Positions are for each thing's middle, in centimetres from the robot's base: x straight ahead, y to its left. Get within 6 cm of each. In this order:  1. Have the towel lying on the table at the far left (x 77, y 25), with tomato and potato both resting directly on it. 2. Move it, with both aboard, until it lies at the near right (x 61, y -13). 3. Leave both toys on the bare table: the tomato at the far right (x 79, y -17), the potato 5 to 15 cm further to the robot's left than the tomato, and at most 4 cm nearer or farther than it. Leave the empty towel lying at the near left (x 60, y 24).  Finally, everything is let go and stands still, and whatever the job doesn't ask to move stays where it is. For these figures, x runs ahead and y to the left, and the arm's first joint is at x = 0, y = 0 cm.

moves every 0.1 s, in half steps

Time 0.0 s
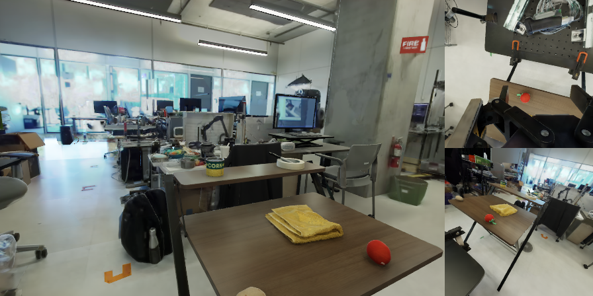C511 R613491310525596512421528445089e662404205

R476510507498494501479
R451522516497486502479
R428534522495478503481
R413544525492472503492
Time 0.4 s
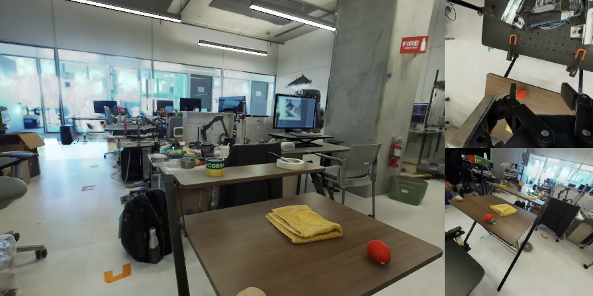C511 R608495312524596514424527441068e661402209

R407546526491470504500
R425534521492476503500
R425534521491476504500
R422536523491472504500
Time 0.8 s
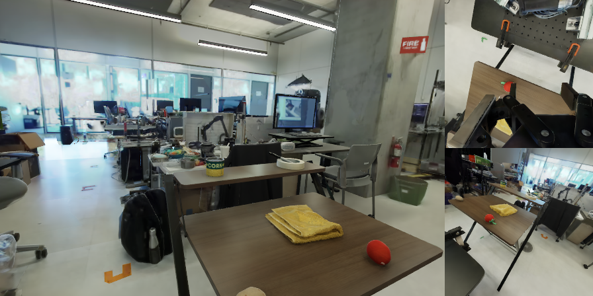C511 R597501315521597514432525431068e656397219

R413542525491468504500
R425536521492474503500
R423540522492474503500
R423544525492472503500
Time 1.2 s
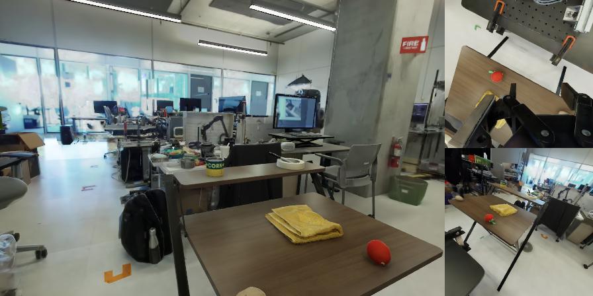C511 R587507318517598514441521422068e651395228

R416548530492468503500
R430540525492474503500
R428542526493474500500
R425546528494470502500
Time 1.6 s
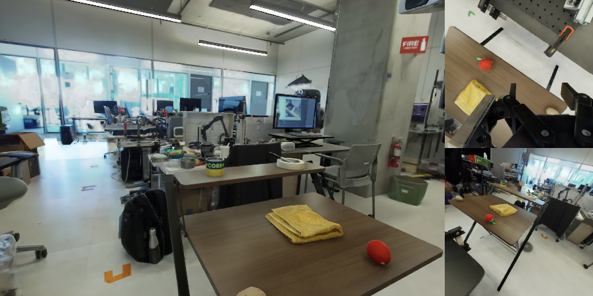C511 R577514321513598513451518415068e644393239

R419550530494468502500
R433544526494472502500
R431548527494472502500
R428550529494470502500
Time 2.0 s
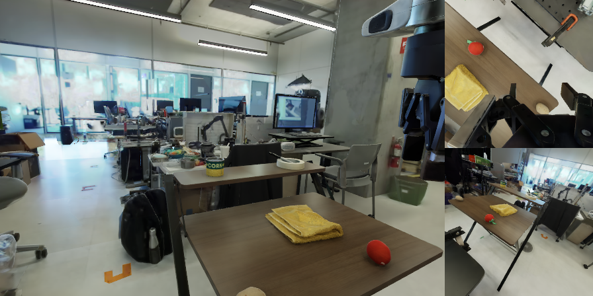C511 R568521323510599511462514408068e637394249

R420554532494468502500
R431546527496474501500
R430550528494472502500
R428554529495470503500
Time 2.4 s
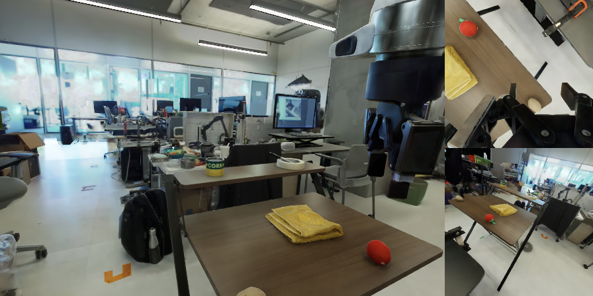C511 R560528326508599510473512405068e631396258

R422560531495468503500
R434550527497474502500
R433554526495472503500
R430558528495470503500
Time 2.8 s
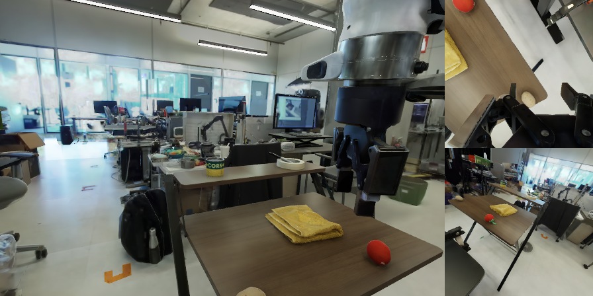C511 R551536328505600508485509401068e625400267

R423564530495468503500
R436554526497474502500
R433560526495472503500
R431562527495470503500
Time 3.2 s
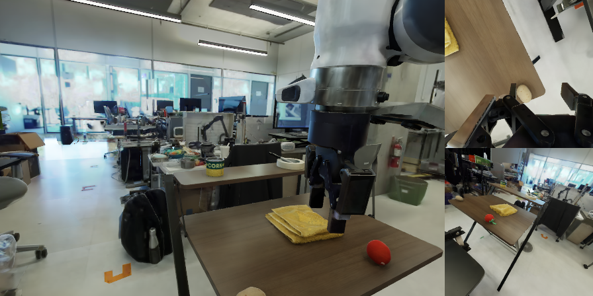C511 R542545331502600505500505400068e618407277

R427568527495468503500
R437558525497474502500
R440564526498472504500
R438570527496470505500
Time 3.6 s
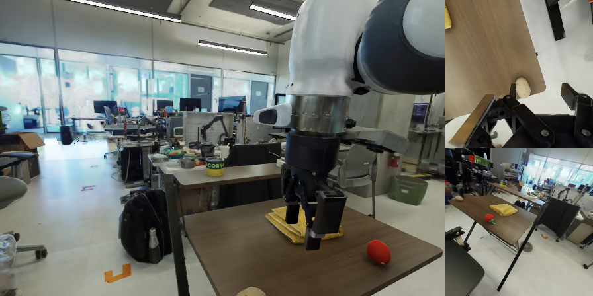C511 R534554333500600503513503401068e612414285

R437574525496468505500
R445566522498474504500
R454562521498478504500
R462556518498480504500
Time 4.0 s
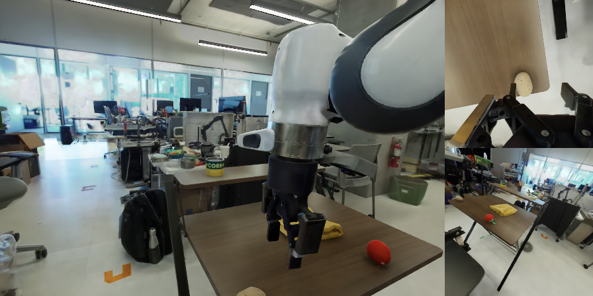C511 R529563335498600501523501403068e608421291

R468548517499482503500
R474540515499484503500
R477534513499486503500
R479528512499488503500
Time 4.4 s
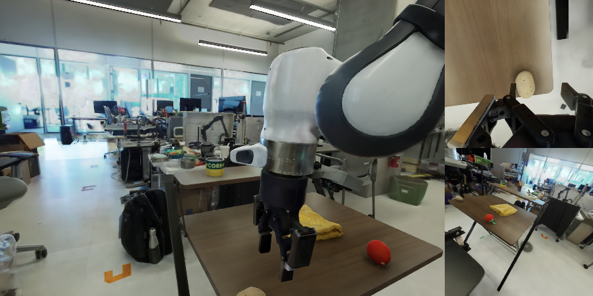C511 R526570335497600499530500405068e605427295

R482522512501490502500
R483520511501490502500
R486520512501490502500
R485520510501490502500
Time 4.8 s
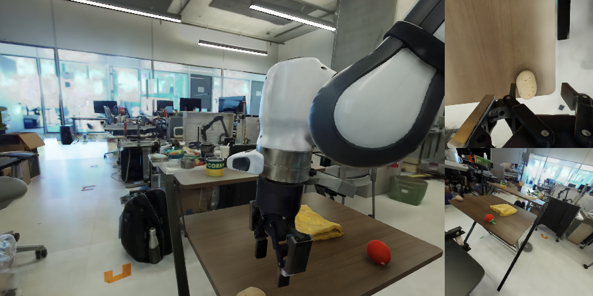C511 R524572336497600498533499405068e604430296

R487516509501492502500
R488510511501494502500
R489506509
R491502508
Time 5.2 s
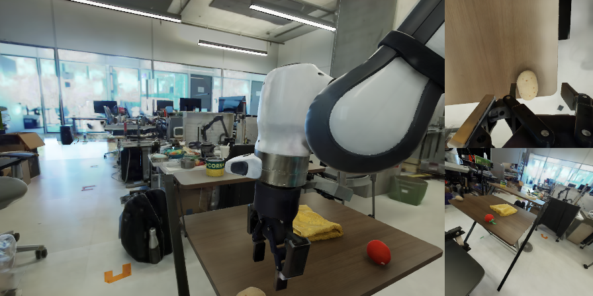C511 R524574336497600498534499406068e604431297

R493500507
R493500507
R494502506
R496502505
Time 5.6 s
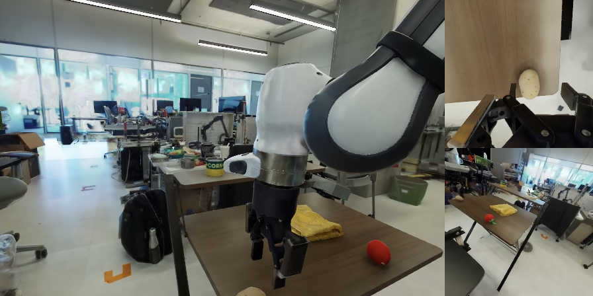C511 R523574337496600498535500407068e604432297

hold
hold
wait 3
R490510499
R478520500
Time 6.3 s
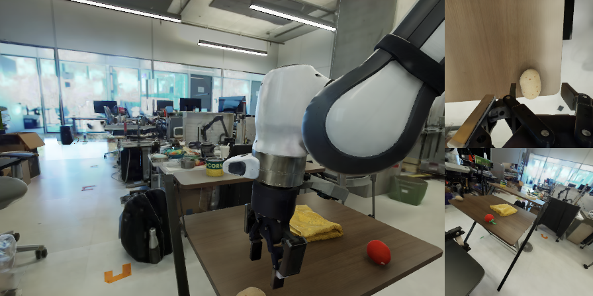C511 R522575337496600498536500407068e603433298

R467544501
R461564500
R467576501
R476578504
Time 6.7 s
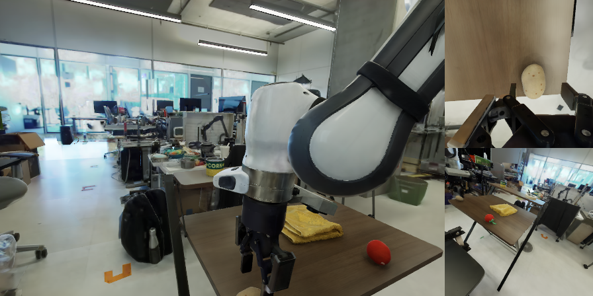C511 R518582336496600497537499407068e600439299

R486566507
R492552510
R495530511
R497514509
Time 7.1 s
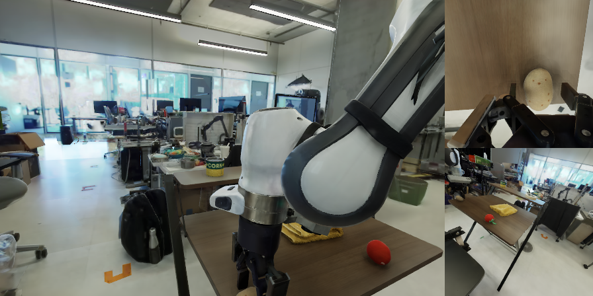C511 R517590336495600497537499407068e597446301

R496502508504504499460
R497498507504504499460
R499498503502504499460
R503498501502502499460
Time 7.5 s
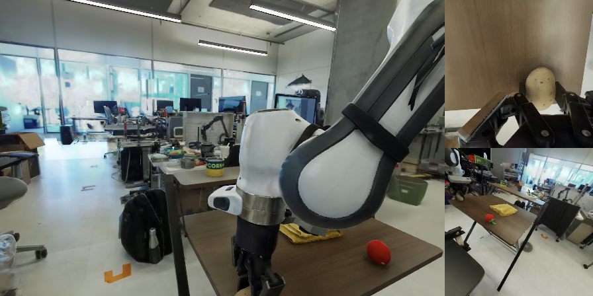C511 R516590337495600498537500407045e597446301

R504498499502502499460
R504498499500502500465
R504496499500500500469
R504496499500500500469
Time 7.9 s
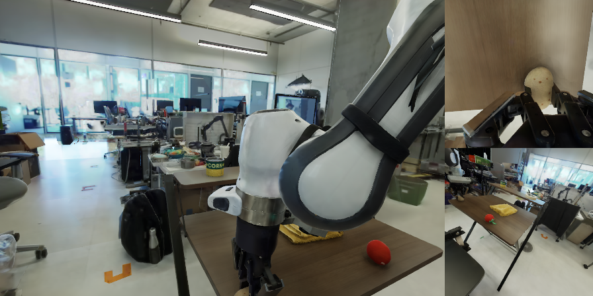C511 R516590337495600498536500407031e596446300

R504476499500500500469
R504458499500502500490
R519436514500516500490
R535420527500528500490
R553426537497540499490
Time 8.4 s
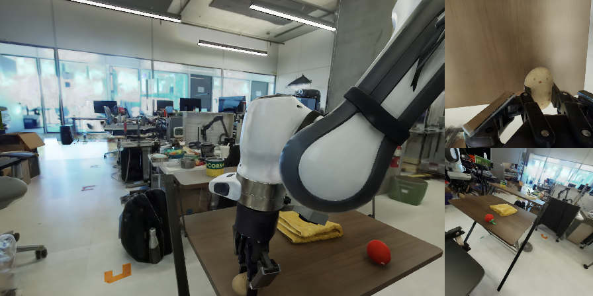C511 R516584342494600501528503404031e598442299

R567436542496548501490
R574450542496552501490
R573462540496554501490
R569470538494556502490
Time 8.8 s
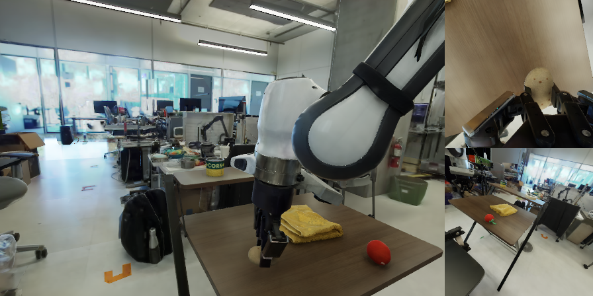C511 R525577351494600504502504400031e602436299

R563476540495556503490
R561478541496556505490
R561482544496554505490
R561484544496554505490
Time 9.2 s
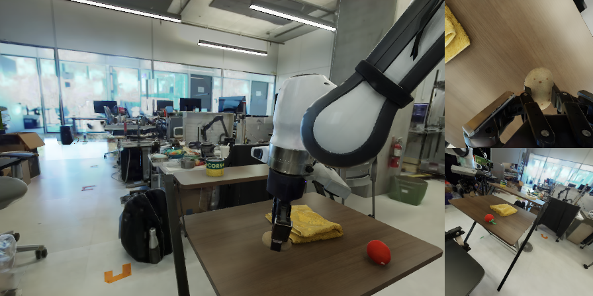C511 R534574361494600506474504403031e605433300

R561486544496554505490
R559486545496556505490
R558488543497556507490
R556490544499554506490
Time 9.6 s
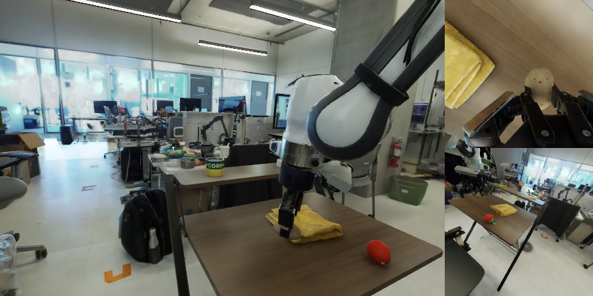C511 R542573370495599509448505415031e607433300

R556494544499554506490
R556496544496554505490
R556498544496556505490
R554500548496556505490
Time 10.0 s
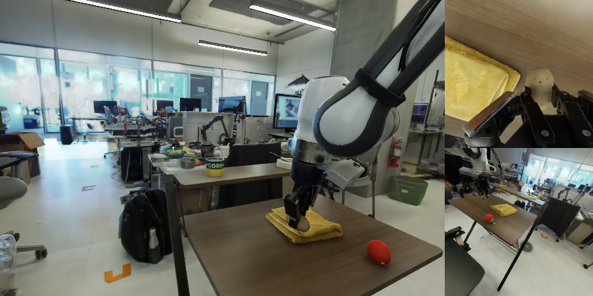C511 R552572379496599511427505432031e608433301

R551502550497554507490
R547506553497554507490
R546510554497554507490
R545518557497554507490
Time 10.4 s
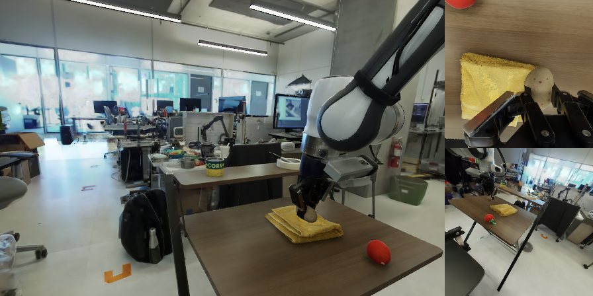C511 R560571388497599514411504455031e609433302

R546524558496554505490
R544532555496552505490
R537534548495546503490
R528534539493538504490
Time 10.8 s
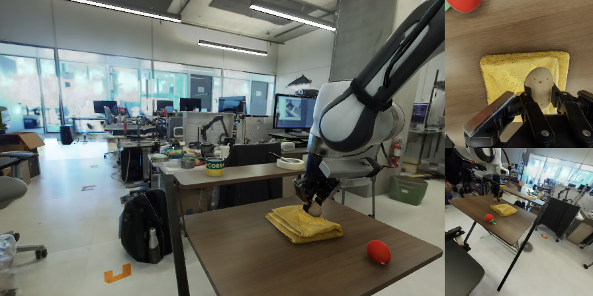C511 R568572397499599516402502479031e609436304

R516530523492526503490
R510532515492518503490
R509534511492514503490
R510536508492510503490
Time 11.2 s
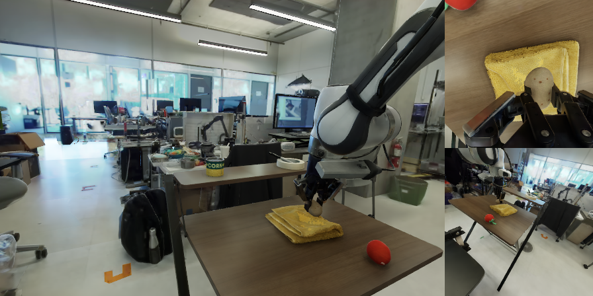C511 R570573401500599517401502488031e609439306

R510536508492508503490
R510534508492508503490
R510534508492508503490
R509532506492508503490
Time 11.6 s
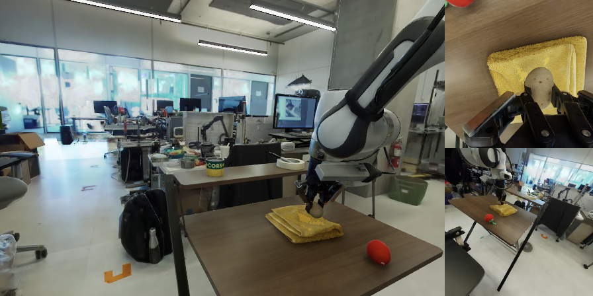C511 R572576403500599517400502492031e609441307

R506532506492506503490
R504528502492504503490
R501526497492504503490
R499522496491504504490
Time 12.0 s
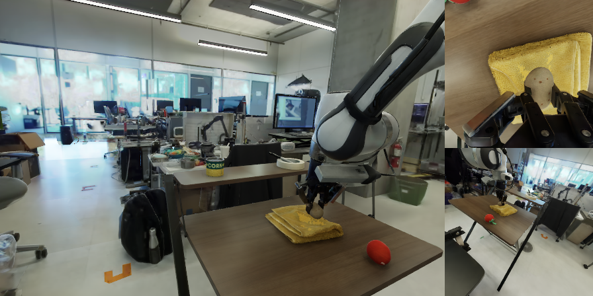C511 R573577404500599517400502493031e609442308

R500520493489502502490
R500520493491502501490
R499520491491502501490
R498518494492500503490
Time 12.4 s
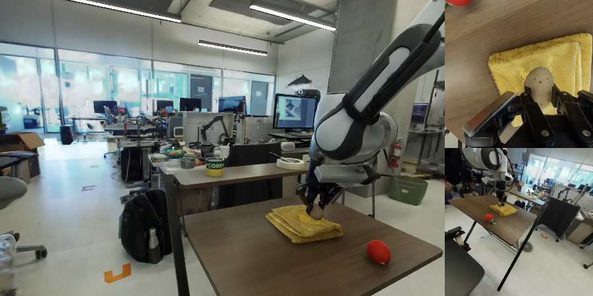C511 R573578404501599515400502495031e609443308

R498514497
R496508498
R497502499
hold
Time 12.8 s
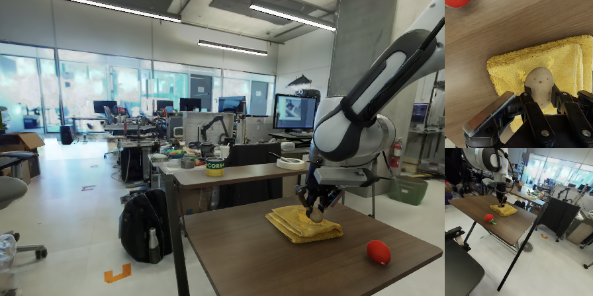C511 R573580404500599513400500494031e610445309

R499496498
R501496497
R501498497
R502498496
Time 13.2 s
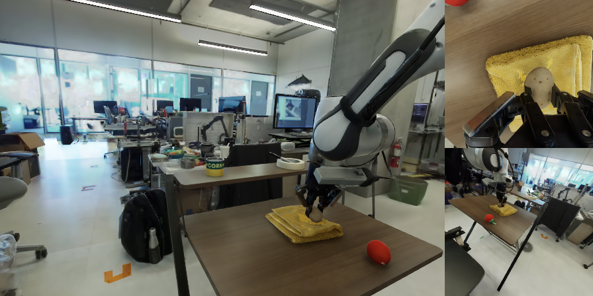C511 R573580404499599513400500494031e610445309

R502498496
R502498496
R502498496
R502498496
R509502496
R516506494
R518512495
R518516495
R511516498
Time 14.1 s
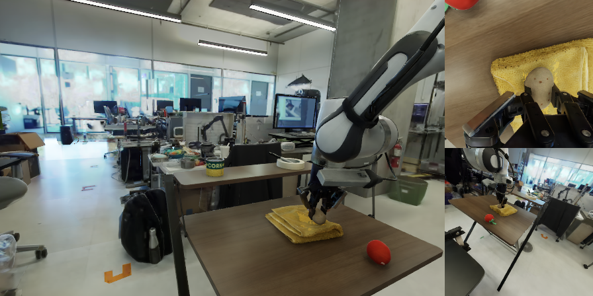C511 R575581403500599512400501494031e610445309

R504518499
R499514503
R498512504
R496508505504500502528
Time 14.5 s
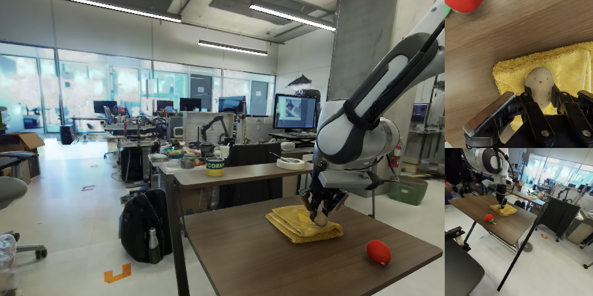C511 R576582402500599511400501494031e611445310

R497506507506500501528
R497506507506500501528
R497506507506500501521
R498486504503500501511
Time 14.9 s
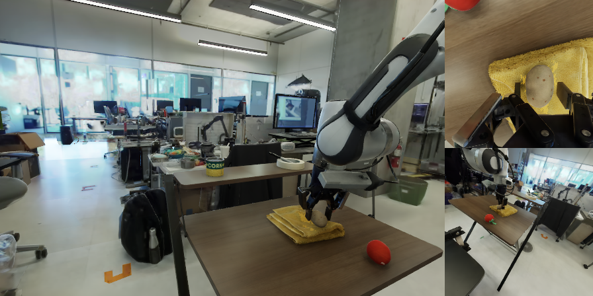C511 R576582403500599512400500494057e611445310

R498462501
R493428500
R488398496
R463406484503496493500
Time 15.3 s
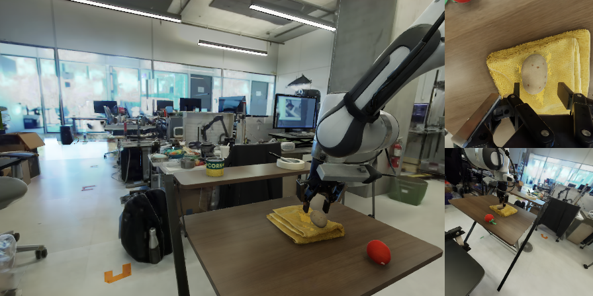C511 R574575405498599515400499493059e610442308

R440428468506490487500
R433456461508488483500
R429482459509488477481
R435496464511488476481
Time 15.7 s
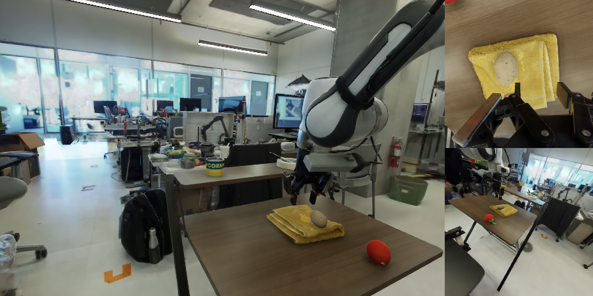C511 R561569400501598518401504485051e605439303

R446500476512490478483
R464502490511494481494
R474506501509496482500
R479506509511496483500
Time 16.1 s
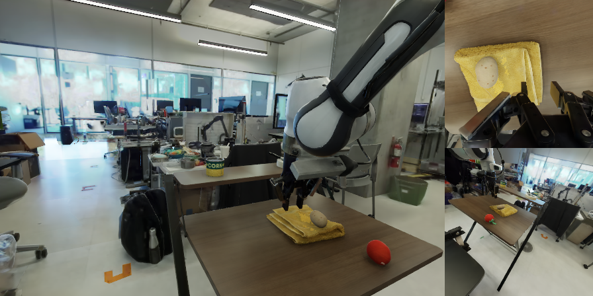C511 R553570396506597522403510480040e599440299

R480508513509496484500
R480506513509498484500
R482506512508498487500
R484504513508500487500
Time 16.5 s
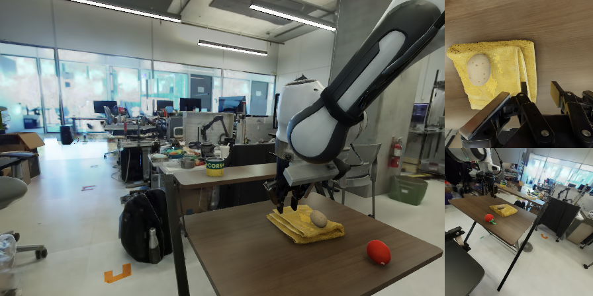C511 R549572395508597525404514477040e596442298

R486502512507500488500
R488502511507500488500
R488500511507500488500
R493498512507502488500
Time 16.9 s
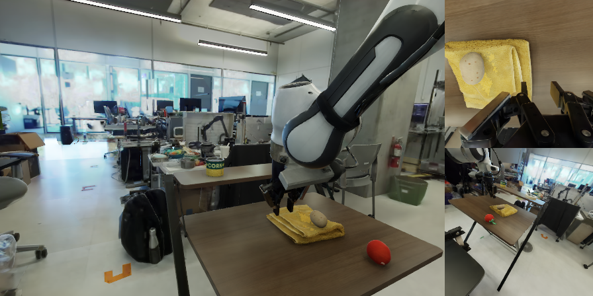C511 R546573395509596526404516475040e594444297

R498496511507502488500
R502496513506504491500
R504494514506504491500
R504494514504504492500
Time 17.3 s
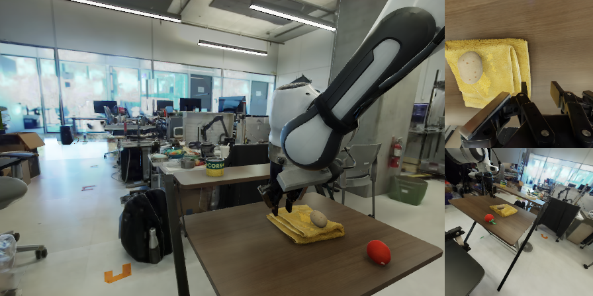C511 R546573395510596527405517475040e593445297

R503494512504504492500
R501496509503502493500
R501498504
hold
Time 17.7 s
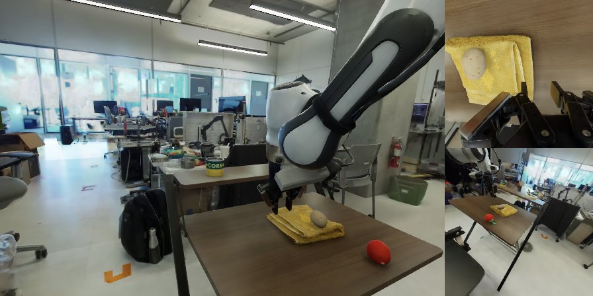C511 R546572397513595528405520476040e592446297

hold
hold
hold
hold
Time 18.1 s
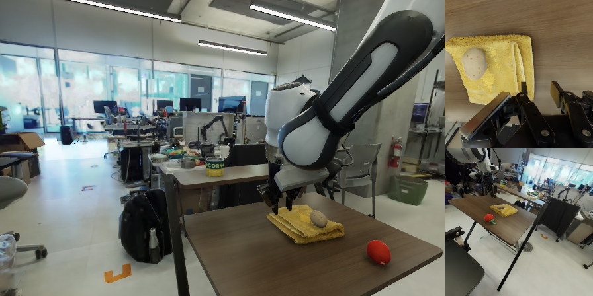C511 R546573397514595528405521477040e592446297

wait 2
R507512503
R514524507500496500500
R522548514500494500500
R524566522501490502500
R516556523502490503500
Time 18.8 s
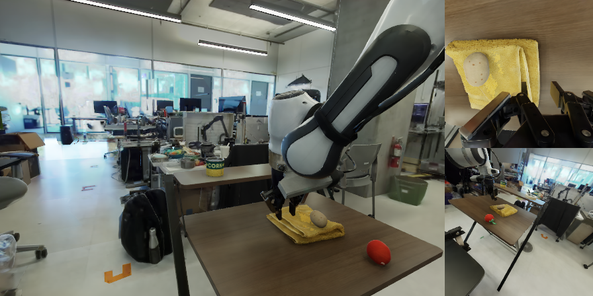C511 R550578397515595528405522476040e592449298

R508556526501490504500
R499550524501490504500
R492536520501490504500
R488532518502492506500
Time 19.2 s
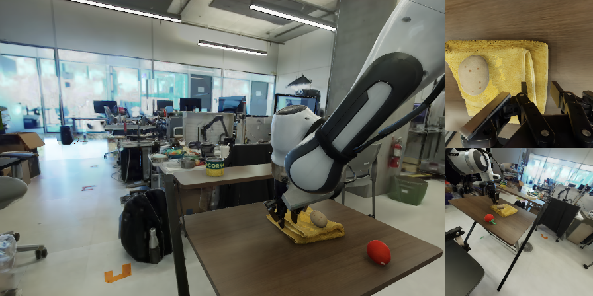C511 R553584400516595529406523475040e592454300

R489532517500494507500
R488528515500494507500
R490526514500494507500
R490520514500494507500
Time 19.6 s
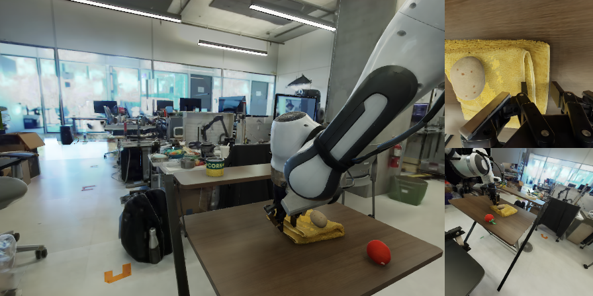C511 R553588401515595529406523474040e592457301

R491518511499494506500
R489512509499494506488
R490510507499494506488
R492510503499494506478
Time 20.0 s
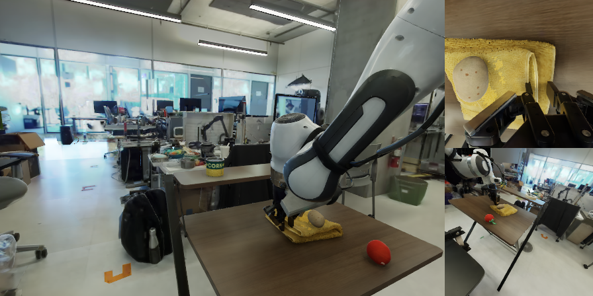C511 R552589402515594529406523474028e593459302

R493510500499494506488
R494512499499496506477
R499514496498496504487
R499514496498496504484
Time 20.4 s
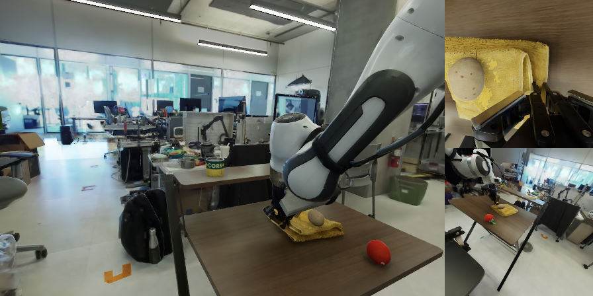C511 R551589402513595530406522473009e593459302

R504512495498498504491
R504508495499498503491
R503506493498500501491
R504496492
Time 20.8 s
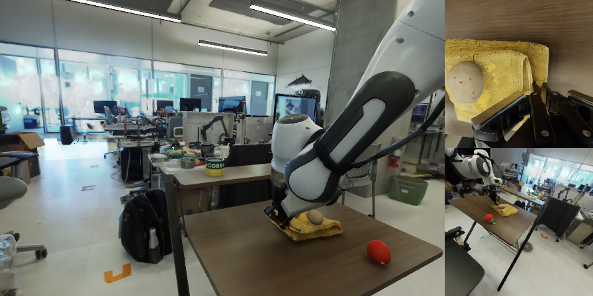C511 R551590403512595530406521472009e594459303

R503486491
R503486491
R503486491
R503486491
R503486491
R503488491
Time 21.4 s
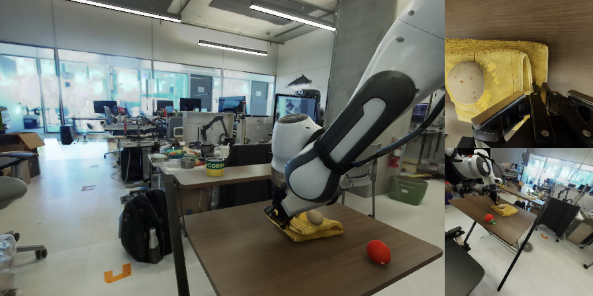C511 R551589402512595530406521472009e594459303

R503488491
R503490493
R499490496
R499492498
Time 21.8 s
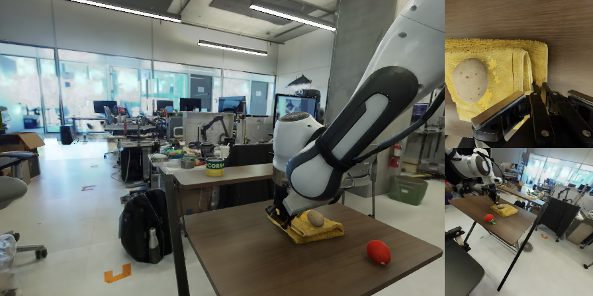C511 R552588401512595529406520472009e594457303

R497494499
R497496502
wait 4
R489498498
R481498493500498500491
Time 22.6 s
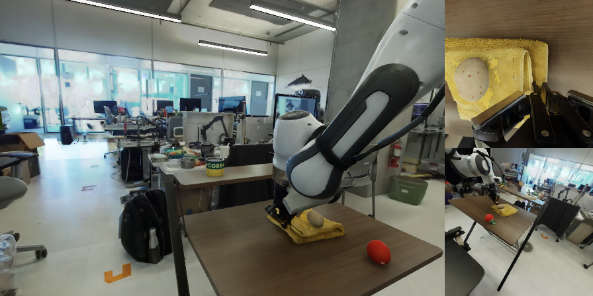C511 R552588401512595529406520472009e594457302

R460498483500494500491
R444498475502492499491
R427500467502488499491
R418500464502486499491
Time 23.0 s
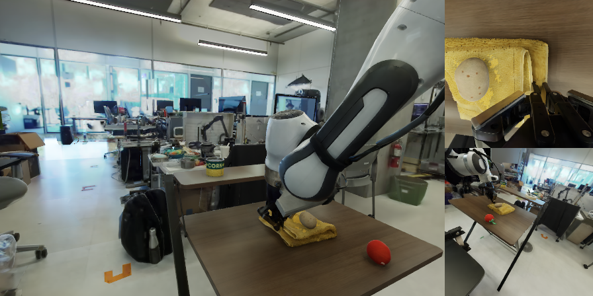C511 R544587396510595529407519467009e591457300

R431502472502490499491
R430502475501488497491
R427504477503488498491
R422506477503486498491
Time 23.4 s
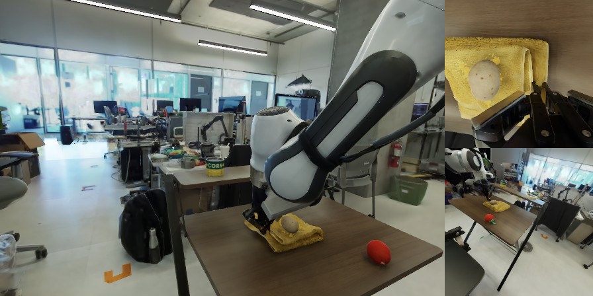C511 R532586390508596528409518462009e588457297

R417510476505484497491
R414514476505484497491
R415518477505484497491
R413520478505484497491
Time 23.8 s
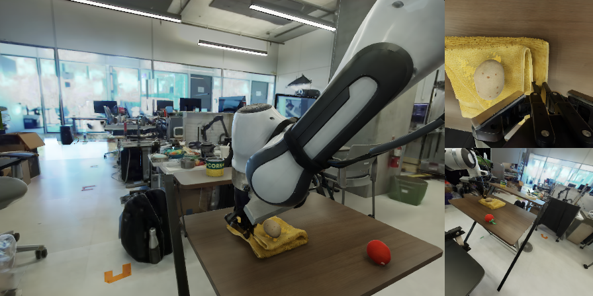C511 R521585384506596528412518456009e585458294

R413520481506482498491
R430518489506486498491
R437520492506490498491
R441522494506492498491
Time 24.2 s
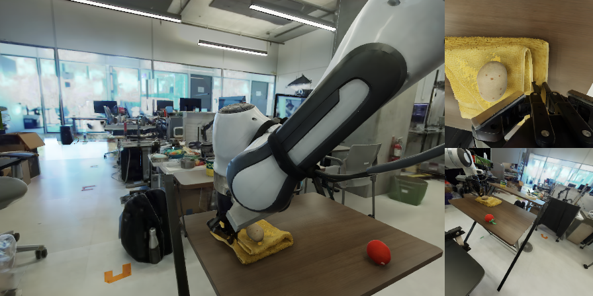C511 R509586378503596528416518450009e582462292

R447522500506494498491
R455524501508496497491
R470522508508498497491
R482520512506498498491
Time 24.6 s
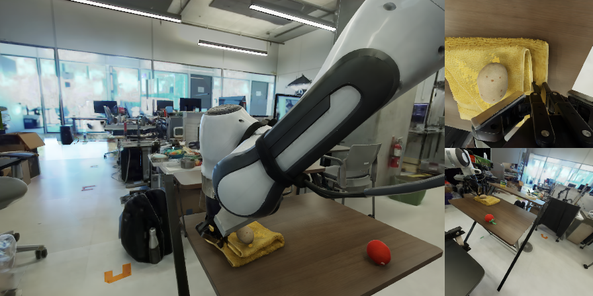C511 R504586375503596528417518448009e581466290

R489518517506500498515
R495516518506500498515
R495514518506500498515
R497514517506500498506
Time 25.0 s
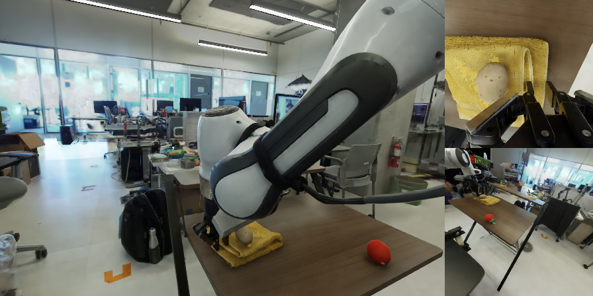C511 R503587375503596529417519447024e581467290

R498486516506502498500
R500456514504504499500
R528420506504516502500
R557392498502528503500
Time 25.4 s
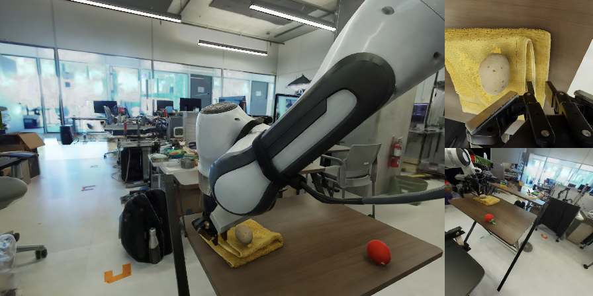C511 R502583378503595531416519450024e581466290

R588396487501534504500
R608408474501536504500
R616428461499538506500
R594452457499528506500
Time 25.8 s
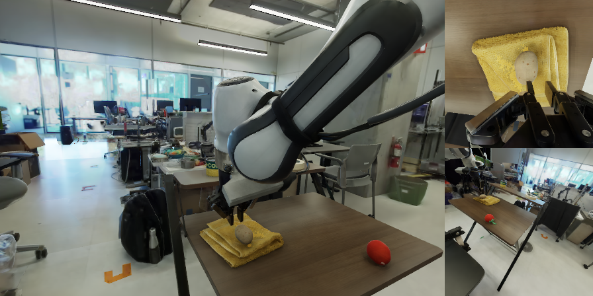C511 R513572380507595532408519465024e583452289

R595462455499528506500
R598466456500530507500
R606466458500534507500
R587468461500528507500
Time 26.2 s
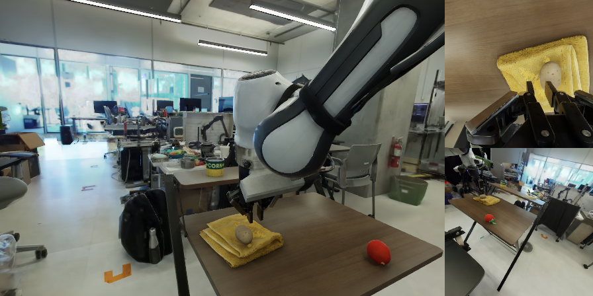C511 R526570378510594531404518478024e586443287

R589468460499528510540
R593470459499530510540
R604472457501534512540
R584474460499528510540
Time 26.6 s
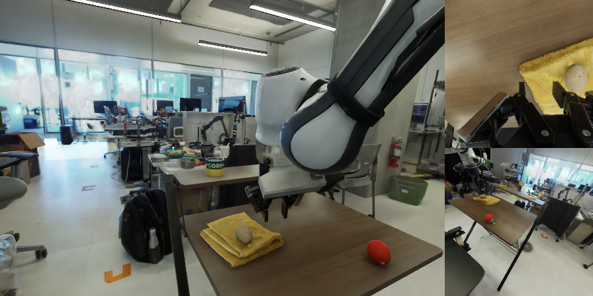C511 R538568377513594531402516491050e589436285

R586476459498528511533
R588478458499532513523
R598478459499534513513
R580480461501528512500
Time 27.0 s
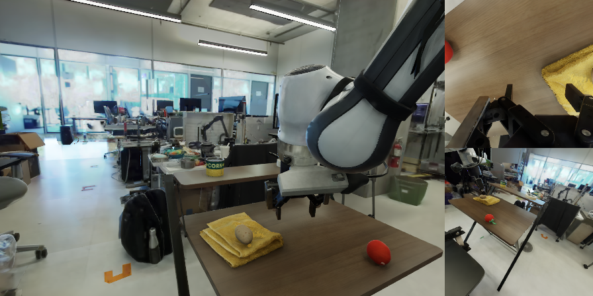C511 R550567376515595529401514505078e591431284

R581482460501528512500
R583482459501532512500
R595484458499536513500
R575484462501528512500
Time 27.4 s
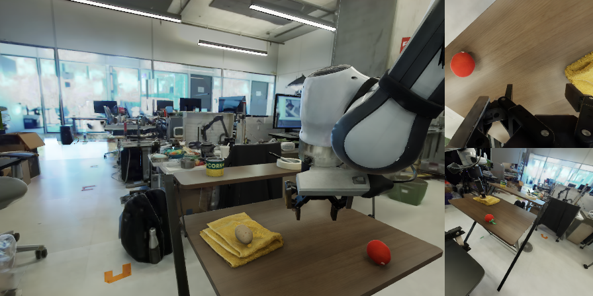C511 R562567375517595528402512519078e594427283

R578486462501528512500
R581490463502532513500
R593492462500536514500
R573490465501528512500
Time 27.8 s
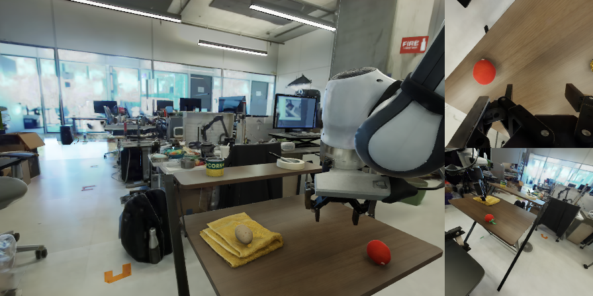C511 R574568373518595526406509532078e596425283

R576494466502528513500
R579498467502532513500
R584502468500534514500
R572498471502528513500
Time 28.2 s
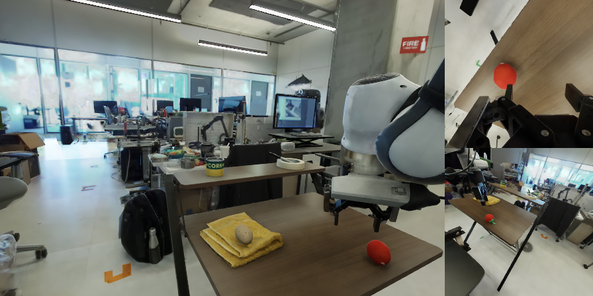C511 R585571372519595524411507544078e598424284

R559502477502524513500
R548504478502522513500
R539506479501520512500
R530508480501518512500
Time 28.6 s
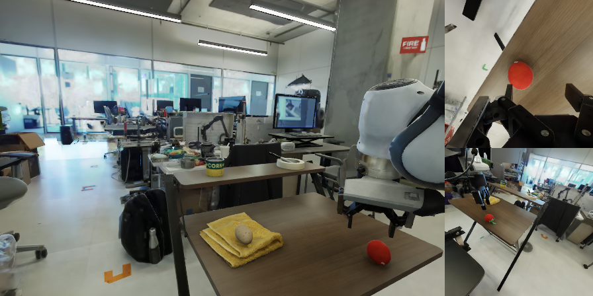C511 R593573371519595523414505551078e599424286

R521508481502516511500
R518508483502514511500
R516508484501512509500
R516510484501512509500
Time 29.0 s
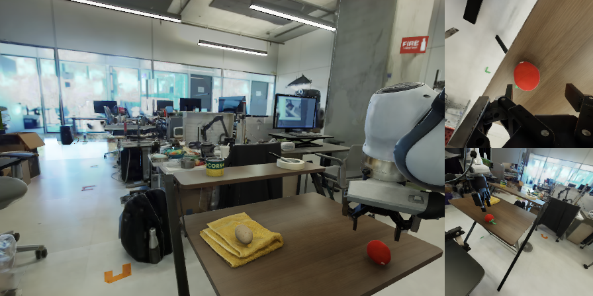C511 R596574371519596522417504556078e600424287

R517510486503512508500
R516510487503510508500
R510506486503508508500
R506504487503508508500
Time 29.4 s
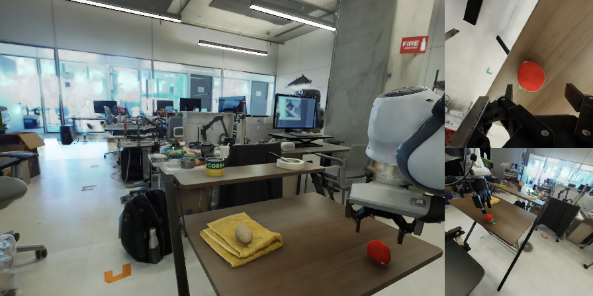C511 R598576371519596521418503558078e600425288

R503500486502506506500
R500498486502506506500
R500496486502506506500
R500496486502506506500
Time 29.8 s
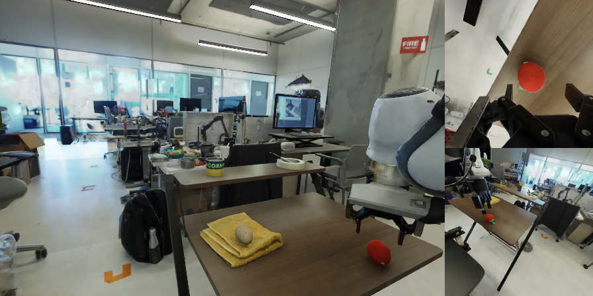C511 R598576371519596522419502559078e600425288

R501496487502504506500
R502494489
R502494492
R498492494
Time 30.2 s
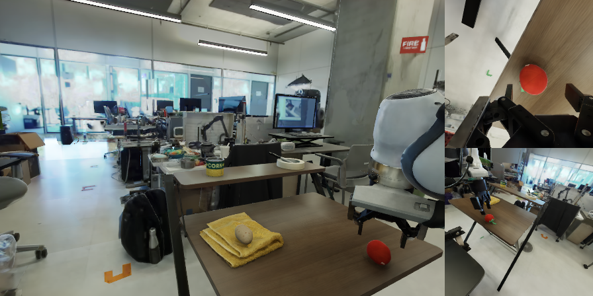C511 R599577369517596522420501560078e600425288

R498490497
R497492499
R499494498
hold
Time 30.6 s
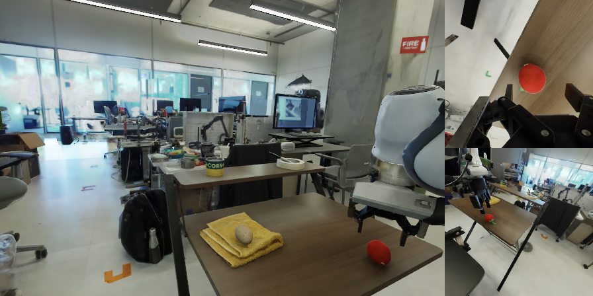C511 R598575369516596522420499560078e601424288

hold
R502504499
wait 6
R506514508
R507526514
R512546521
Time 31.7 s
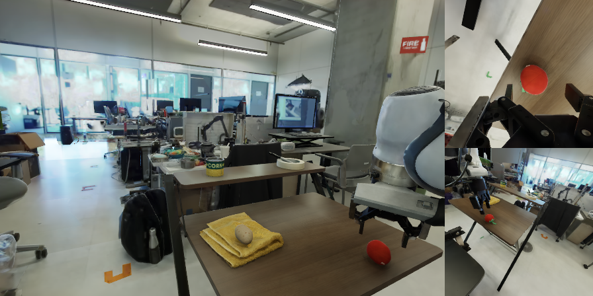C511 R599577369516596521420500560078e602425289

R513564530
R509572532
R506572534
R501564531
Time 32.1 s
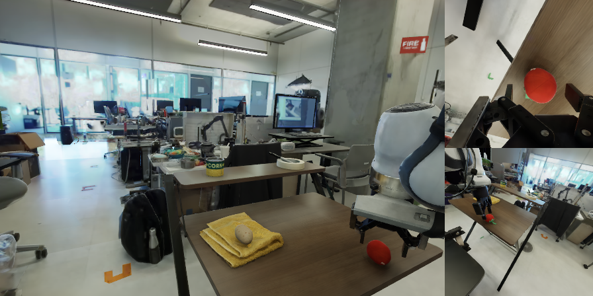C511 R601585370517597520420502561078e601430294

R499554527
R495536525
R494522521
R493512519506500501460
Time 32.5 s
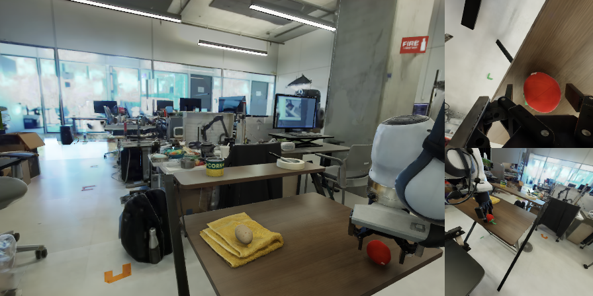C511 R602589372517596520420502560078e601434297

R494508516506500501460
R493508514504500502460
R494508513504500502460
R495508511503498501460
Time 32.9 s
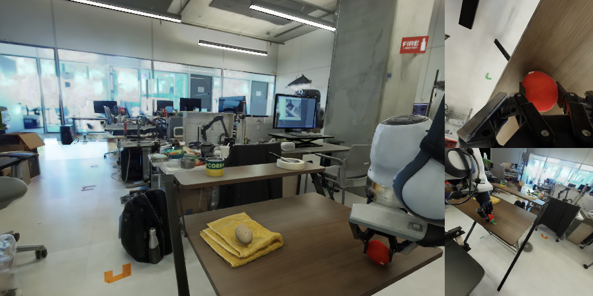C511 R601589373517596521420501561045e600435297

R498506508503498501460
R501504504502500499460
R501502502500500500460
R500482500500498500460
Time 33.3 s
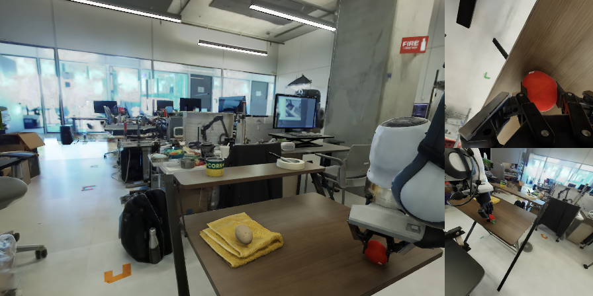C511 R601590374516596522420500560041e600435297

R500464500
R496426501500490500490
R493390500499484498490
R479356497499472498490
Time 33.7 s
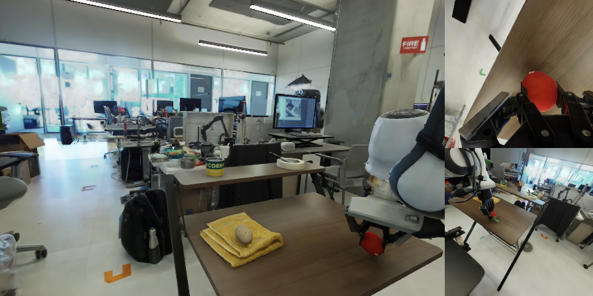C511 R600586377515596524418499557041e601434296

R467336491496464498490
R448336484493458497490
R437342485493456497490
R421362490493456497490
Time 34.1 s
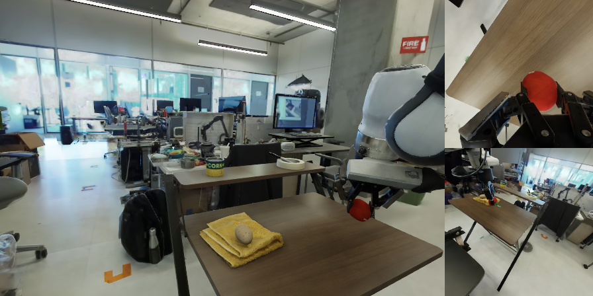C511 R589562381509596528407498537041e607420288

R407380495495454496490
R406410500495458496490
R412434506497464495490
R421450512496468493490
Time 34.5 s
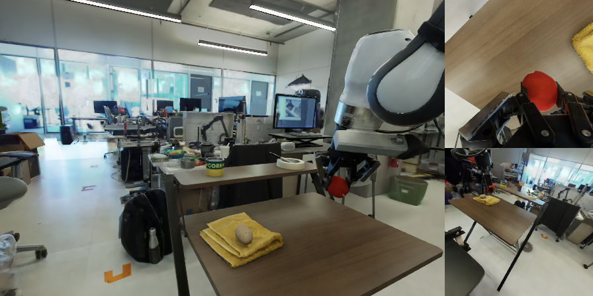C511 R573550383502596528401497517041e610415284

R453468510496478493490
R452474515498478494490
R447482521498476494490
R433486526498472494490
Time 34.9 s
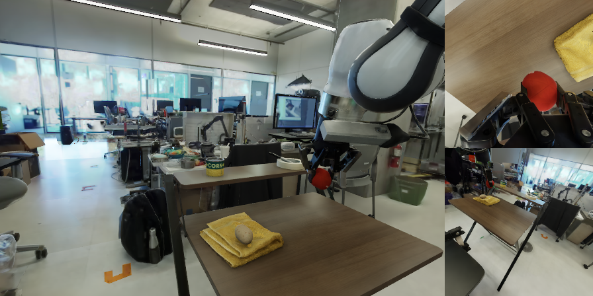C511 R563546385499596528400497504041e610415285

R448492520498478494490
R443498523498478494490
R437504525498476494490
R425506528498474494490
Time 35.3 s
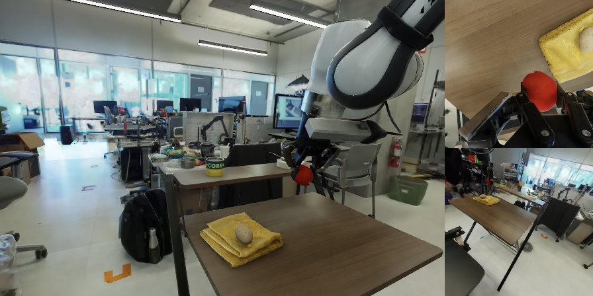C511 R553545388495596528400498492041e608419288

R443506523498480494490
R441514527498480494490
R437520528498478494490
R425524531498474494490
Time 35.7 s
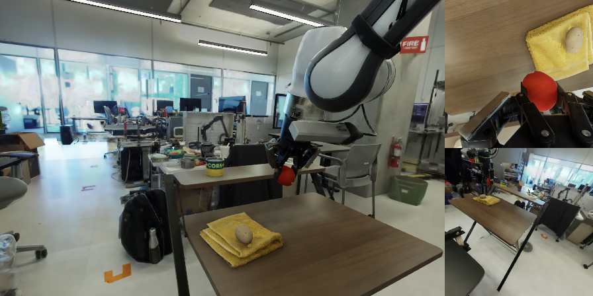C511 R544547390493596528402498482041e605423291

R445520525498480494490
R443528526498480494490
R441536527498478494490
R432542531499474496490
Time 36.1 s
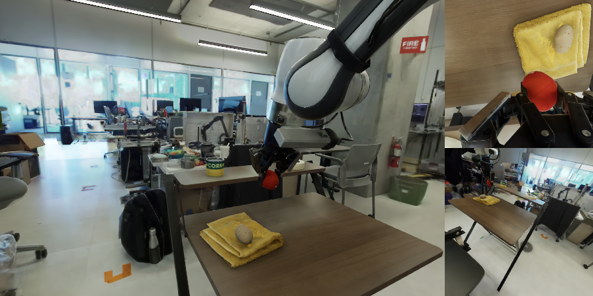C511 R532551393490596526405498469041e602432296

R448534527499480496490
R450546526499478496490
R452554525499476496490
R446564527499472496490
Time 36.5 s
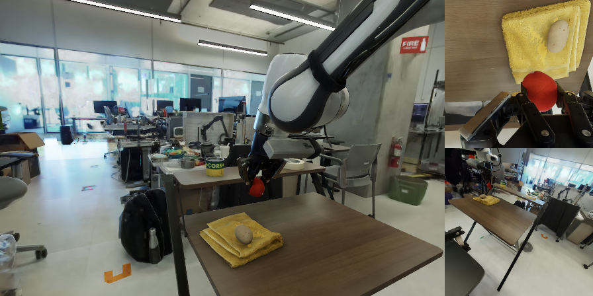C511 R524558396486596525409498458041e599441300

R460550522499480496490
R464558522501480494490
R472560519501480494490
R473562518501478494490
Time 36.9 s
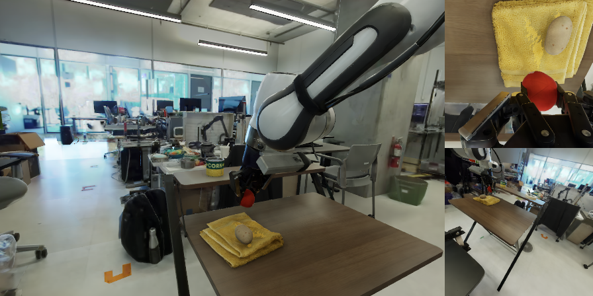C511 R519566398484596523414498450041e598451303

R478558517501480494490
R486540514501486494490
R492532513501490494490
R495524511502492492490
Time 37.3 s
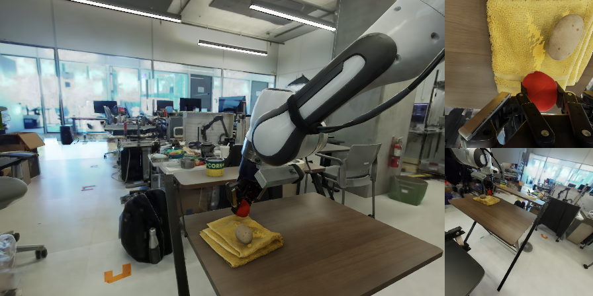C511 R516575399482596522418497443041e597459306

R497522507502494492490
R499520506502494492490
R499518503501494494490
R499518503501496494490
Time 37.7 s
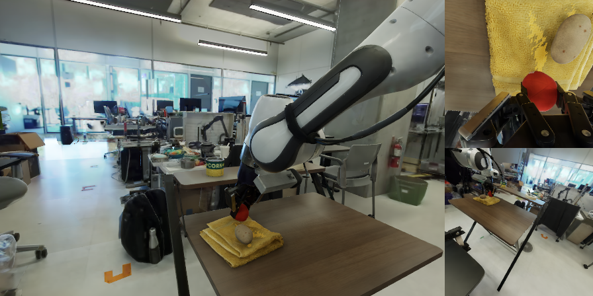C511 R515579399482596522419498442041e597464306

R501516504501496494490
R501516504501496494490
R501510504503496493490
R501506502503496493490
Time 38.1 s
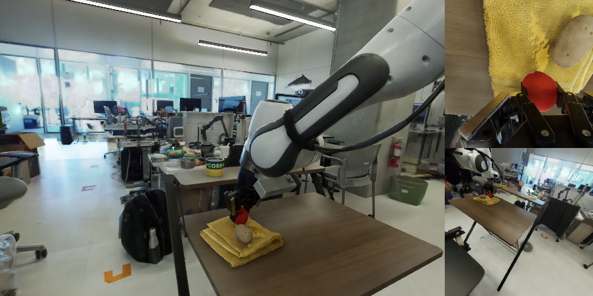C511 R515581400481596521419497441041e597466307

R501500502503496493490
R501496502501498494490
R501496502501498494490
R503496501501498494490
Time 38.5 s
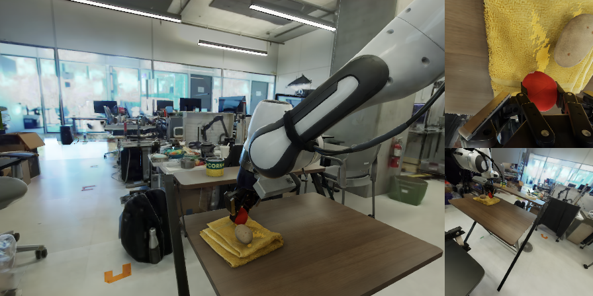C511 R515581400481596522420498440041e597467307

R503498501501498494490
hold
hold
hold
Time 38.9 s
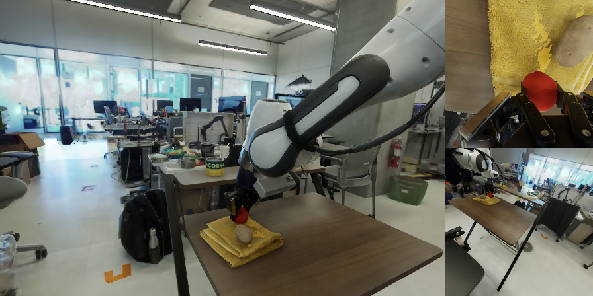C511 R516581400483596522421500439041e596467307

hold
hold
R497506492
R495514489
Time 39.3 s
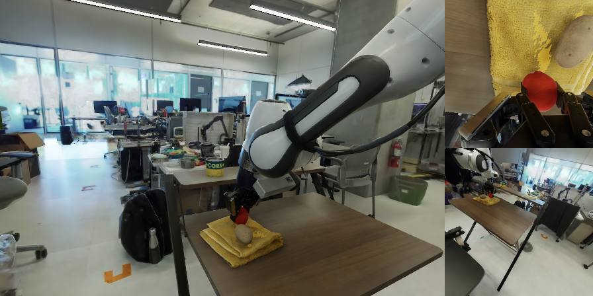C511 R516581400484596522420500440040e596467307

R495518489
R494520492
R495514496
R497508499
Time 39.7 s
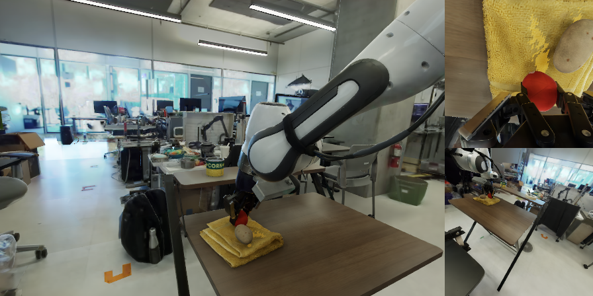C511 R515583399484596521420500440040e596468307

R497508499500500500529
R499508498500500500529
R499506498500500500529
R499506498500500500522
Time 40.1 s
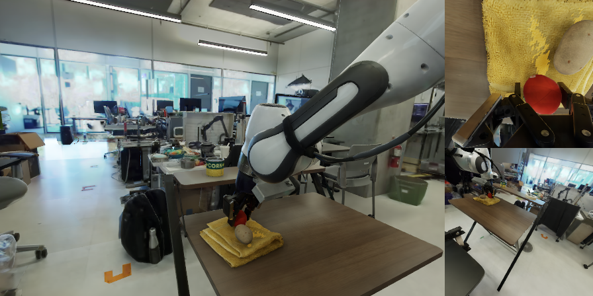C511 R515584399484596521420500440062e596469307

R497476499503500501512
R496448501
R504412502
R515382504
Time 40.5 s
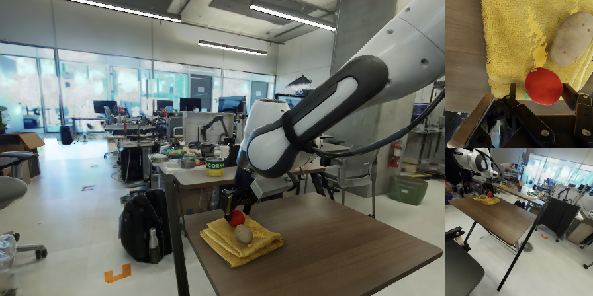C511 R514581400483596522420500440069e596468306

R549402508496502505500
R582436508491504511500
R601470507486504514500
R587490500487502513500
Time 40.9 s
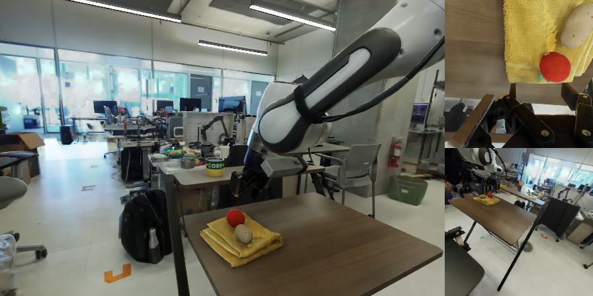C511 R522570405479596521418495443069e602458309

R569500495491500516471
R545502489493498514471
R533500485493496514473
R528496488494496513484
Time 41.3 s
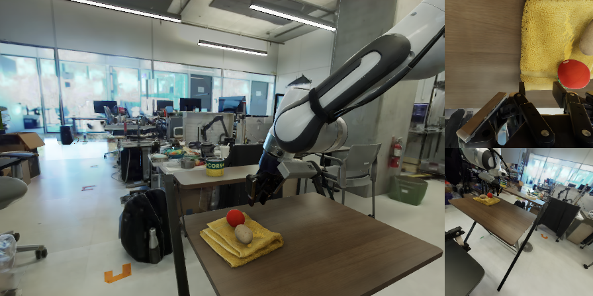C511 R529573407474595518418488445042e609457313

R525494491496498512494
R522494493498498511500
R519494492497498509500
R519494492498498508500
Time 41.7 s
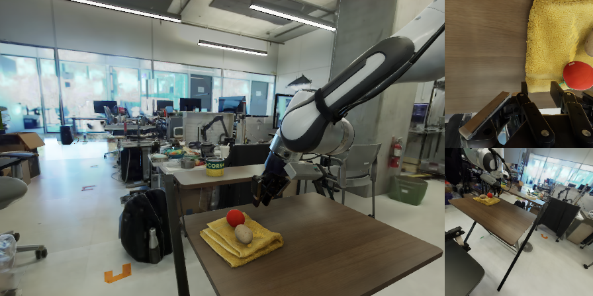C511 R532574408471594516418484446039e612457314

R518496495499498510500
R516496494499496510500
R512494492500496507500
R507494493500496507500
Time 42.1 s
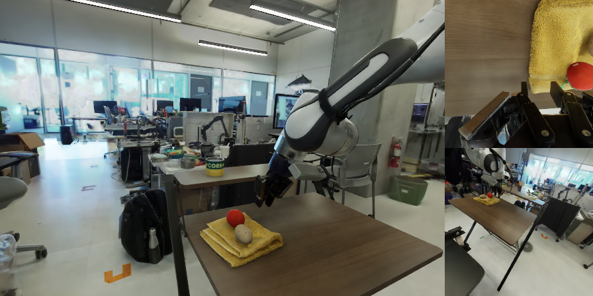C511 R535574408469594515418482446039e614457315

R502492492501496504500
R501492490501496504500
R501492490
R501494490
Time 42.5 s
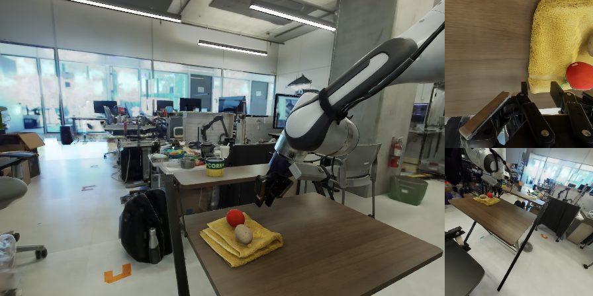C511 R534574408468594515418481446039e614457316

R502494492
R504492492
R506490494
R505490497
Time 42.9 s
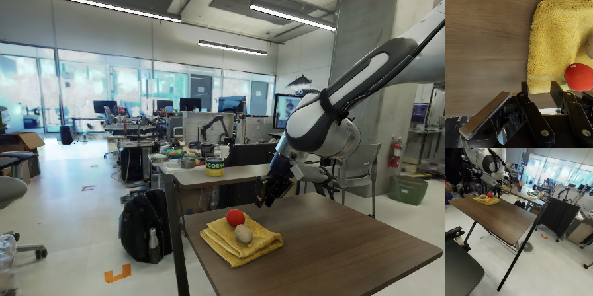C511 R534574407467593515419480445039e615456316

R503492498
R502494499
hold
hold
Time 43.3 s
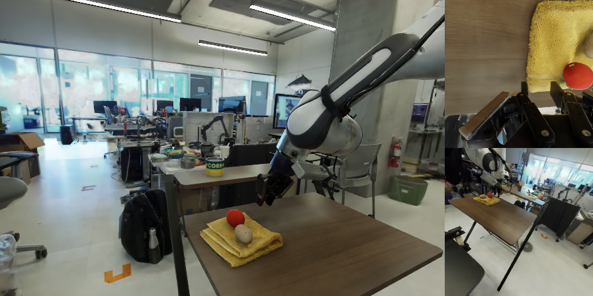C511 R535573407467593515419480445039e615455315

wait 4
R494516502
R488530503
R478554507496502498500
R472574512495502496500
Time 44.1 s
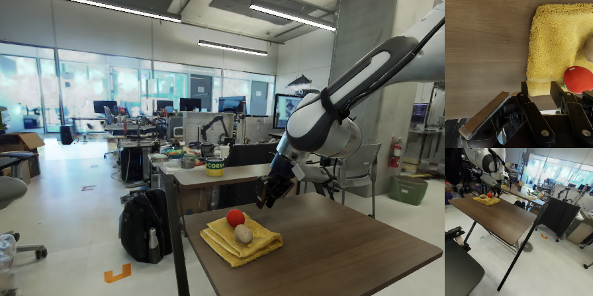C511 R535575406467593514419480445039e615455315

R466580518
R465580523
R469570526
R473558525
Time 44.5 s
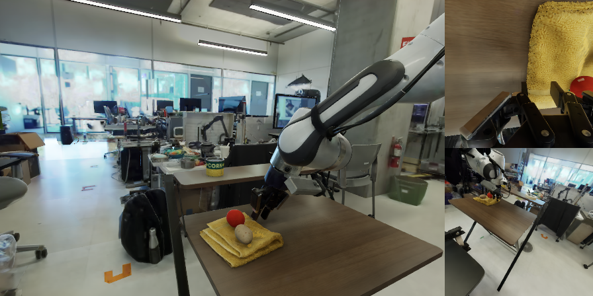C511 R531585406467594512419479445039e612466316

R478544524
R483534521
R486528519
R489528517
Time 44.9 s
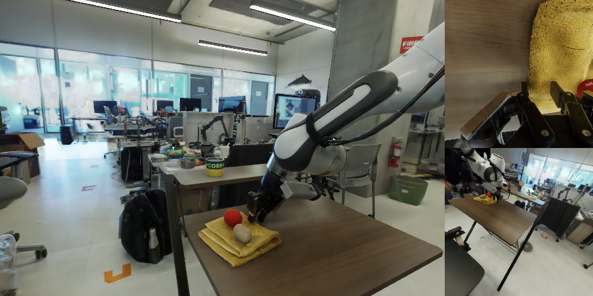C511 R529588408467594512419479445039e610471316

R493526512501502497489
R495526511499502496489
R498526508499502496478
R500526507499502496488
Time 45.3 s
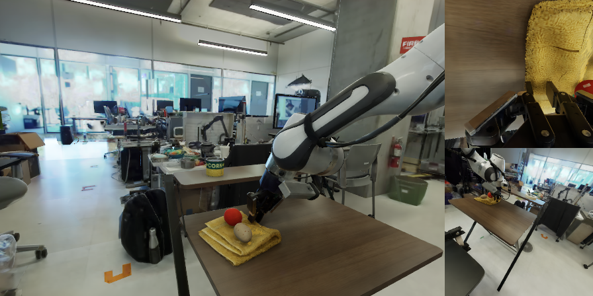C511 R528588408467594512419479445022e610473316

R502526506501502497477
R502526506502502496487
R501520504501502497484
R498514501501502497491
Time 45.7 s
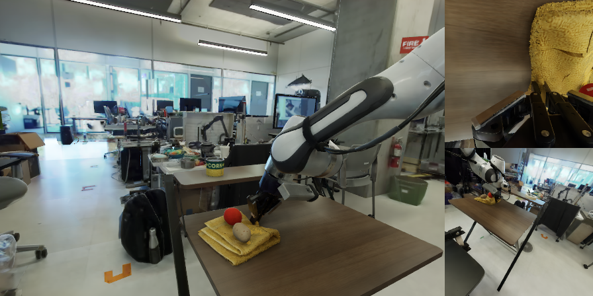C511 R529589409468594512419479445009e609475315

R500512500501502497491
R502512499502502499491
R502500499
R502486499
R506478498
R509470499
R529472497
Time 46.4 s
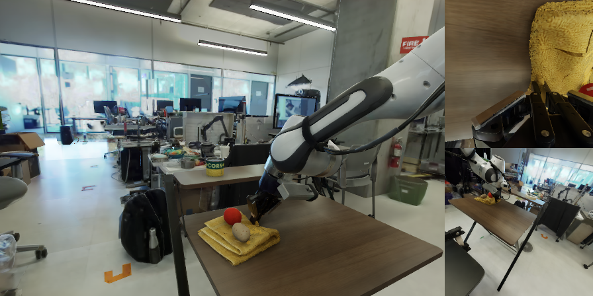C511 R528589409468594512419480445009e609475315

R551472497502504499491
R580472497
R603474496500506500491
R594474493
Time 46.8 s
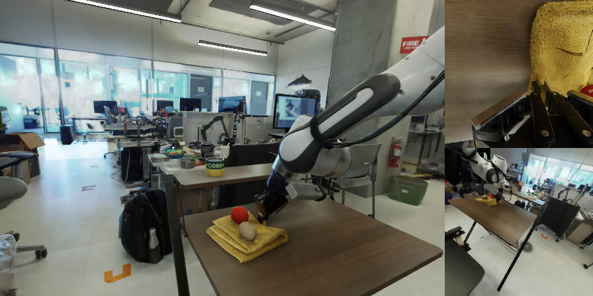C511 R537589411469594513417480448009e613470317

R596474486500502500491
R595474480500502500491
R591472478
R594472475501500502491
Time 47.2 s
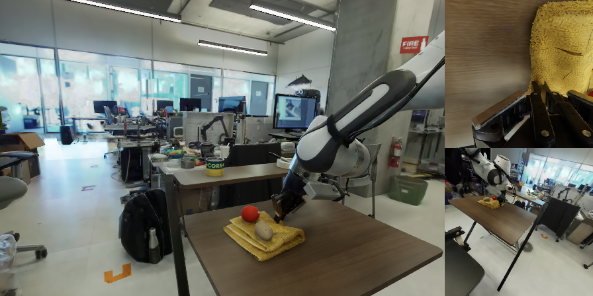C511 R550589412470594514415481451009e619464319

R600472477499500503491
R596472474499500503491
R599472475501500502491
R599472475501500502491
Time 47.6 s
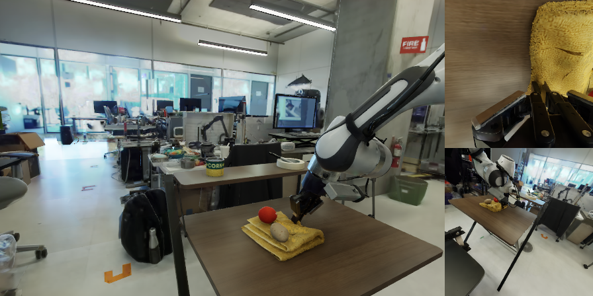C511 R562589412471595515414481453009e626460320

R591472475501500502491
R593472474501500502491
R596472474502500503491
R590470476502500503491
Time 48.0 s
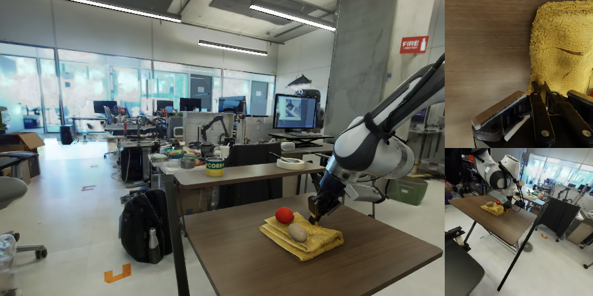C511 R578589411471595515412480456009e634455321

R593470477502500503491
R594470478504500502491
R588470477504500502491
R589472479504500502491
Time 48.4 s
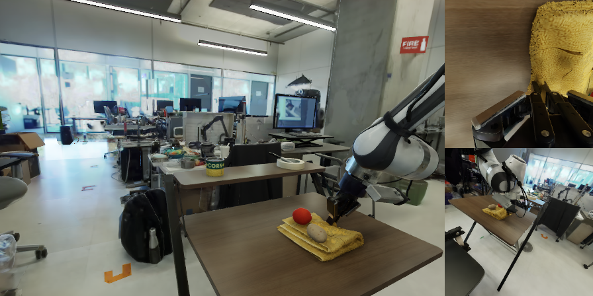C511 R592589411471595516411480458009e643452321

R589472479503500501491
R586472481503500501491
R589474482504500502491
R590474480504500502491
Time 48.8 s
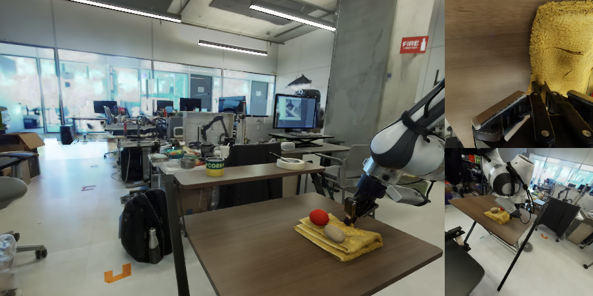C511 R606589410472595516410480461009e650450321

R584476482
R587476483506500501491
R589478482
R565478483
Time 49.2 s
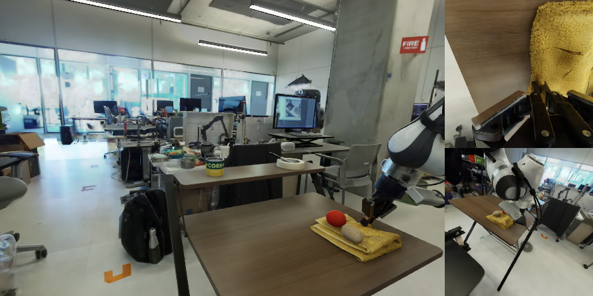C511 R619589410472594517409479463009e658449320

R558482483
R554486483
R545488482504496499491
R541490482504494499491
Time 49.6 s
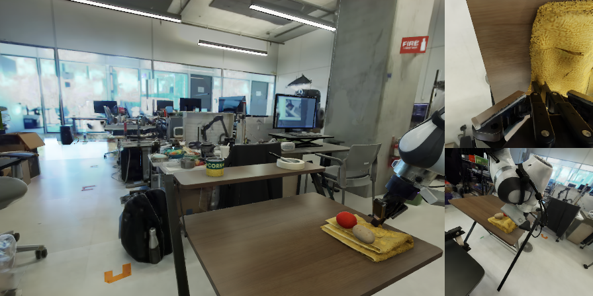C511 R627589410472594518409479464009e662449319

R527490482503494501491
R517490482503494501491
R509490482502494499515
R506488484502494499515
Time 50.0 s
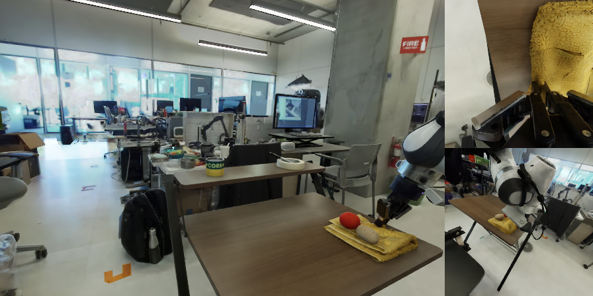C511 R629590410471594518409479464013e664449318

R503488483502494499515
R502486484502494499507
R498464487503494501500
R498442489
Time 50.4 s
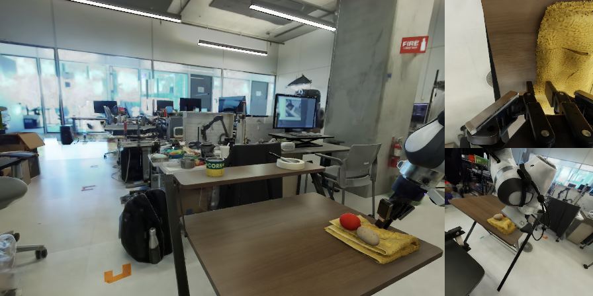C511 R630590409472594517410480462024e664449318

R495408489503498498500
R492376491504500495500
R473354482506504487540
R456346470505508482540
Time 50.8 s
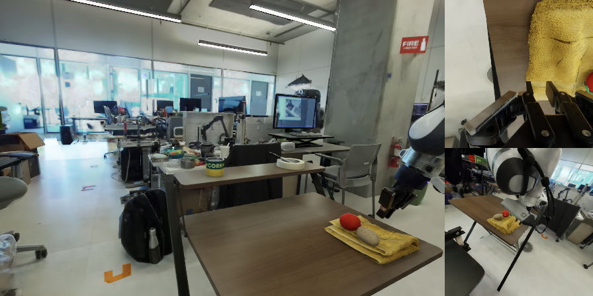C511 R629579408473594519410482461031e662440314

R434374452504508478540
R428406447504510478540
R433434451506510479532
R457454464507508486522
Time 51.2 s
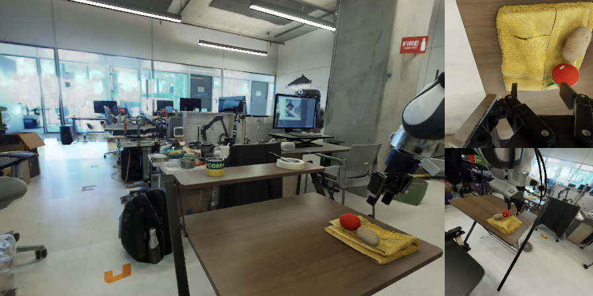C511 R618568402482596519407490463065e650428309

R471474478507506488513
R484488491508506490500
R487494499508506490500
R484496501509506492500
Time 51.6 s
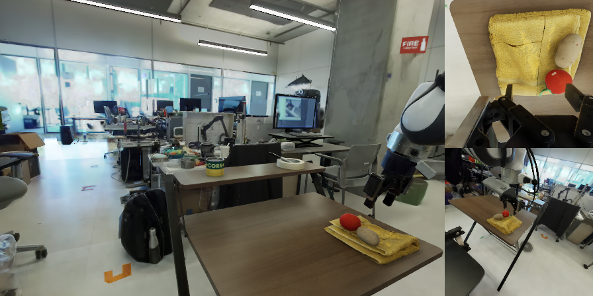C511 R615569398487597520406495465078e643426308

R479494504508504494500
R476494507508504494500
R477496508508502497500
R478498510508502497500
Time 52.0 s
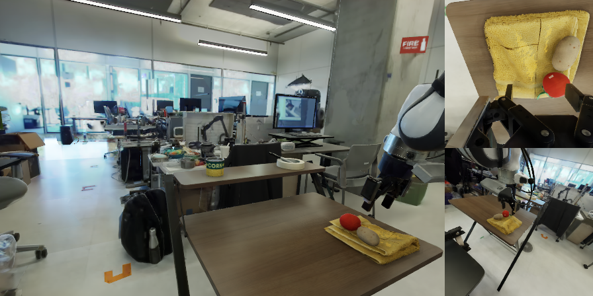C511 R613571397490597521406498466078e639426308

R478500510508502497500
R482496512508502497500
R483492514508502497500
R486488514507502500500
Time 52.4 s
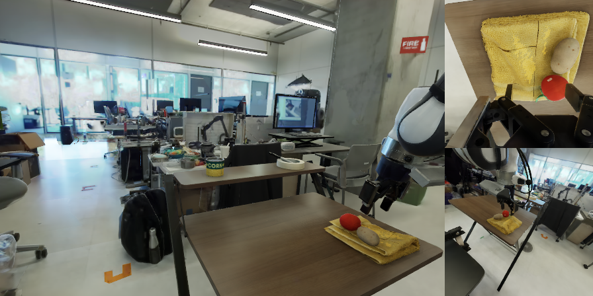C511 R612572396492597521406499467078e637427308

R487484516507502500500
R488484515507502500500
R488484515507502500500
R488486511
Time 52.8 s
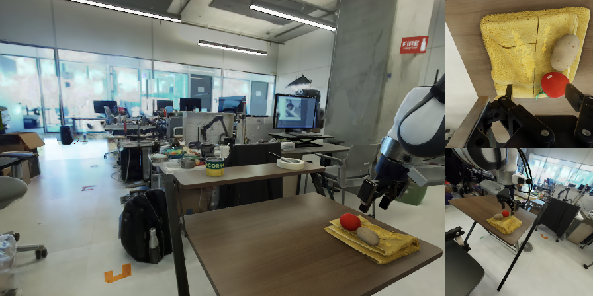C511 R611572398492597523406500467078e637427308

R490490507
R495492503
R499492503
R502494503
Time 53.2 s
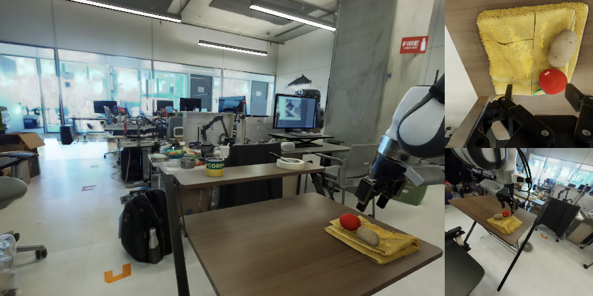C511 R610571398492597525405500467078e636427308

R503494501
R502496499
hold
hold
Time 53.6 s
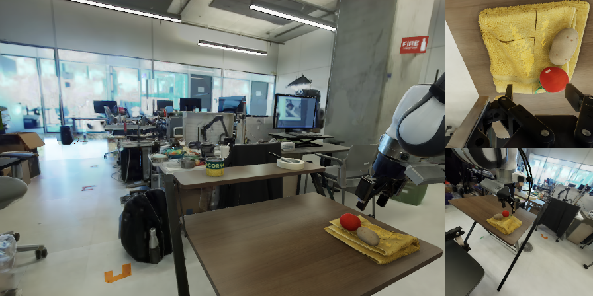C511 R611570399492596525405500468078e636427308

R499500496
R501500494
R501500494
R501500494
R501500494
R501500494
R499500496
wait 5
R486500500
R470498498500504500500
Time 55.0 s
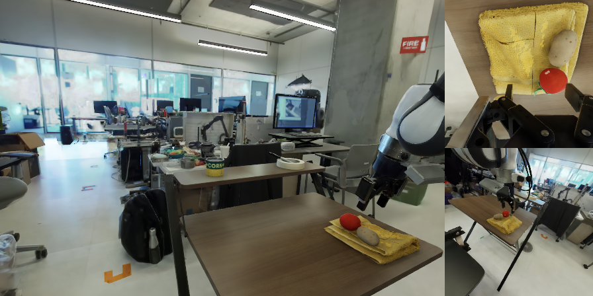C511 R611570398492597524405500467078e636426308

R448506501
R433514504500508500500
R445538515500506500500
R463560527
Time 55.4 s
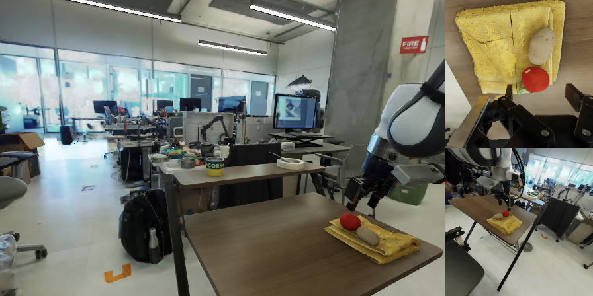C511 R602570396492597524405500469078e631426307

R485576534
R498586540
R500578539
R495566539
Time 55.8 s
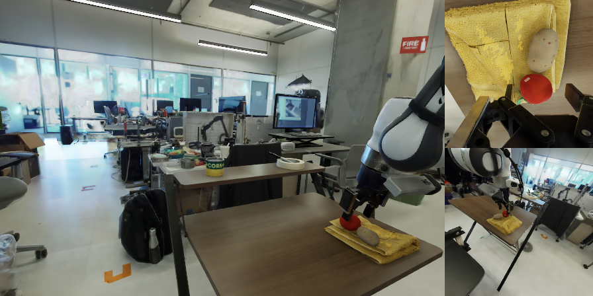C511 R601579397493597522405500469078e629433311

R493546536506504501500
R492532532506502501500
R493522529506502501460
R495518525506502501460
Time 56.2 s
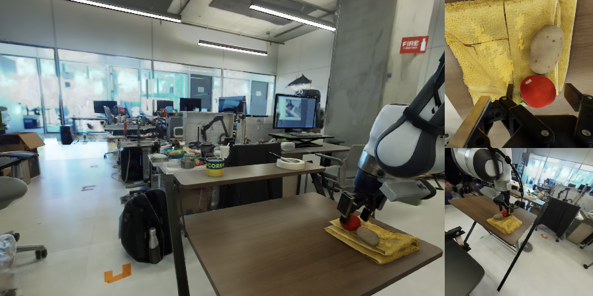C511 R600582399493597522405500470070e628436312

R496516522506502501460
R496518519506502501460
R495516518504502502460
R496514512504502502460
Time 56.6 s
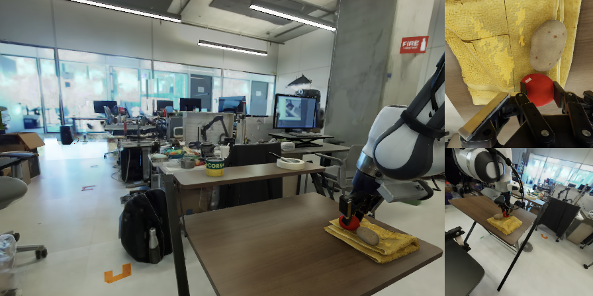C511 R600583401493597524405500470042e628438313

R498510508501502502460
R499506503500502500460
R500488500500502500460
R502468499
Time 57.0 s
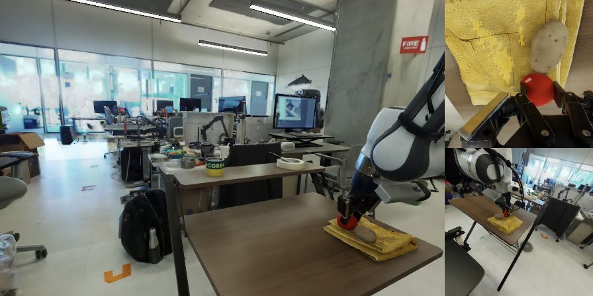C511 R599583402493597525404500471042e627439313

R506450527
R512432554
R518434574
R523442585
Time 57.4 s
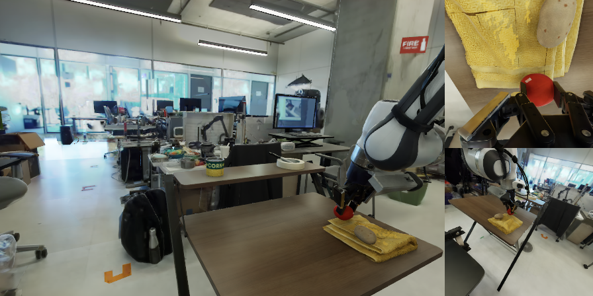C511 R600579409493596527404501472042e628439314

R526456589
R522480591496496501490
R517500594494494502490
R514514596495494503490
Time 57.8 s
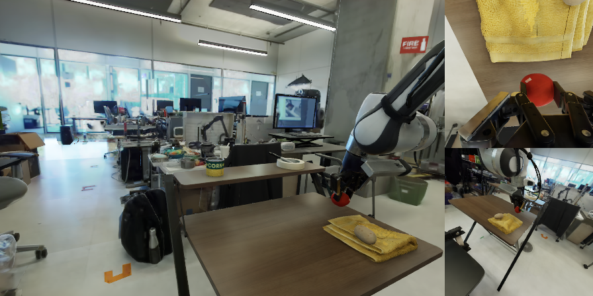C511 R604574424495596526404502473042e630444316

R512530593497494502490
R512538586498494504490
R510540573498496504490
R508536562498496504490
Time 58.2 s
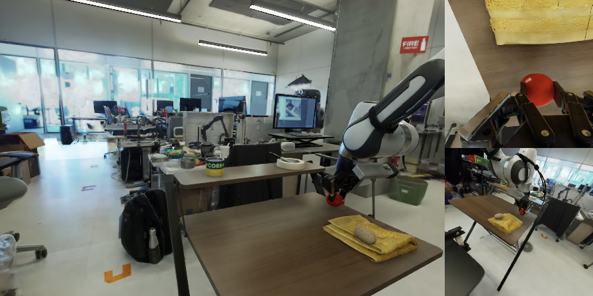C511 R605580435495596526404502472042e631456321

R507520546498496504490
R505516533498496504490
R504512521495496503490
R507512514495496503490
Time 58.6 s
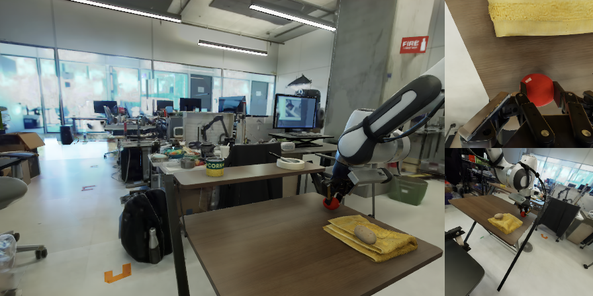C511 R605585439494596526404502472042e631465322

R508510512495496503490
R508508509498496504490
R510508508498496504490
R509508506495496503490
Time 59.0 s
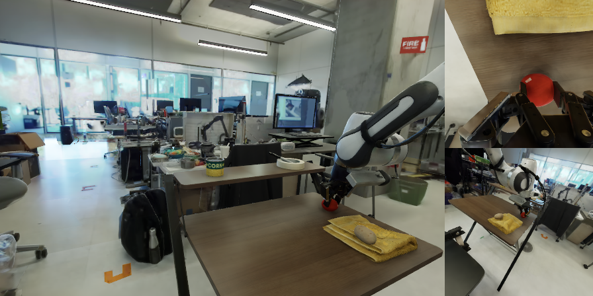C511 R605587440494596526404502472042e631468323

R509514503495496503490
R512514499495496503490
R512512497495496503490
R513512494495496503490
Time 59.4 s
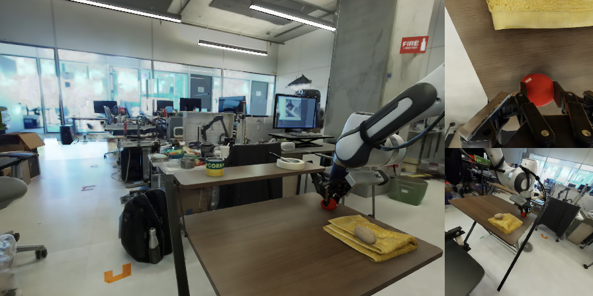C511 R605587441494596527404502472042e631469323

R512512492495498503490
R512512492495498503490
R512512492495498503490
R512512492495498503490
R512512492494498502490
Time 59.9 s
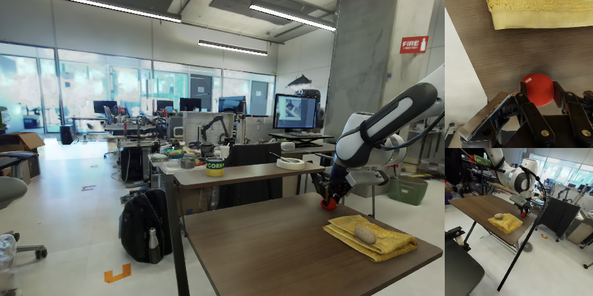C511 R605587441494596527404501472042e631469323

R512512492494498502490
R512512492494498502490
R512512492494498502490
R512512492494496502490
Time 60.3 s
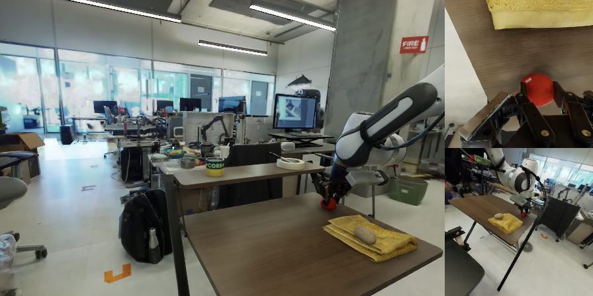C511 R605587441493596527404501472042e631470323

R512512492
R512512492
R513512491
R512512489
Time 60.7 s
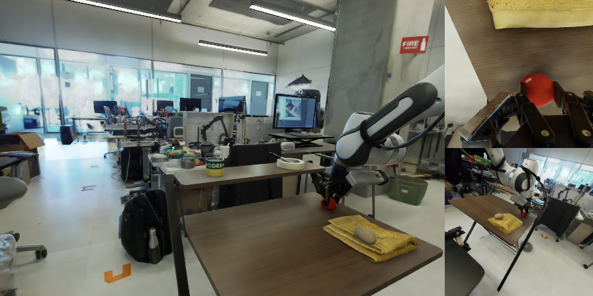C511 R605587441493596526404501471042e632470323

R512512489
R512512489496498501528
R512512489496498501528
R512512489496498501528
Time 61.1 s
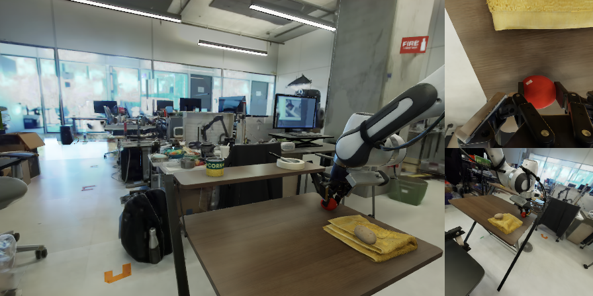C511 R605588440493596526404501471053e632470323

R512508492496498501521
R507464500498498501511
R502424506
R496396476498498501500
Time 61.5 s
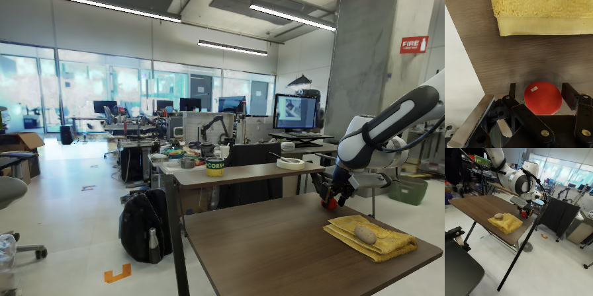C511 R606589440493597525404500471069e633471323

R495382438494498499500
R494402401489496498500
R497422377487496494500
R501442365487494494500
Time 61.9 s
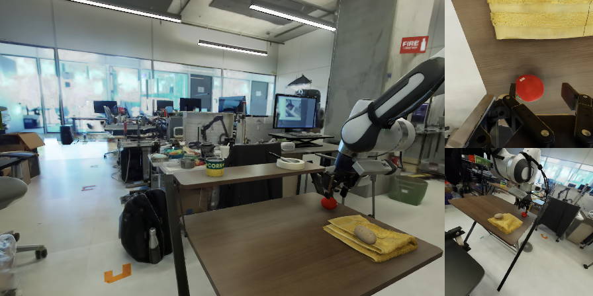C511 R604577433492597522405499469069e633455321

R504458384489496495500
R504464387491496494500
R505464388493494493500
R503464382493494493500
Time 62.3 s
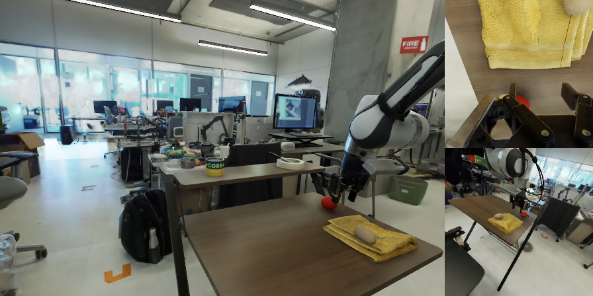C511 R604576421493598516406498467069e633445318

R504462401496494493500
R504462398496494493500
R505462396496494493500
R504464391496494493500
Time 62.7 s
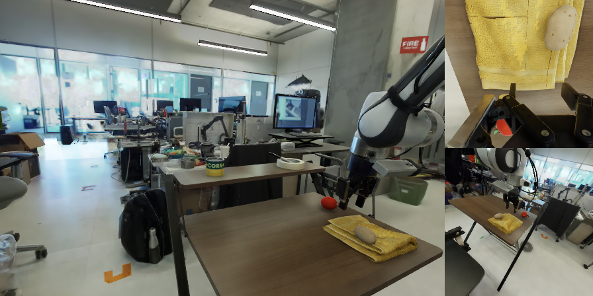C511 R603575407494599510407498465069e632437314

R506464405497496492500
R505468415498496494500
R508470425498496494500
R509472434501498494500
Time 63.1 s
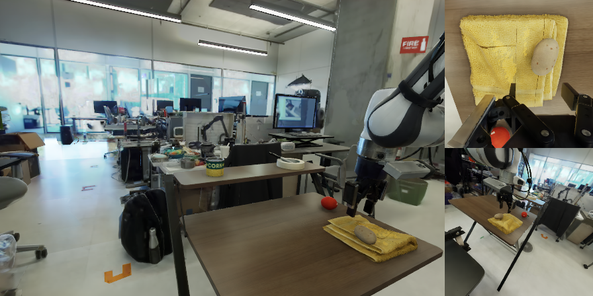C511 R602575397495600506407498463069e632432311

R507474442501498494500
R505474451
R505474458
R504474463504500495500
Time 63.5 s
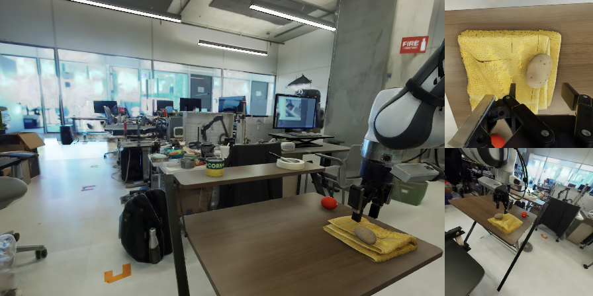C511 R602575390496600504408498461069e632429309

R504474466
R505474468504500495500
R506474469
R506472477
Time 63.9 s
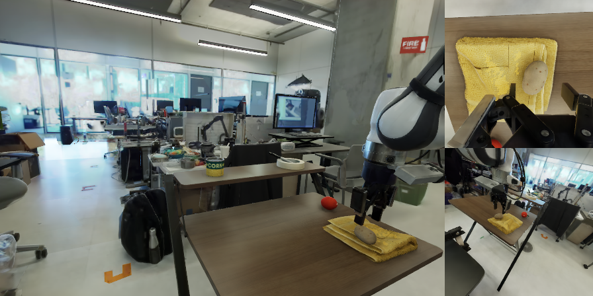C511 R602576387496600504408498460069e631428308

R507472481504502495500
R506472487504502495500
R507472488505502497500
R507472488505502497500
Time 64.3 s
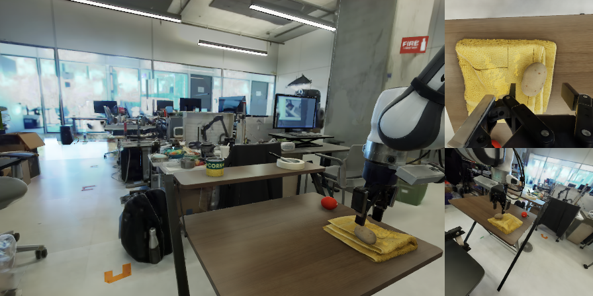C511 R602575386496600503408498460069e631427308

R507472488505502497500
R505476489
R504482492
R504490495
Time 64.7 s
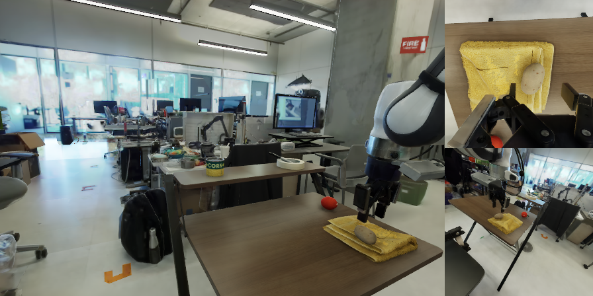C511 R603572385497600505408499461069e632424305

R504498499
R504504502
R501506504
R499506506
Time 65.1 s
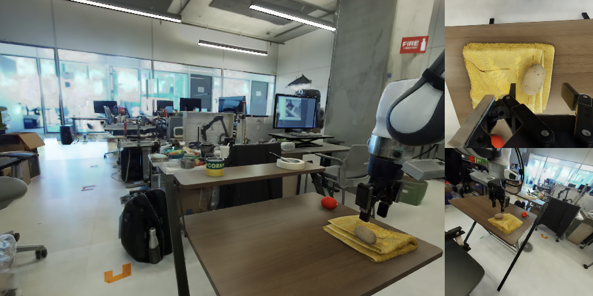C511 R603571384498600506408500461069e632423304

R496506505
R496506505
R498506504
R499506506
R499506506
R499506506
R494514513500504500500
R491524523500508500500
R491542526500514500500
R489558527500518500500
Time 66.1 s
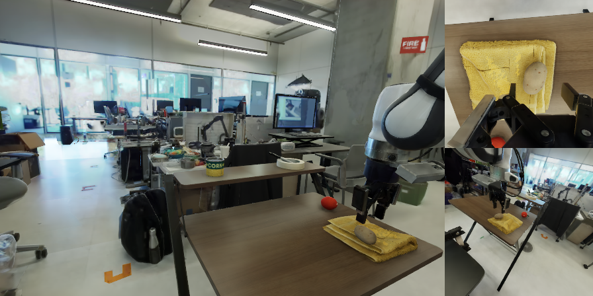C511 R603574386498600506406500465069e630427307

R490564521500516500500
R491564516501512502500
R493552512501508502500
R495540511
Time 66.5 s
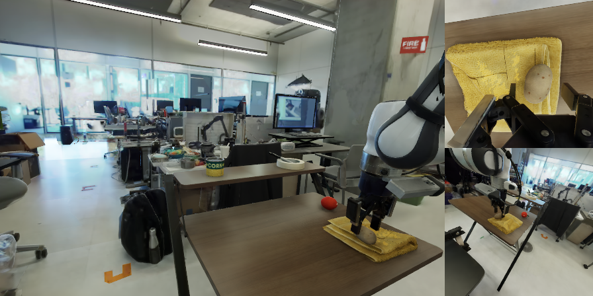C511 R602583388499600507405501469069e628433310

R497524509
R496510508
R496502505498502501460
R495498503498502501460
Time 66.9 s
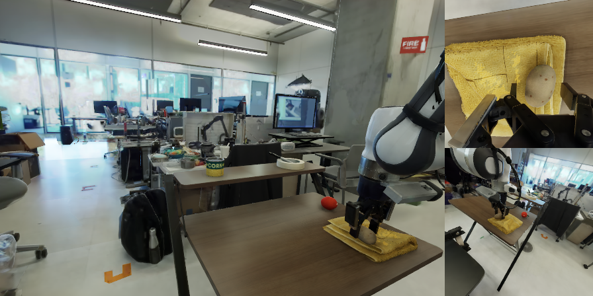C511 R602586389499600507405501470061e628435312

R497496502498502501460
R497498499498502501460
R498498497498502501460
R498498497498502501464
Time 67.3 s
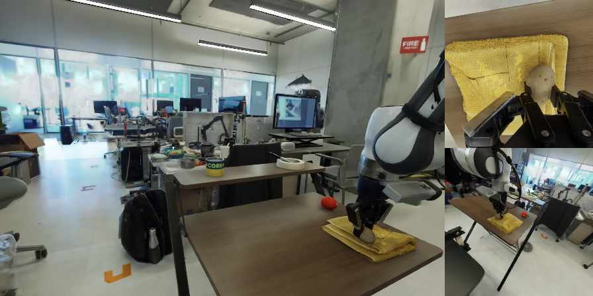C511 R602585389498600507405501470031e628435312

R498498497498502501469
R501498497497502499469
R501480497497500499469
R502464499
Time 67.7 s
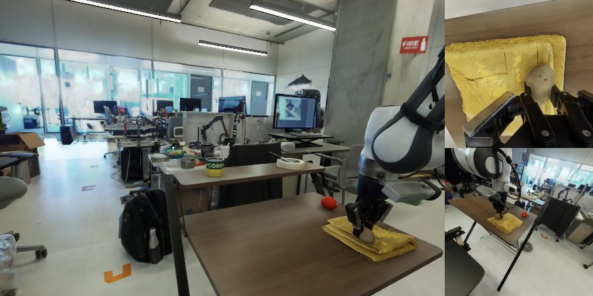C511 R601585389498600506404500471031e628435311

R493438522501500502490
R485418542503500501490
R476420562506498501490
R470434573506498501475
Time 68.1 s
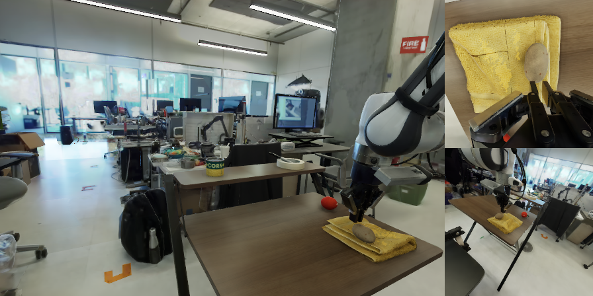C511 R599576396498600509404500471011e628433310

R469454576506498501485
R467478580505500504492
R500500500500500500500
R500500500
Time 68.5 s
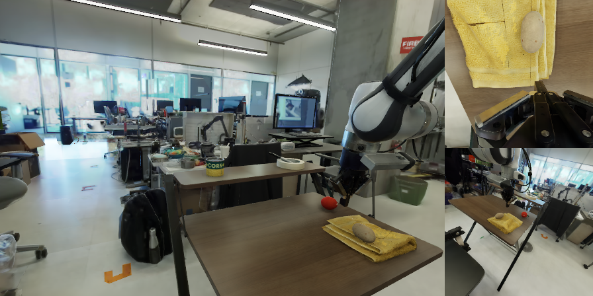C511 R595571404497599511404501471000e627433310

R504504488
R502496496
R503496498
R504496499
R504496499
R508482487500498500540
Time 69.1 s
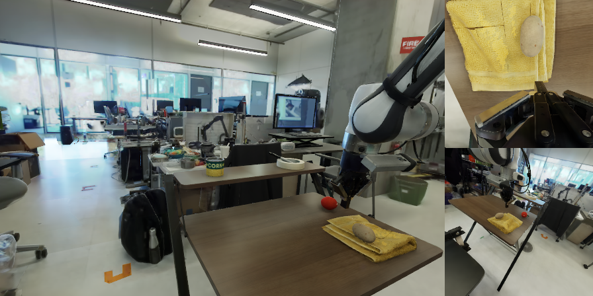C511 R595571403497599510404501471001e627433310

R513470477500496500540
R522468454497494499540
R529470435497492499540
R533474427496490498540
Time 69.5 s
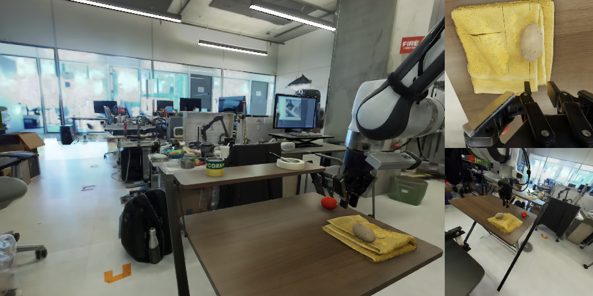C511 R597569400498600509405501470036e627430309

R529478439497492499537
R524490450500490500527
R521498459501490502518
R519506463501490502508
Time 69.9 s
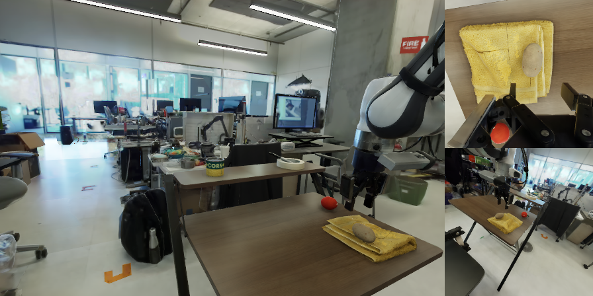C511 R599569394499600507405501469068e628427306

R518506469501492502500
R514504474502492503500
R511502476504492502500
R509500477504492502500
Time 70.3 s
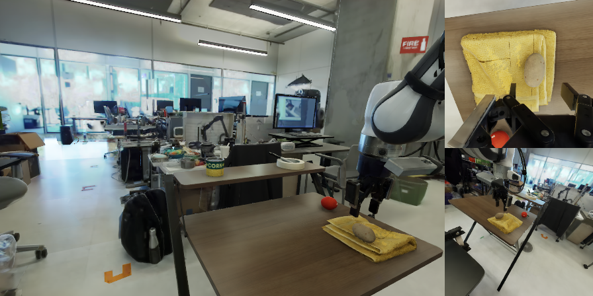C511 R601572390499600506405501468068e629427306

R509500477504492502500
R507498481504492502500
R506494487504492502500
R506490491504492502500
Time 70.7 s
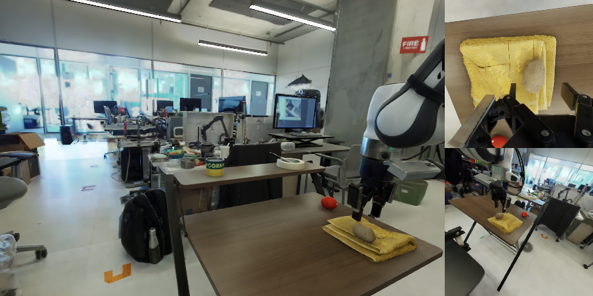C511 R601573388499600505406501467068e629427306

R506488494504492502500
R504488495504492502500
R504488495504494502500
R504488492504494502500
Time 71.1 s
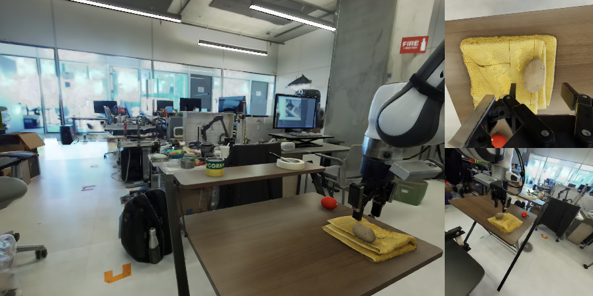C511 R602573388498600506406500466068e629426306

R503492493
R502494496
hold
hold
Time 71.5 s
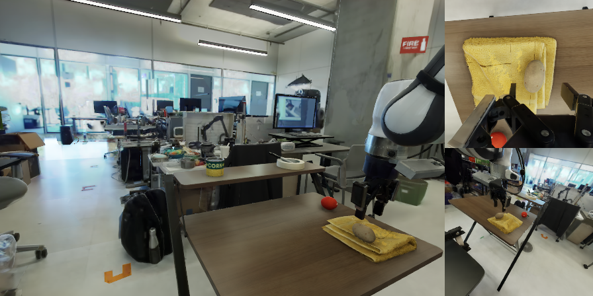C511 R602571387497600507407500464068e631425305

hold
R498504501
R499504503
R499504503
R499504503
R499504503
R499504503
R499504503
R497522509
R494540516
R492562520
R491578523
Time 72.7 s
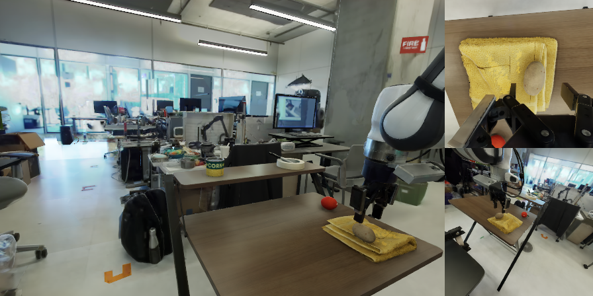C511 R602575387497600507407500464068e630427307

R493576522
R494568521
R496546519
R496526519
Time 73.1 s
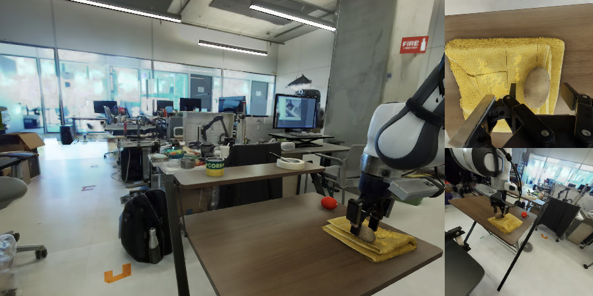C511 R601583388497600506407499464068e629433311

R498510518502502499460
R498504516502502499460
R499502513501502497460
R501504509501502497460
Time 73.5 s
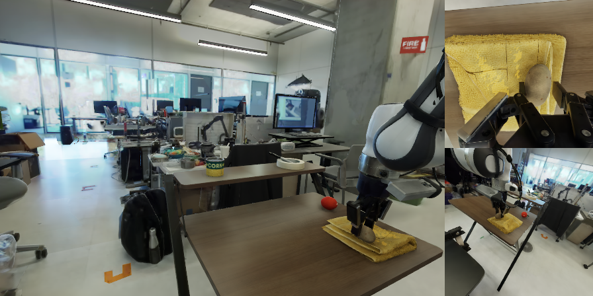C511 R601584389496600507407499464040e629434312

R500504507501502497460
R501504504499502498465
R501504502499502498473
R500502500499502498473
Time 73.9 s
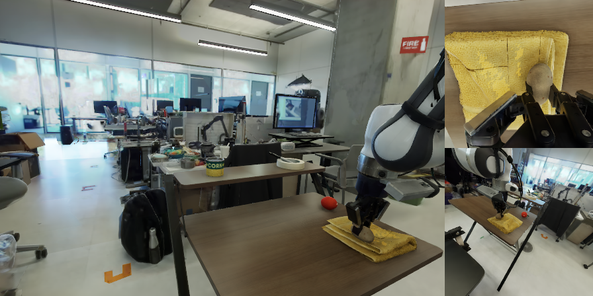C511 R601585390497600508407500464027e629435312

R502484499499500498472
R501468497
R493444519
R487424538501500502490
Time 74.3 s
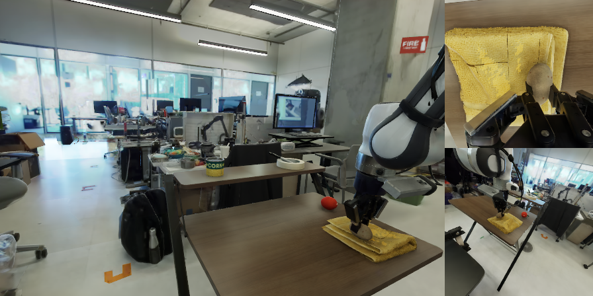C511 R600582393497600508407501464027e628435312

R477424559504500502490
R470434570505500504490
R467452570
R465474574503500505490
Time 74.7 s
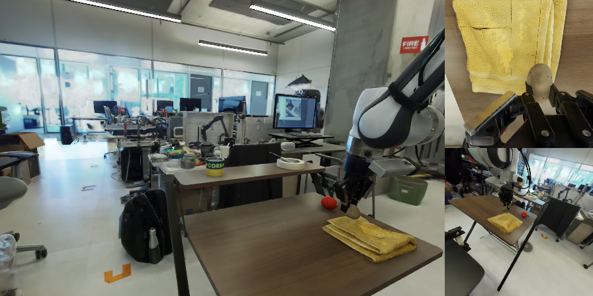C511 R597574402497599511407501464027e628434311

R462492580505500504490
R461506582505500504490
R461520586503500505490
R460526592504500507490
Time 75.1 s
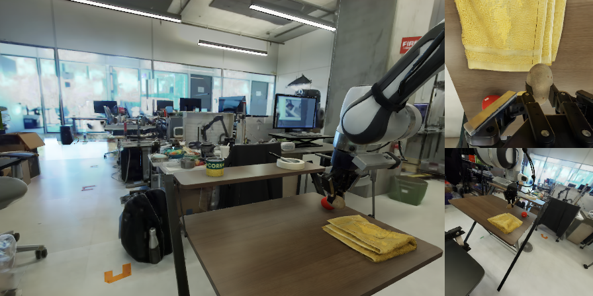C511 R592572415496599515407502463027e626441314

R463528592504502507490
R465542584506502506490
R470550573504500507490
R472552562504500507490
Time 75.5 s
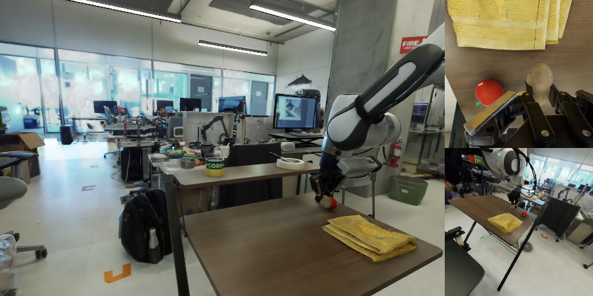C511 R588577425495598518407502464027e624453318

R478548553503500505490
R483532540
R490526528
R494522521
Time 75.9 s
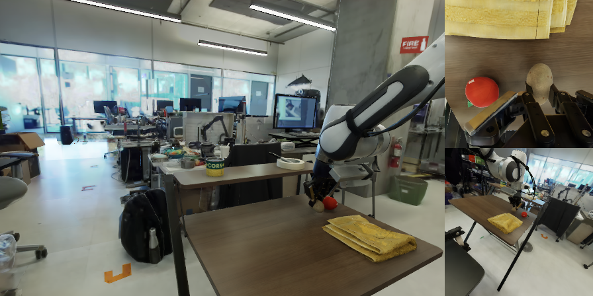C511 R585583430494598520407502464027e623462320

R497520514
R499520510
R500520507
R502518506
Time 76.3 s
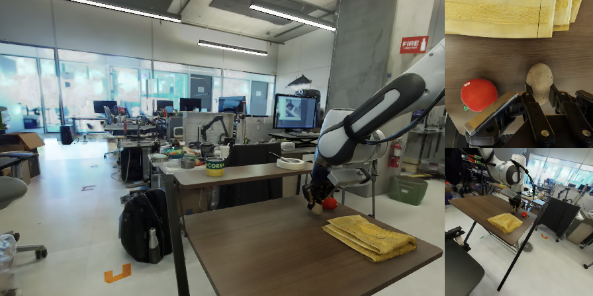C511 R585587431494598520407502464027e623466320

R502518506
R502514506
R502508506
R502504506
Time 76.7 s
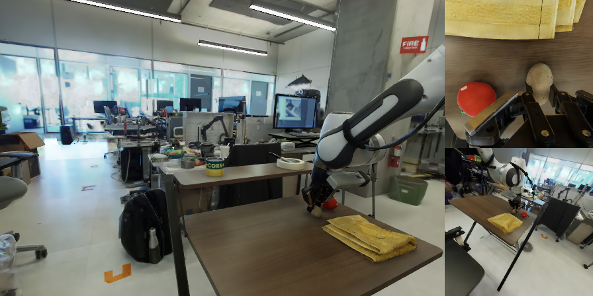C511 R585589431494598520407502464027e623469321

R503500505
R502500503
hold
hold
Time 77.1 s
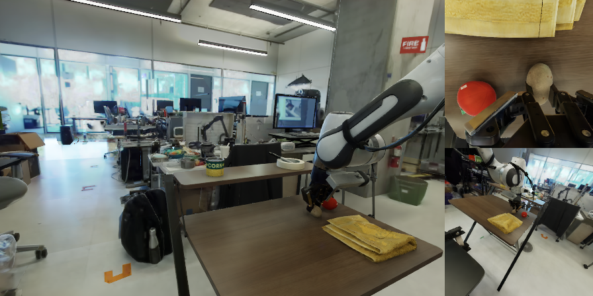C511 R585589432494598520407502464027e623469321

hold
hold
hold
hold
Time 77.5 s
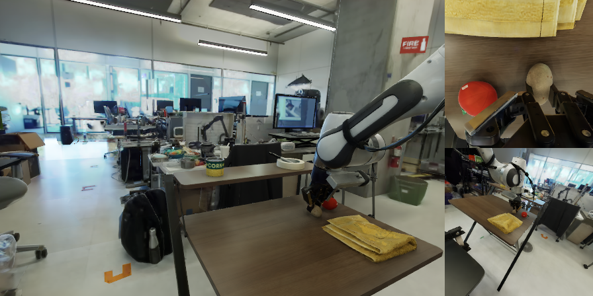C511 R585589432494598520407502464027e623469321

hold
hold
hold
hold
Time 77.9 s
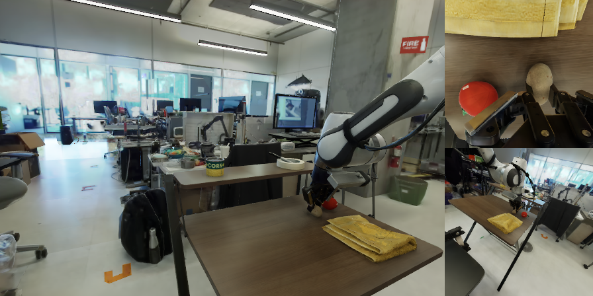C511 R585589432493598519407501464027e624470321

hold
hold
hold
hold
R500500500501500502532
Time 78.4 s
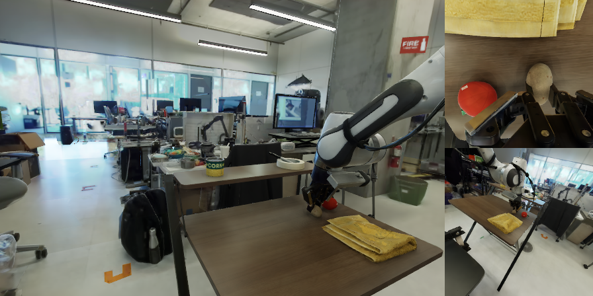C511 R585589432493598519407500464027e624470321

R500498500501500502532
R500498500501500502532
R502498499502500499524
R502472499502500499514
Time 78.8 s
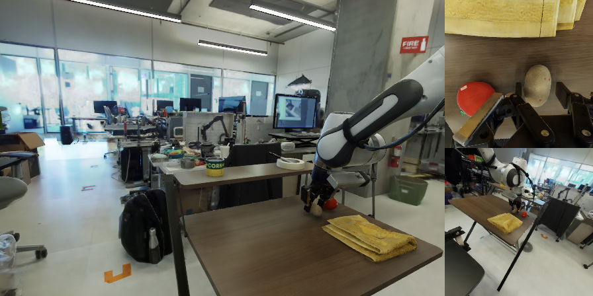C511 R585589432493598519407500464057e624469321

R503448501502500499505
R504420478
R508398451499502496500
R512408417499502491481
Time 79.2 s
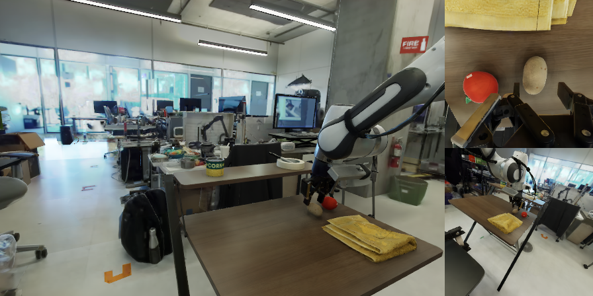C511 R584581431492598520407500463058e624463320

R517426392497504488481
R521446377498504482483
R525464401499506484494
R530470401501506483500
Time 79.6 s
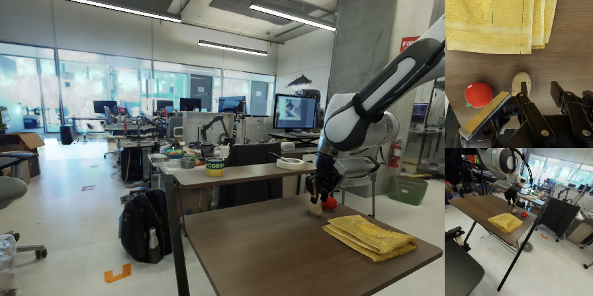C511 R584575419496598518407503463040e621448315

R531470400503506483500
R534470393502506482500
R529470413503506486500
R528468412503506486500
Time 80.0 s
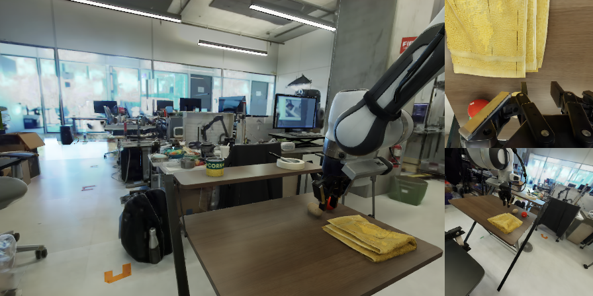C511 R585575408502599517407508463040e619440311

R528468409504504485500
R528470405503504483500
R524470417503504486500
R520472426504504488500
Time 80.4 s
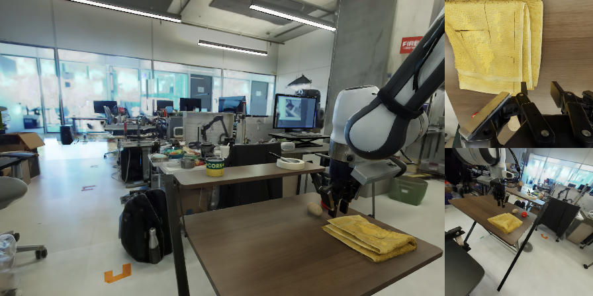C511 R587574396509598516408514464040e615433305

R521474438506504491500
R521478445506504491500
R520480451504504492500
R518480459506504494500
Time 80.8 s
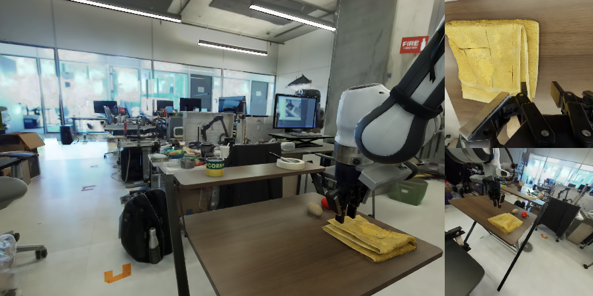C511 R589574389512598515408517464040e613430302

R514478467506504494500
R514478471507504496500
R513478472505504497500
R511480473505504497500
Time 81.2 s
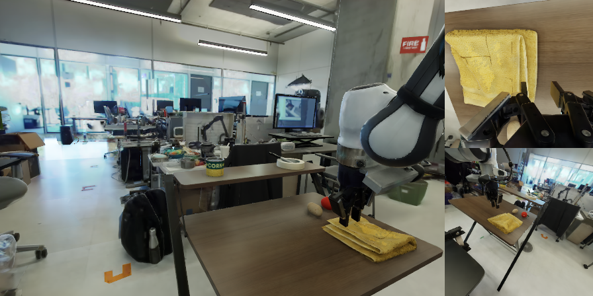C511 R589574385514598515408519465040e612428300

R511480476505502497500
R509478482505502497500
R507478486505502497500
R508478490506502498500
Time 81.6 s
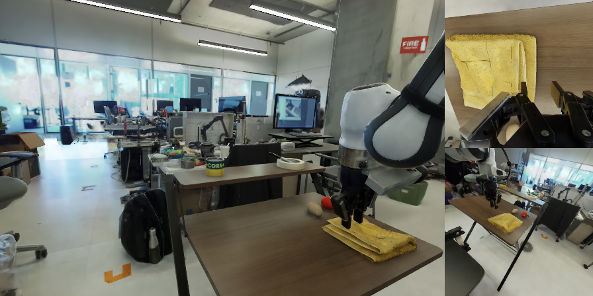C511 R590574383515598515409519464040e612427299

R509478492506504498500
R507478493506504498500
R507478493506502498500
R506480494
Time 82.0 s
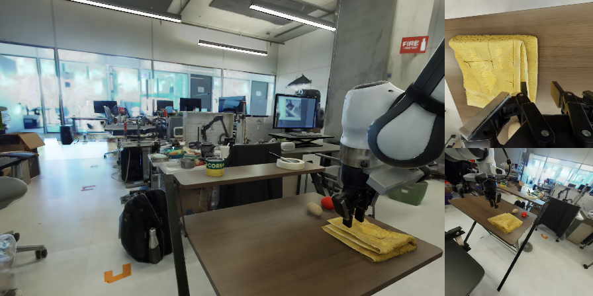C511 R590573383515597517408520465040e612426299

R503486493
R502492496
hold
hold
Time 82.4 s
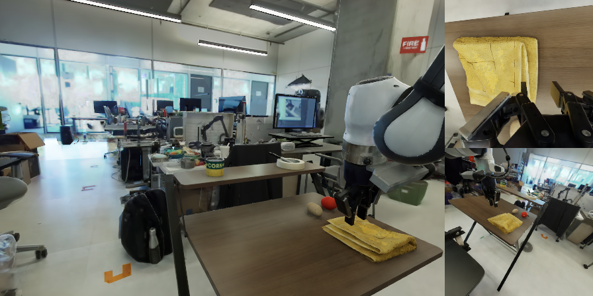C511 R591571382515597517408521466040e612425297

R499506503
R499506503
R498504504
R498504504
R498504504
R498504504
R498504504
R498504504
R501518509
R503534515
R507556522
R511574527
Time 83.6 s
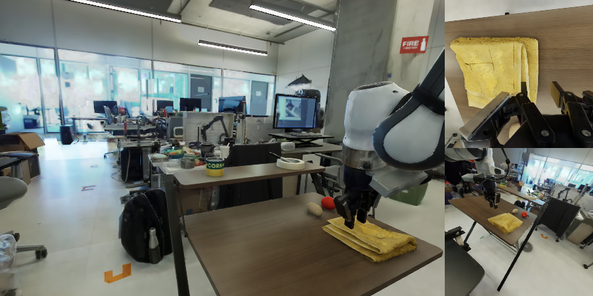C511 R591575382516597517408521466040e611427299

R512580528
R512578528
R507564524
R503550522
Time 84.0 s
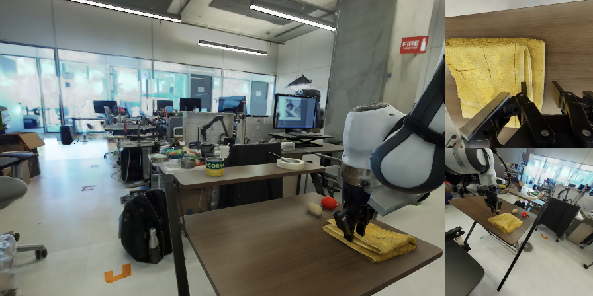C511 R593584384516597518409521466040e610434303

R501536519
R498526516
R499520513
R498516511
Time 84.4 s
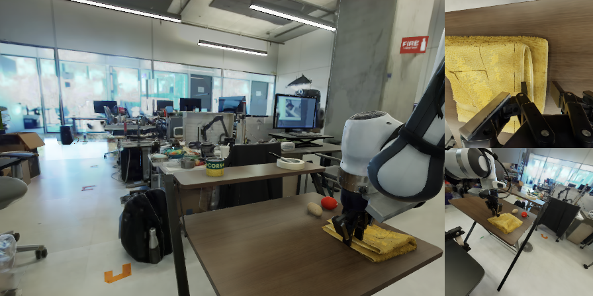C511 R594588386516597518409522465040e609438305

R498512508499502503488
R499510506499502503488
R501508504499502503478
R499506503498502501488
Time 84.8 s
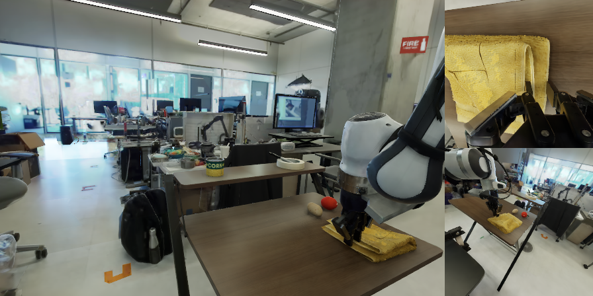C511 R594589386516597518409522465028e609439305

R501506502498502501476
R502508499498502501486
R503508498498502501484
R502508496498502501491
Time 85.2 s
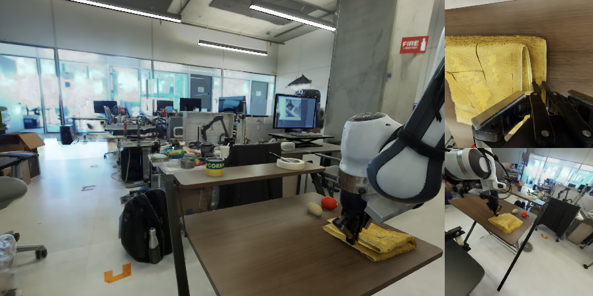C511 R594589386516597518409522465009e609439305

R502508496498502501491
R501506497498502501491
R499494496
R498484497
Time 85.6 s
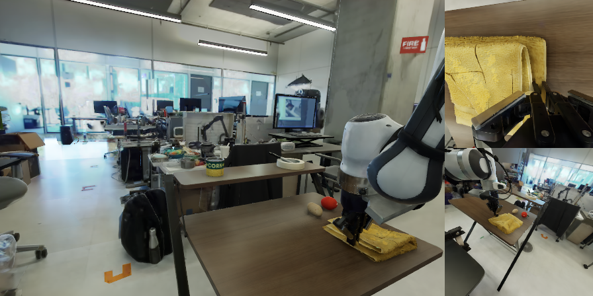C511 R594589386516597518409522466009e609439306

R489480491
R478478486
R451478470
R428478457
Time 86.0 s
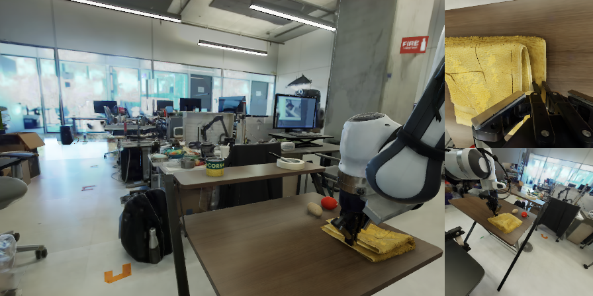C511 R591589385515597518408521466009e608439305

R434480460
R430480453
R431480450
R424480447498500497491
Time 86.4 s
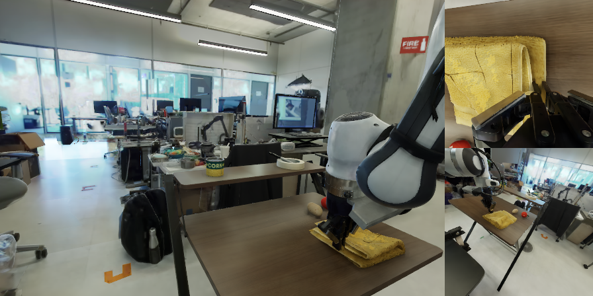C511 R580589380514597518408520465009e603439302

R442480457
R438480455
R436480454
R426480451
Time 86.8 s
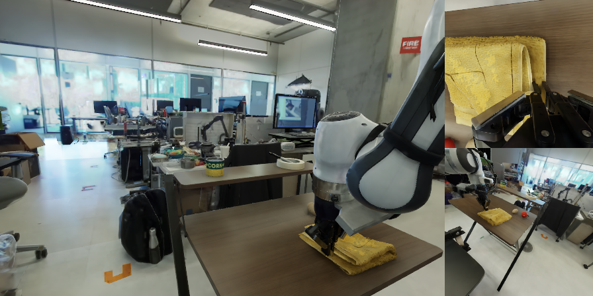C511 R570589374514597518409520465009e599439298

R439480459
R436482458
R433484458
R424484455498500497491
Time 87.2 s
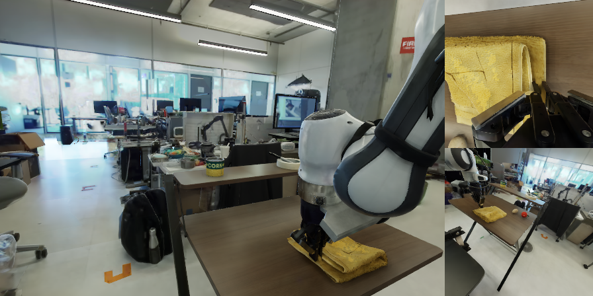C511 R559588368514597518409520465009e595438294

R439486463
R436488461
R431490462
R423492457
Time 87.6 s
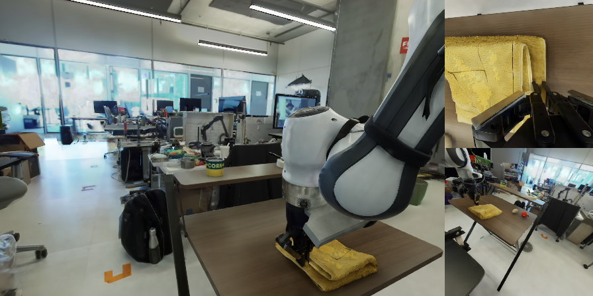C511 R550588363514597518409520464009e592439291

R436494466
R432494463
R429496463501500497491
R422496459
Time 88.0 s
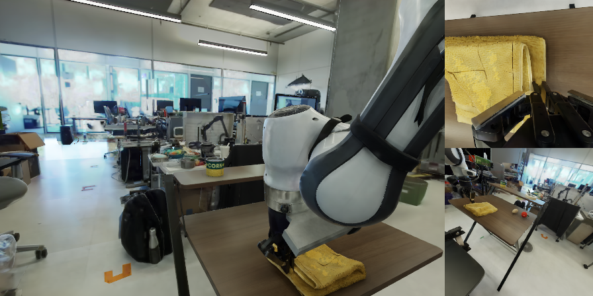C511 R540588357514597518409519464009e588440288

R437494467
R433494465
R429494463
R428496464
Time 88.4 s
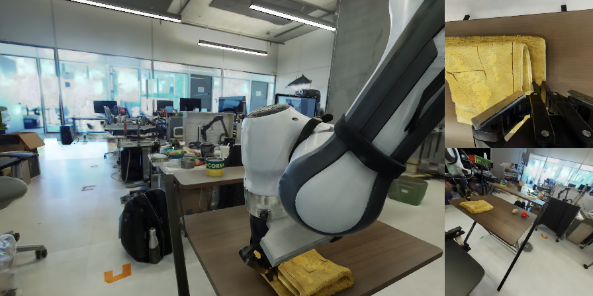C511 R530588352514597518409519464009e585443285

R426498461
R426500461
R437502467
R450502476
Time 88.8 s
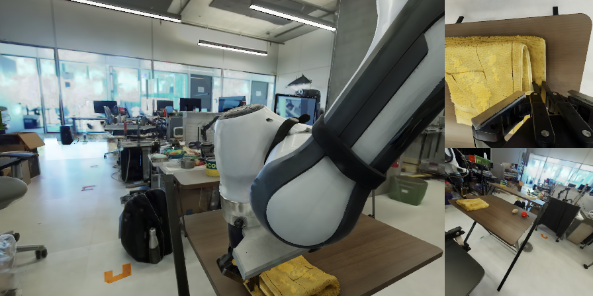C511 R518588345514597518409519464009e581446282

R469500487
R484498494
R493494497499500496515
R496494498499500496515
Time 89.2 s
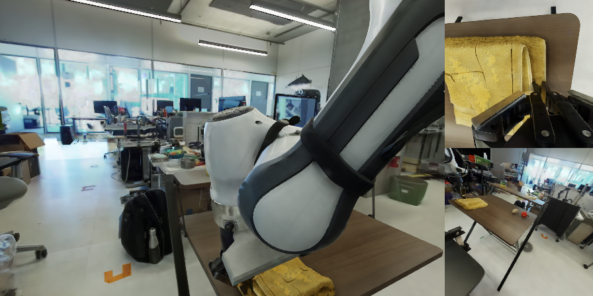C511 R516589344514597518409520464009e580448281

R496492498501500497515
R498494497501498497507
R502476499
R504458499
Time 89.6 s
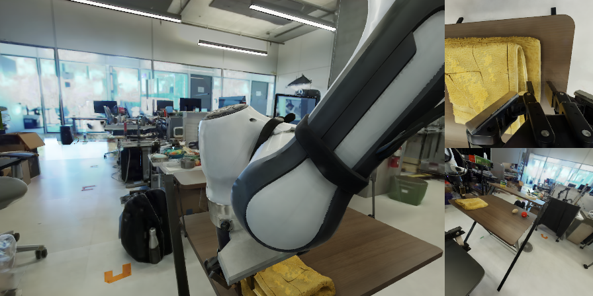C511 R515588344515597518409521464024e579448281

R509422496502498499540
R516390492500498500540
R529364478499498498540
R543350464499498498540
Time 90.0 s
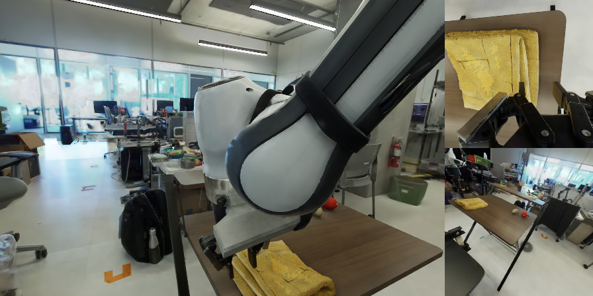C511 R513576344515597519409521465050e582441278

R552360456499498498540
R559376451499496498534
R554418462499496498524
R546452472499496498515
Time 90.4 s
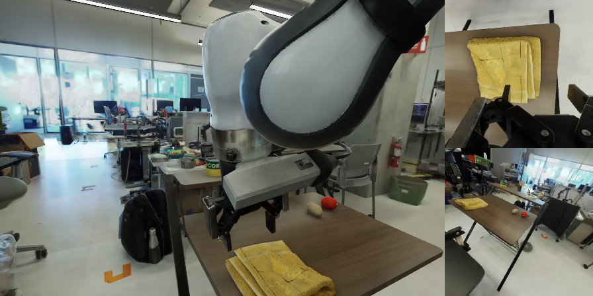C511 R516560340515597518408520465087e587428274

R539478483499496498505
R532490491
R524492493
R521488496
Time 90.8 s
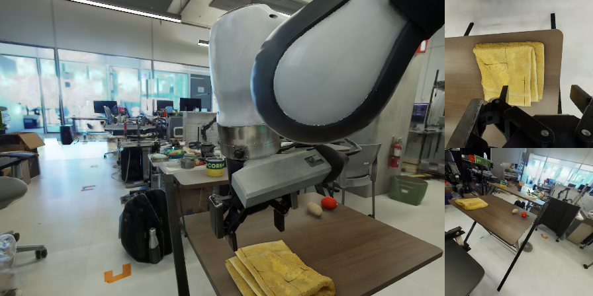C511 R519560338516597517409521465089e589426273

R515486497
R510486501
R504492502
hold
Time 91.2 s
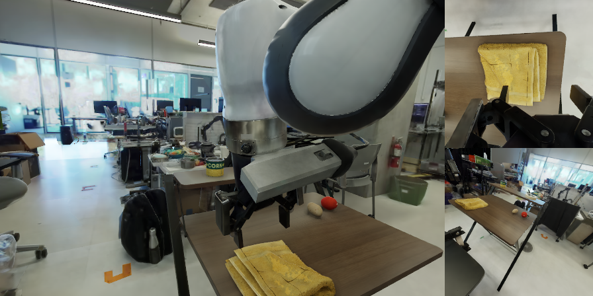C511 R521557338516597518409521464089e590424273

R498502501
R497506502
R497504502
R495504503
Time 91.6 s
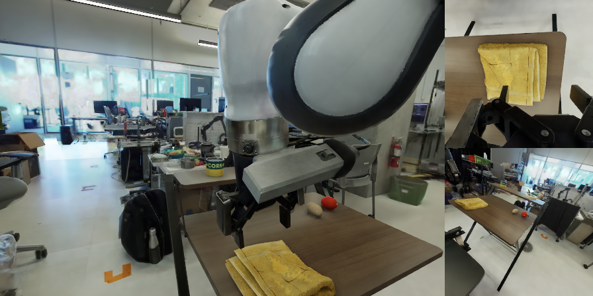C511 R521558338515597518409521464089e591423273

R495504503
R497504502
R497504502
R497504502
R497504502
R497504502
R496504501
R496504501
R496504501
R496502501
R497502502
hold
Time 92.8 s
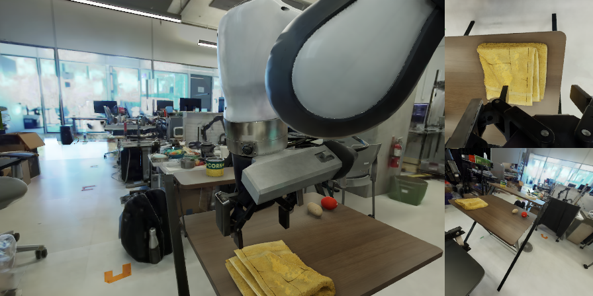C511 R521558338515597518409521463089e590424273

hold
hold
hold
hold
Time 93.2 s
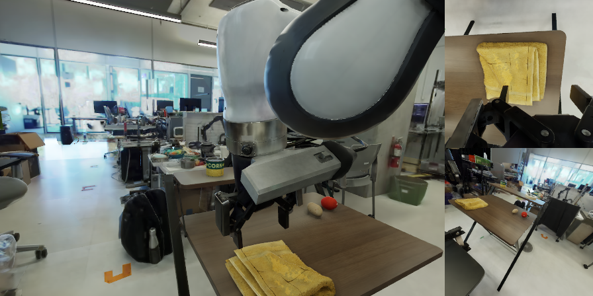C511 R521558338515597518409521464089e590424273

done
